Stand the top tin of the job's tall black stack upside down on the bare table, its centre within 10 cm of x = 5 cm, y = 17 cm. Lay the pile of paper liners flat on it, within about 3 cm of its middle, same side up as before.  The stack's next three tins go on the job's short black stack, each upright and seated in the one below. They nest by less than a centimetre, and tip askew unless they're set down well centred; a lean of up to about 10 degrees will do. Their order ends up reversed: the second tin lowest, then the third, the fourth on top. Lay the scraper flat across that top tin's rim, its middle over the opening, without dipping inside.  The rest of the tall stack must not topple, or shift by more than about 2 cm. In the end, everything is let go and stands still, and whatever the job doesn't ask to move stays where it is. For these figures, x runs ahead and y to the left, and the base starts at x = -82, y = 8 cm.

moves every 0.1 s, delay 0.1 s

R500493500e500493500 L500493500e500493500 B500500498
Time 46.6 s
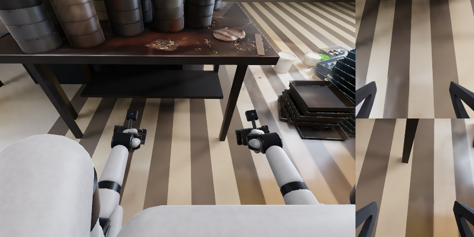C545 R580658385510568572598482504089e572601269 L444657385488568572598519498089e454600269

R502486499e501486499 L503484502e501486500
R502481499e501480499 L503479502e501480500
R501480499e500478499 L502477501e500478500
R501479499e500478500 L501477500e500478500
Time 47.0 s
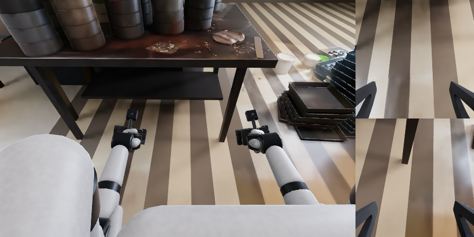C546 R581661381510568572598482504089e573604265 L445660382488568572598519497089e455604266

R501478499e501478499 L501477501e501478500
R501478499e501478499 L501477501e501478500
R501479499e500478500 L502477501e501478500
R501479499e500478500 L502477501e500478500
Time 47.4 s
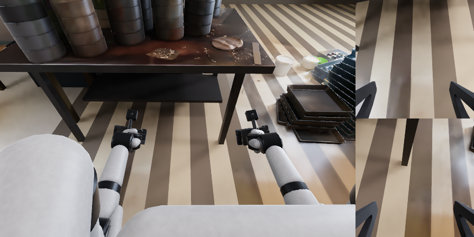C546 R576659382509568572598482505089e569602266 L440657381488568572598519498089e451601266

R501478499e500478500 L502476501e500478500
R501479499e501478499 L502477501e500478500
R502479499e501478500 L502477501e501478500
R501479499e500478500 L501477501e501478500
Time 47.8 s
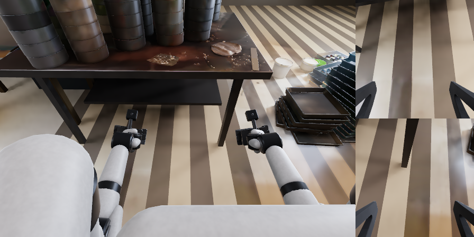C546 R585658383510568572598482504089e577601267 L449657384488568572598519498089e458601269

R501478499e500478500 L501476501e501478500
R502479499e501478499 L502476501e500478500
R501479499e501478499 L502477501e500478500
R501479499e501478499 L502477501e501478501
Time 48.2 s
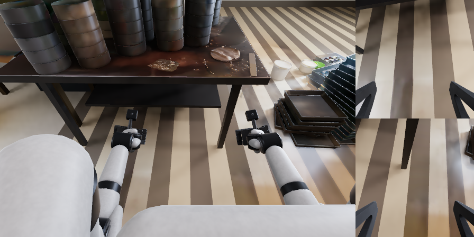C545 R577660387510568572598482504089e569603272 L441659388488568572598519498089e451603272

R501478499e500478499 L501476501e501477500
R501478499e500477500 L502476501e500477501
R501478499e501478499 L502476501e500477501
R501479499e500478500 L501476501e501478501
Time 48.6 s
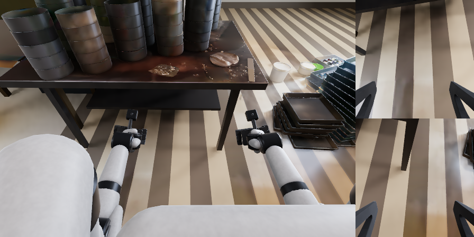C545 R579658383510568572598482504089e570601267 L443657384488568572598519497089e452601268

R501479499e500478499 L501477501e501478500
R501478499e501478499 L502476502e501478501
R501479499e501478499 L502477501e500478501
R501479499e500478500 L502477501e500478500
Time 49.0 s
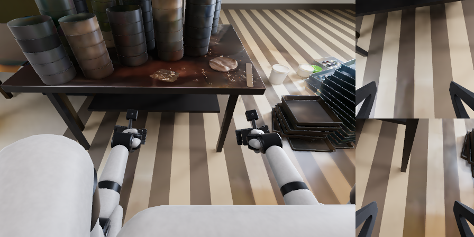C547 R581660380508568572598482506089e576603264 L445658377486568572598519500089e457602262

R501478499e500478500 L501477501e501478500
R501478499e501478499 L501477501e501478500
R502479499e501478500 L502477501e500478500
R501480499e500478500 L502476501e500478500
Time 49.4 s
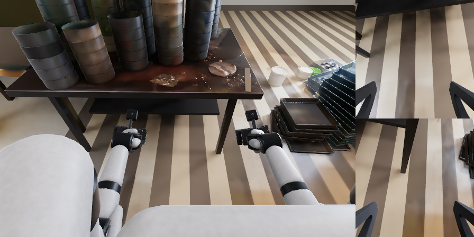C546 R586663384509568572598482505089e579606268 L450662384488568572598519498089e460606268

R501479499e500478500 L501476501e501478500
R501478499e500478499 L501477501e501478500
R501478499e501478499 L502477502e500478501
R501479499e501478499 L502476502e500478501
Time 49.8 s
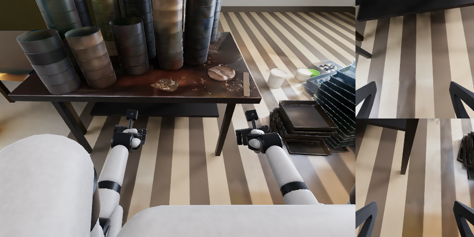C547 R584664384510568572598482504089e576607268 L448663384488568572598520498089e458607269

R501479499e500478500 L502477501e501478500
R501479499e500478500 L501477501e501478500
R501479499e500478500 L502477501e500478500
R501479499e501478499 L502477501e500478500
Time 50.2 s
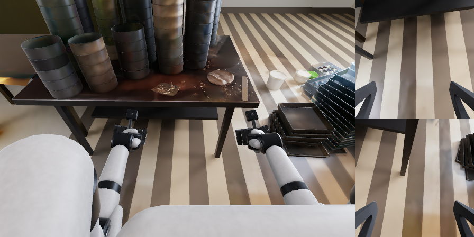C546 R583659383509568572598482505089e576602267 L447658383488568572598520498089e458602267

R502478499e501478499 L501477501e501478500
R501478499e500478499 L501477501e501478500
R501479499e500477500 L502477501e500478500
R501479499e501477500 L502477500e500478500
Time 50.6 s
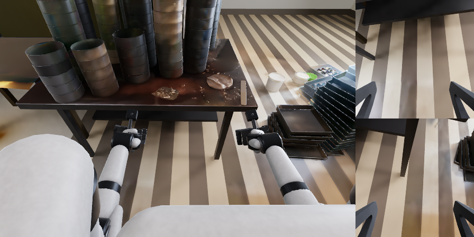C546 R581657381510568572598482504089e573600265 L445656382488568572598520498089e454600266

R502479499e501478500 L501477500e500478500
R501478499e500478500 L501477501e501478500
R500478499e500478500 L501477501e501478500
R501478499e500478500 L502476501e501478500
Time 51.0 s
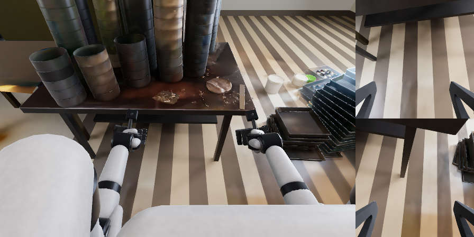C546 R582658381510568572598482504089e574601265 L447656382488568572598520498089e456600266

R502479499e501478500 L502476501e500478500
R502480499e501478500 L502477501e500478501
R501479499e500478500 L502477501e500478500
R501478499e500478499 L501476501e501478500
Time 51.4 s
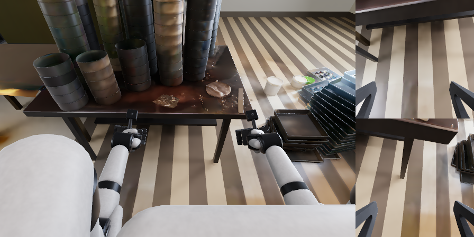C545 R583657384509568572598482505089e576600268 L447656384487568572598520499089e458600268

R501478499e501478499 L501476501e501478500
R502486499e501485500 L502484501e500485501
R501493499e500492500 L502490502e500492501
R501498499e500497500 L502496501e501497501
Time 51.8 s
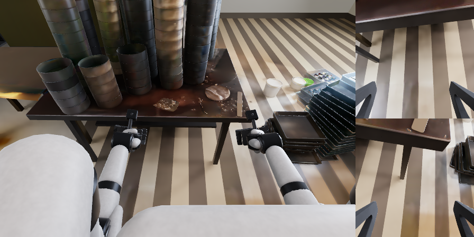C546 R580662380509568572598482505089e573605264 L444661379487568572598520499089e455605264

R502499499e500498500 L501497501e501499500
R502500499e501499499 L501498501e501499500
L502498501
L501498501
L501498501
L501498501
hold
R497495496499499504500 L507486500500504500460
R495491492497498508500 L513473500499507499460
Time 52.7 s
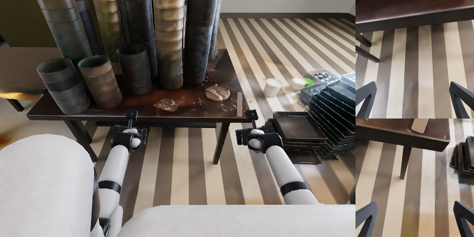C546 R582666382508569572598483505089e576610265 L448663382488568572598520497075e455609266

R492485486496497515500 L523457500498513498460
R491483481494497518500 L528448499497516498481
R488480476493495522500 L532436502498518498500
R485478475492494525500 L531431503498519498500
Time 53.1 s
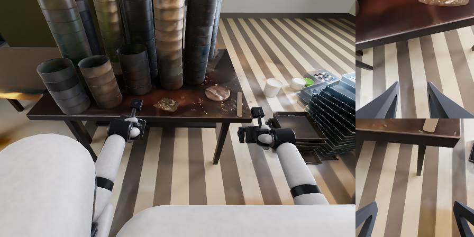C546 R577658376486573567599509511089e579610261 L458644382505571571596516478034e448605266

R487476474492495525500 L532431502498520498500
R485476475492495525500 L532432502498519499500
R482475475493494525500 L533431501497519499500
R484475474493494525500 L533430501497519499500
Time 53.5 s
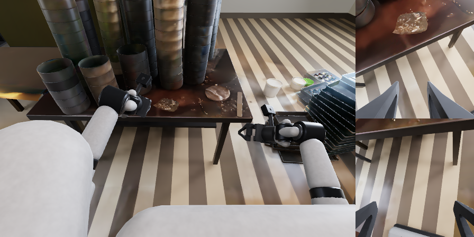C546 R572648366456570557589544515089e582609259 L472618383525573564587512452034e439594275

R484474474492494525500 L532428502498519499500
R485474475492494525500 L532429501498519498500
R484473476493495526500 L532429501498519498500
R485472477493495526500 L531431501498518499500
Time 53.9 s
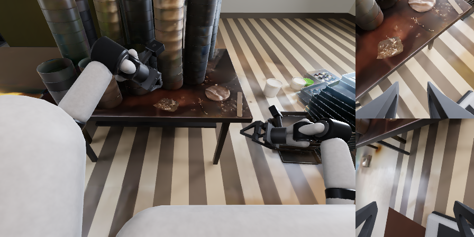C546 R566638355429554545566574515089e585608258 L486590383544573553571507430034e434575287

R486472477492495526500e512493499 L531430501498518499500
R485471477492494526500e521489495 L532429500497519498500e501430522
R490473477492495523500 L531427501498519498500e507428518
R490475476492495523500 L531425501499519499500
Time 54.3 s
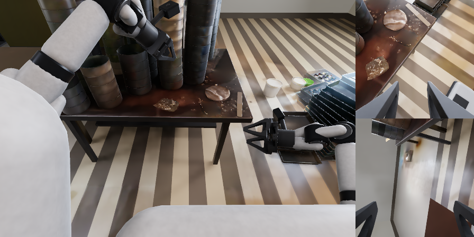C546 R560625346411527535533594510089e590606256 L499565383557574535551501414034e435551296

R489478477493494522500 L531427501500518498500
R490483477492495520500e516491489 L534430499500518498500
R493486483494496515500 L527445499499514499500
R496491488495498510500 L522458499500511499500
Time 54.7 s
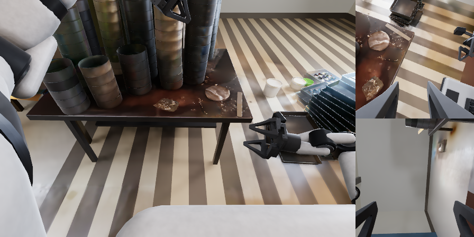C546 R555617338404504527505600503089e596603253 L509540383566573520531498405034e442531300

R498495493497499506500e510493494 L513478499500506500500
R499500496e509494496 L505493499
R501502499
hold
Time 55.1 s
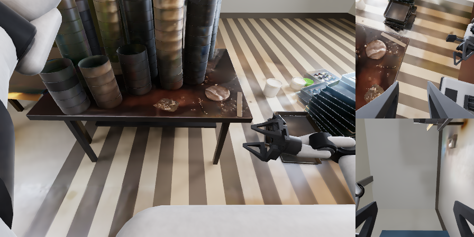C546 R555615337403499526499600500089e598602252 L513534383567573517526499403034e446525301

hold
B505499500
B510498500
B514498500
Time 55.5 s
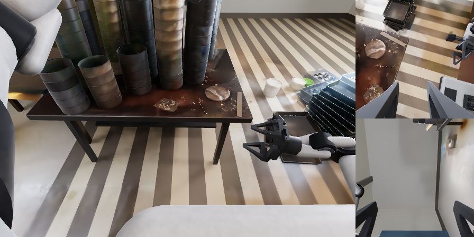C546 R555616337403499526499600500089e598602253 L512534384567573516526498403034e446525302

B518497500
B519497500
B519496500
B519496500
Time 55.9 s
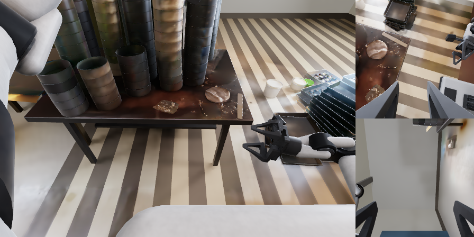C546 R553610338403499526499600500089e596596253 L511528385567573516526498403034e444519303

B519496500
B519496500
B519497500
B519497500
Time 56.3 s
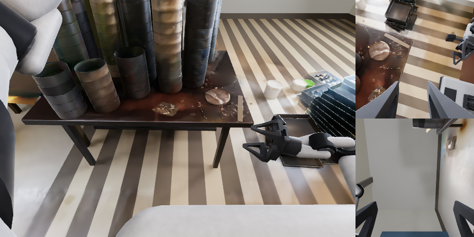C546 R555612337403499526499600500089e599598253 L513530384567573516526498403034e447521302

B519497500
B520496500
B520496500
B520496500
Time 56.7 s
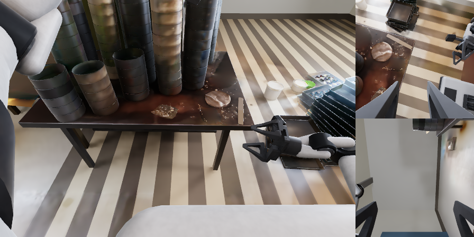C546 R551609335403499526499600500089e594595251 L508527382567573516526498403034e442518299

B519496500
B519497500
B519497500
B519497500
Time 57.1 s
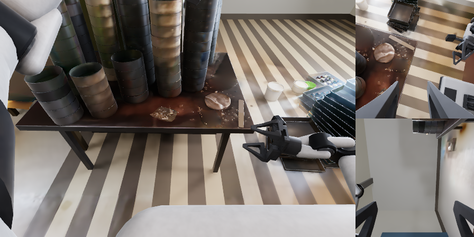C546 R553609337404499526499600500089e596594252 L511527384567573516525498403034e444518302

B519496500
B519496500
B519496500
B519496500
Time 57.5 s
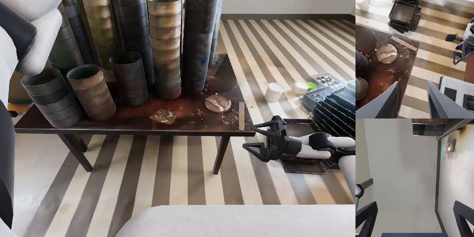C545 R554613339403499526499600500089e597599254 L512531385567573516525498403034e445522303

B520497500
B520497500
B520497500
B519496500
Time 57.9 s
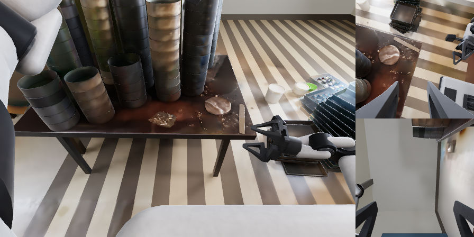C544 R552608342403499525499600500089e596594257 L510527388567573517526498404034e444517305

B519496500
B519496500
B519496500
B519497500
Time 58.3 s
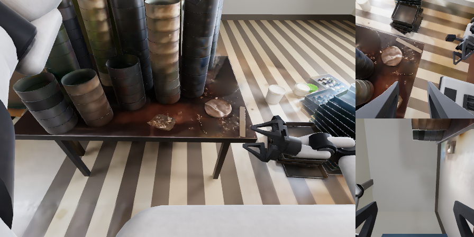C546 R555611335403499526499600500089e598597250 L512530381567573516525498403034e446520299

B519497500
B519497500
B519496500
B519496500
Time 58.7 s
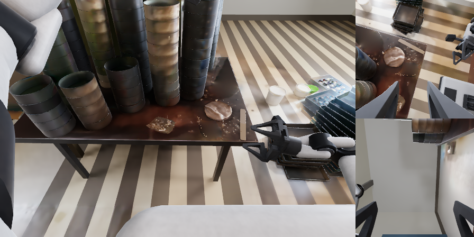C545 R553611338404499527499600500089e596597252 L512529385567573515524498403034e444520304

B520496500
B520496500
B520497500
B519497500
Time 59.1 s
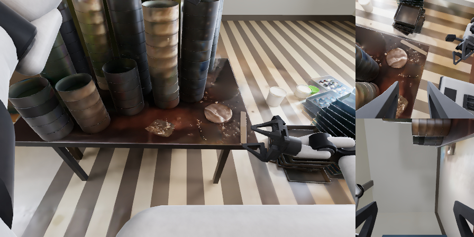C545 R554612336404499527499600500089e596598251 L512531383567573516525498403034e445521301

B519497500
B519496500
B519496500
B519496500
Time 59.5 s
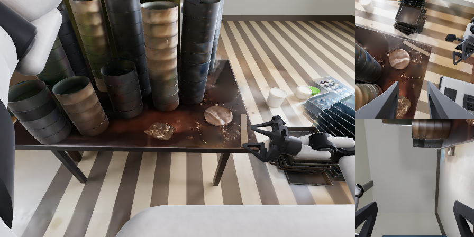C546 R556611336404499526499600500089e599596251 L514529383567573516525498403034e447520301

B519496500
B519497500
B519497500
B519497500
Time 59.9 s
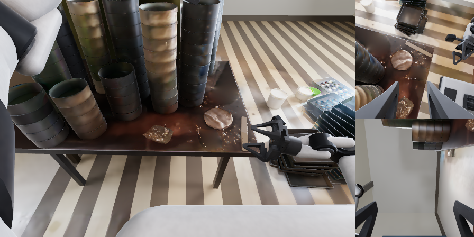C546 R552610336403499526499600500089e595596252 L509529383567573516526498403034e443519300

B520496500
B520496500
B520496500
B519496500
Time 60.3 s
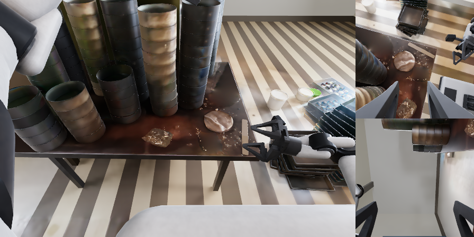C546 R556608335403499525499600500089e600594250 L514526381567573517526498403034e448517299

B519497500
B519497500
B519497500
B519496500
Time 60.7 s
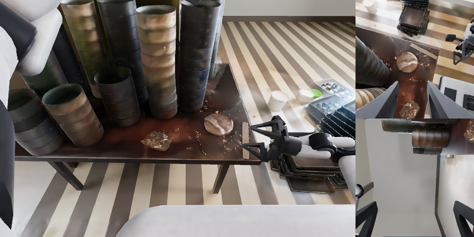C545 R553609339404499526499600500089e596595254 L511528386567573516525498403034e444518304

B519496500
B519496500
B519496500
B520497500
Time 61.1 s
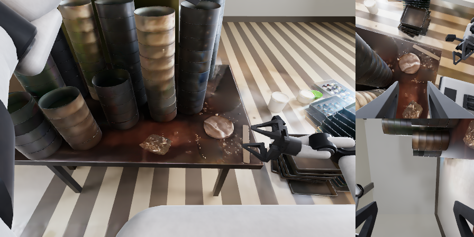C546 R558607338403499524499600500089e603593254 L515526384566573517527498404034e450516301

B520497500
B520497500
B519496500
B519496500
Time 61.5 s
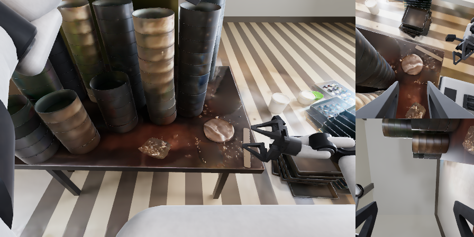C546 R556609337403499524499600500089e601595253 L512527382566573517527498404034e448518299

B519496500
B519496500
B519497500
B519497500
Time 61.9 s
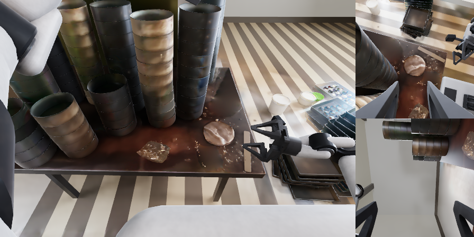C546 R554610337403499526499600500089e597596252 L511528384567573516526498403034e445519302

B519497500
B519496500
B519496500
B520496500
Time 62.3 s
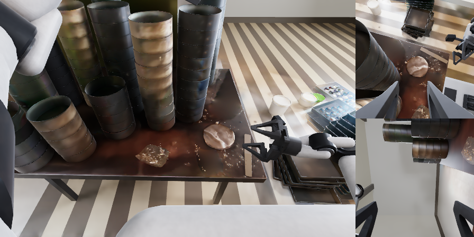C546 R551612336403499525499600500089e595598251 L509530382567573517526498404034e443521299

B520496500
B520497500
B519497500
B519497500
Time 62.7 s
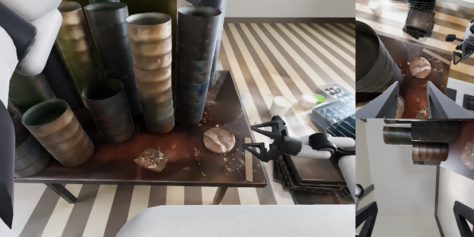C546 R551611337403499526499600500089e594596252 L508529383567573516526498403034e442520301

B519496500
B519496500
B519496500
B519496500
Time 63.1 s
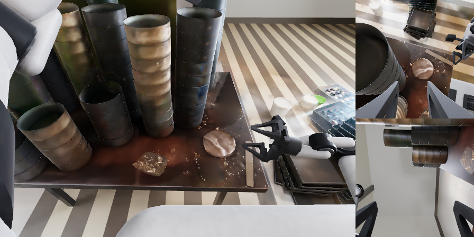C547 R556612336403499526499600500089e599598252 L514530383567573516526498403034e447521301

B519497500
B519497500
B520497500
B520496500
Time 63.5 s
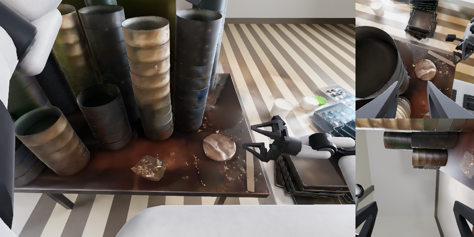C546 R553611335404499526499600500089e596597250 L511529382567573516525498403034e444520301

B520496500
B519496500
B519496500
B519496500
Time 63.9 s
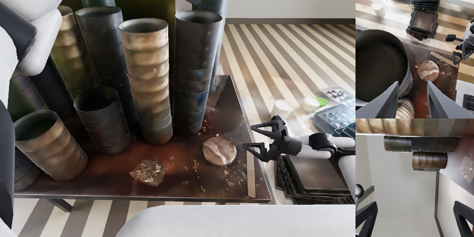C546 R555609337404499527499600500089e597595252 L512528383567573516525498403034e446518302

B519497500
B519497500
B519497500
B519496500
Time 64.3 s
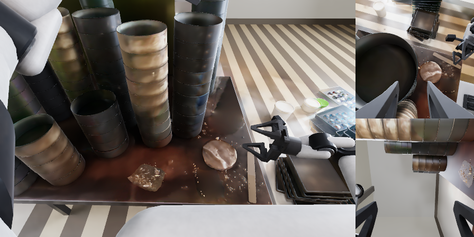C545 R554611339403499525499600500089e597597254 L511529385567573517526498404034e445520303

B514497500
B510498500
B505498500
hold
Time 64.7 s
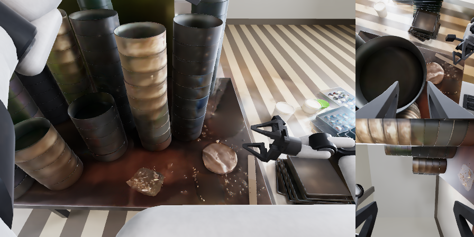C546 R554609341403499525499600500089e598595257 L511527387567573517527498404034e446518304

hold
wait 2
L504504498499499504500
L508508496497499508500
L514514493495498514500
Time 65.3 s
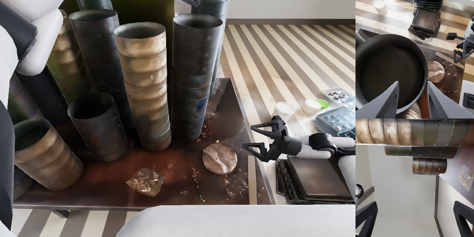C546 R554609341403499525499600500089e598595257 L512531387562577515527497404034e449516305

L517514491494498518500
L519514490495499518500
L519512492496499515500
L514514496498498509500
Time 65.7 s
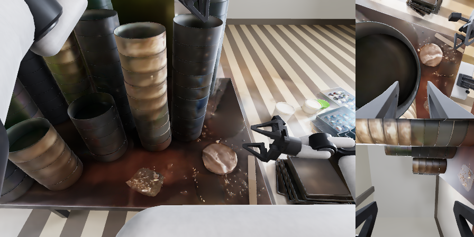C546 R554609341403499525499600500089e598595257 L518538384542590510530496405034e458510305

L511517498499499504500e511496501
L507520501e504502501
L505521503
L505510502501500500466
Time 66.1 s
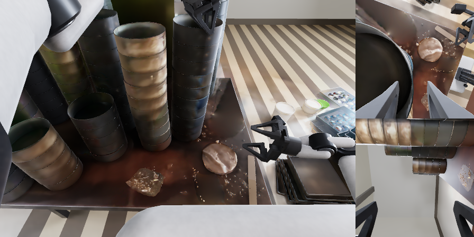C546 R554609341403499525499600500089e598595257 L521546384538592510532497405034e462509306

L503505500500500500466
L501499501501500500479
L501498501501499500495
L501498501501499500495
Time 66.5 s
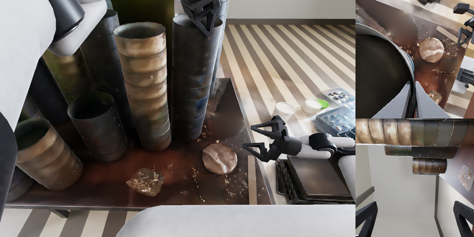C546 R554609341403499525499600500089e598595257 L522547384538592509531496405006e462510307

L501498501501500500495
hold
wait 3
L501487500
L501475500
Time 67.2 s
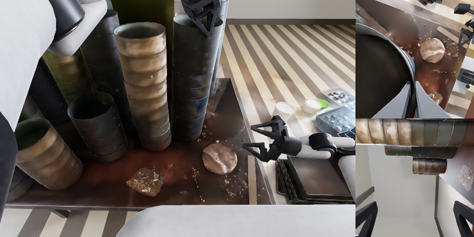C546 R554609341403499525499600500089e598595257 L522547384538592510532497405006e461510306

L501472481500505499495
L502475463502511499495
L499486444501516498495
L491493439501516498495
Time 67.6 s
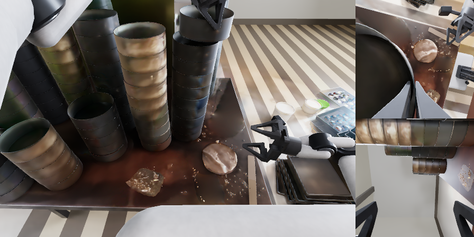C546 R554609341403499525499600500089e598595257 L526538370541591504516498401006e455507302

L490499436501516498495
L490502438502516498495e458500476
L493517444502514498495e463508480
L495531451502512498495
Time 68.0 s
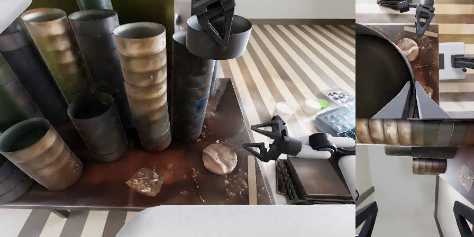C546 R554609341403499525499600500089e598595257 L525540343543590497491501400006e439509295

L495553469500507499495
L495564485
L496570494
L497569496
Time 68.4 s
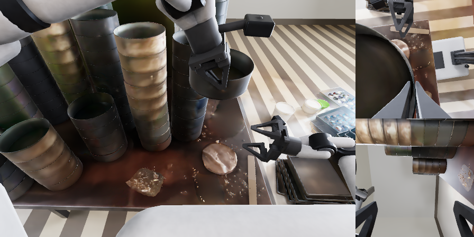C546 R554609341403499525499600500089e598595257 L525564333543590494485500401006e432520293

L499567497
L499568496
L499566496e499527500
L499564496e501526500
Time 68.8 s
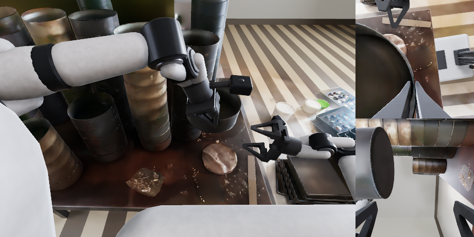C546 R554609341403499525499600500089e598595257 L524592331543590493485500401006e430533293

L500550499
L502538498
L502519500
L501505502
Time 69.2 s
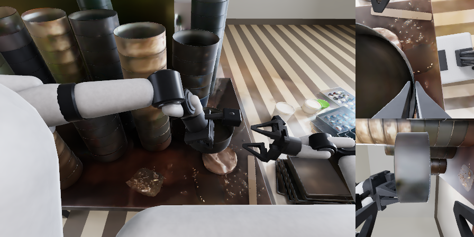C546 R554609341403499525499600500089e598595257 L524608330543590493486499401006e430540293

hold
L500499502
L500499502
L500499503
L500499502
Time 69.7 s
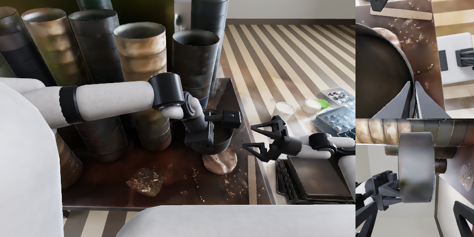C546 R554609341403499525499600500089e598595257 L524608330543590493485500401006e430541293

hold
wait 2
R489499504
R479498508501500499500
R483497506e511489501
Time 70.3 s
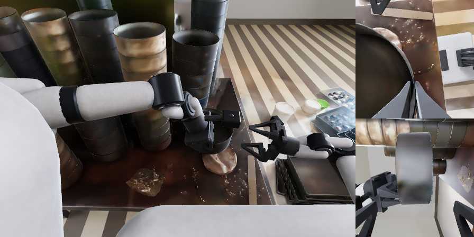C546 R550611342403500525500600499089e599594257 L524608330543590493485500401006e430541293

R487494506e515486502
R488496505
R485495505
R489496504
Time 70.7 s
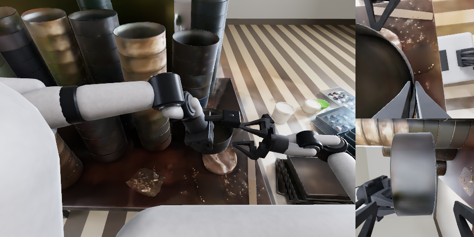C546 R545610343403501525501600500089e602592257 L524608330543590494485500401006e430541293

R491495504e508491504
R492496504e509489504
R493495503
R494494504
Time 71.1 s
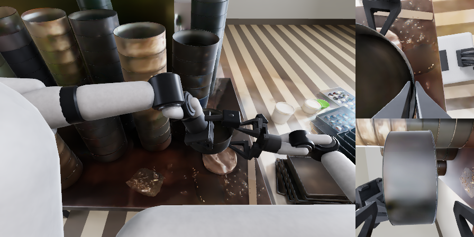C546 R541610345403501525501600500089e603590258 L524608330543590494485500401006e430541293

R492495503
R492497503
R494496503
R497496503500500500492e503495502
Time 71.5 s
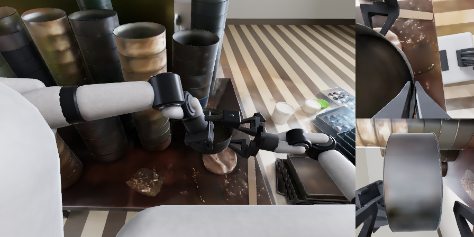C546 R539610345403501525501600500089e603590259 L524608330543590494485500401006e430541293

R498496502500500500492e504495502
R500496501500500500485
R500496501501500501485
R500496501501500501485
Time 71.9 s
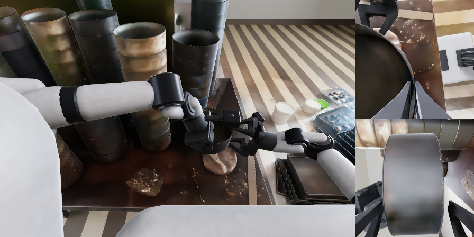C546 R538610345403501525500600500068e603590260 L524608330543590494485500401006e430541293

R500497500500500500485
R500498501500500500485
R499498500500500500485
R500498500500500500485
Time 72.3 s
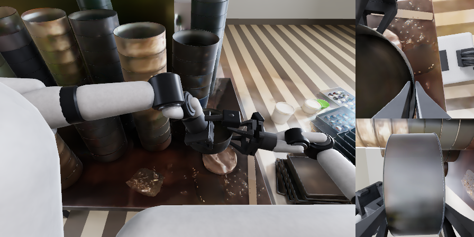C546 R538610345403501525500600500056e603589260 L524608330543590494485500401006e430541293

R500498501500500500492
R499497500500500500492
R500497501501500500492
R500497501
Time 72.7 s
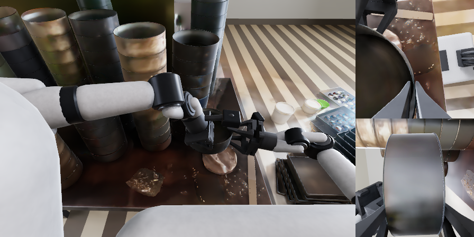C546 R538610345403501525501600500056e604589260 L524608330544590494485500401006e430541293

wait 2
L499500500500501500530
L499500500500501500530
L499499500500500500523
L499499499499500500505
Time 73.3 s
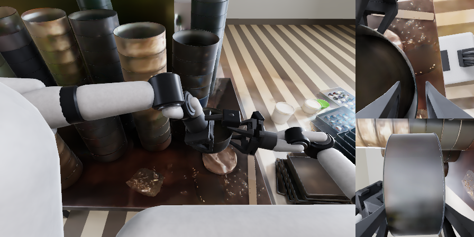C546 R538609345403501525501600500056e604589260 L524608331544590494485501401034e430541293

hold
hold
hold
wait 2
L496487501
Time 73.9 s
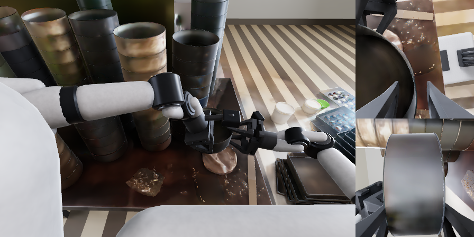C546 R538609346403501525501600500056e604589260 L524608330544590494485501401034e430540293

L492474502
L489461506
L488457510
L490450519
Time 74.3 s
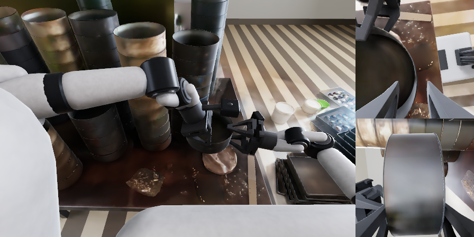C546 R538609346403501525501600500056e603589260 L521596332544590493484500401034e428533292

L493443528
R500501499504500499490 L494437535
R499503498508500497490 L496437536501498500500
R497505496514500494490e497505490 L499438537500495499500
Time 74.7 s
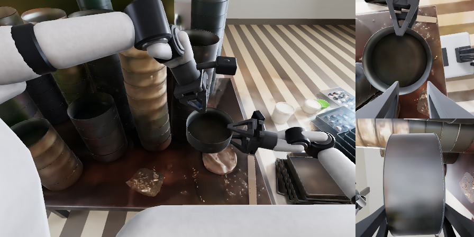C546 R539610346403502526504600507056e603590258 L517573345544590494486500401034e430523292

R495507494518499492490e498504486 L499439539500492498500
R496509494524500489490 L499447540500487496500
R496511493528500487490 L499453540500483495500
R495514490532499485490 L500465536499482495500
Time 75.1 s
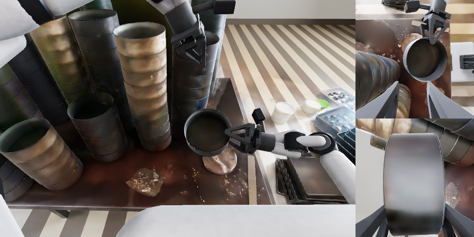C546 R537613345404507527517590540056e602592252 L515551362548588503504501400034e436516296

R495517490535499483490 L500470533499482494500
R493516490537498483490 L501474531499482494500
R492516489537497483490 L500475532500481495500
R491517490536496483490 L501478527500484496500
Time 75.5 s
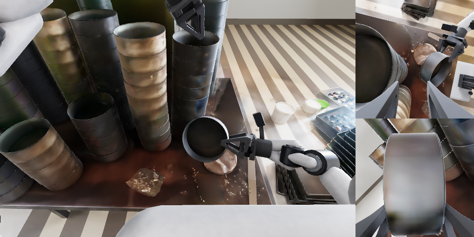C546 R536619343406515532535549580056e602593242 L514541375553584514529498404034e442514300

R489517490536496483490 L502481521500488496500
R488516493536496482490 L502490511500493498500
R488516495536496481490 L501496504501497500500
R488516497536495481490
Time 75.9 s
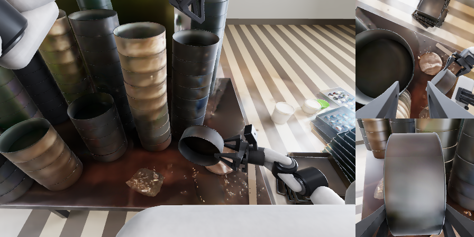C546 R531626339409522534533492594056e600595237 L514537381554582519539496408034e446514302

R488514498536495481490
R486513500536495480490
R485510503537494480490
R484509504536493480490
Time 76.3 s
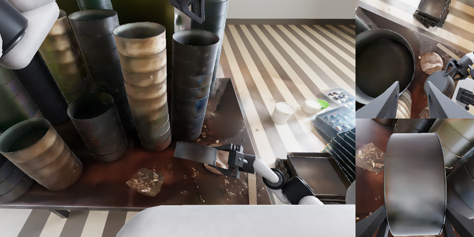C546 R526634337413530539514438578056e595598237 L514537381553582520539497408034e446513302

R483509504535493480490 Le501493497
R483508503532494482490 Le501493497
R484506503529494484490 L498498501
R487504503524495487490 L498500502
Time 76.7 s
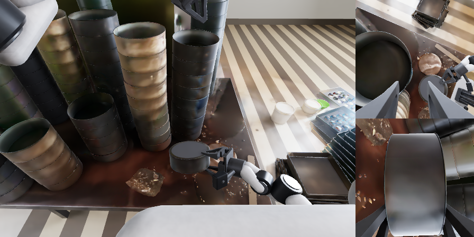C546 R520640338419535546485410542056e589602239 L515536380554582520539496408034e447512302

R488502502520495489490 L499501502
R490499501515496492490
R491496501512497495490
R494494502507498499490
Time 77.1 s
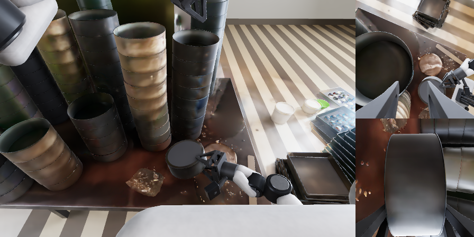C546 R517643338421536549470407521056e586603239 L515536380554582520539497408034e447512302

R497494502503499501490
R498494502
R498494501
R498495500
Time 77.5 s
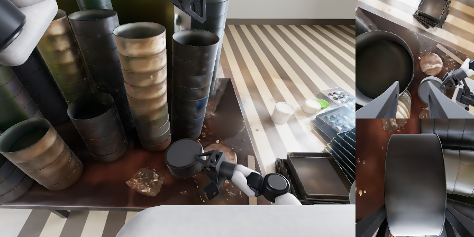C546 R517643338421536550470407519056e586604239 L515536381554582520539497408034e447512302

R498495500
R498497500
R499498500
R500498500
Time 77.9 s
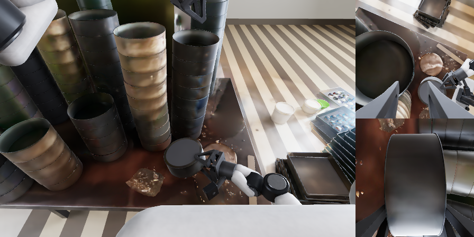C546 R516642338420534550471406518056e585604240 L515536381553582520539497408034e447512302

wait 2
R496504502 L503508501498500503500
R492508504 L507517502497500507500
R490511506 L514526503496501510500
R491508507 L520528501495502511500
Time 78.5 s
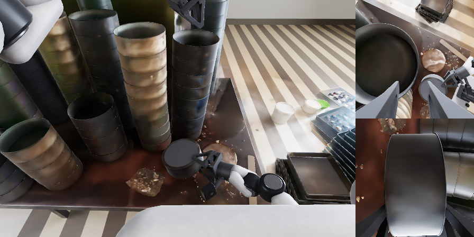C546 R514645339420534549471406518056e584604241 L515543383546587519541498409034e451511303

R495504506 L516518500496502507500
R496504505 L513514498498502504500
R497507505 L510515499498501504500
R497505504 L506513501498500503500
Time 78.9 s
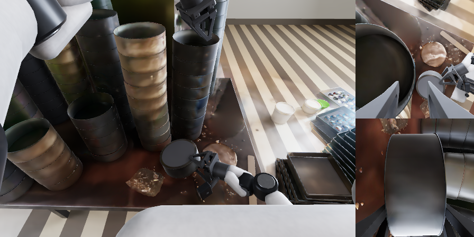C546 R512648341420534549471406518056e582605244 L519550383539591515540498408034e457511306

R498504503 L508512499
R498504502 L507511500
R498504502 L505512501
R499503502 L504509500e504500501
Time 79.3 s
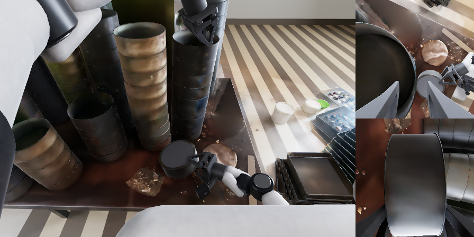C546 R511650341420534549471406518056e581605245 L521555384538592514539498408034e459512306

R500500502 L503507500e504499500
R500498502 L504507499
L505505500
L507506499
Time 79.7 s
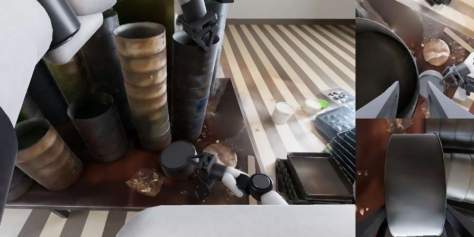C546 R511650341420534549471406518056e581605245 L521557384537592515541499409034e460513307

L507508499
L506506499
L505503499499501500466
L504501499500501500466
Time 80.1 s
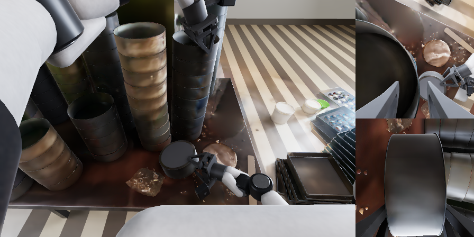C546 R511650341420534550471406518056e581605245 L522559385537592515540498409021e460514307

L504501498499501500480
L502501498499501500495
L503500498500501500495
L502500498500500500495
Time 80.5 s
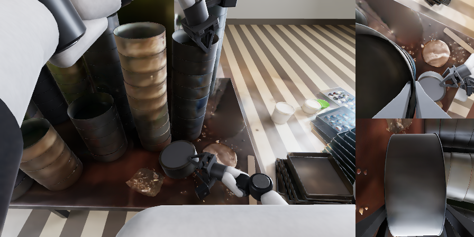C546 R511650341420534550471406518056e581605245 L522559384537592514540498408005e460514307

hold
hold
hold
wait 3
R499503500498500496536 L500487499
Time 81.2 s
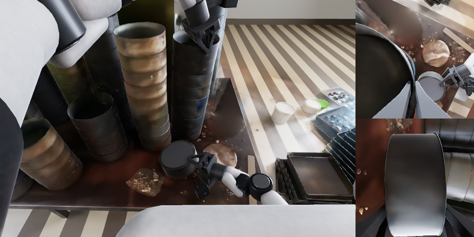C546 R511650341420534550471406518056e581605246 L523560384537592514540498408005e460514307

R498506501495500493536 L501475499
R497509500493500491527 L505474479
R498507501494500491507 L509476461
R497507501494500491500 L509485443500501499495
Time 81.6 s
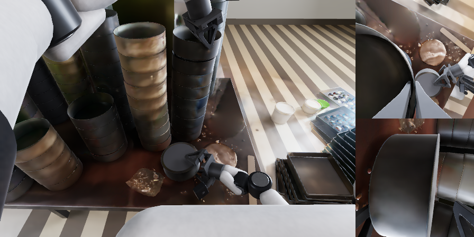C546 R511654342425547547460412524089e581605246 L526553375537592513539498408005e458513306

R497507501493500491500 L500492440
R504504497495500494500 L486503438499499499495e462520493
R512500492497500497500 L479506439
R518500486 L465505444
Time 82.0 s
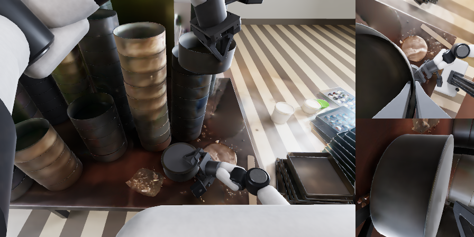C546 R511655342429555544453417528089e583605246 L525552351537592512538497408005e445517301

R522502483 L458505441e441474446
R524494479 L447511452501497500495e441475437
R528486477 L444508465502497499495
R537484476497503500500 L440513472
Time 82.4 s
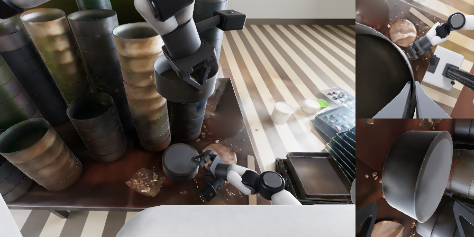C546 R521651337430555545453417529089e590601240 L508555328539591513537498407005e426511281

R542487474494505500500 L435521478499497499495e468468405
R551492474489511501500 L431523487499497499495e490451392
R558494476487515502500e518477463 L425513493e504457399
R561497475486516503500e510479461 L426506508504497501495
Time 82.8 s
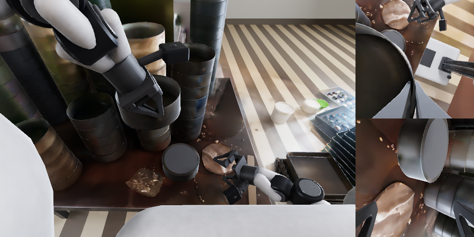C546 R543644332437558551460419543089e599593229 L483565321540591512538495408005e417504252

R558497474485516504500 L431513512
R559496476485517504500 L434517521
R558495477486517504500 L436519526
R558496477486517504500e479500472 L445518536
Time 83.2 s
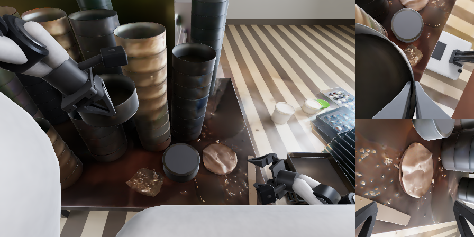C546 R569640326446564555477427564089e599588216 L456571329540591514540497409005e419501241

R561496478486518504500e469510479 L453518542
R561493480488518505500 L465517551500502498495
R562491482488518505500 L471519555500502497495
R561491482487518504500e488505498 L479522544500502498495
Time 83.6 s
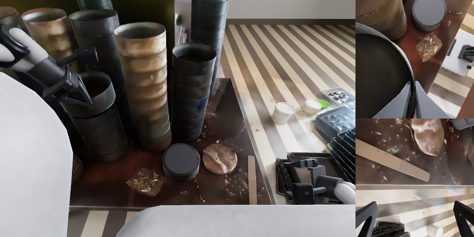C546 R595637319457572555499439579089e592590210 L438578348540591515541497409005e415508252

R562491482488518504500e489507503 L485526530
R560490485489517504500 L492522515499503499495
R560488487489517504500 L493514509
R545490490492513503500e499507515 L496508503
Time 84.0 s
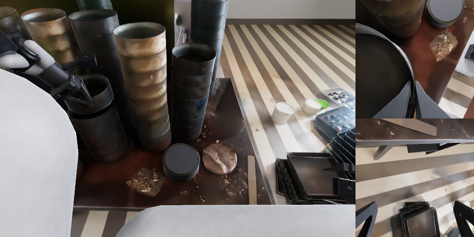C546 R621634313468579552523453585089e590591211 L433589355541590513540495409005e413517262

R534492492494509502500e496511517 L496505504
R516496496497505502500 L497500504
R507499498 L499497503
L499496502
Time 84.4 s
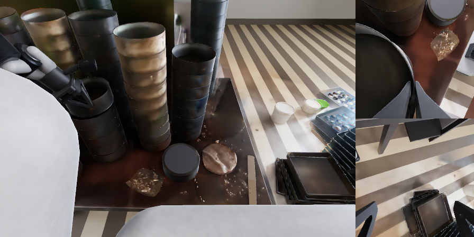C546 R629632312471581551532458585089e590593215 L432591356541590513540495408005e413518263

L499495502
R500499498 L499495502
R500500498 L499495502
L499496501
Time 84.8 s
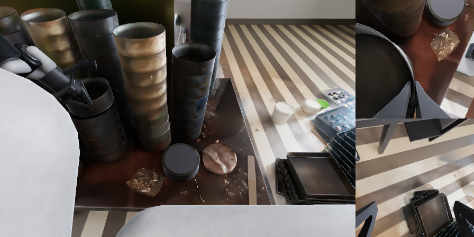C546 R629632311470581551531458585089e590593215 L432590356541590513540496408005e413519263

L500498500
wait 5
L497502501
L495505502499500500495
L495507503
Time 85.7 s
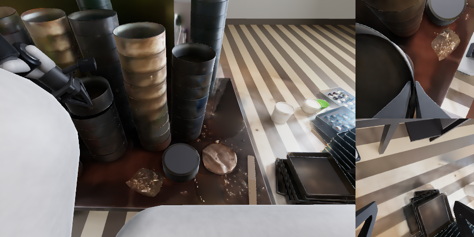C546 R629632311470581550531458585089e590593215 L430590357540590513539496408005e413519263

L498508502498500499495
L499505501
L499504502
L498505502499500500495
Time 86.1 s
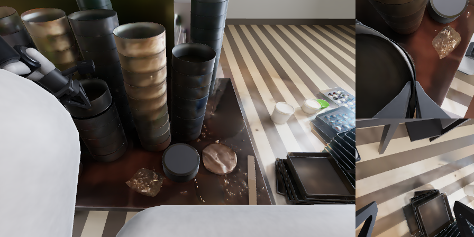C546 R629632311470581550531458585089e590593215 L429592358541590512539494408005e413521265

L499506501
L501507500
L501507500
L501505500
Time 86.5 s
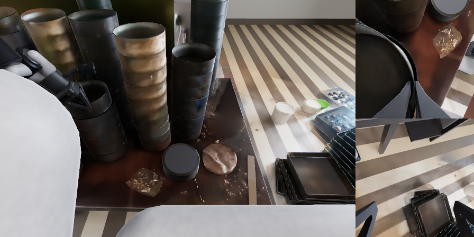C546 R629632311470581550531458585089e590593215 L429595358541590511539493408005e413522266

L501502500
hold
hold
L501501500500500500530
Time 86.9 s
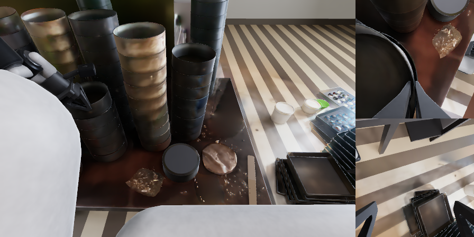C546 R629632311470581550531458585089e590593215 L429595358541590511539493408005e413522266

L501501500500500500530
L501500500500500500524
L501500500500500500506
hold
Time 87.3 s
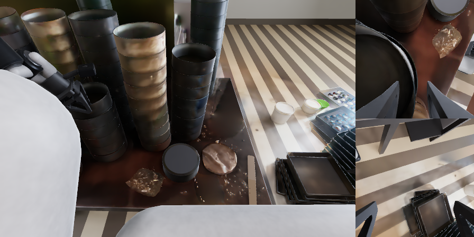C546 R629632311470581550531458585089e590593215 L429595358541590511539493408034e413522265

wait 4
L496488499
L492476498
L497465494
L502455493
L528457487
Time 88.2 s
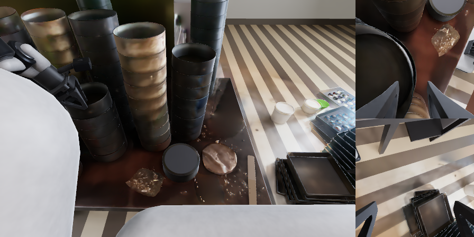C546 R629632311470581550531458585089e590593215 L428586357541591511539494408034e413518263

L547463482
L558467479
L556469480
L556469483
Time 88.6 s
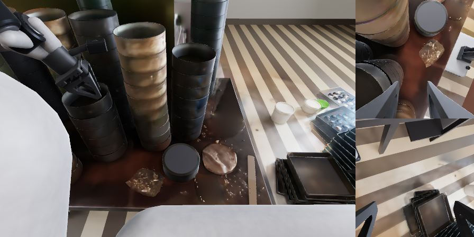C546 R629632311470581550531458585089e590593215 L450573350541590510538493408034e415511260

L559468486
L564470491
L566470495
L566470502
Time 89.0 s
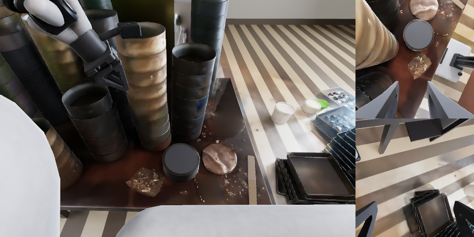C546 R629632311470581550531458585089e590593215 L473562346541591511541493409034e418510266

L567470506
L567473516
L564476524501500499500
L558481536502499499500
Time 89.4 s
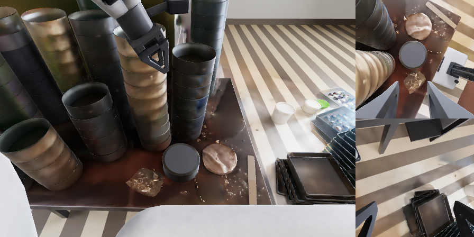C546 R629632311470581550531458585089e590593215 L497553354541591512541494409034e428512285

L552486544503499499500
L540492550503498500500
L535498548501498499500e548489524
L527498538501499499500e540488516
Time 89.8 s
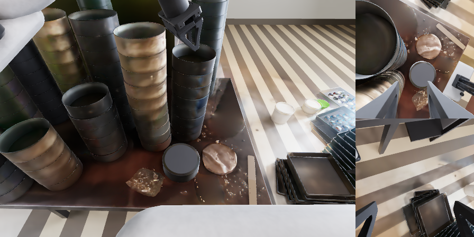C546 R629632311470581550531458585089e590593215 L513550374541590518545497411034e445513300

L521495528501499499500
L513495512
L507498502
L503498497
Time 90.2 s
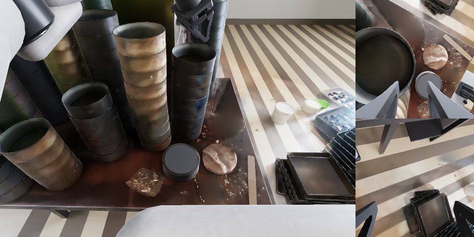C546 R629632311470581550531458585089e590593215 L518549382541589520547498412034e454511304

L501498498
L500498498
L500498498
L500498499
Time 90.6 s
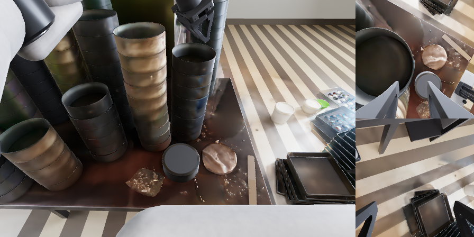C546 R629632311470581550531459585089e590593215 L518549382541589519546498411034e454511304

hold
hold
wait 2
L503513502500501502500
L506526503500501504500
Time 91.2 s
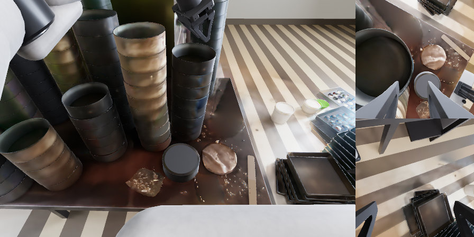C546 R629632311470581550531459585089e590593215 L518549382541589519546498411034e455512305

L507535504500500505500
L507535505500499504500
L504528505
L504522504
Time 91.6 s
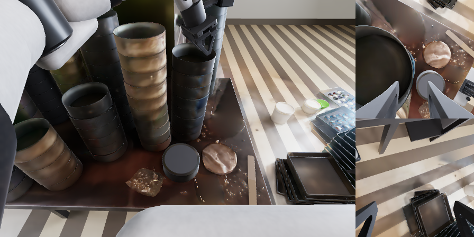C546 R629632311470581550531459585089e590593215 L521561383537591518545500411034e457515307

L503519504500500502500e505504503
L503517503e506502502
L502509503
L504504502
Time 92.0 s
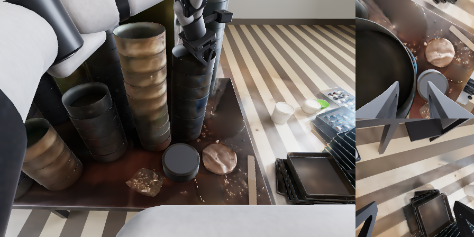C546 R629632311470581550531459585089e590593215 L521568384534592518545500411034e458518308

L504506502
L503507502
L503509502
L502509503
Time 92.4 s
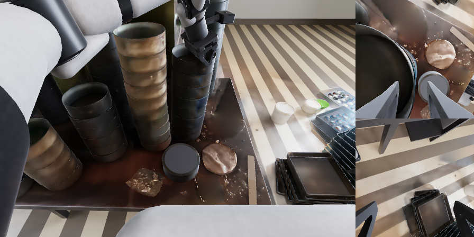C546 R629632311470581550531459585089e590593215 L523570384535592518545501411034e459519308

L502509503
L502506502
L501503501500499499466
L500501502501499500466
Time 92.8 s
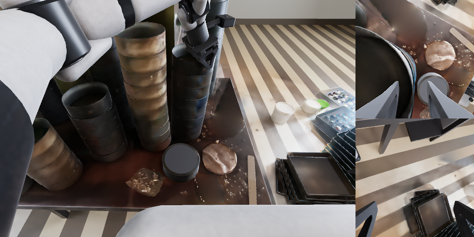C546 R629632311470581550531459585089e590593215 L523571384535592518545501411021e459520309

L499502502501499500479
L499502501
Le501497499
Le501496499
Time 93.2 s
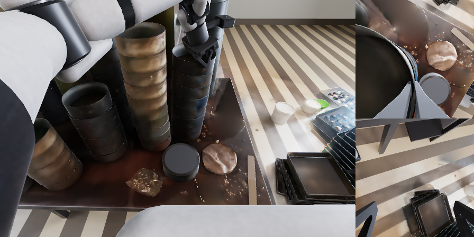C546 R629632311470581550531459585089e590593215 L523572385535592519545502411004e459520309

hold
hold
hold
hold
L501488499
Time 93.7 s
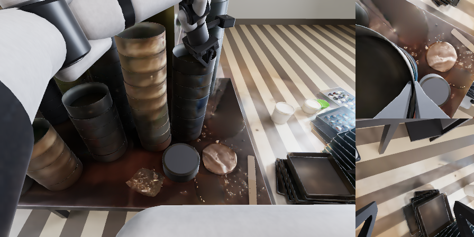C546 R629632311470581550531459585089e590593215 L524572385535592520545502411004e459519309

L501476498
L505474481
L510475466
L511484451500500500497
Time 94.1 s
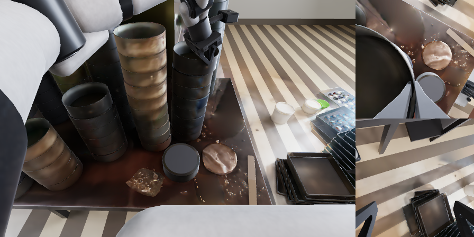C546 R629632311470581550531459585089e590593215 L527565377535592518544501410004e457520308

L507493444
L494501439498499499497e470524495
L487503439e463496481
L472499446
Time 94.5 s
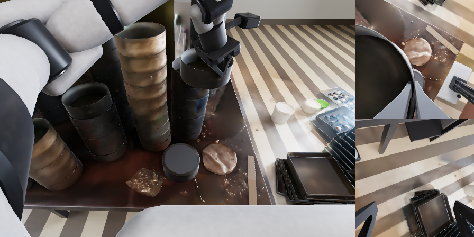C546 R629632311470581550531459585089e590593215 L529565351537592514544496410004e446524304

L465493449502498500497
L456494457502497500497
L450498460e454470442
L443501467e455473434
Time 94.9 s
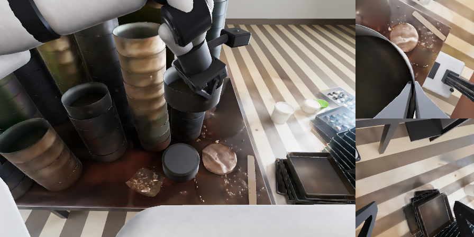C546 R629632311470581550531459585089e590593215 L515565330538591514544495410004e429516287

L439499471
L435498484502498500497
L432505486
L428503497499497500497
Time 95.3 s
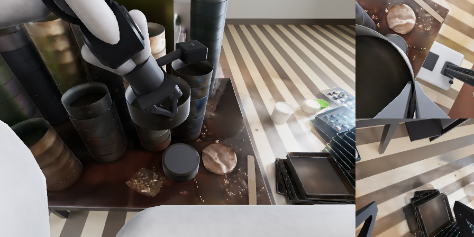C546 R629632311470581550531459585089e590593215 L491567320540591513543494410004e418506259

L428495504501497501497
L431496516502498501497
L433502519
L437502529
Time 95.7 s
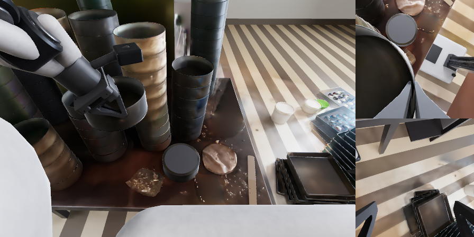C546 R629632311470581550531459585089e590593215 L465567324540591515545495411004e419499239

L442501534499500500497
L451501544
L461503549
L474503555499502499497
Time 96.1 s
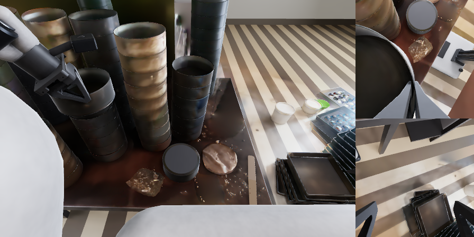C546 R629632311470581550531459585089e590593215 L443567340539591515547494412004e417503246

L478503558
L485512543
L488522526e501516526
L492520510e502508513
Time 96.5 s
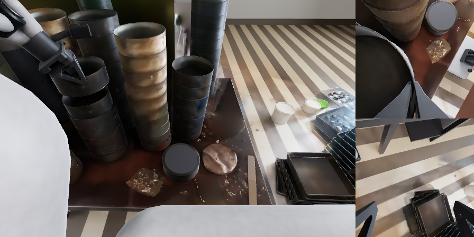C546 R629632311470581550531459585089e590593215 L434573357540591513546493412004e414512261

L494510507
L498498508
L495502506
L496502504
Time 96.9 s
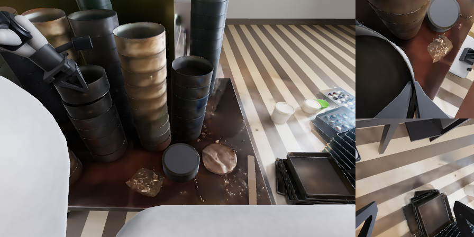C546 R629632311470581550531459585089e590593215 L432577358541591512546492411004e415514263

L498499503
L499495503
L499495503
L499495503
L499496503
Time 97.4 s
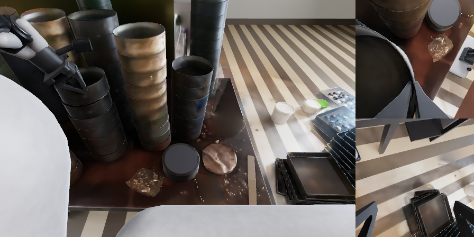C546 R629632311470581550531459585089e590593215 L432578358540591512545492411004e414515264

L499497502
L500498501
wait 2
L498502501
L496504502
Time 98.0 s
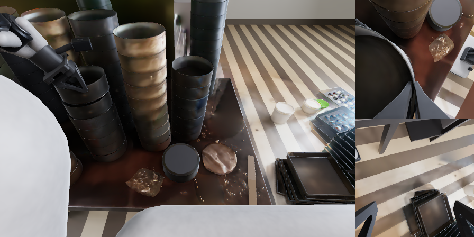C546 R629632311470581550531459585089e590593215 L432578358540591513545493411004e414515264

L495505502
L495507501
L497504501
L498504501
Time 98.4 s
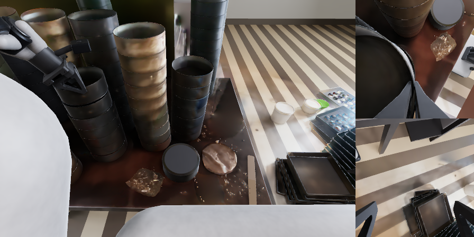C546 R629632311470581550531459585089e590593215 L430580359540591513545493411004e414516264

L498504501
L498505500
L499506500
L500504500
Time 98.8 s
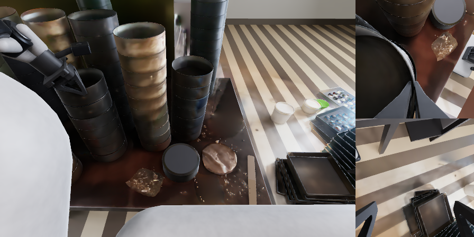C546 R629632311470581550531459585089e590593215 L430581359540591513545493411004e414516265

L500502499
hold
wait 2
L498502499
L497504500
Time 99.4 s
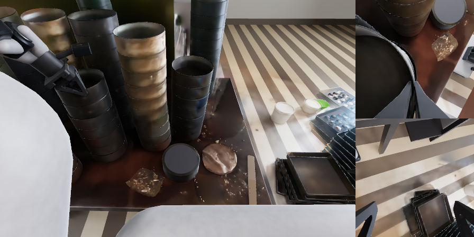C546 R629632311470581550531459585089e590593215 L430582360540591513545493411004e414516265

L497503500
L499502499
L500500499500500499532
L500500500500500499532
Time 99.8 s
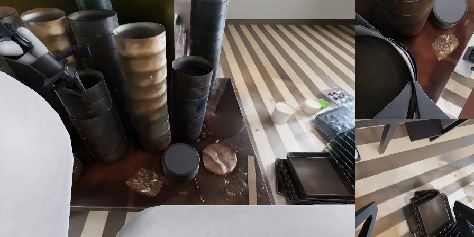C546 R629632311470581550531459585089e590593215 L429582360540591514545493411010e414517265

L500500499499500500525
L500501499499499500506
hold
hold
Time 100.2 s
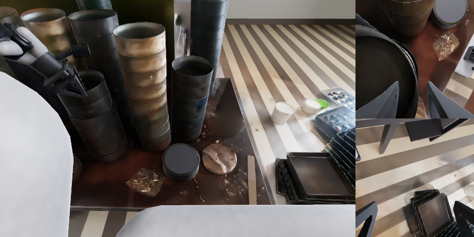C546 R629632311470581550531459585089e590593215 L429582360540591514545494411034e414517265

hold
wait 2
L496487498
L492474497
L500463490
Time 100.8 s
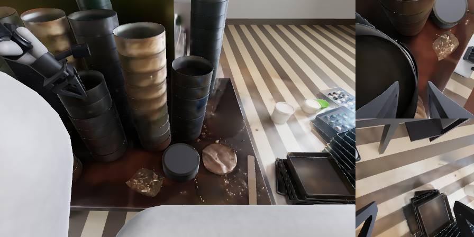C546 R629632311470581550531459585089e590593215 L429581359541591512545492411034e414515263

L507455486
L534463474
L552474467
L563482466
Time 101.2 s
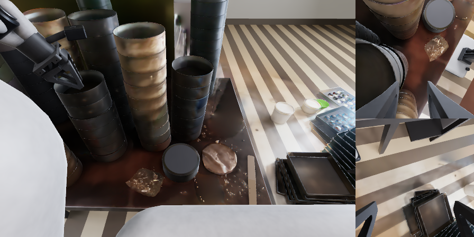C546 R629632311470581550531459585089e590593215 L440568350541590513545492411034e415508257

L561480471
L563481480
L567484486
L573489495
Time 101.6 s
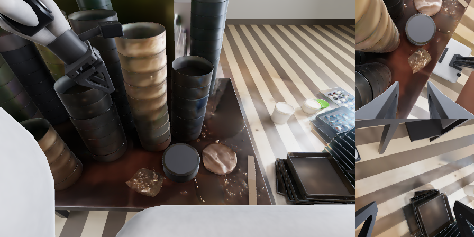C546 R629632311470581550531459585089e590593215 L465562342540591514548493412034e417506258

L577490500501503500500
L576491507
L576489511
L572490523502500500500
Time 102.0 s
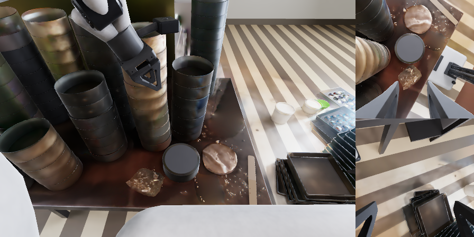C546 R629632311470581550531459585089e590593215 L494561344539591514547493412034e424510277

L569490532502499501500
L557492546502497502500
L549495553502496503500
L534497560503494504500e559490530
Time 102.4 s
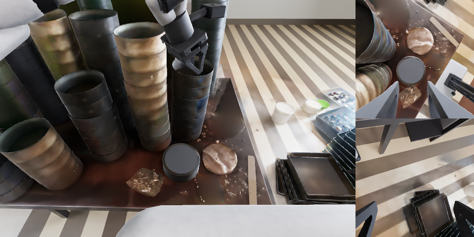C546 R629632311470581550531459585089e590593215 L515559363536591518553496415034e443513298

L527496558502495503500e559484520
L521493547503497502500
L519492535503498501500
L514495515
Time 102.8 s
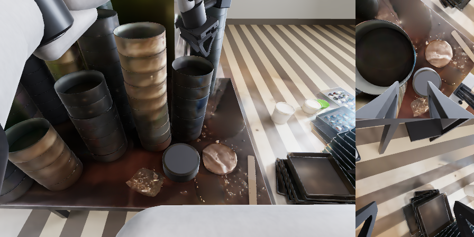C546 R629632311470581550531459585089e590593215 L520559383530593523560500420034e460511306

L508496505
L503497500
L502497500
L501497500
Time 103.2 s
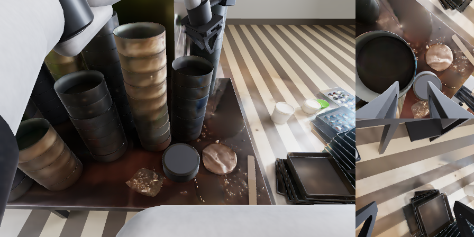C546 R629632311470581550531459585089e590593215 L522559384530593523560501420034e465510307

L502497500
L501497500
L501498500
hold
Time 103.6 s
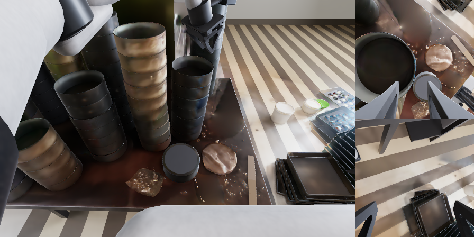C546 R629632311470581550531459585089e590593215 L523558384530592523559501419034e465510307

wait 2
L500510500
L501520500
L500532500
L498540500499499499500
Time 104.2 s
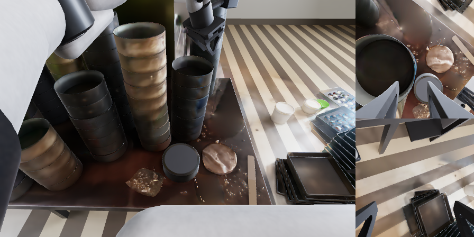C546 R629632311470581550531459585089e590593215 L524563384530592524558502419034e464513307

L497529500
L498524501e497508501
L500521503e500506501
L499514503
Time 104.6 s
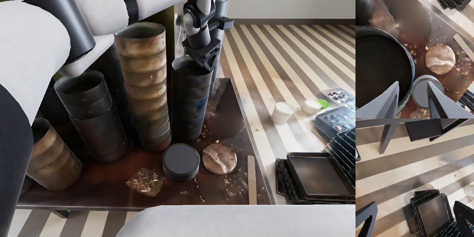C546 R629632311470581550531459585089e590593215 L523575384531592523559500419034e462519309

L502511503
L504513503
L504513503
L501509503
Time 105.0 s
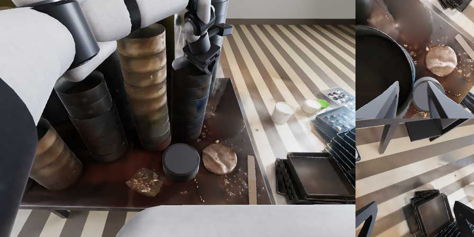C546 R629632311470581550531459585089e590593215 L525579385532592523559499419034e462520309

L499507503
L500508503
L500509503
L501510503
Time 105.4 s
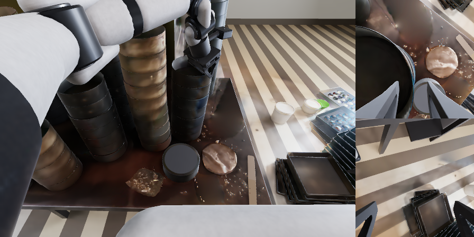C546 R629632311470581550531459585089e590593215 L525581385532592523559500419034e463522310

L501509503
L500507502
L499505502501500500466
L498503502501499500466
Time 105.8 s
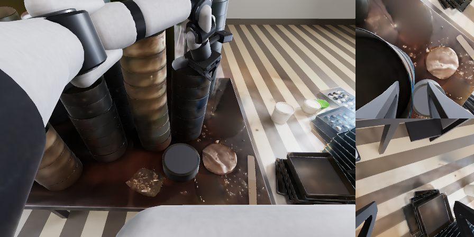C546 R629632311470581550531459585089e590593215 L526583386533592523558500419021e464523310

L498502502501499501479
L499502500500500501495
L499502499499500500495
L498502500500499500495
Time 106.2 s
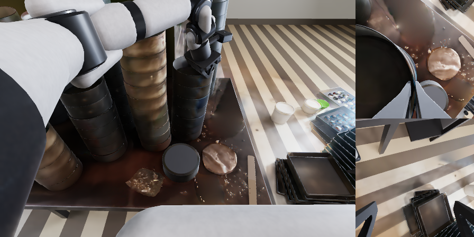C546 R629632311470581550531459585089e590593215 L526583386532592524559501419006e464523310

L499502500
L500502499
hold
hold
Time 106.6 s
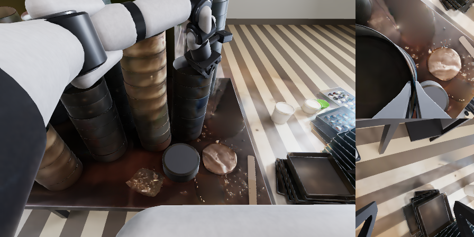C546 R629632311470581550531459585089e590593215 L526583386532592525559501419005e463523310

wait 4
L500490499
L501478498
L506471482
L513467467
L514471452
L511478445500500500495
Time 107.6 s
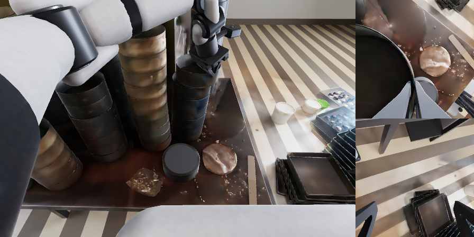C546 R629632311470581550531459585089e590593215 L531573373533591524558501419005e459520308

L498484439e472473480
L487484440e471442464
L474476447503498501495
L468468454506497499495
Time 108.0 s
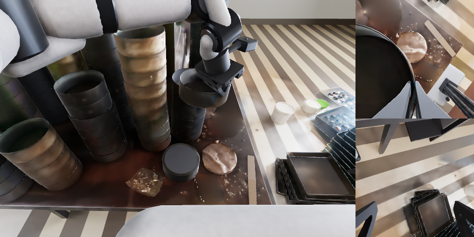C546 R629632311470581550531459585089e590593215 L530571346533592519557496418005e448510298

L457477456504497500495e462460443
L450483456
L447478466
L443480470501499498495
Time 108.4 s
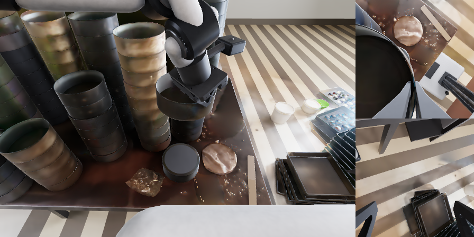C546 R629632311470581550531459585089e590593215 L513565327534592520558497418005e434498275

L434482480e468491422
L431482487502497500495e477495420
L429482496502497501495
L431483501
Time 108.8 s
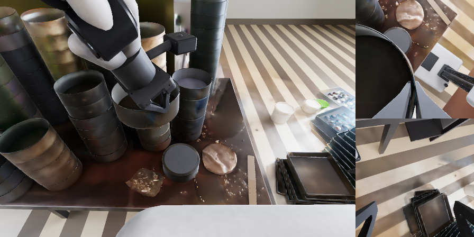C546 R629632311470581550531459585089e590593215 L488559320535592520557496418005e424496250

L431487513
L433491518500498499495
L438491530
L441493536
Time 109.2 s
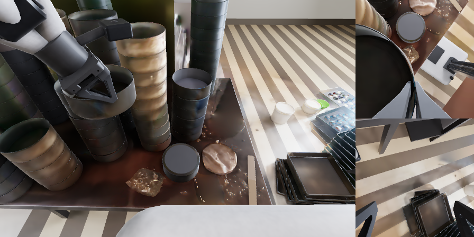C546 R629632311470581550531459585089e590593215 L461556326535592520558496419005e421498238

L451495546
L460496552
L474497559500501499495
L481498562
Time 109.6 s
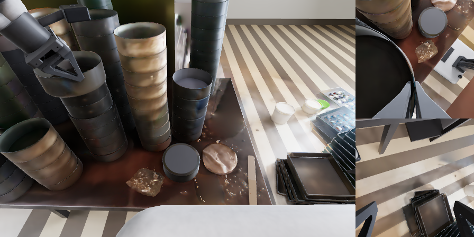C546 R629632311470581550531459585089e590593215 L441555346534592521561496421005e420500248

L488507549
L490516533
L493517516
L492511509
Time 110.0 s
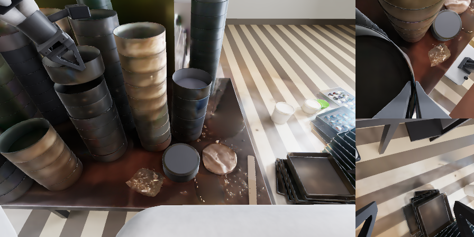C546 R629632311470581550531459585089e590593215 L435562360535592520560494420005e420504262

L497505506
L497502506
L497499505
L498497505
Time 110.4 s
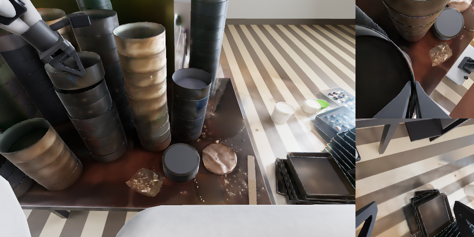C546 R629632311470581550531459585089e590593215 L434565360536591519559493420005e419506263

L499495504
L499494504
L499494504
L499494504
L499495503
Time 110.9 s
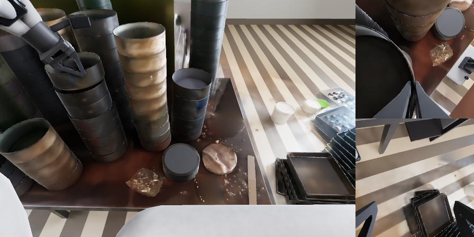C546 R629632311470581550531459585089e590593215 L434565360535591520559494420005e419506263

L499496502
L499497502
L500497502
L500498501
hold
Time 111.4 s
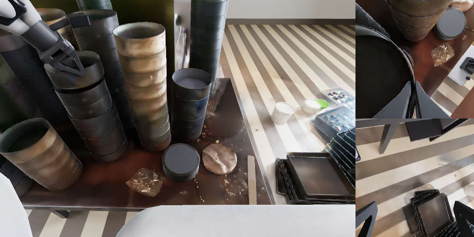C546 R629632311470581550531459585089e590593215 L434565361535591520560495420005e419506263

hold
L498502501
L496505501
L494506501
L494507500
L495505500
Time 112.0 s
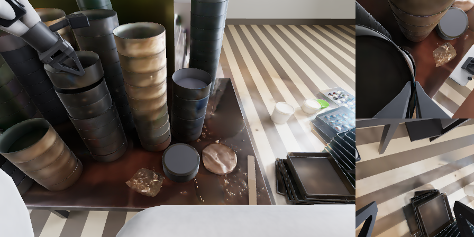C546 R629632311470581550531459585089e590593215 L432566362535591521559496420005e419507264

L496505499
L496506500
L497505499
L498506499
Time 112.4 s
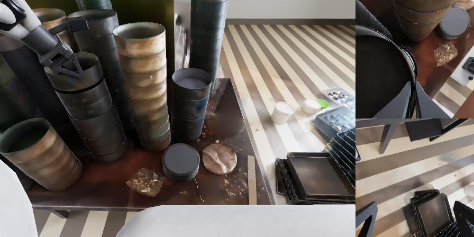C546 R629632311470581550531459585089e590593215 L431568362535591521559496420005e419507264

L499506498
L500506498
L500504498
L501502498
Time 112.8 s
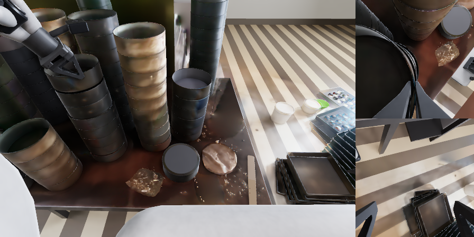C546 R629632311470581550531459585089e590593215 L431568362535591522559496420005e419508264

L501502497
L500502497
L500502498
L500501498
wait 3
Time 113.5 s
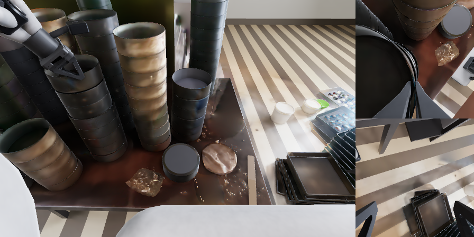C546 R629632311470581550531459585089e590593215 L431569362535591521559496420005e419508264

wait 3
L500499500500500500530
L500499500500500500530
L500499500500500500524
L500499500500500500506
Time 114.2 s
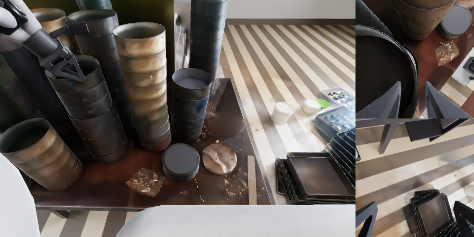C546 R629632311470581550531459585089e590593215 L431569362535591521559496420033e419508264

hold
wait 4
L497487498
L493474496
L503467488
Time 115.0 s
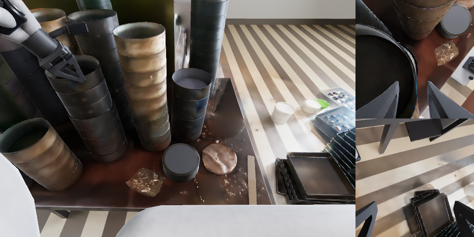C546 R629632311470581550531459585089e590593215 L431567361536591520559495419034e419506262

L512464484
L538478475
L557494469
L565506468500501500500
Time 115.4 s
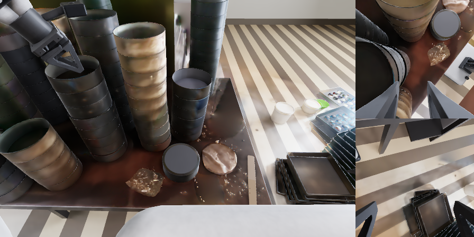C546 R629632311470581550531459585089e590593215 L444558352535591521559496419034e420502257

L563507471501502501500
L560513476503505504506
L560521481504509506506
L562533486504514508500
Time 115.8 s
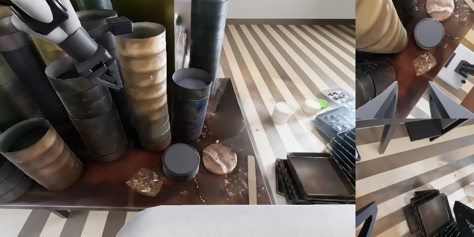C546 R629632311470581550531459585089e590593215 L469565343533592523553502415039e421502258

L561539490505517509500e504519544
L558545494506518510500e507525552
L557550495506519510500
L557548496506520511500
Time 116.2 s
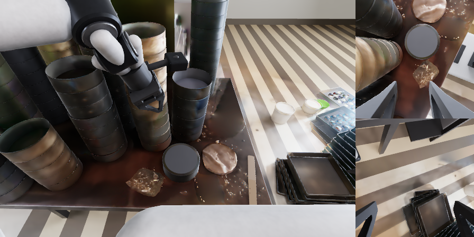C546 R629632311470581550531459585089e590593215 L492581341525594525530516406039e424510274

L559547495506520511500
L559546497507520511500
L558546498507520511500
L558548497507519510500
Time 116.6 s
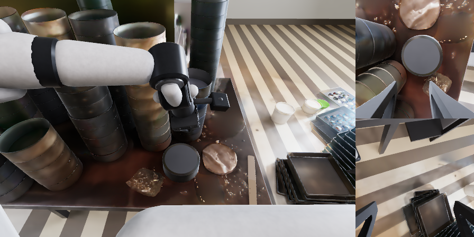C546 R629632311470581550531459585089e590593215 L514601340517595527500527404039e438522295

L556549498507518509500
L548554497506516508500
L542555499505513507500
L533557500503509504500
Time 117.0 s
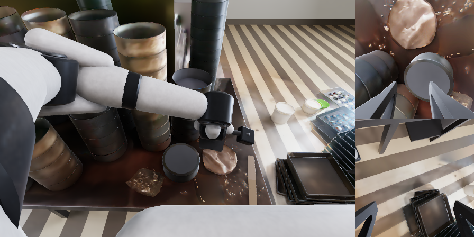C546 R629632311470581550531459585089e590593215 L530623341510594532476533409039e457535307

L529557500502507502500
L519558500501504501500
L514559500
L510548500
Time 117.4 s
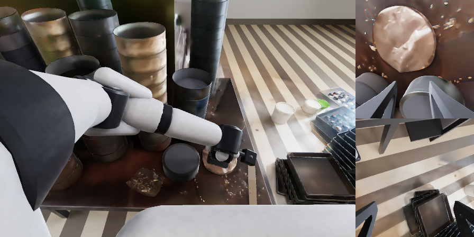C546 R629632311470581550531459585089e590593215 L537647343510594533470534411039e468549309

L508538499
L508518499
L506505499e502509497
L504498500
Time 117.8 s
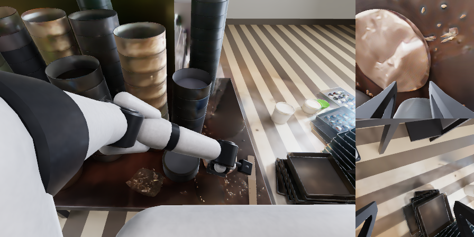C546 R629632311470581550531459585089e590593215 L539657343511594533469535411039e472558307

L502499499
hold
L498500500
hold
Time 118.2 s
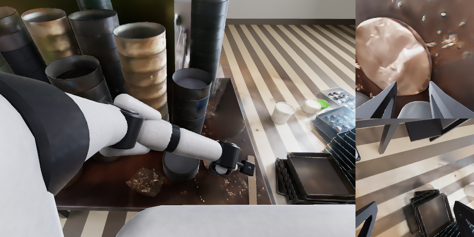C546 R629632311470581550531459585089e590593215 L540656342512594533469535412039e472559307

hold
hold
hold
L500502501
L500505501
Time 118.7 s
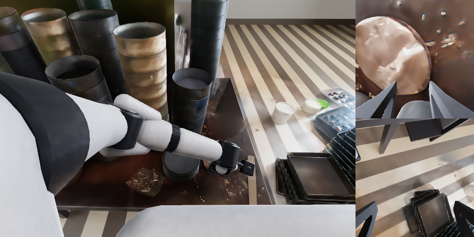C546 R629632311470581550531459585089e590593215 L540657342511594533469535411039e472559307

L501505500
L502505499
L504506498
L504505498
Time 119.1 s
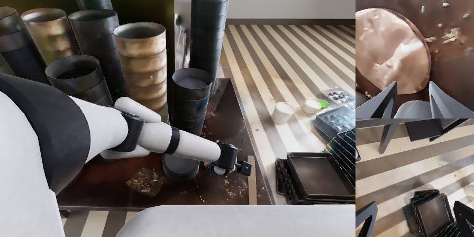C546 R629632311470581550531459585089e590593215 L538659343509594533470534411039e473560307

L505505497
L506505499
L505505499
L505505498
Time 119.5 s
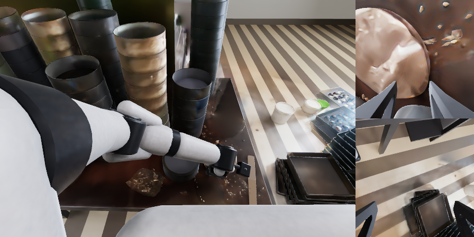C546 R629632311470581550531459585089e590593215 L538662343509594533471534411039e473562306

L505505498
L505504498
L505504498
L505505498
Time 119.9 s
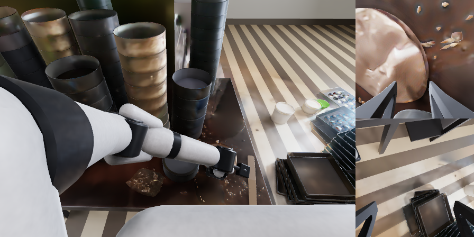C546 R629632311470581550531459585089e590593215 L538664343510594533471534411039e474563306

L505504498
L505504498
L505505499
L504504498
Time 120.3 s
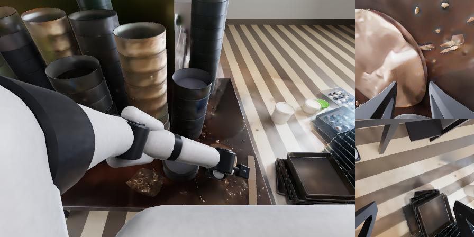C546 R629632311470581550531459585089e590593215 L538666343510594533471534411039e475565305

L504502498501502499461
L500500500500500500461
L500500500500500500475
L501499501501500500489
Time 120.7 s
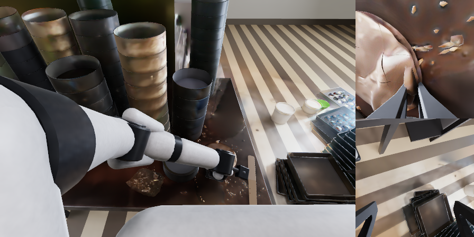C546 R629632311470581550531459585089e590593215 L538667343510594533471534411012e475565305

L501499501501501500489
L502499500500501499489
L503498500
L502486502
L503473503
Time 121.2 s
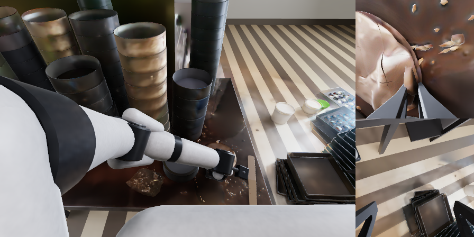C546 R629632311470581550531459585089e590593215 L539666343510594532470534411012e474563306

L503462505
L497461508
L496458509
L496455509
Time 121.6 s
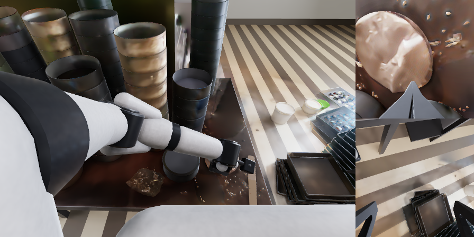C546 R629632311470581550531459585089e590593215 L540651344511594533470534411000e472555308

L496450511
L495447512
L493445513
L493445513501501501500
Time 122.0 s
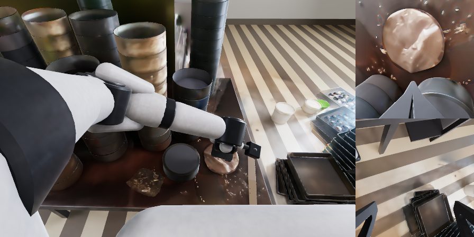C546 R629632311470581550531459585089e590593215 L540632347512594532470534411000e467541310

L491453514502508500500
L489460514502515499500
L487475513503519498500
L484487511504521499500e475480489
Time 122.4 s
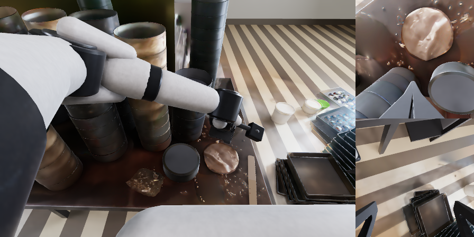C546 R629632311470581550531459585089e590593215 L538616353520592533455538419000e461527308

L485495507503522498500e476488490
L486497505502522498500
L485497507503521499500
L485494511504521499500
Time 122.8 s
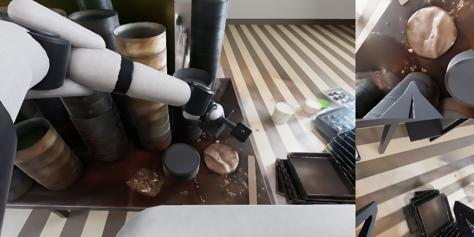C546 R629632311470581550531459585089e590593215 L534614354533590528434543439000e453523304

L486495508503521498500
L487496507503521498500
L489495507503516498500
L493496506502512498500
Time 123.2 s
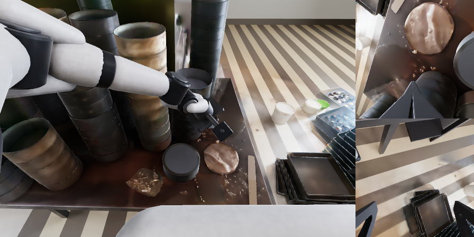C546 R629632311470581550531459585089e590593215 L529614357541589520420545461000e450521302

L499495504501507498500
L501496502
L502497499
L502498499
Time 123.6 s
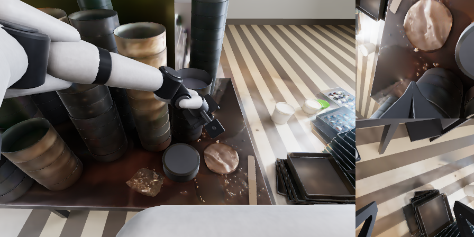C546 R629632311470581550531459585089e590593215 L527613358542589519418546465000e450521302

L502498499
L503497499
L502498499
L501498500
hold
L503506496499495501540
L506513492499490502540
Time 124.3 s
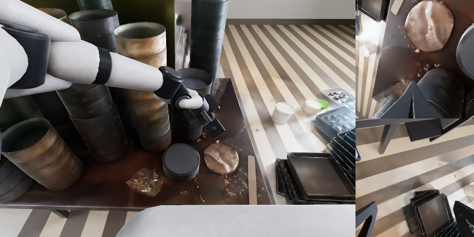C546 R629632311470581550531459585089e590593215 L528613358543588520419547465008e450522303

L511525485497484503532
L514535477495480504511
L518539472494477504500
L519541471494476504500
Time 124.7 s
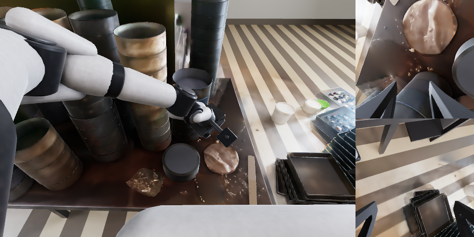C546 R629632311470581550531459585089e590593215 L533624354532590529431543442039e454529305

L518545472494478504500
L518548473494480504500
L511551480495485503500
L507552486497491502500
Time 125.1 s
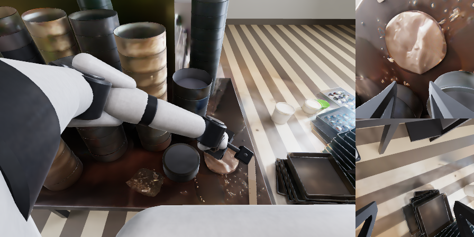C546 R629632311470581550531459585089e590593215 L539641346521593531448537423039e463544308

L501546491498495501500
L499539493
L500520496
L501507496
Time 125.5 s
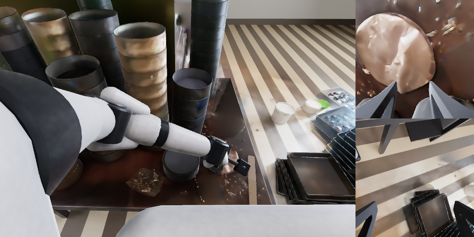C546 R629632311470581550531459585089e590593215 L538657344517594530452535419039e467555308

L502500497
L502500498
L502500499
L502499499
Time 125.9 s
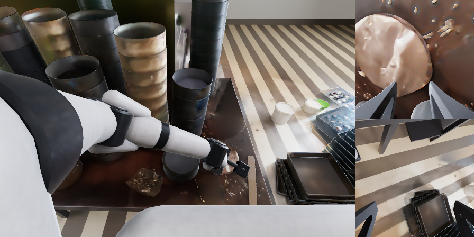C546 R629632311470581550531459585089e590593215 L539657344518594530452535419039e468556307

hold
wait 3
L499502499
L499505499
L499506500
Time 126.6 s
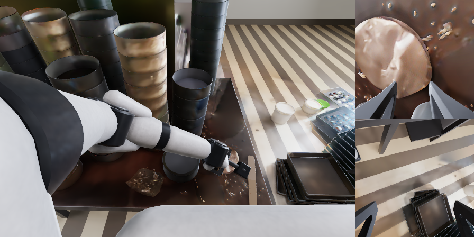C546 R629632311470581550531459585089e590593215 L539657344518594530452535420039e468557307

L500507499
L501507498
L500506499
L500506499
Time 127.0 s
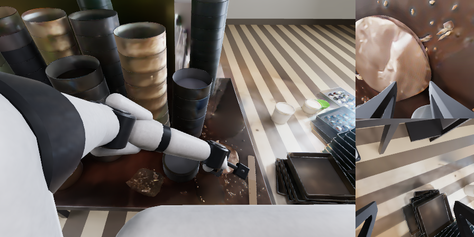C546 R629632311470581550531459585089e590593215 L539660344518594530452535420039e469558307

L500507499
L500506498
L500506498
L500507499
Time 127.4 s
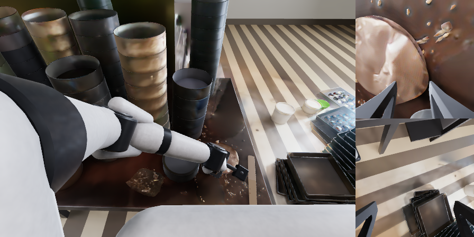C546 R629632311470581550531459585089e590593215 L539662344518594530452535420039e469560306

L500506500
L501505499
L501506499
L501505499
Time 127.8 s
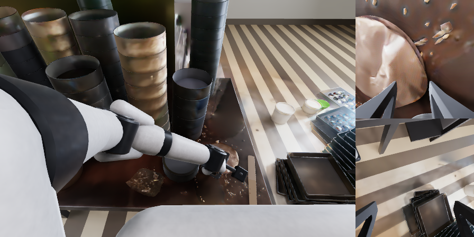C546 R629632311470581550531459585089e590593215 L539664344518594530452535420039e470561306

L500506498
L501506499
L500505499
L500502499500500500461
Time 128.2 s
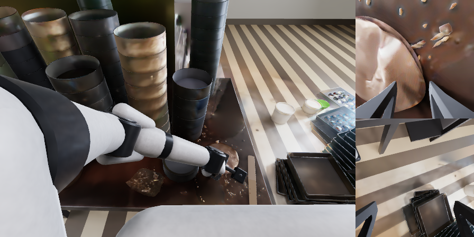C546 R629632311470581550531459585089e590593215 L539666344518594530452535420039e471563306

L500500500500500500461
L500500500500500500475
L500500500500500500491
L500500500500500500491
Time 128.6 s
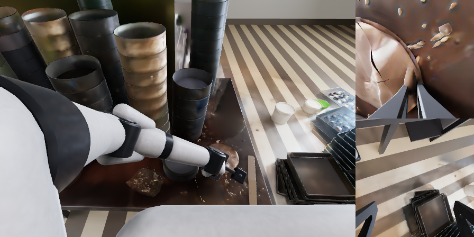C546 R629632311470581550531459585089e590593215 L539666344518594530451535420010e471563305

L500500500500500500491
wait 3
L501491501
L501482502
L501474503
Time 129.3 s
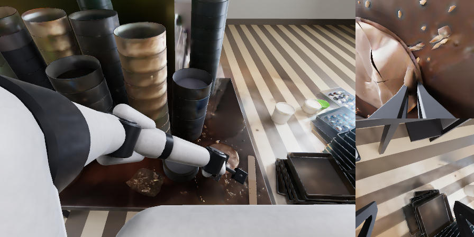C546 R629632311470581550531459585089e590593215 L541664343520593530450536421010e470561306

L496472507
L492469507499498502491
L494465507
L495457511
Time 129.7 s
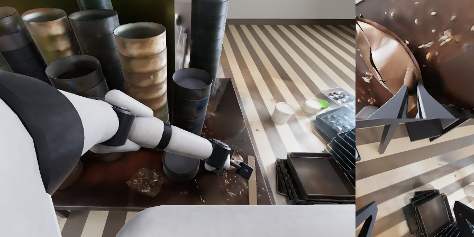C546 R629632311470581550531459585089e590593215 L542652344520593529450536421010e468553308

L494455512
L493452513
L493451514
L491450515501499502491
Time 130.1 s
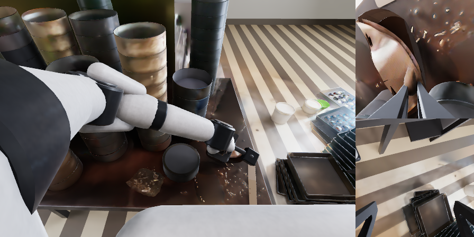C546 R629632311470581550531459585089e590593215 L542635347520593529450536421010e464541309

L490451515501501501491
L487457515501507500491
L484463516501513499491
L480477515502516499493e474479489
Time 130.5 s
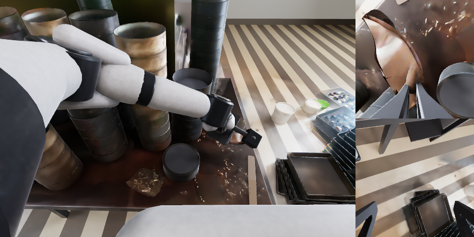C546 R629632311470581550531459585089e590593215 L539619352525593528442537427008e458529307

L480486515503517498493e476488490
L481492511503517498493
L481494511502515499493
L485495510502509500492
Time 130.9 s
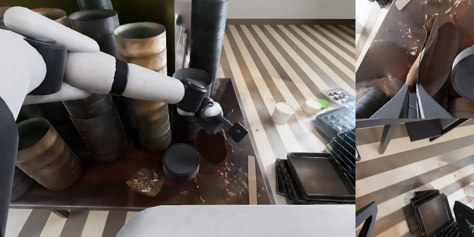C546 R629632311470581550531459585089e590593215 L534615355535591523427542446009e451525304

L488495509502507499492
L491494507502509498492
L490494509502508499492
L490493510503507499492
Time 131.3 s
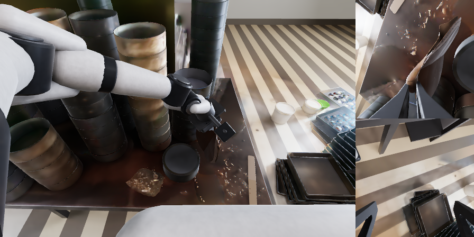C546 R629632311470581550531459585089e590593215 L530615357539590520422543456009e449524303

L494493508503507498493
L493493508502507498493
L493493509502506498493
L495495506501503499493
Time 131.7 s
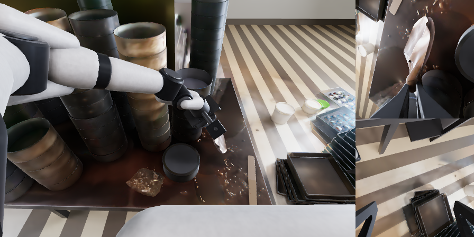C546 R629632311470581550531459585089e590593215 L528614359543589518418546466008e448524302

L497496504
L499496503
L499496503
L499497503
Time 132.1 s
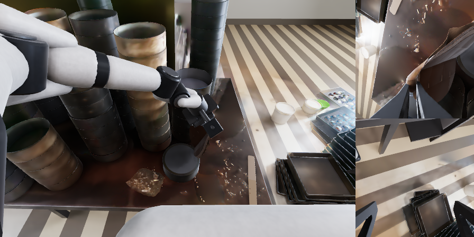C546 R629632311470581550531459585089e590593215 L527614359543588517418547467008e448524302

L499497503
L499498502
L499499501
hold
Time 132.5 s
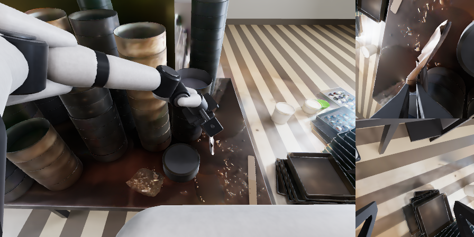C546 R629632311470581550531459585089e590593215 L527613359543588518418547467008e448524302

hold
hold
hold
hold
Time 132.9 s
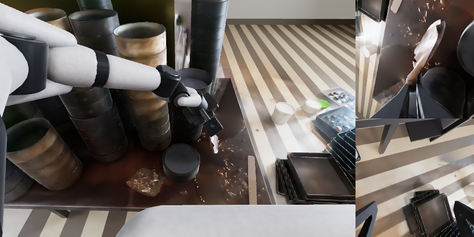C546 R629632311470581550531459585089e590593215 L527613360543588518418547467008e448524302

hold
hold
hold
hold
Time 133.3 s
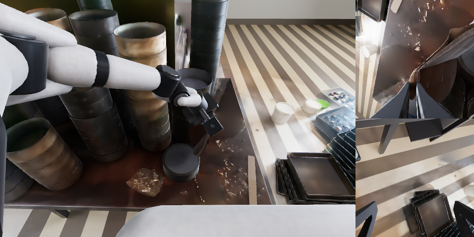C546 R629632311470581550531459585089e590593215 L527613360543588518418547467008e448524302

hold
hold
hold
hold
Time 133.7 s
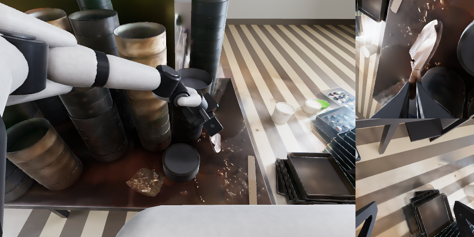C546 R629632311470581550531459585089e590593215 L527613360543588518418547467008e448524302

hold
hold
hold
hold
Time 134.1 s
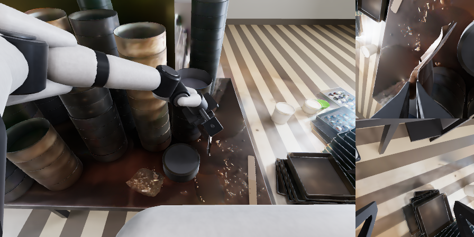C546 R629632311470581550531459585089e590593215 L527613360543588518418547467008e448524302

hold
hold
hold
hold
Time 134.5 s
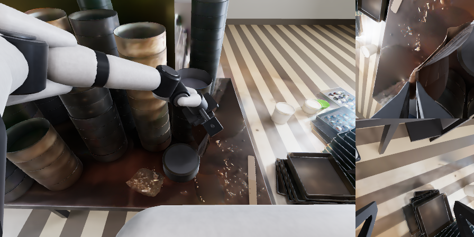C546 R629632311470581550531459585089e590593215 L527613360543588518418547467008e448524302

hold
hold
hold
hold
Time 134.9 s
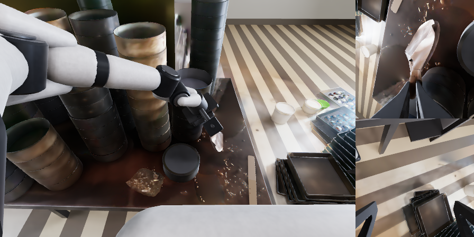C546 R629632311470581550531459585089e590593215 L527613360543588518418547467008e448524302

hold
hold
hold
hold
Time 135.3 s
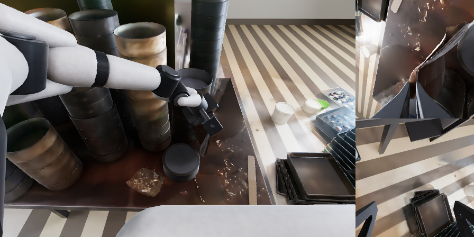C546 R629632311470581550531459585089e590593215 L527613360543588518418547467007e448524302

hold
hold
hold
hold
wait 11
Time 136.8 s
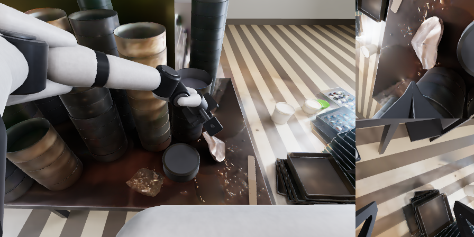C546 R629632311470581550531459585089e590593215 L527613360543588518418547467000e448524302

hold
hold
hold
hold
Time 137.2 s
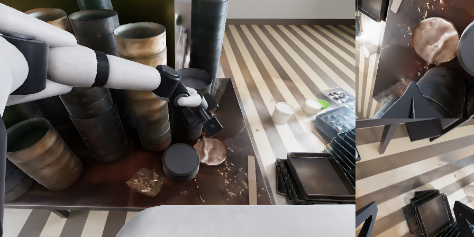C546 R629632311470581550531459585089e590593215 L527613360543588518418547467000e448524302

hold
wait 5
L502502498500496500540
L504505497499491501540
L508511493498485501532
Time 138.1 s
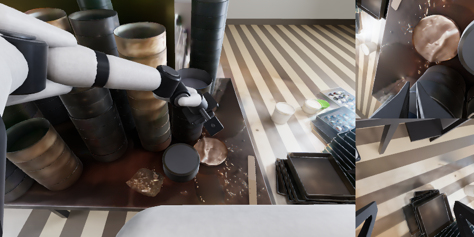C546 R629632311470581550531459585089e590593215 L528613361542588522420547462029e448524303

L509517489497482501511
L513521485496479501500
L516521485497477501500
L517522485497476501500
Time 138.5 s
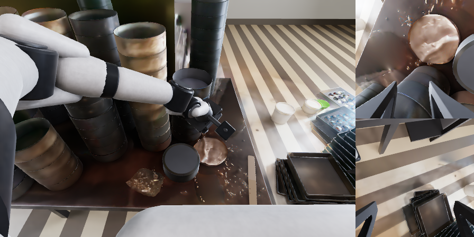C546 R629632311470581550531459585089e590593215 L530620359531590531436544437039e451529304

L519522484497476500500
L520521485497476500500
L521520485497476499500
L521522488498475499500
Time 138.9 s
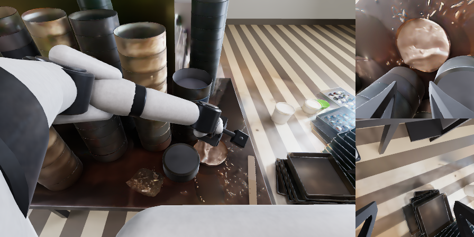C546 R629632311470581550531459585089e590593215 L535629354517592536462540417039e459542308

L515527490498475500500
L511535490497475500500
L509540492497476500500
L506542493497478501500
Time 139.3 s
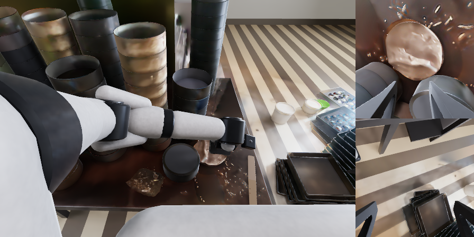C546 R629632311470581550531459585089e590593215 L537642353503593537494537407039e470560307

L505540493498480501500
L506530496499485500500
L505522497500489500500
L503509500501494500500
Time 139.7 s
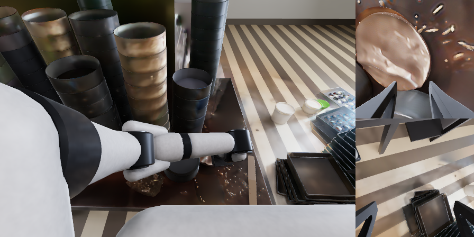C546 R629632311470581550531459585089e590593215 L537657350494594532516533407039e478573303

L503500501
L502496502
L502495503
L502496503
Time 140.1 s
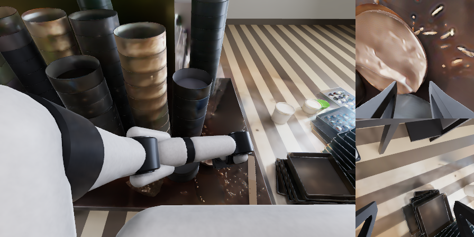C546 R629632311470581550531459585090e590593215 L537658350493594532518533407039e480575301

L502497502
L501498501
hold
hold
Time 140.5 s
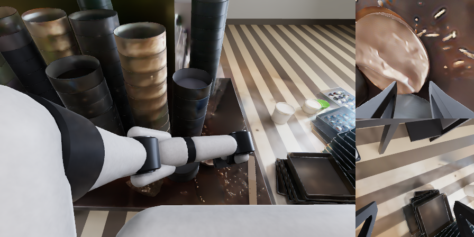C546 R629632311470581550531459585090e590593215 L538657351493594534517534408039e481575301

L499502500
L500505501
L501505501
L502506500
L505506500
L504505500
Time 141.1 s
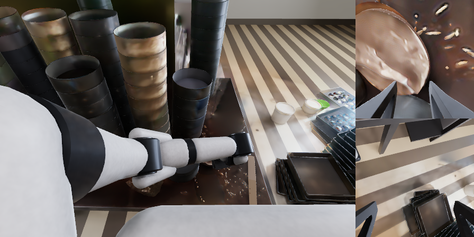C546 R629632311470581550531459585090e590593215 L537660351491594533518534408039e481576301

L504505500
L504505501
L504505501
L504505500e505496502
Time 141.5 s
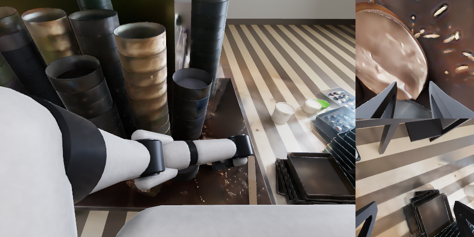C546 R629632311470581550531459585090e590593215 L537662351491594534518535408039e483576301

L504506500e505496501
L503504499
L503503501
L503505500
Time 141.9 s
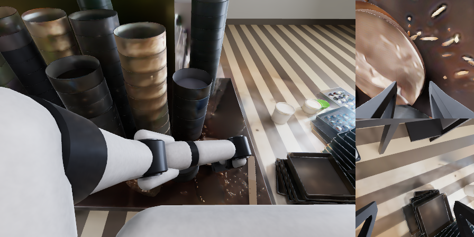C546 R629632311470581550531459585090e590593215 L537664351492594533519534408039e484576301

L503504500
L503505499
L504506499
L503504499
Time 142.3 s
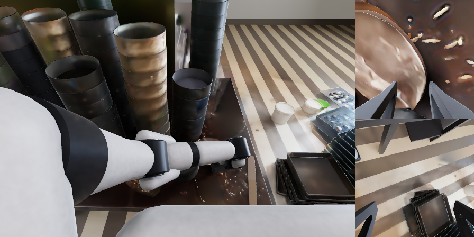C546 R629632311470581550531459585090e590593215 L537666351492594534518535408039e485576300

L500500500500500500500
L500500500
hold
hold
L501501499500500500461
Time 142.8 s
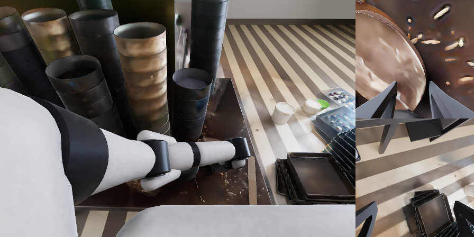C546 R629632311470581550531459585090e590593215 L537666352491594534518535408039e485576300

L501500499500501500461
L501500500500501500476
L501499501500500500490
L501499500500500499490
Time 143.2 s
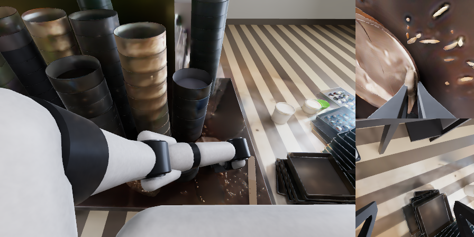C546 R629632311470581550531459585090e590593215 L537667351491594534518535408011e485576300

L501498500500500499490
hold
hold
hold
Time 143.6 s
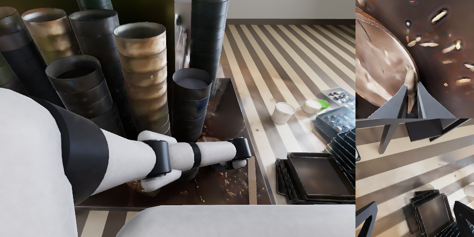C546 R629632311470581550531459585090e590593215 L538666351492594534518535408011e486576300

hold
hold
hold
hold
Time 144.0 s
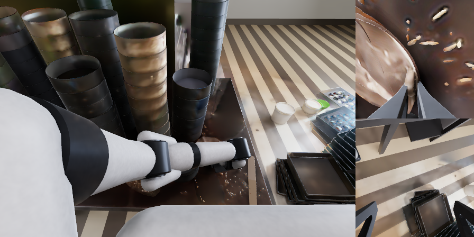C546 R629632311470581550531459585090e590593215 L538666351492594534518535408011e485576300

hold
L501486502
L502473503
L501462506
L499460507
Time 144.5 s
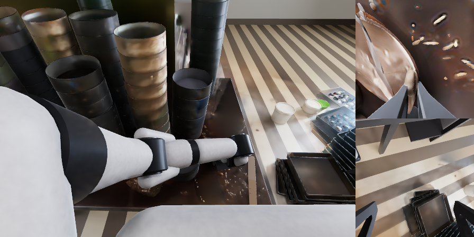C546 R629632311470581550531459585090e590593215 L540658352493594534518535408011e483574302

L497458506
L497455506
L497450508499501501491
L496448508
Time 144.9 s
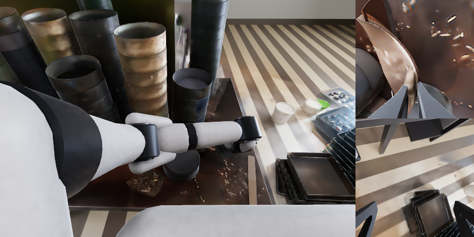C546 R629632311470581550531459585090e590593215 L540641354493593535517536408011e478565306

L493460508501511500491
L492473507502522499491e475444512
L487484506502530501491e470437507
L484481511503532501491
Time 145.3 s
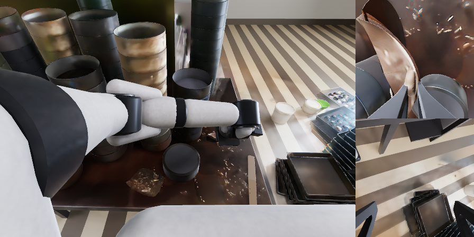C546 R629632311470581550531459585090e590593215 L539629356505593536492537407010e470549310

L485482512505535500491
L483487510504535500491
L477494509504534500491
L476496510504534500491
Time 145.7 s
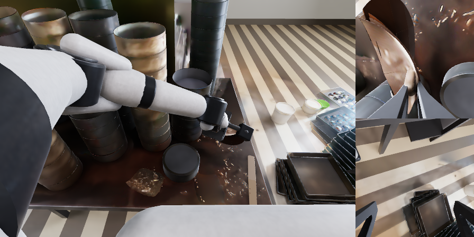C546 R629632311470581550531459585090e590593215 L536624359528590534449544426010e459532308

L473502508503531501491
L472503509503529501491
L472508501503520501491
L469512495502511501491
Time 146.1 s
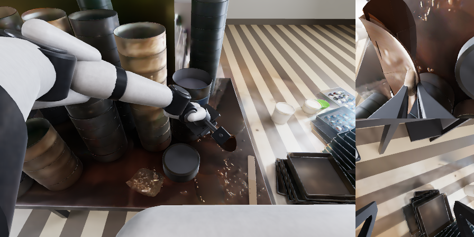C546 R629632311470581550531459585090e590593215 L526625361540588524425547454010e452528305

L466516486501504501491
L465517485
L463519483e478504489
L465517485e479505489
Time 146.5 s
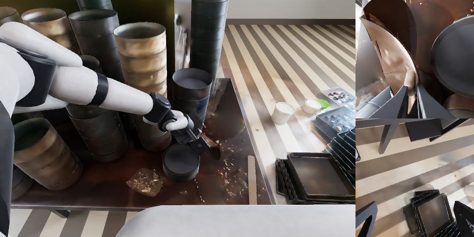C546 R629632311470581550531459585090e590593215 L514631355541588523422547458010e446528301

L464519483
L463519482
L466519483499500502491
L470520483497500503491
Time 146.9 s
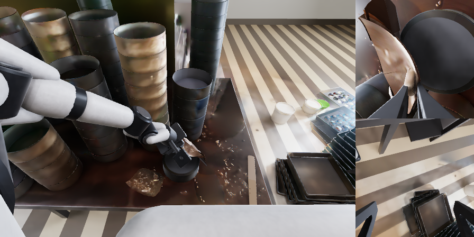C546 R629632311470581550531459585090e590593215 L500639348540589524422546458010e440529297

L474522485496500505491
L474523487496500508491
L477523488496500509491
L478523488495500510491
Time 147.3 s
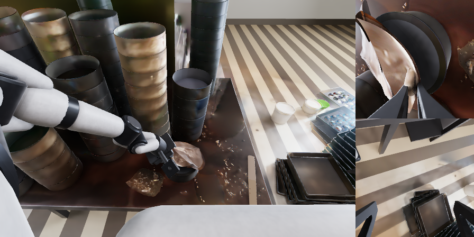C546 R629632311470581550531459585090e590593215 L491646343534592519419539455010e438531296

L485516493497500507491
L495507496499501503491
L500502499
L499502499
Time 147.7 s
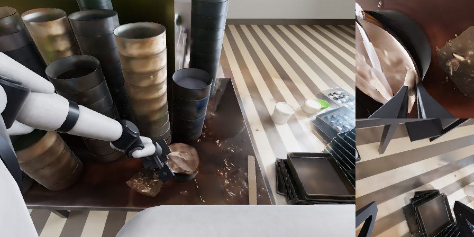C546 R629632311470581550531459585090e590593215 L487650341529594517418534454010e438532296

hold
hold
L499502499
hold
hold
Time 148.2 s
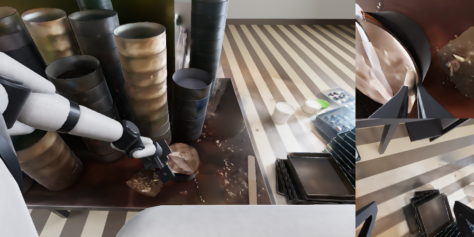C546 R629632311470581550531459585090e590593215 L487650341529594517417533455010e439533297

hold
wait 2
L500498500500500500517
L500498500500500500517
L500497500500499500514
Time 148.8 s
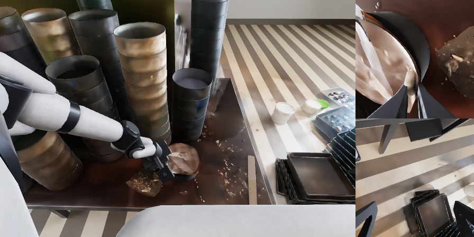C546 R629632311470581550531459585090e590593215 L487651341529594516417533455023e439533297

L500496501
L493489497
L486483493
L483469495
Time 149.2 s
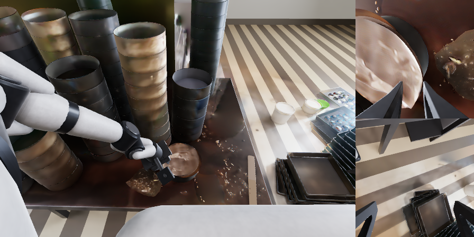C546 R629632311470581550531459585090e590593215 L486649338528595515417532455025e437529295

L486457500
L505453500501503500520
L517456499500505502520
L543472497499510504512
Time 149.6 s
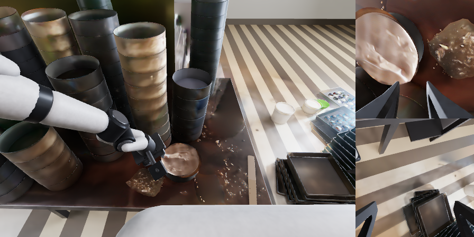C546 R629632311470581550531459585090e590593215 L485634337526595515415530457043e436520292

L562486498499514505500
L575493498500516505500e531509527
L576494496499516505500e534513527
L572497494499515506500
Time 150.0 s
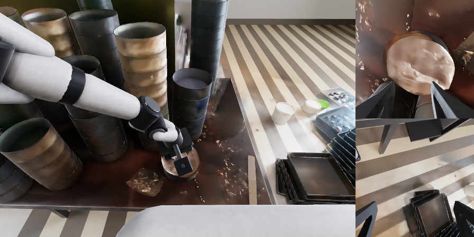C546 R629632311470581550531459585090e590593215 L510630336520598509406521475044e447520299

L571498494499515506500
L573497495499516505500
L573496495498516505500
L572497492498516506500
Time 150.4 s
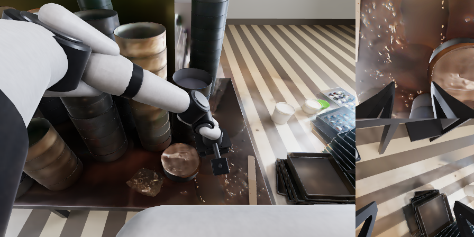C546 R629632311470581550531459585090e590593215 L536630337511599505401511495044e465526307

L574496491498516506500
L573496490498516505500e559525504
L571496490498516504500e561526498
L556498490498512504500
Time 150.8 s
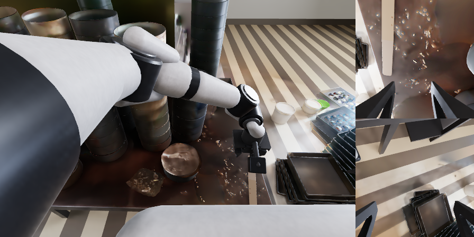C546 R629632311470581550531459585090e590593215 L562630336502600502401502515044e487534310

L545497491498510503500
L526497493498506501500
L511497495
L502498497
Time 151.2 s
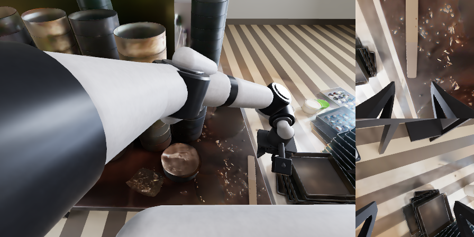C546 R629632311470581550531459585090e590593215 L574630334499600501403499523044e500538308

L500498499
L500498499
L501498499
hold
hold
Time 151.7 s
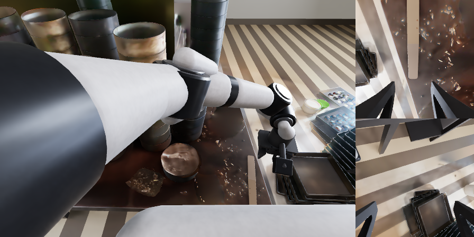C546 R629632311470581550531459585090e590594215 L574629334499600500403499523044e500539308

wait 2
R500506500e500506500 L500506500e498506501
R500513500e500513500 L499513500e498513501
R500518500e501519499 L499518500e499517500
R500520500e502524499 L499521501e499519500
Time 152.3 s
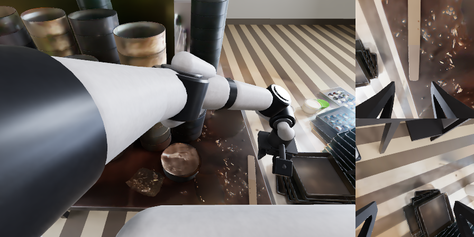C546 R629635311471581550531459586090e590595215 L574632333500600500403500523044e500542308

R500522500e501524499 L499523501e499521500
R499522500e501523499 L499523500e499521500
R499521500e501522499 L500521500e499520500
R500522500e502525499 L500522500e500521500
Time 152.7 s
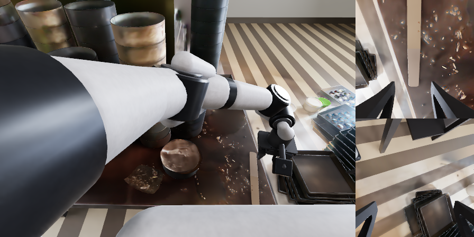C546 R629637304471581550532459585090e588597209 L574634327500600500403500524044e499544302

R500523500e501525499 L500523501e499521500
R499522500e501523500 L500522500e499521500
R500522500e501522500 L500522500e499520500
R500521500e501522499 L500521500e500519500
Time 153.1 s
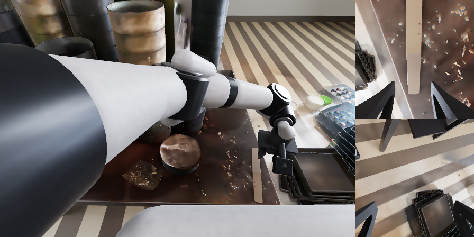C545 R633638309471581550532459585090e592599214 L578635332500600500403500524044e504545308

R501522500e502525499 L500522501e500520500
R500522500e501524500 L500522501e500521500
R500522500e500523500 L500523500e499521500
R499515500e501516499 L500515500e499514500
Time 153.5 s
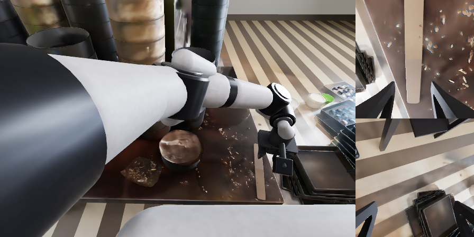C546 R632633304471581551533459585090e590593209 L577630328499600500403499525044e503539304

R500510500e502513499 L501510499e500509500
R500506500e502508499 L501505500e500504500
R501504500e502507499 L501504500e500503500
R500505500e502508499 L500504500e499503500
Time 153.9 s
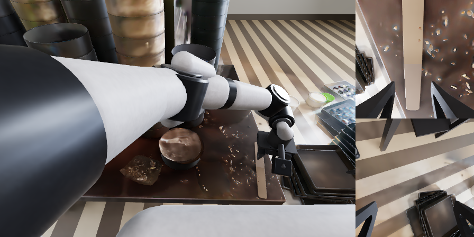C546 R629636307471581550532459585090e588597211 L573634330499600500403499524044e499543305

R500505500e501507499 L500505500e499503500
R499504500e501505500 L500504500e499503500
R499504500e501504500 L500504501e499502500
R500504500e501505500 L500504501e500502500
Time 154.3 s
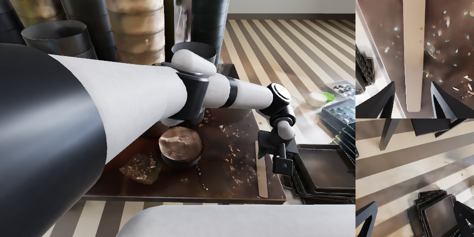C545 R625631306472581551533459585090e583593211 L570628329500600500403500525044e495538306

R499504500e502505499 L500504500e500503500
R500504500e502506499 L500504501e499503500
R500505500e502507499 L501504501e500503500
R500506500e501507500 L501505501e500504500
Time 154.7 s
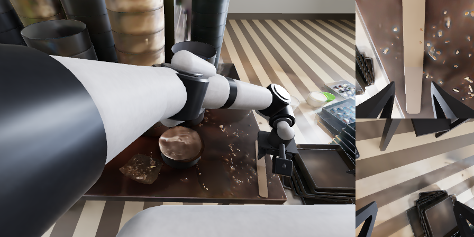C545 R625632306472581551533459585090e583593211 L570629329500600500403500525044e495539306

R499504500e501505500 L500505501e500503500
R500503500e501504500 L501504500e499502500
R500502500e501504500 L501502501e499501500
R500502500e501504499 L500502500e499501500
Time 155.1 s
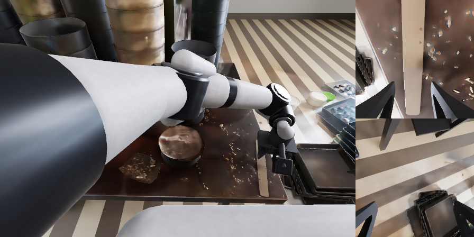C546 R632636308471581550532459585090e591597213 L576634331499600500403500523044e502543306

R499502500e501504499 L499502501e499500500
R499502501e501504499 Le500500500
Re502504499 Le500500500
hold
hold
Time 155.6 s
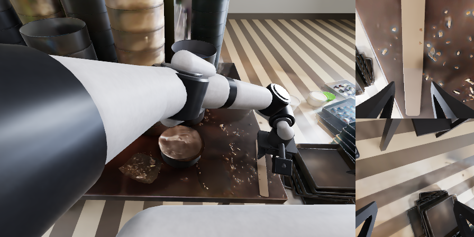C546 R632637308471581550532459585090e591597213 L576634331499600500403499523044e502544306

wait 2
L501504500
L500507499
L501508498500500499500
L503508496
L503509497
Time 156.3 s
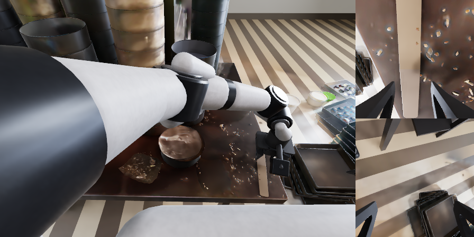C546 R632637308471581550532459585090e591597213 L575636332499600500403499524044e502544306

L502508497
L502508497
L503508498
L503508498500500499500
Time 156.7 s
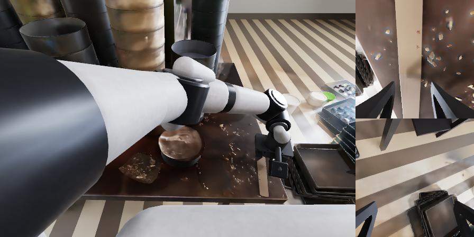C546 R632637308471581550532459585090e591597213 L575639332499600501403499524044e503546306

L502508497
L502508497e497510500
L502507498e497509501
L502507497
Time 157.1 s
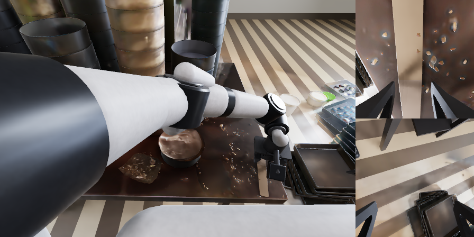C546 R632637308471581550532459585090e591597213 L576641331500600501403500525044e503548305

L499508498
L500507499
L500507500
L501508498
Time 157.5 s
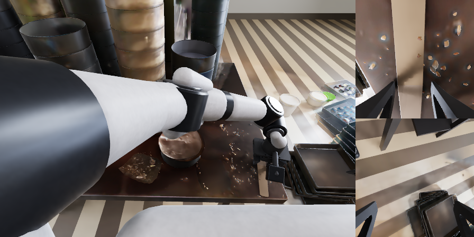C546 R632637309471581550532459585090e591597213 L575643331499600501403499524044e503550305

L500500500
L500500500500500500500
hold
hold
L501501499500500500460
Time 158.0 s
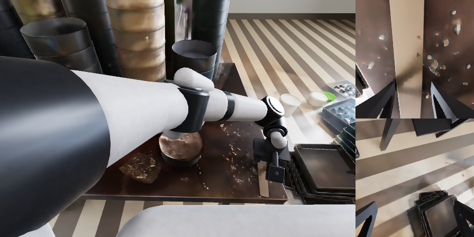C546 R632637309471581550532459585090e591597213 L575643331499600501403499524044e503550305

L501501500500500500460
L500501500500500500470
L500501500500500500474
L500501500500500500474
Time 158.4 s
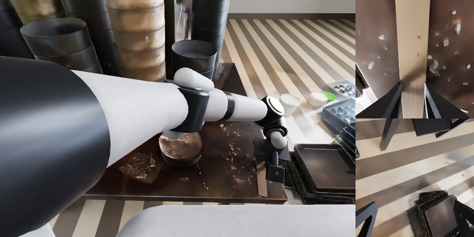C546 R632637309471581550532459585090e591597213 L575643331499600501403499524027e503549305

L500501500500500500474
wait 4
R500494500e500494500 L500494500e500494500
R500487500e500487500 L500487500e500487500
R500482500e500481501 L501482500e500483500
R500478499e499476501 L501478500e500479500
R500476500e499475501 L502476500e500477500
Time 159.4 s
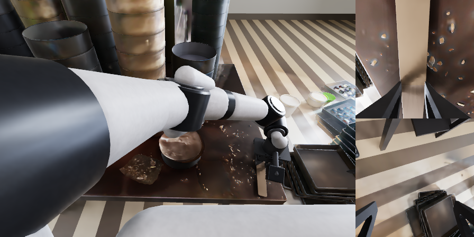C545 R625629306472582550533459585090e583590211 L569636329499600501404498527027e497542305

R501478499e500477501 L502476501e500478500
R500478500e500478500 L501478500e500478500
R500479500e499477501 L501478501e500479500
R499478500e499475501 L500478501e500478500
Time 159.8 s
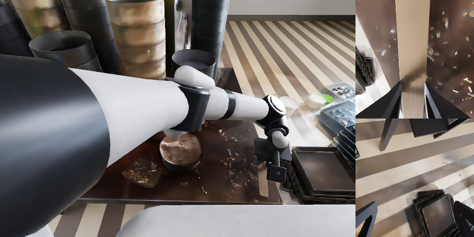C546 R628627307472582550532459585090e587588212 L572633330499600501403499526027e500540305

R499477499e499475501 L500478500e500477500
R500477499e500477501 L500477500e500477500
R500478500e500478501 L500477500e500478500
R500479500e500478501 L501478501e500479500
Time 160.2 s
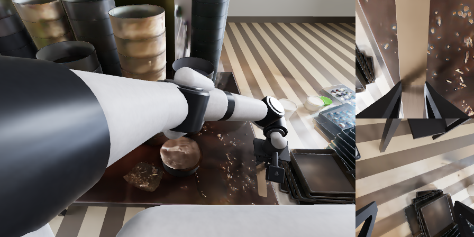C546 R630631304471582550531458585090e589592209 L573637327499600501403499525027e501544301

R500478500e499475501 L501478501e500478500
R500477500e500476501 L501477500e500477500
R501477500e500477501 L501476500e500477500
R501483500e499481501 L501481501e500482500
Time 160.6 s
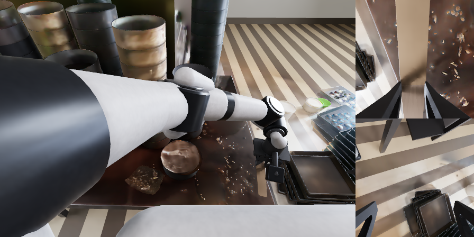C546 R629632304472582550533459585090e587593208 L573638327499600501403499526027e500545302

R500488500e499486501 L500489500e500489500
R499494499e499493501 L500495499e500495500
R500498499e499498500 L501497500e500498500
Re500499500 Le500500500
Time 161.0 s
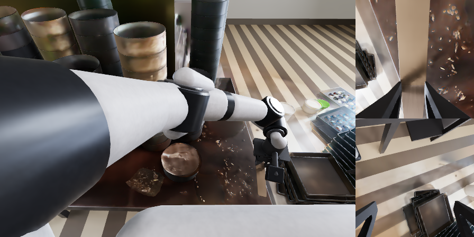C546 R629633311471582550531459586090e590594215 L573640333499600501403499525027e501546307

Re500499500 Le500499500
hold
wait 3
L493492500500495500490
L485485500500490500490
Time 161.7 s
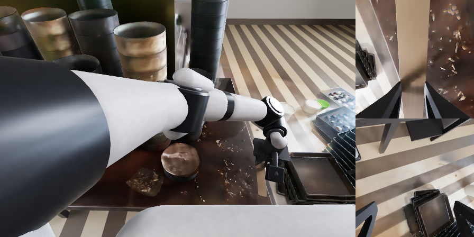C546 R629633311471582550531459586090e590594215 L574639333500600501402500522027e498545308

L470475503500483501490
L457471508501477502490
L450467508501474503490
L449464507501473503490
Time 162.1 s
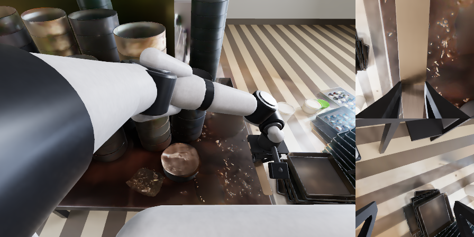C546 R629633311471581550531459586090e590594215 L563627332502600500400502494027e483537311

L450462506501473502490
L451462506500473502490
L451461506500473502490
L453460506501473501490
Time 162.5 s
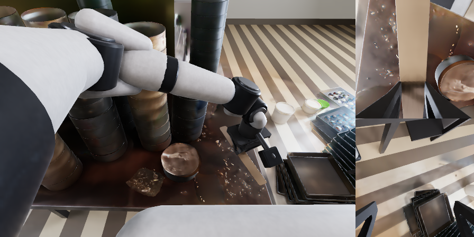C546 R629633311471581550531459586090e590594215 L545613333500600500410500457027e466524308

L454460504501473501490
L454460504500472500490
L455459504500472500490e463476478
L455459504501472500490
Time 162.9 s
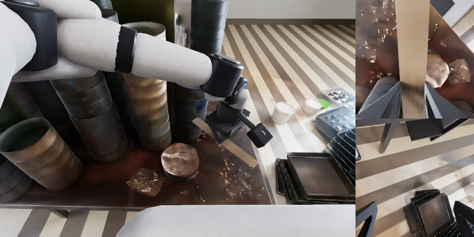C546 R629633311471581550531459586090e590594215 L528598333501600500432501427027e452514301

L454460501500473501490
L452460501500473501490
L447459503500473501490
L442459503500474501490
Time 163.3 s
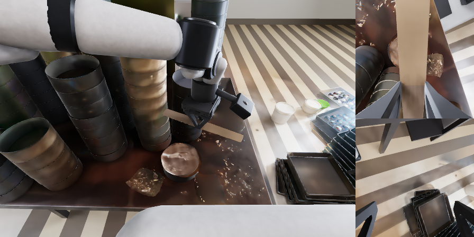C546 R629633311471581550531459586090e590594215 L510583334501600500463501407027e440505289

L437462504500478501490
L436464504500481500490
L434468504500484500490
L435470504500487500490
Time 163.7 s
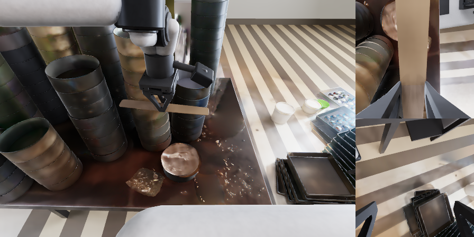C546 R629633311471582550531459586090e590594215 L485570335500600500490500401027e430499272

L434472505500488500490
L432473507501488500490
L432477509500487500490
L433480511500486500490
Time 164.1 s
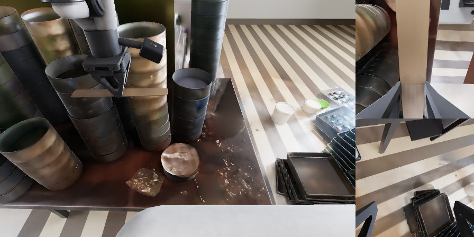C546 R629633311471582550531459586090e590594215 L459561338501600499507499400027e425497258

L436486515501485500490
L438492517500485500490
L443500524499485501490
L447503529498485501490
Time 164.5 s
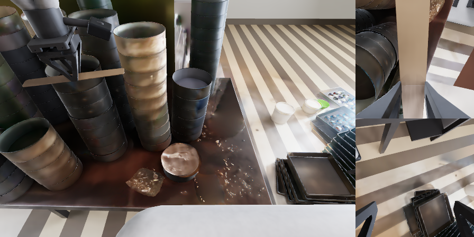C546 R629633311471581550531459586090e590594215 L433556345500600502529502404027e424498257

L464505536498488501490
L476507540498491501490
L489509544497493502490
L495509546497494502490
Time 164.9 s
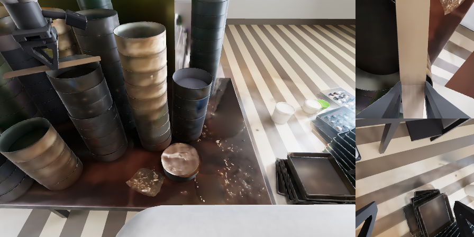C546 R629633311471581550531459586090e590594215 L418557361497600500544502410027e426502271

L501509542498496502490
L503508536498497502490
L504505520
L506502507e510498509
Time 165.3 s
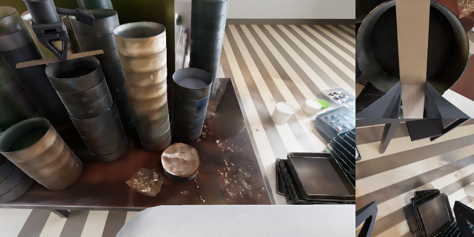C546 R629633311471582550531459586090e590594215 L417560375494600498550502413027e432507285

L504499500e505495501
L500497499
L501495502
L502495501
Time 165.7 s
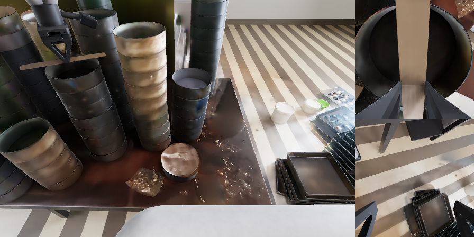C546 R629633311471582550531459586090e590594215 L417562374494600496550499413027e434507287

L501496501
L501497501
hold
hold
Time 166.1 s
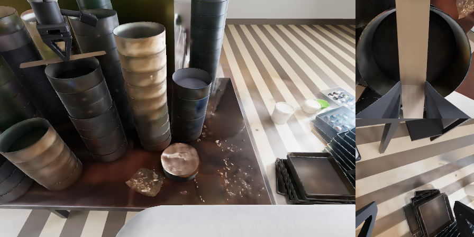C546 R629633311471582550531459586090e590594215 L418561375494600497549500413027e434506287

hold
L501504500
L503508501
L503509500
L502509499
L501511499e506498503
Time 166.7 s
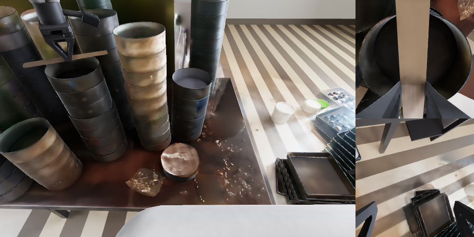C546 R629633311471582550531459586090e590594215 L419561376494600499548502412027e434507287

L501511499e507497503
L500507500
L502502502
L501503500
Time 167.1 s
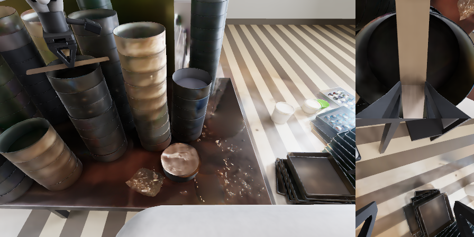C546 R629633311471582550531459586090e590594215 L418566375494600497549501413027e435507288

L501502500
L501501500499500499519
L500502499499500499519
L501502499499500500517
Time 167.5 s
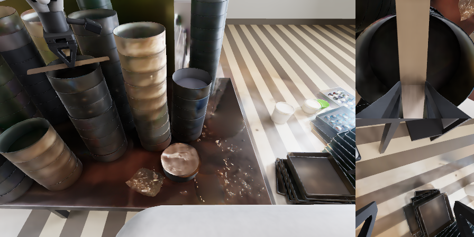C546 R629633311471582550531459586090e590594215 L419566375494600498549501413042e435507288

hold
hold
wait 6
L500491496
L501482493
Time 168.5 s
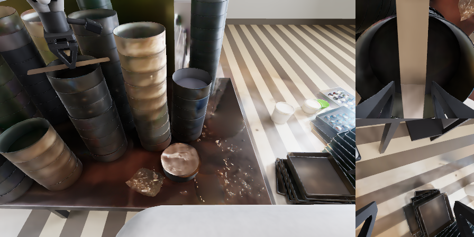C546 R629633311471582550531459586090e590594215 L419566376494600497548501412044e435506286

L502479480
L501477469
L498485477
L497489477
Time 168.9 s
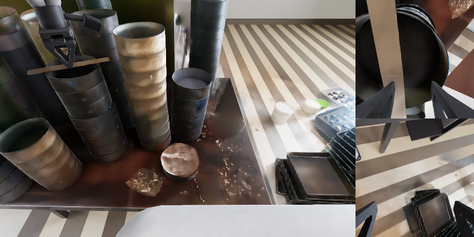C546 R629633311471582550531459586090e590594215 L422560367494600496547500412044e432501279

L501493469e495483471
L502492469e496482469
L499486475503498500500
L500487478503498500500
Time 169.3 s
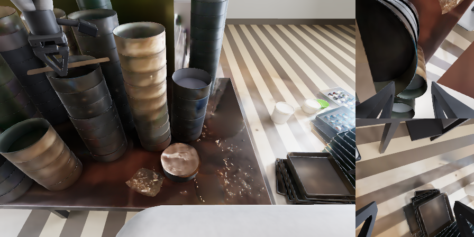C546 R629633311471582550531459586090e590594215 L424559356495600496548499412044e430497270

L500493478
L499495482
L499494488
L499494490
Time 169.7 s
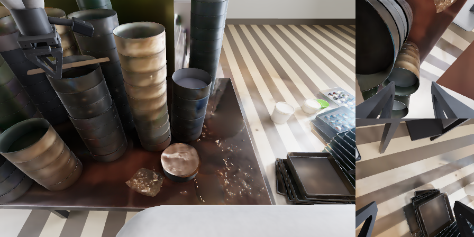C546 R629633311471582550531459586090e590594215 L425558349495600496548499412044e429495263

L498496491
L499496491
L498496492
L499496492e503493490
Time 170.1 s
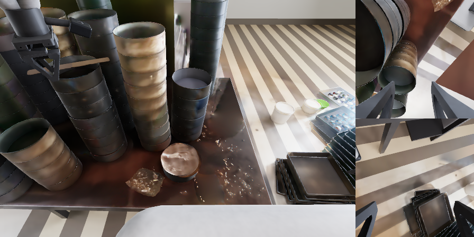C546 R629633311471582550531459586090e590594215 L425557346495600496548499412044e429494260

L499496492e504493491
L499494496
L501493501
L500496501
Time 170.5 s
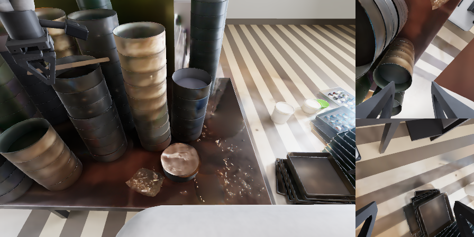C546 R629633311471582550531459586090e590594215 L424557343495600496550499413044e429493257

L500497501
L501497501
L501497501
L500498501
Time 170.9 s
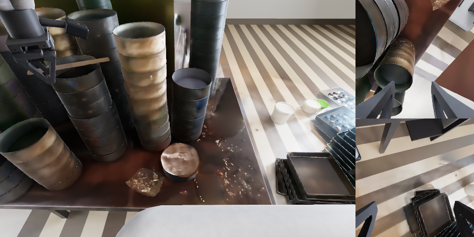C546 R629633311471582550531459586090e590594215 L425557343495600496550500413044e429493257

hold
hold
hold
hold
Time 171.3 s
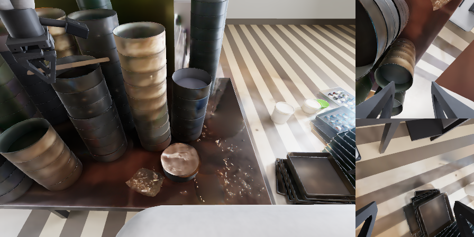C546 R629633311471582550531459586090e590594215 L425557343494600497550500413044e429493257

hold
hold
hold
hold
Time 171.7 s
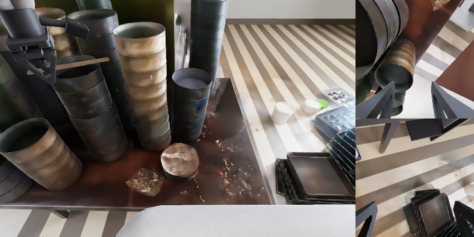C546 R629633311471582550531459586090e590594215 L425557343494600497549500413044e429493257

hold
hold
hold
hold
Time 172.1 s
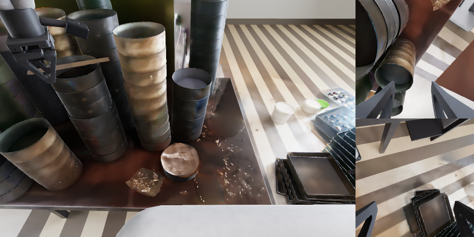C546 R629633311471582550531459586090e590594215 L425557343494600497549500413044e429493257

done
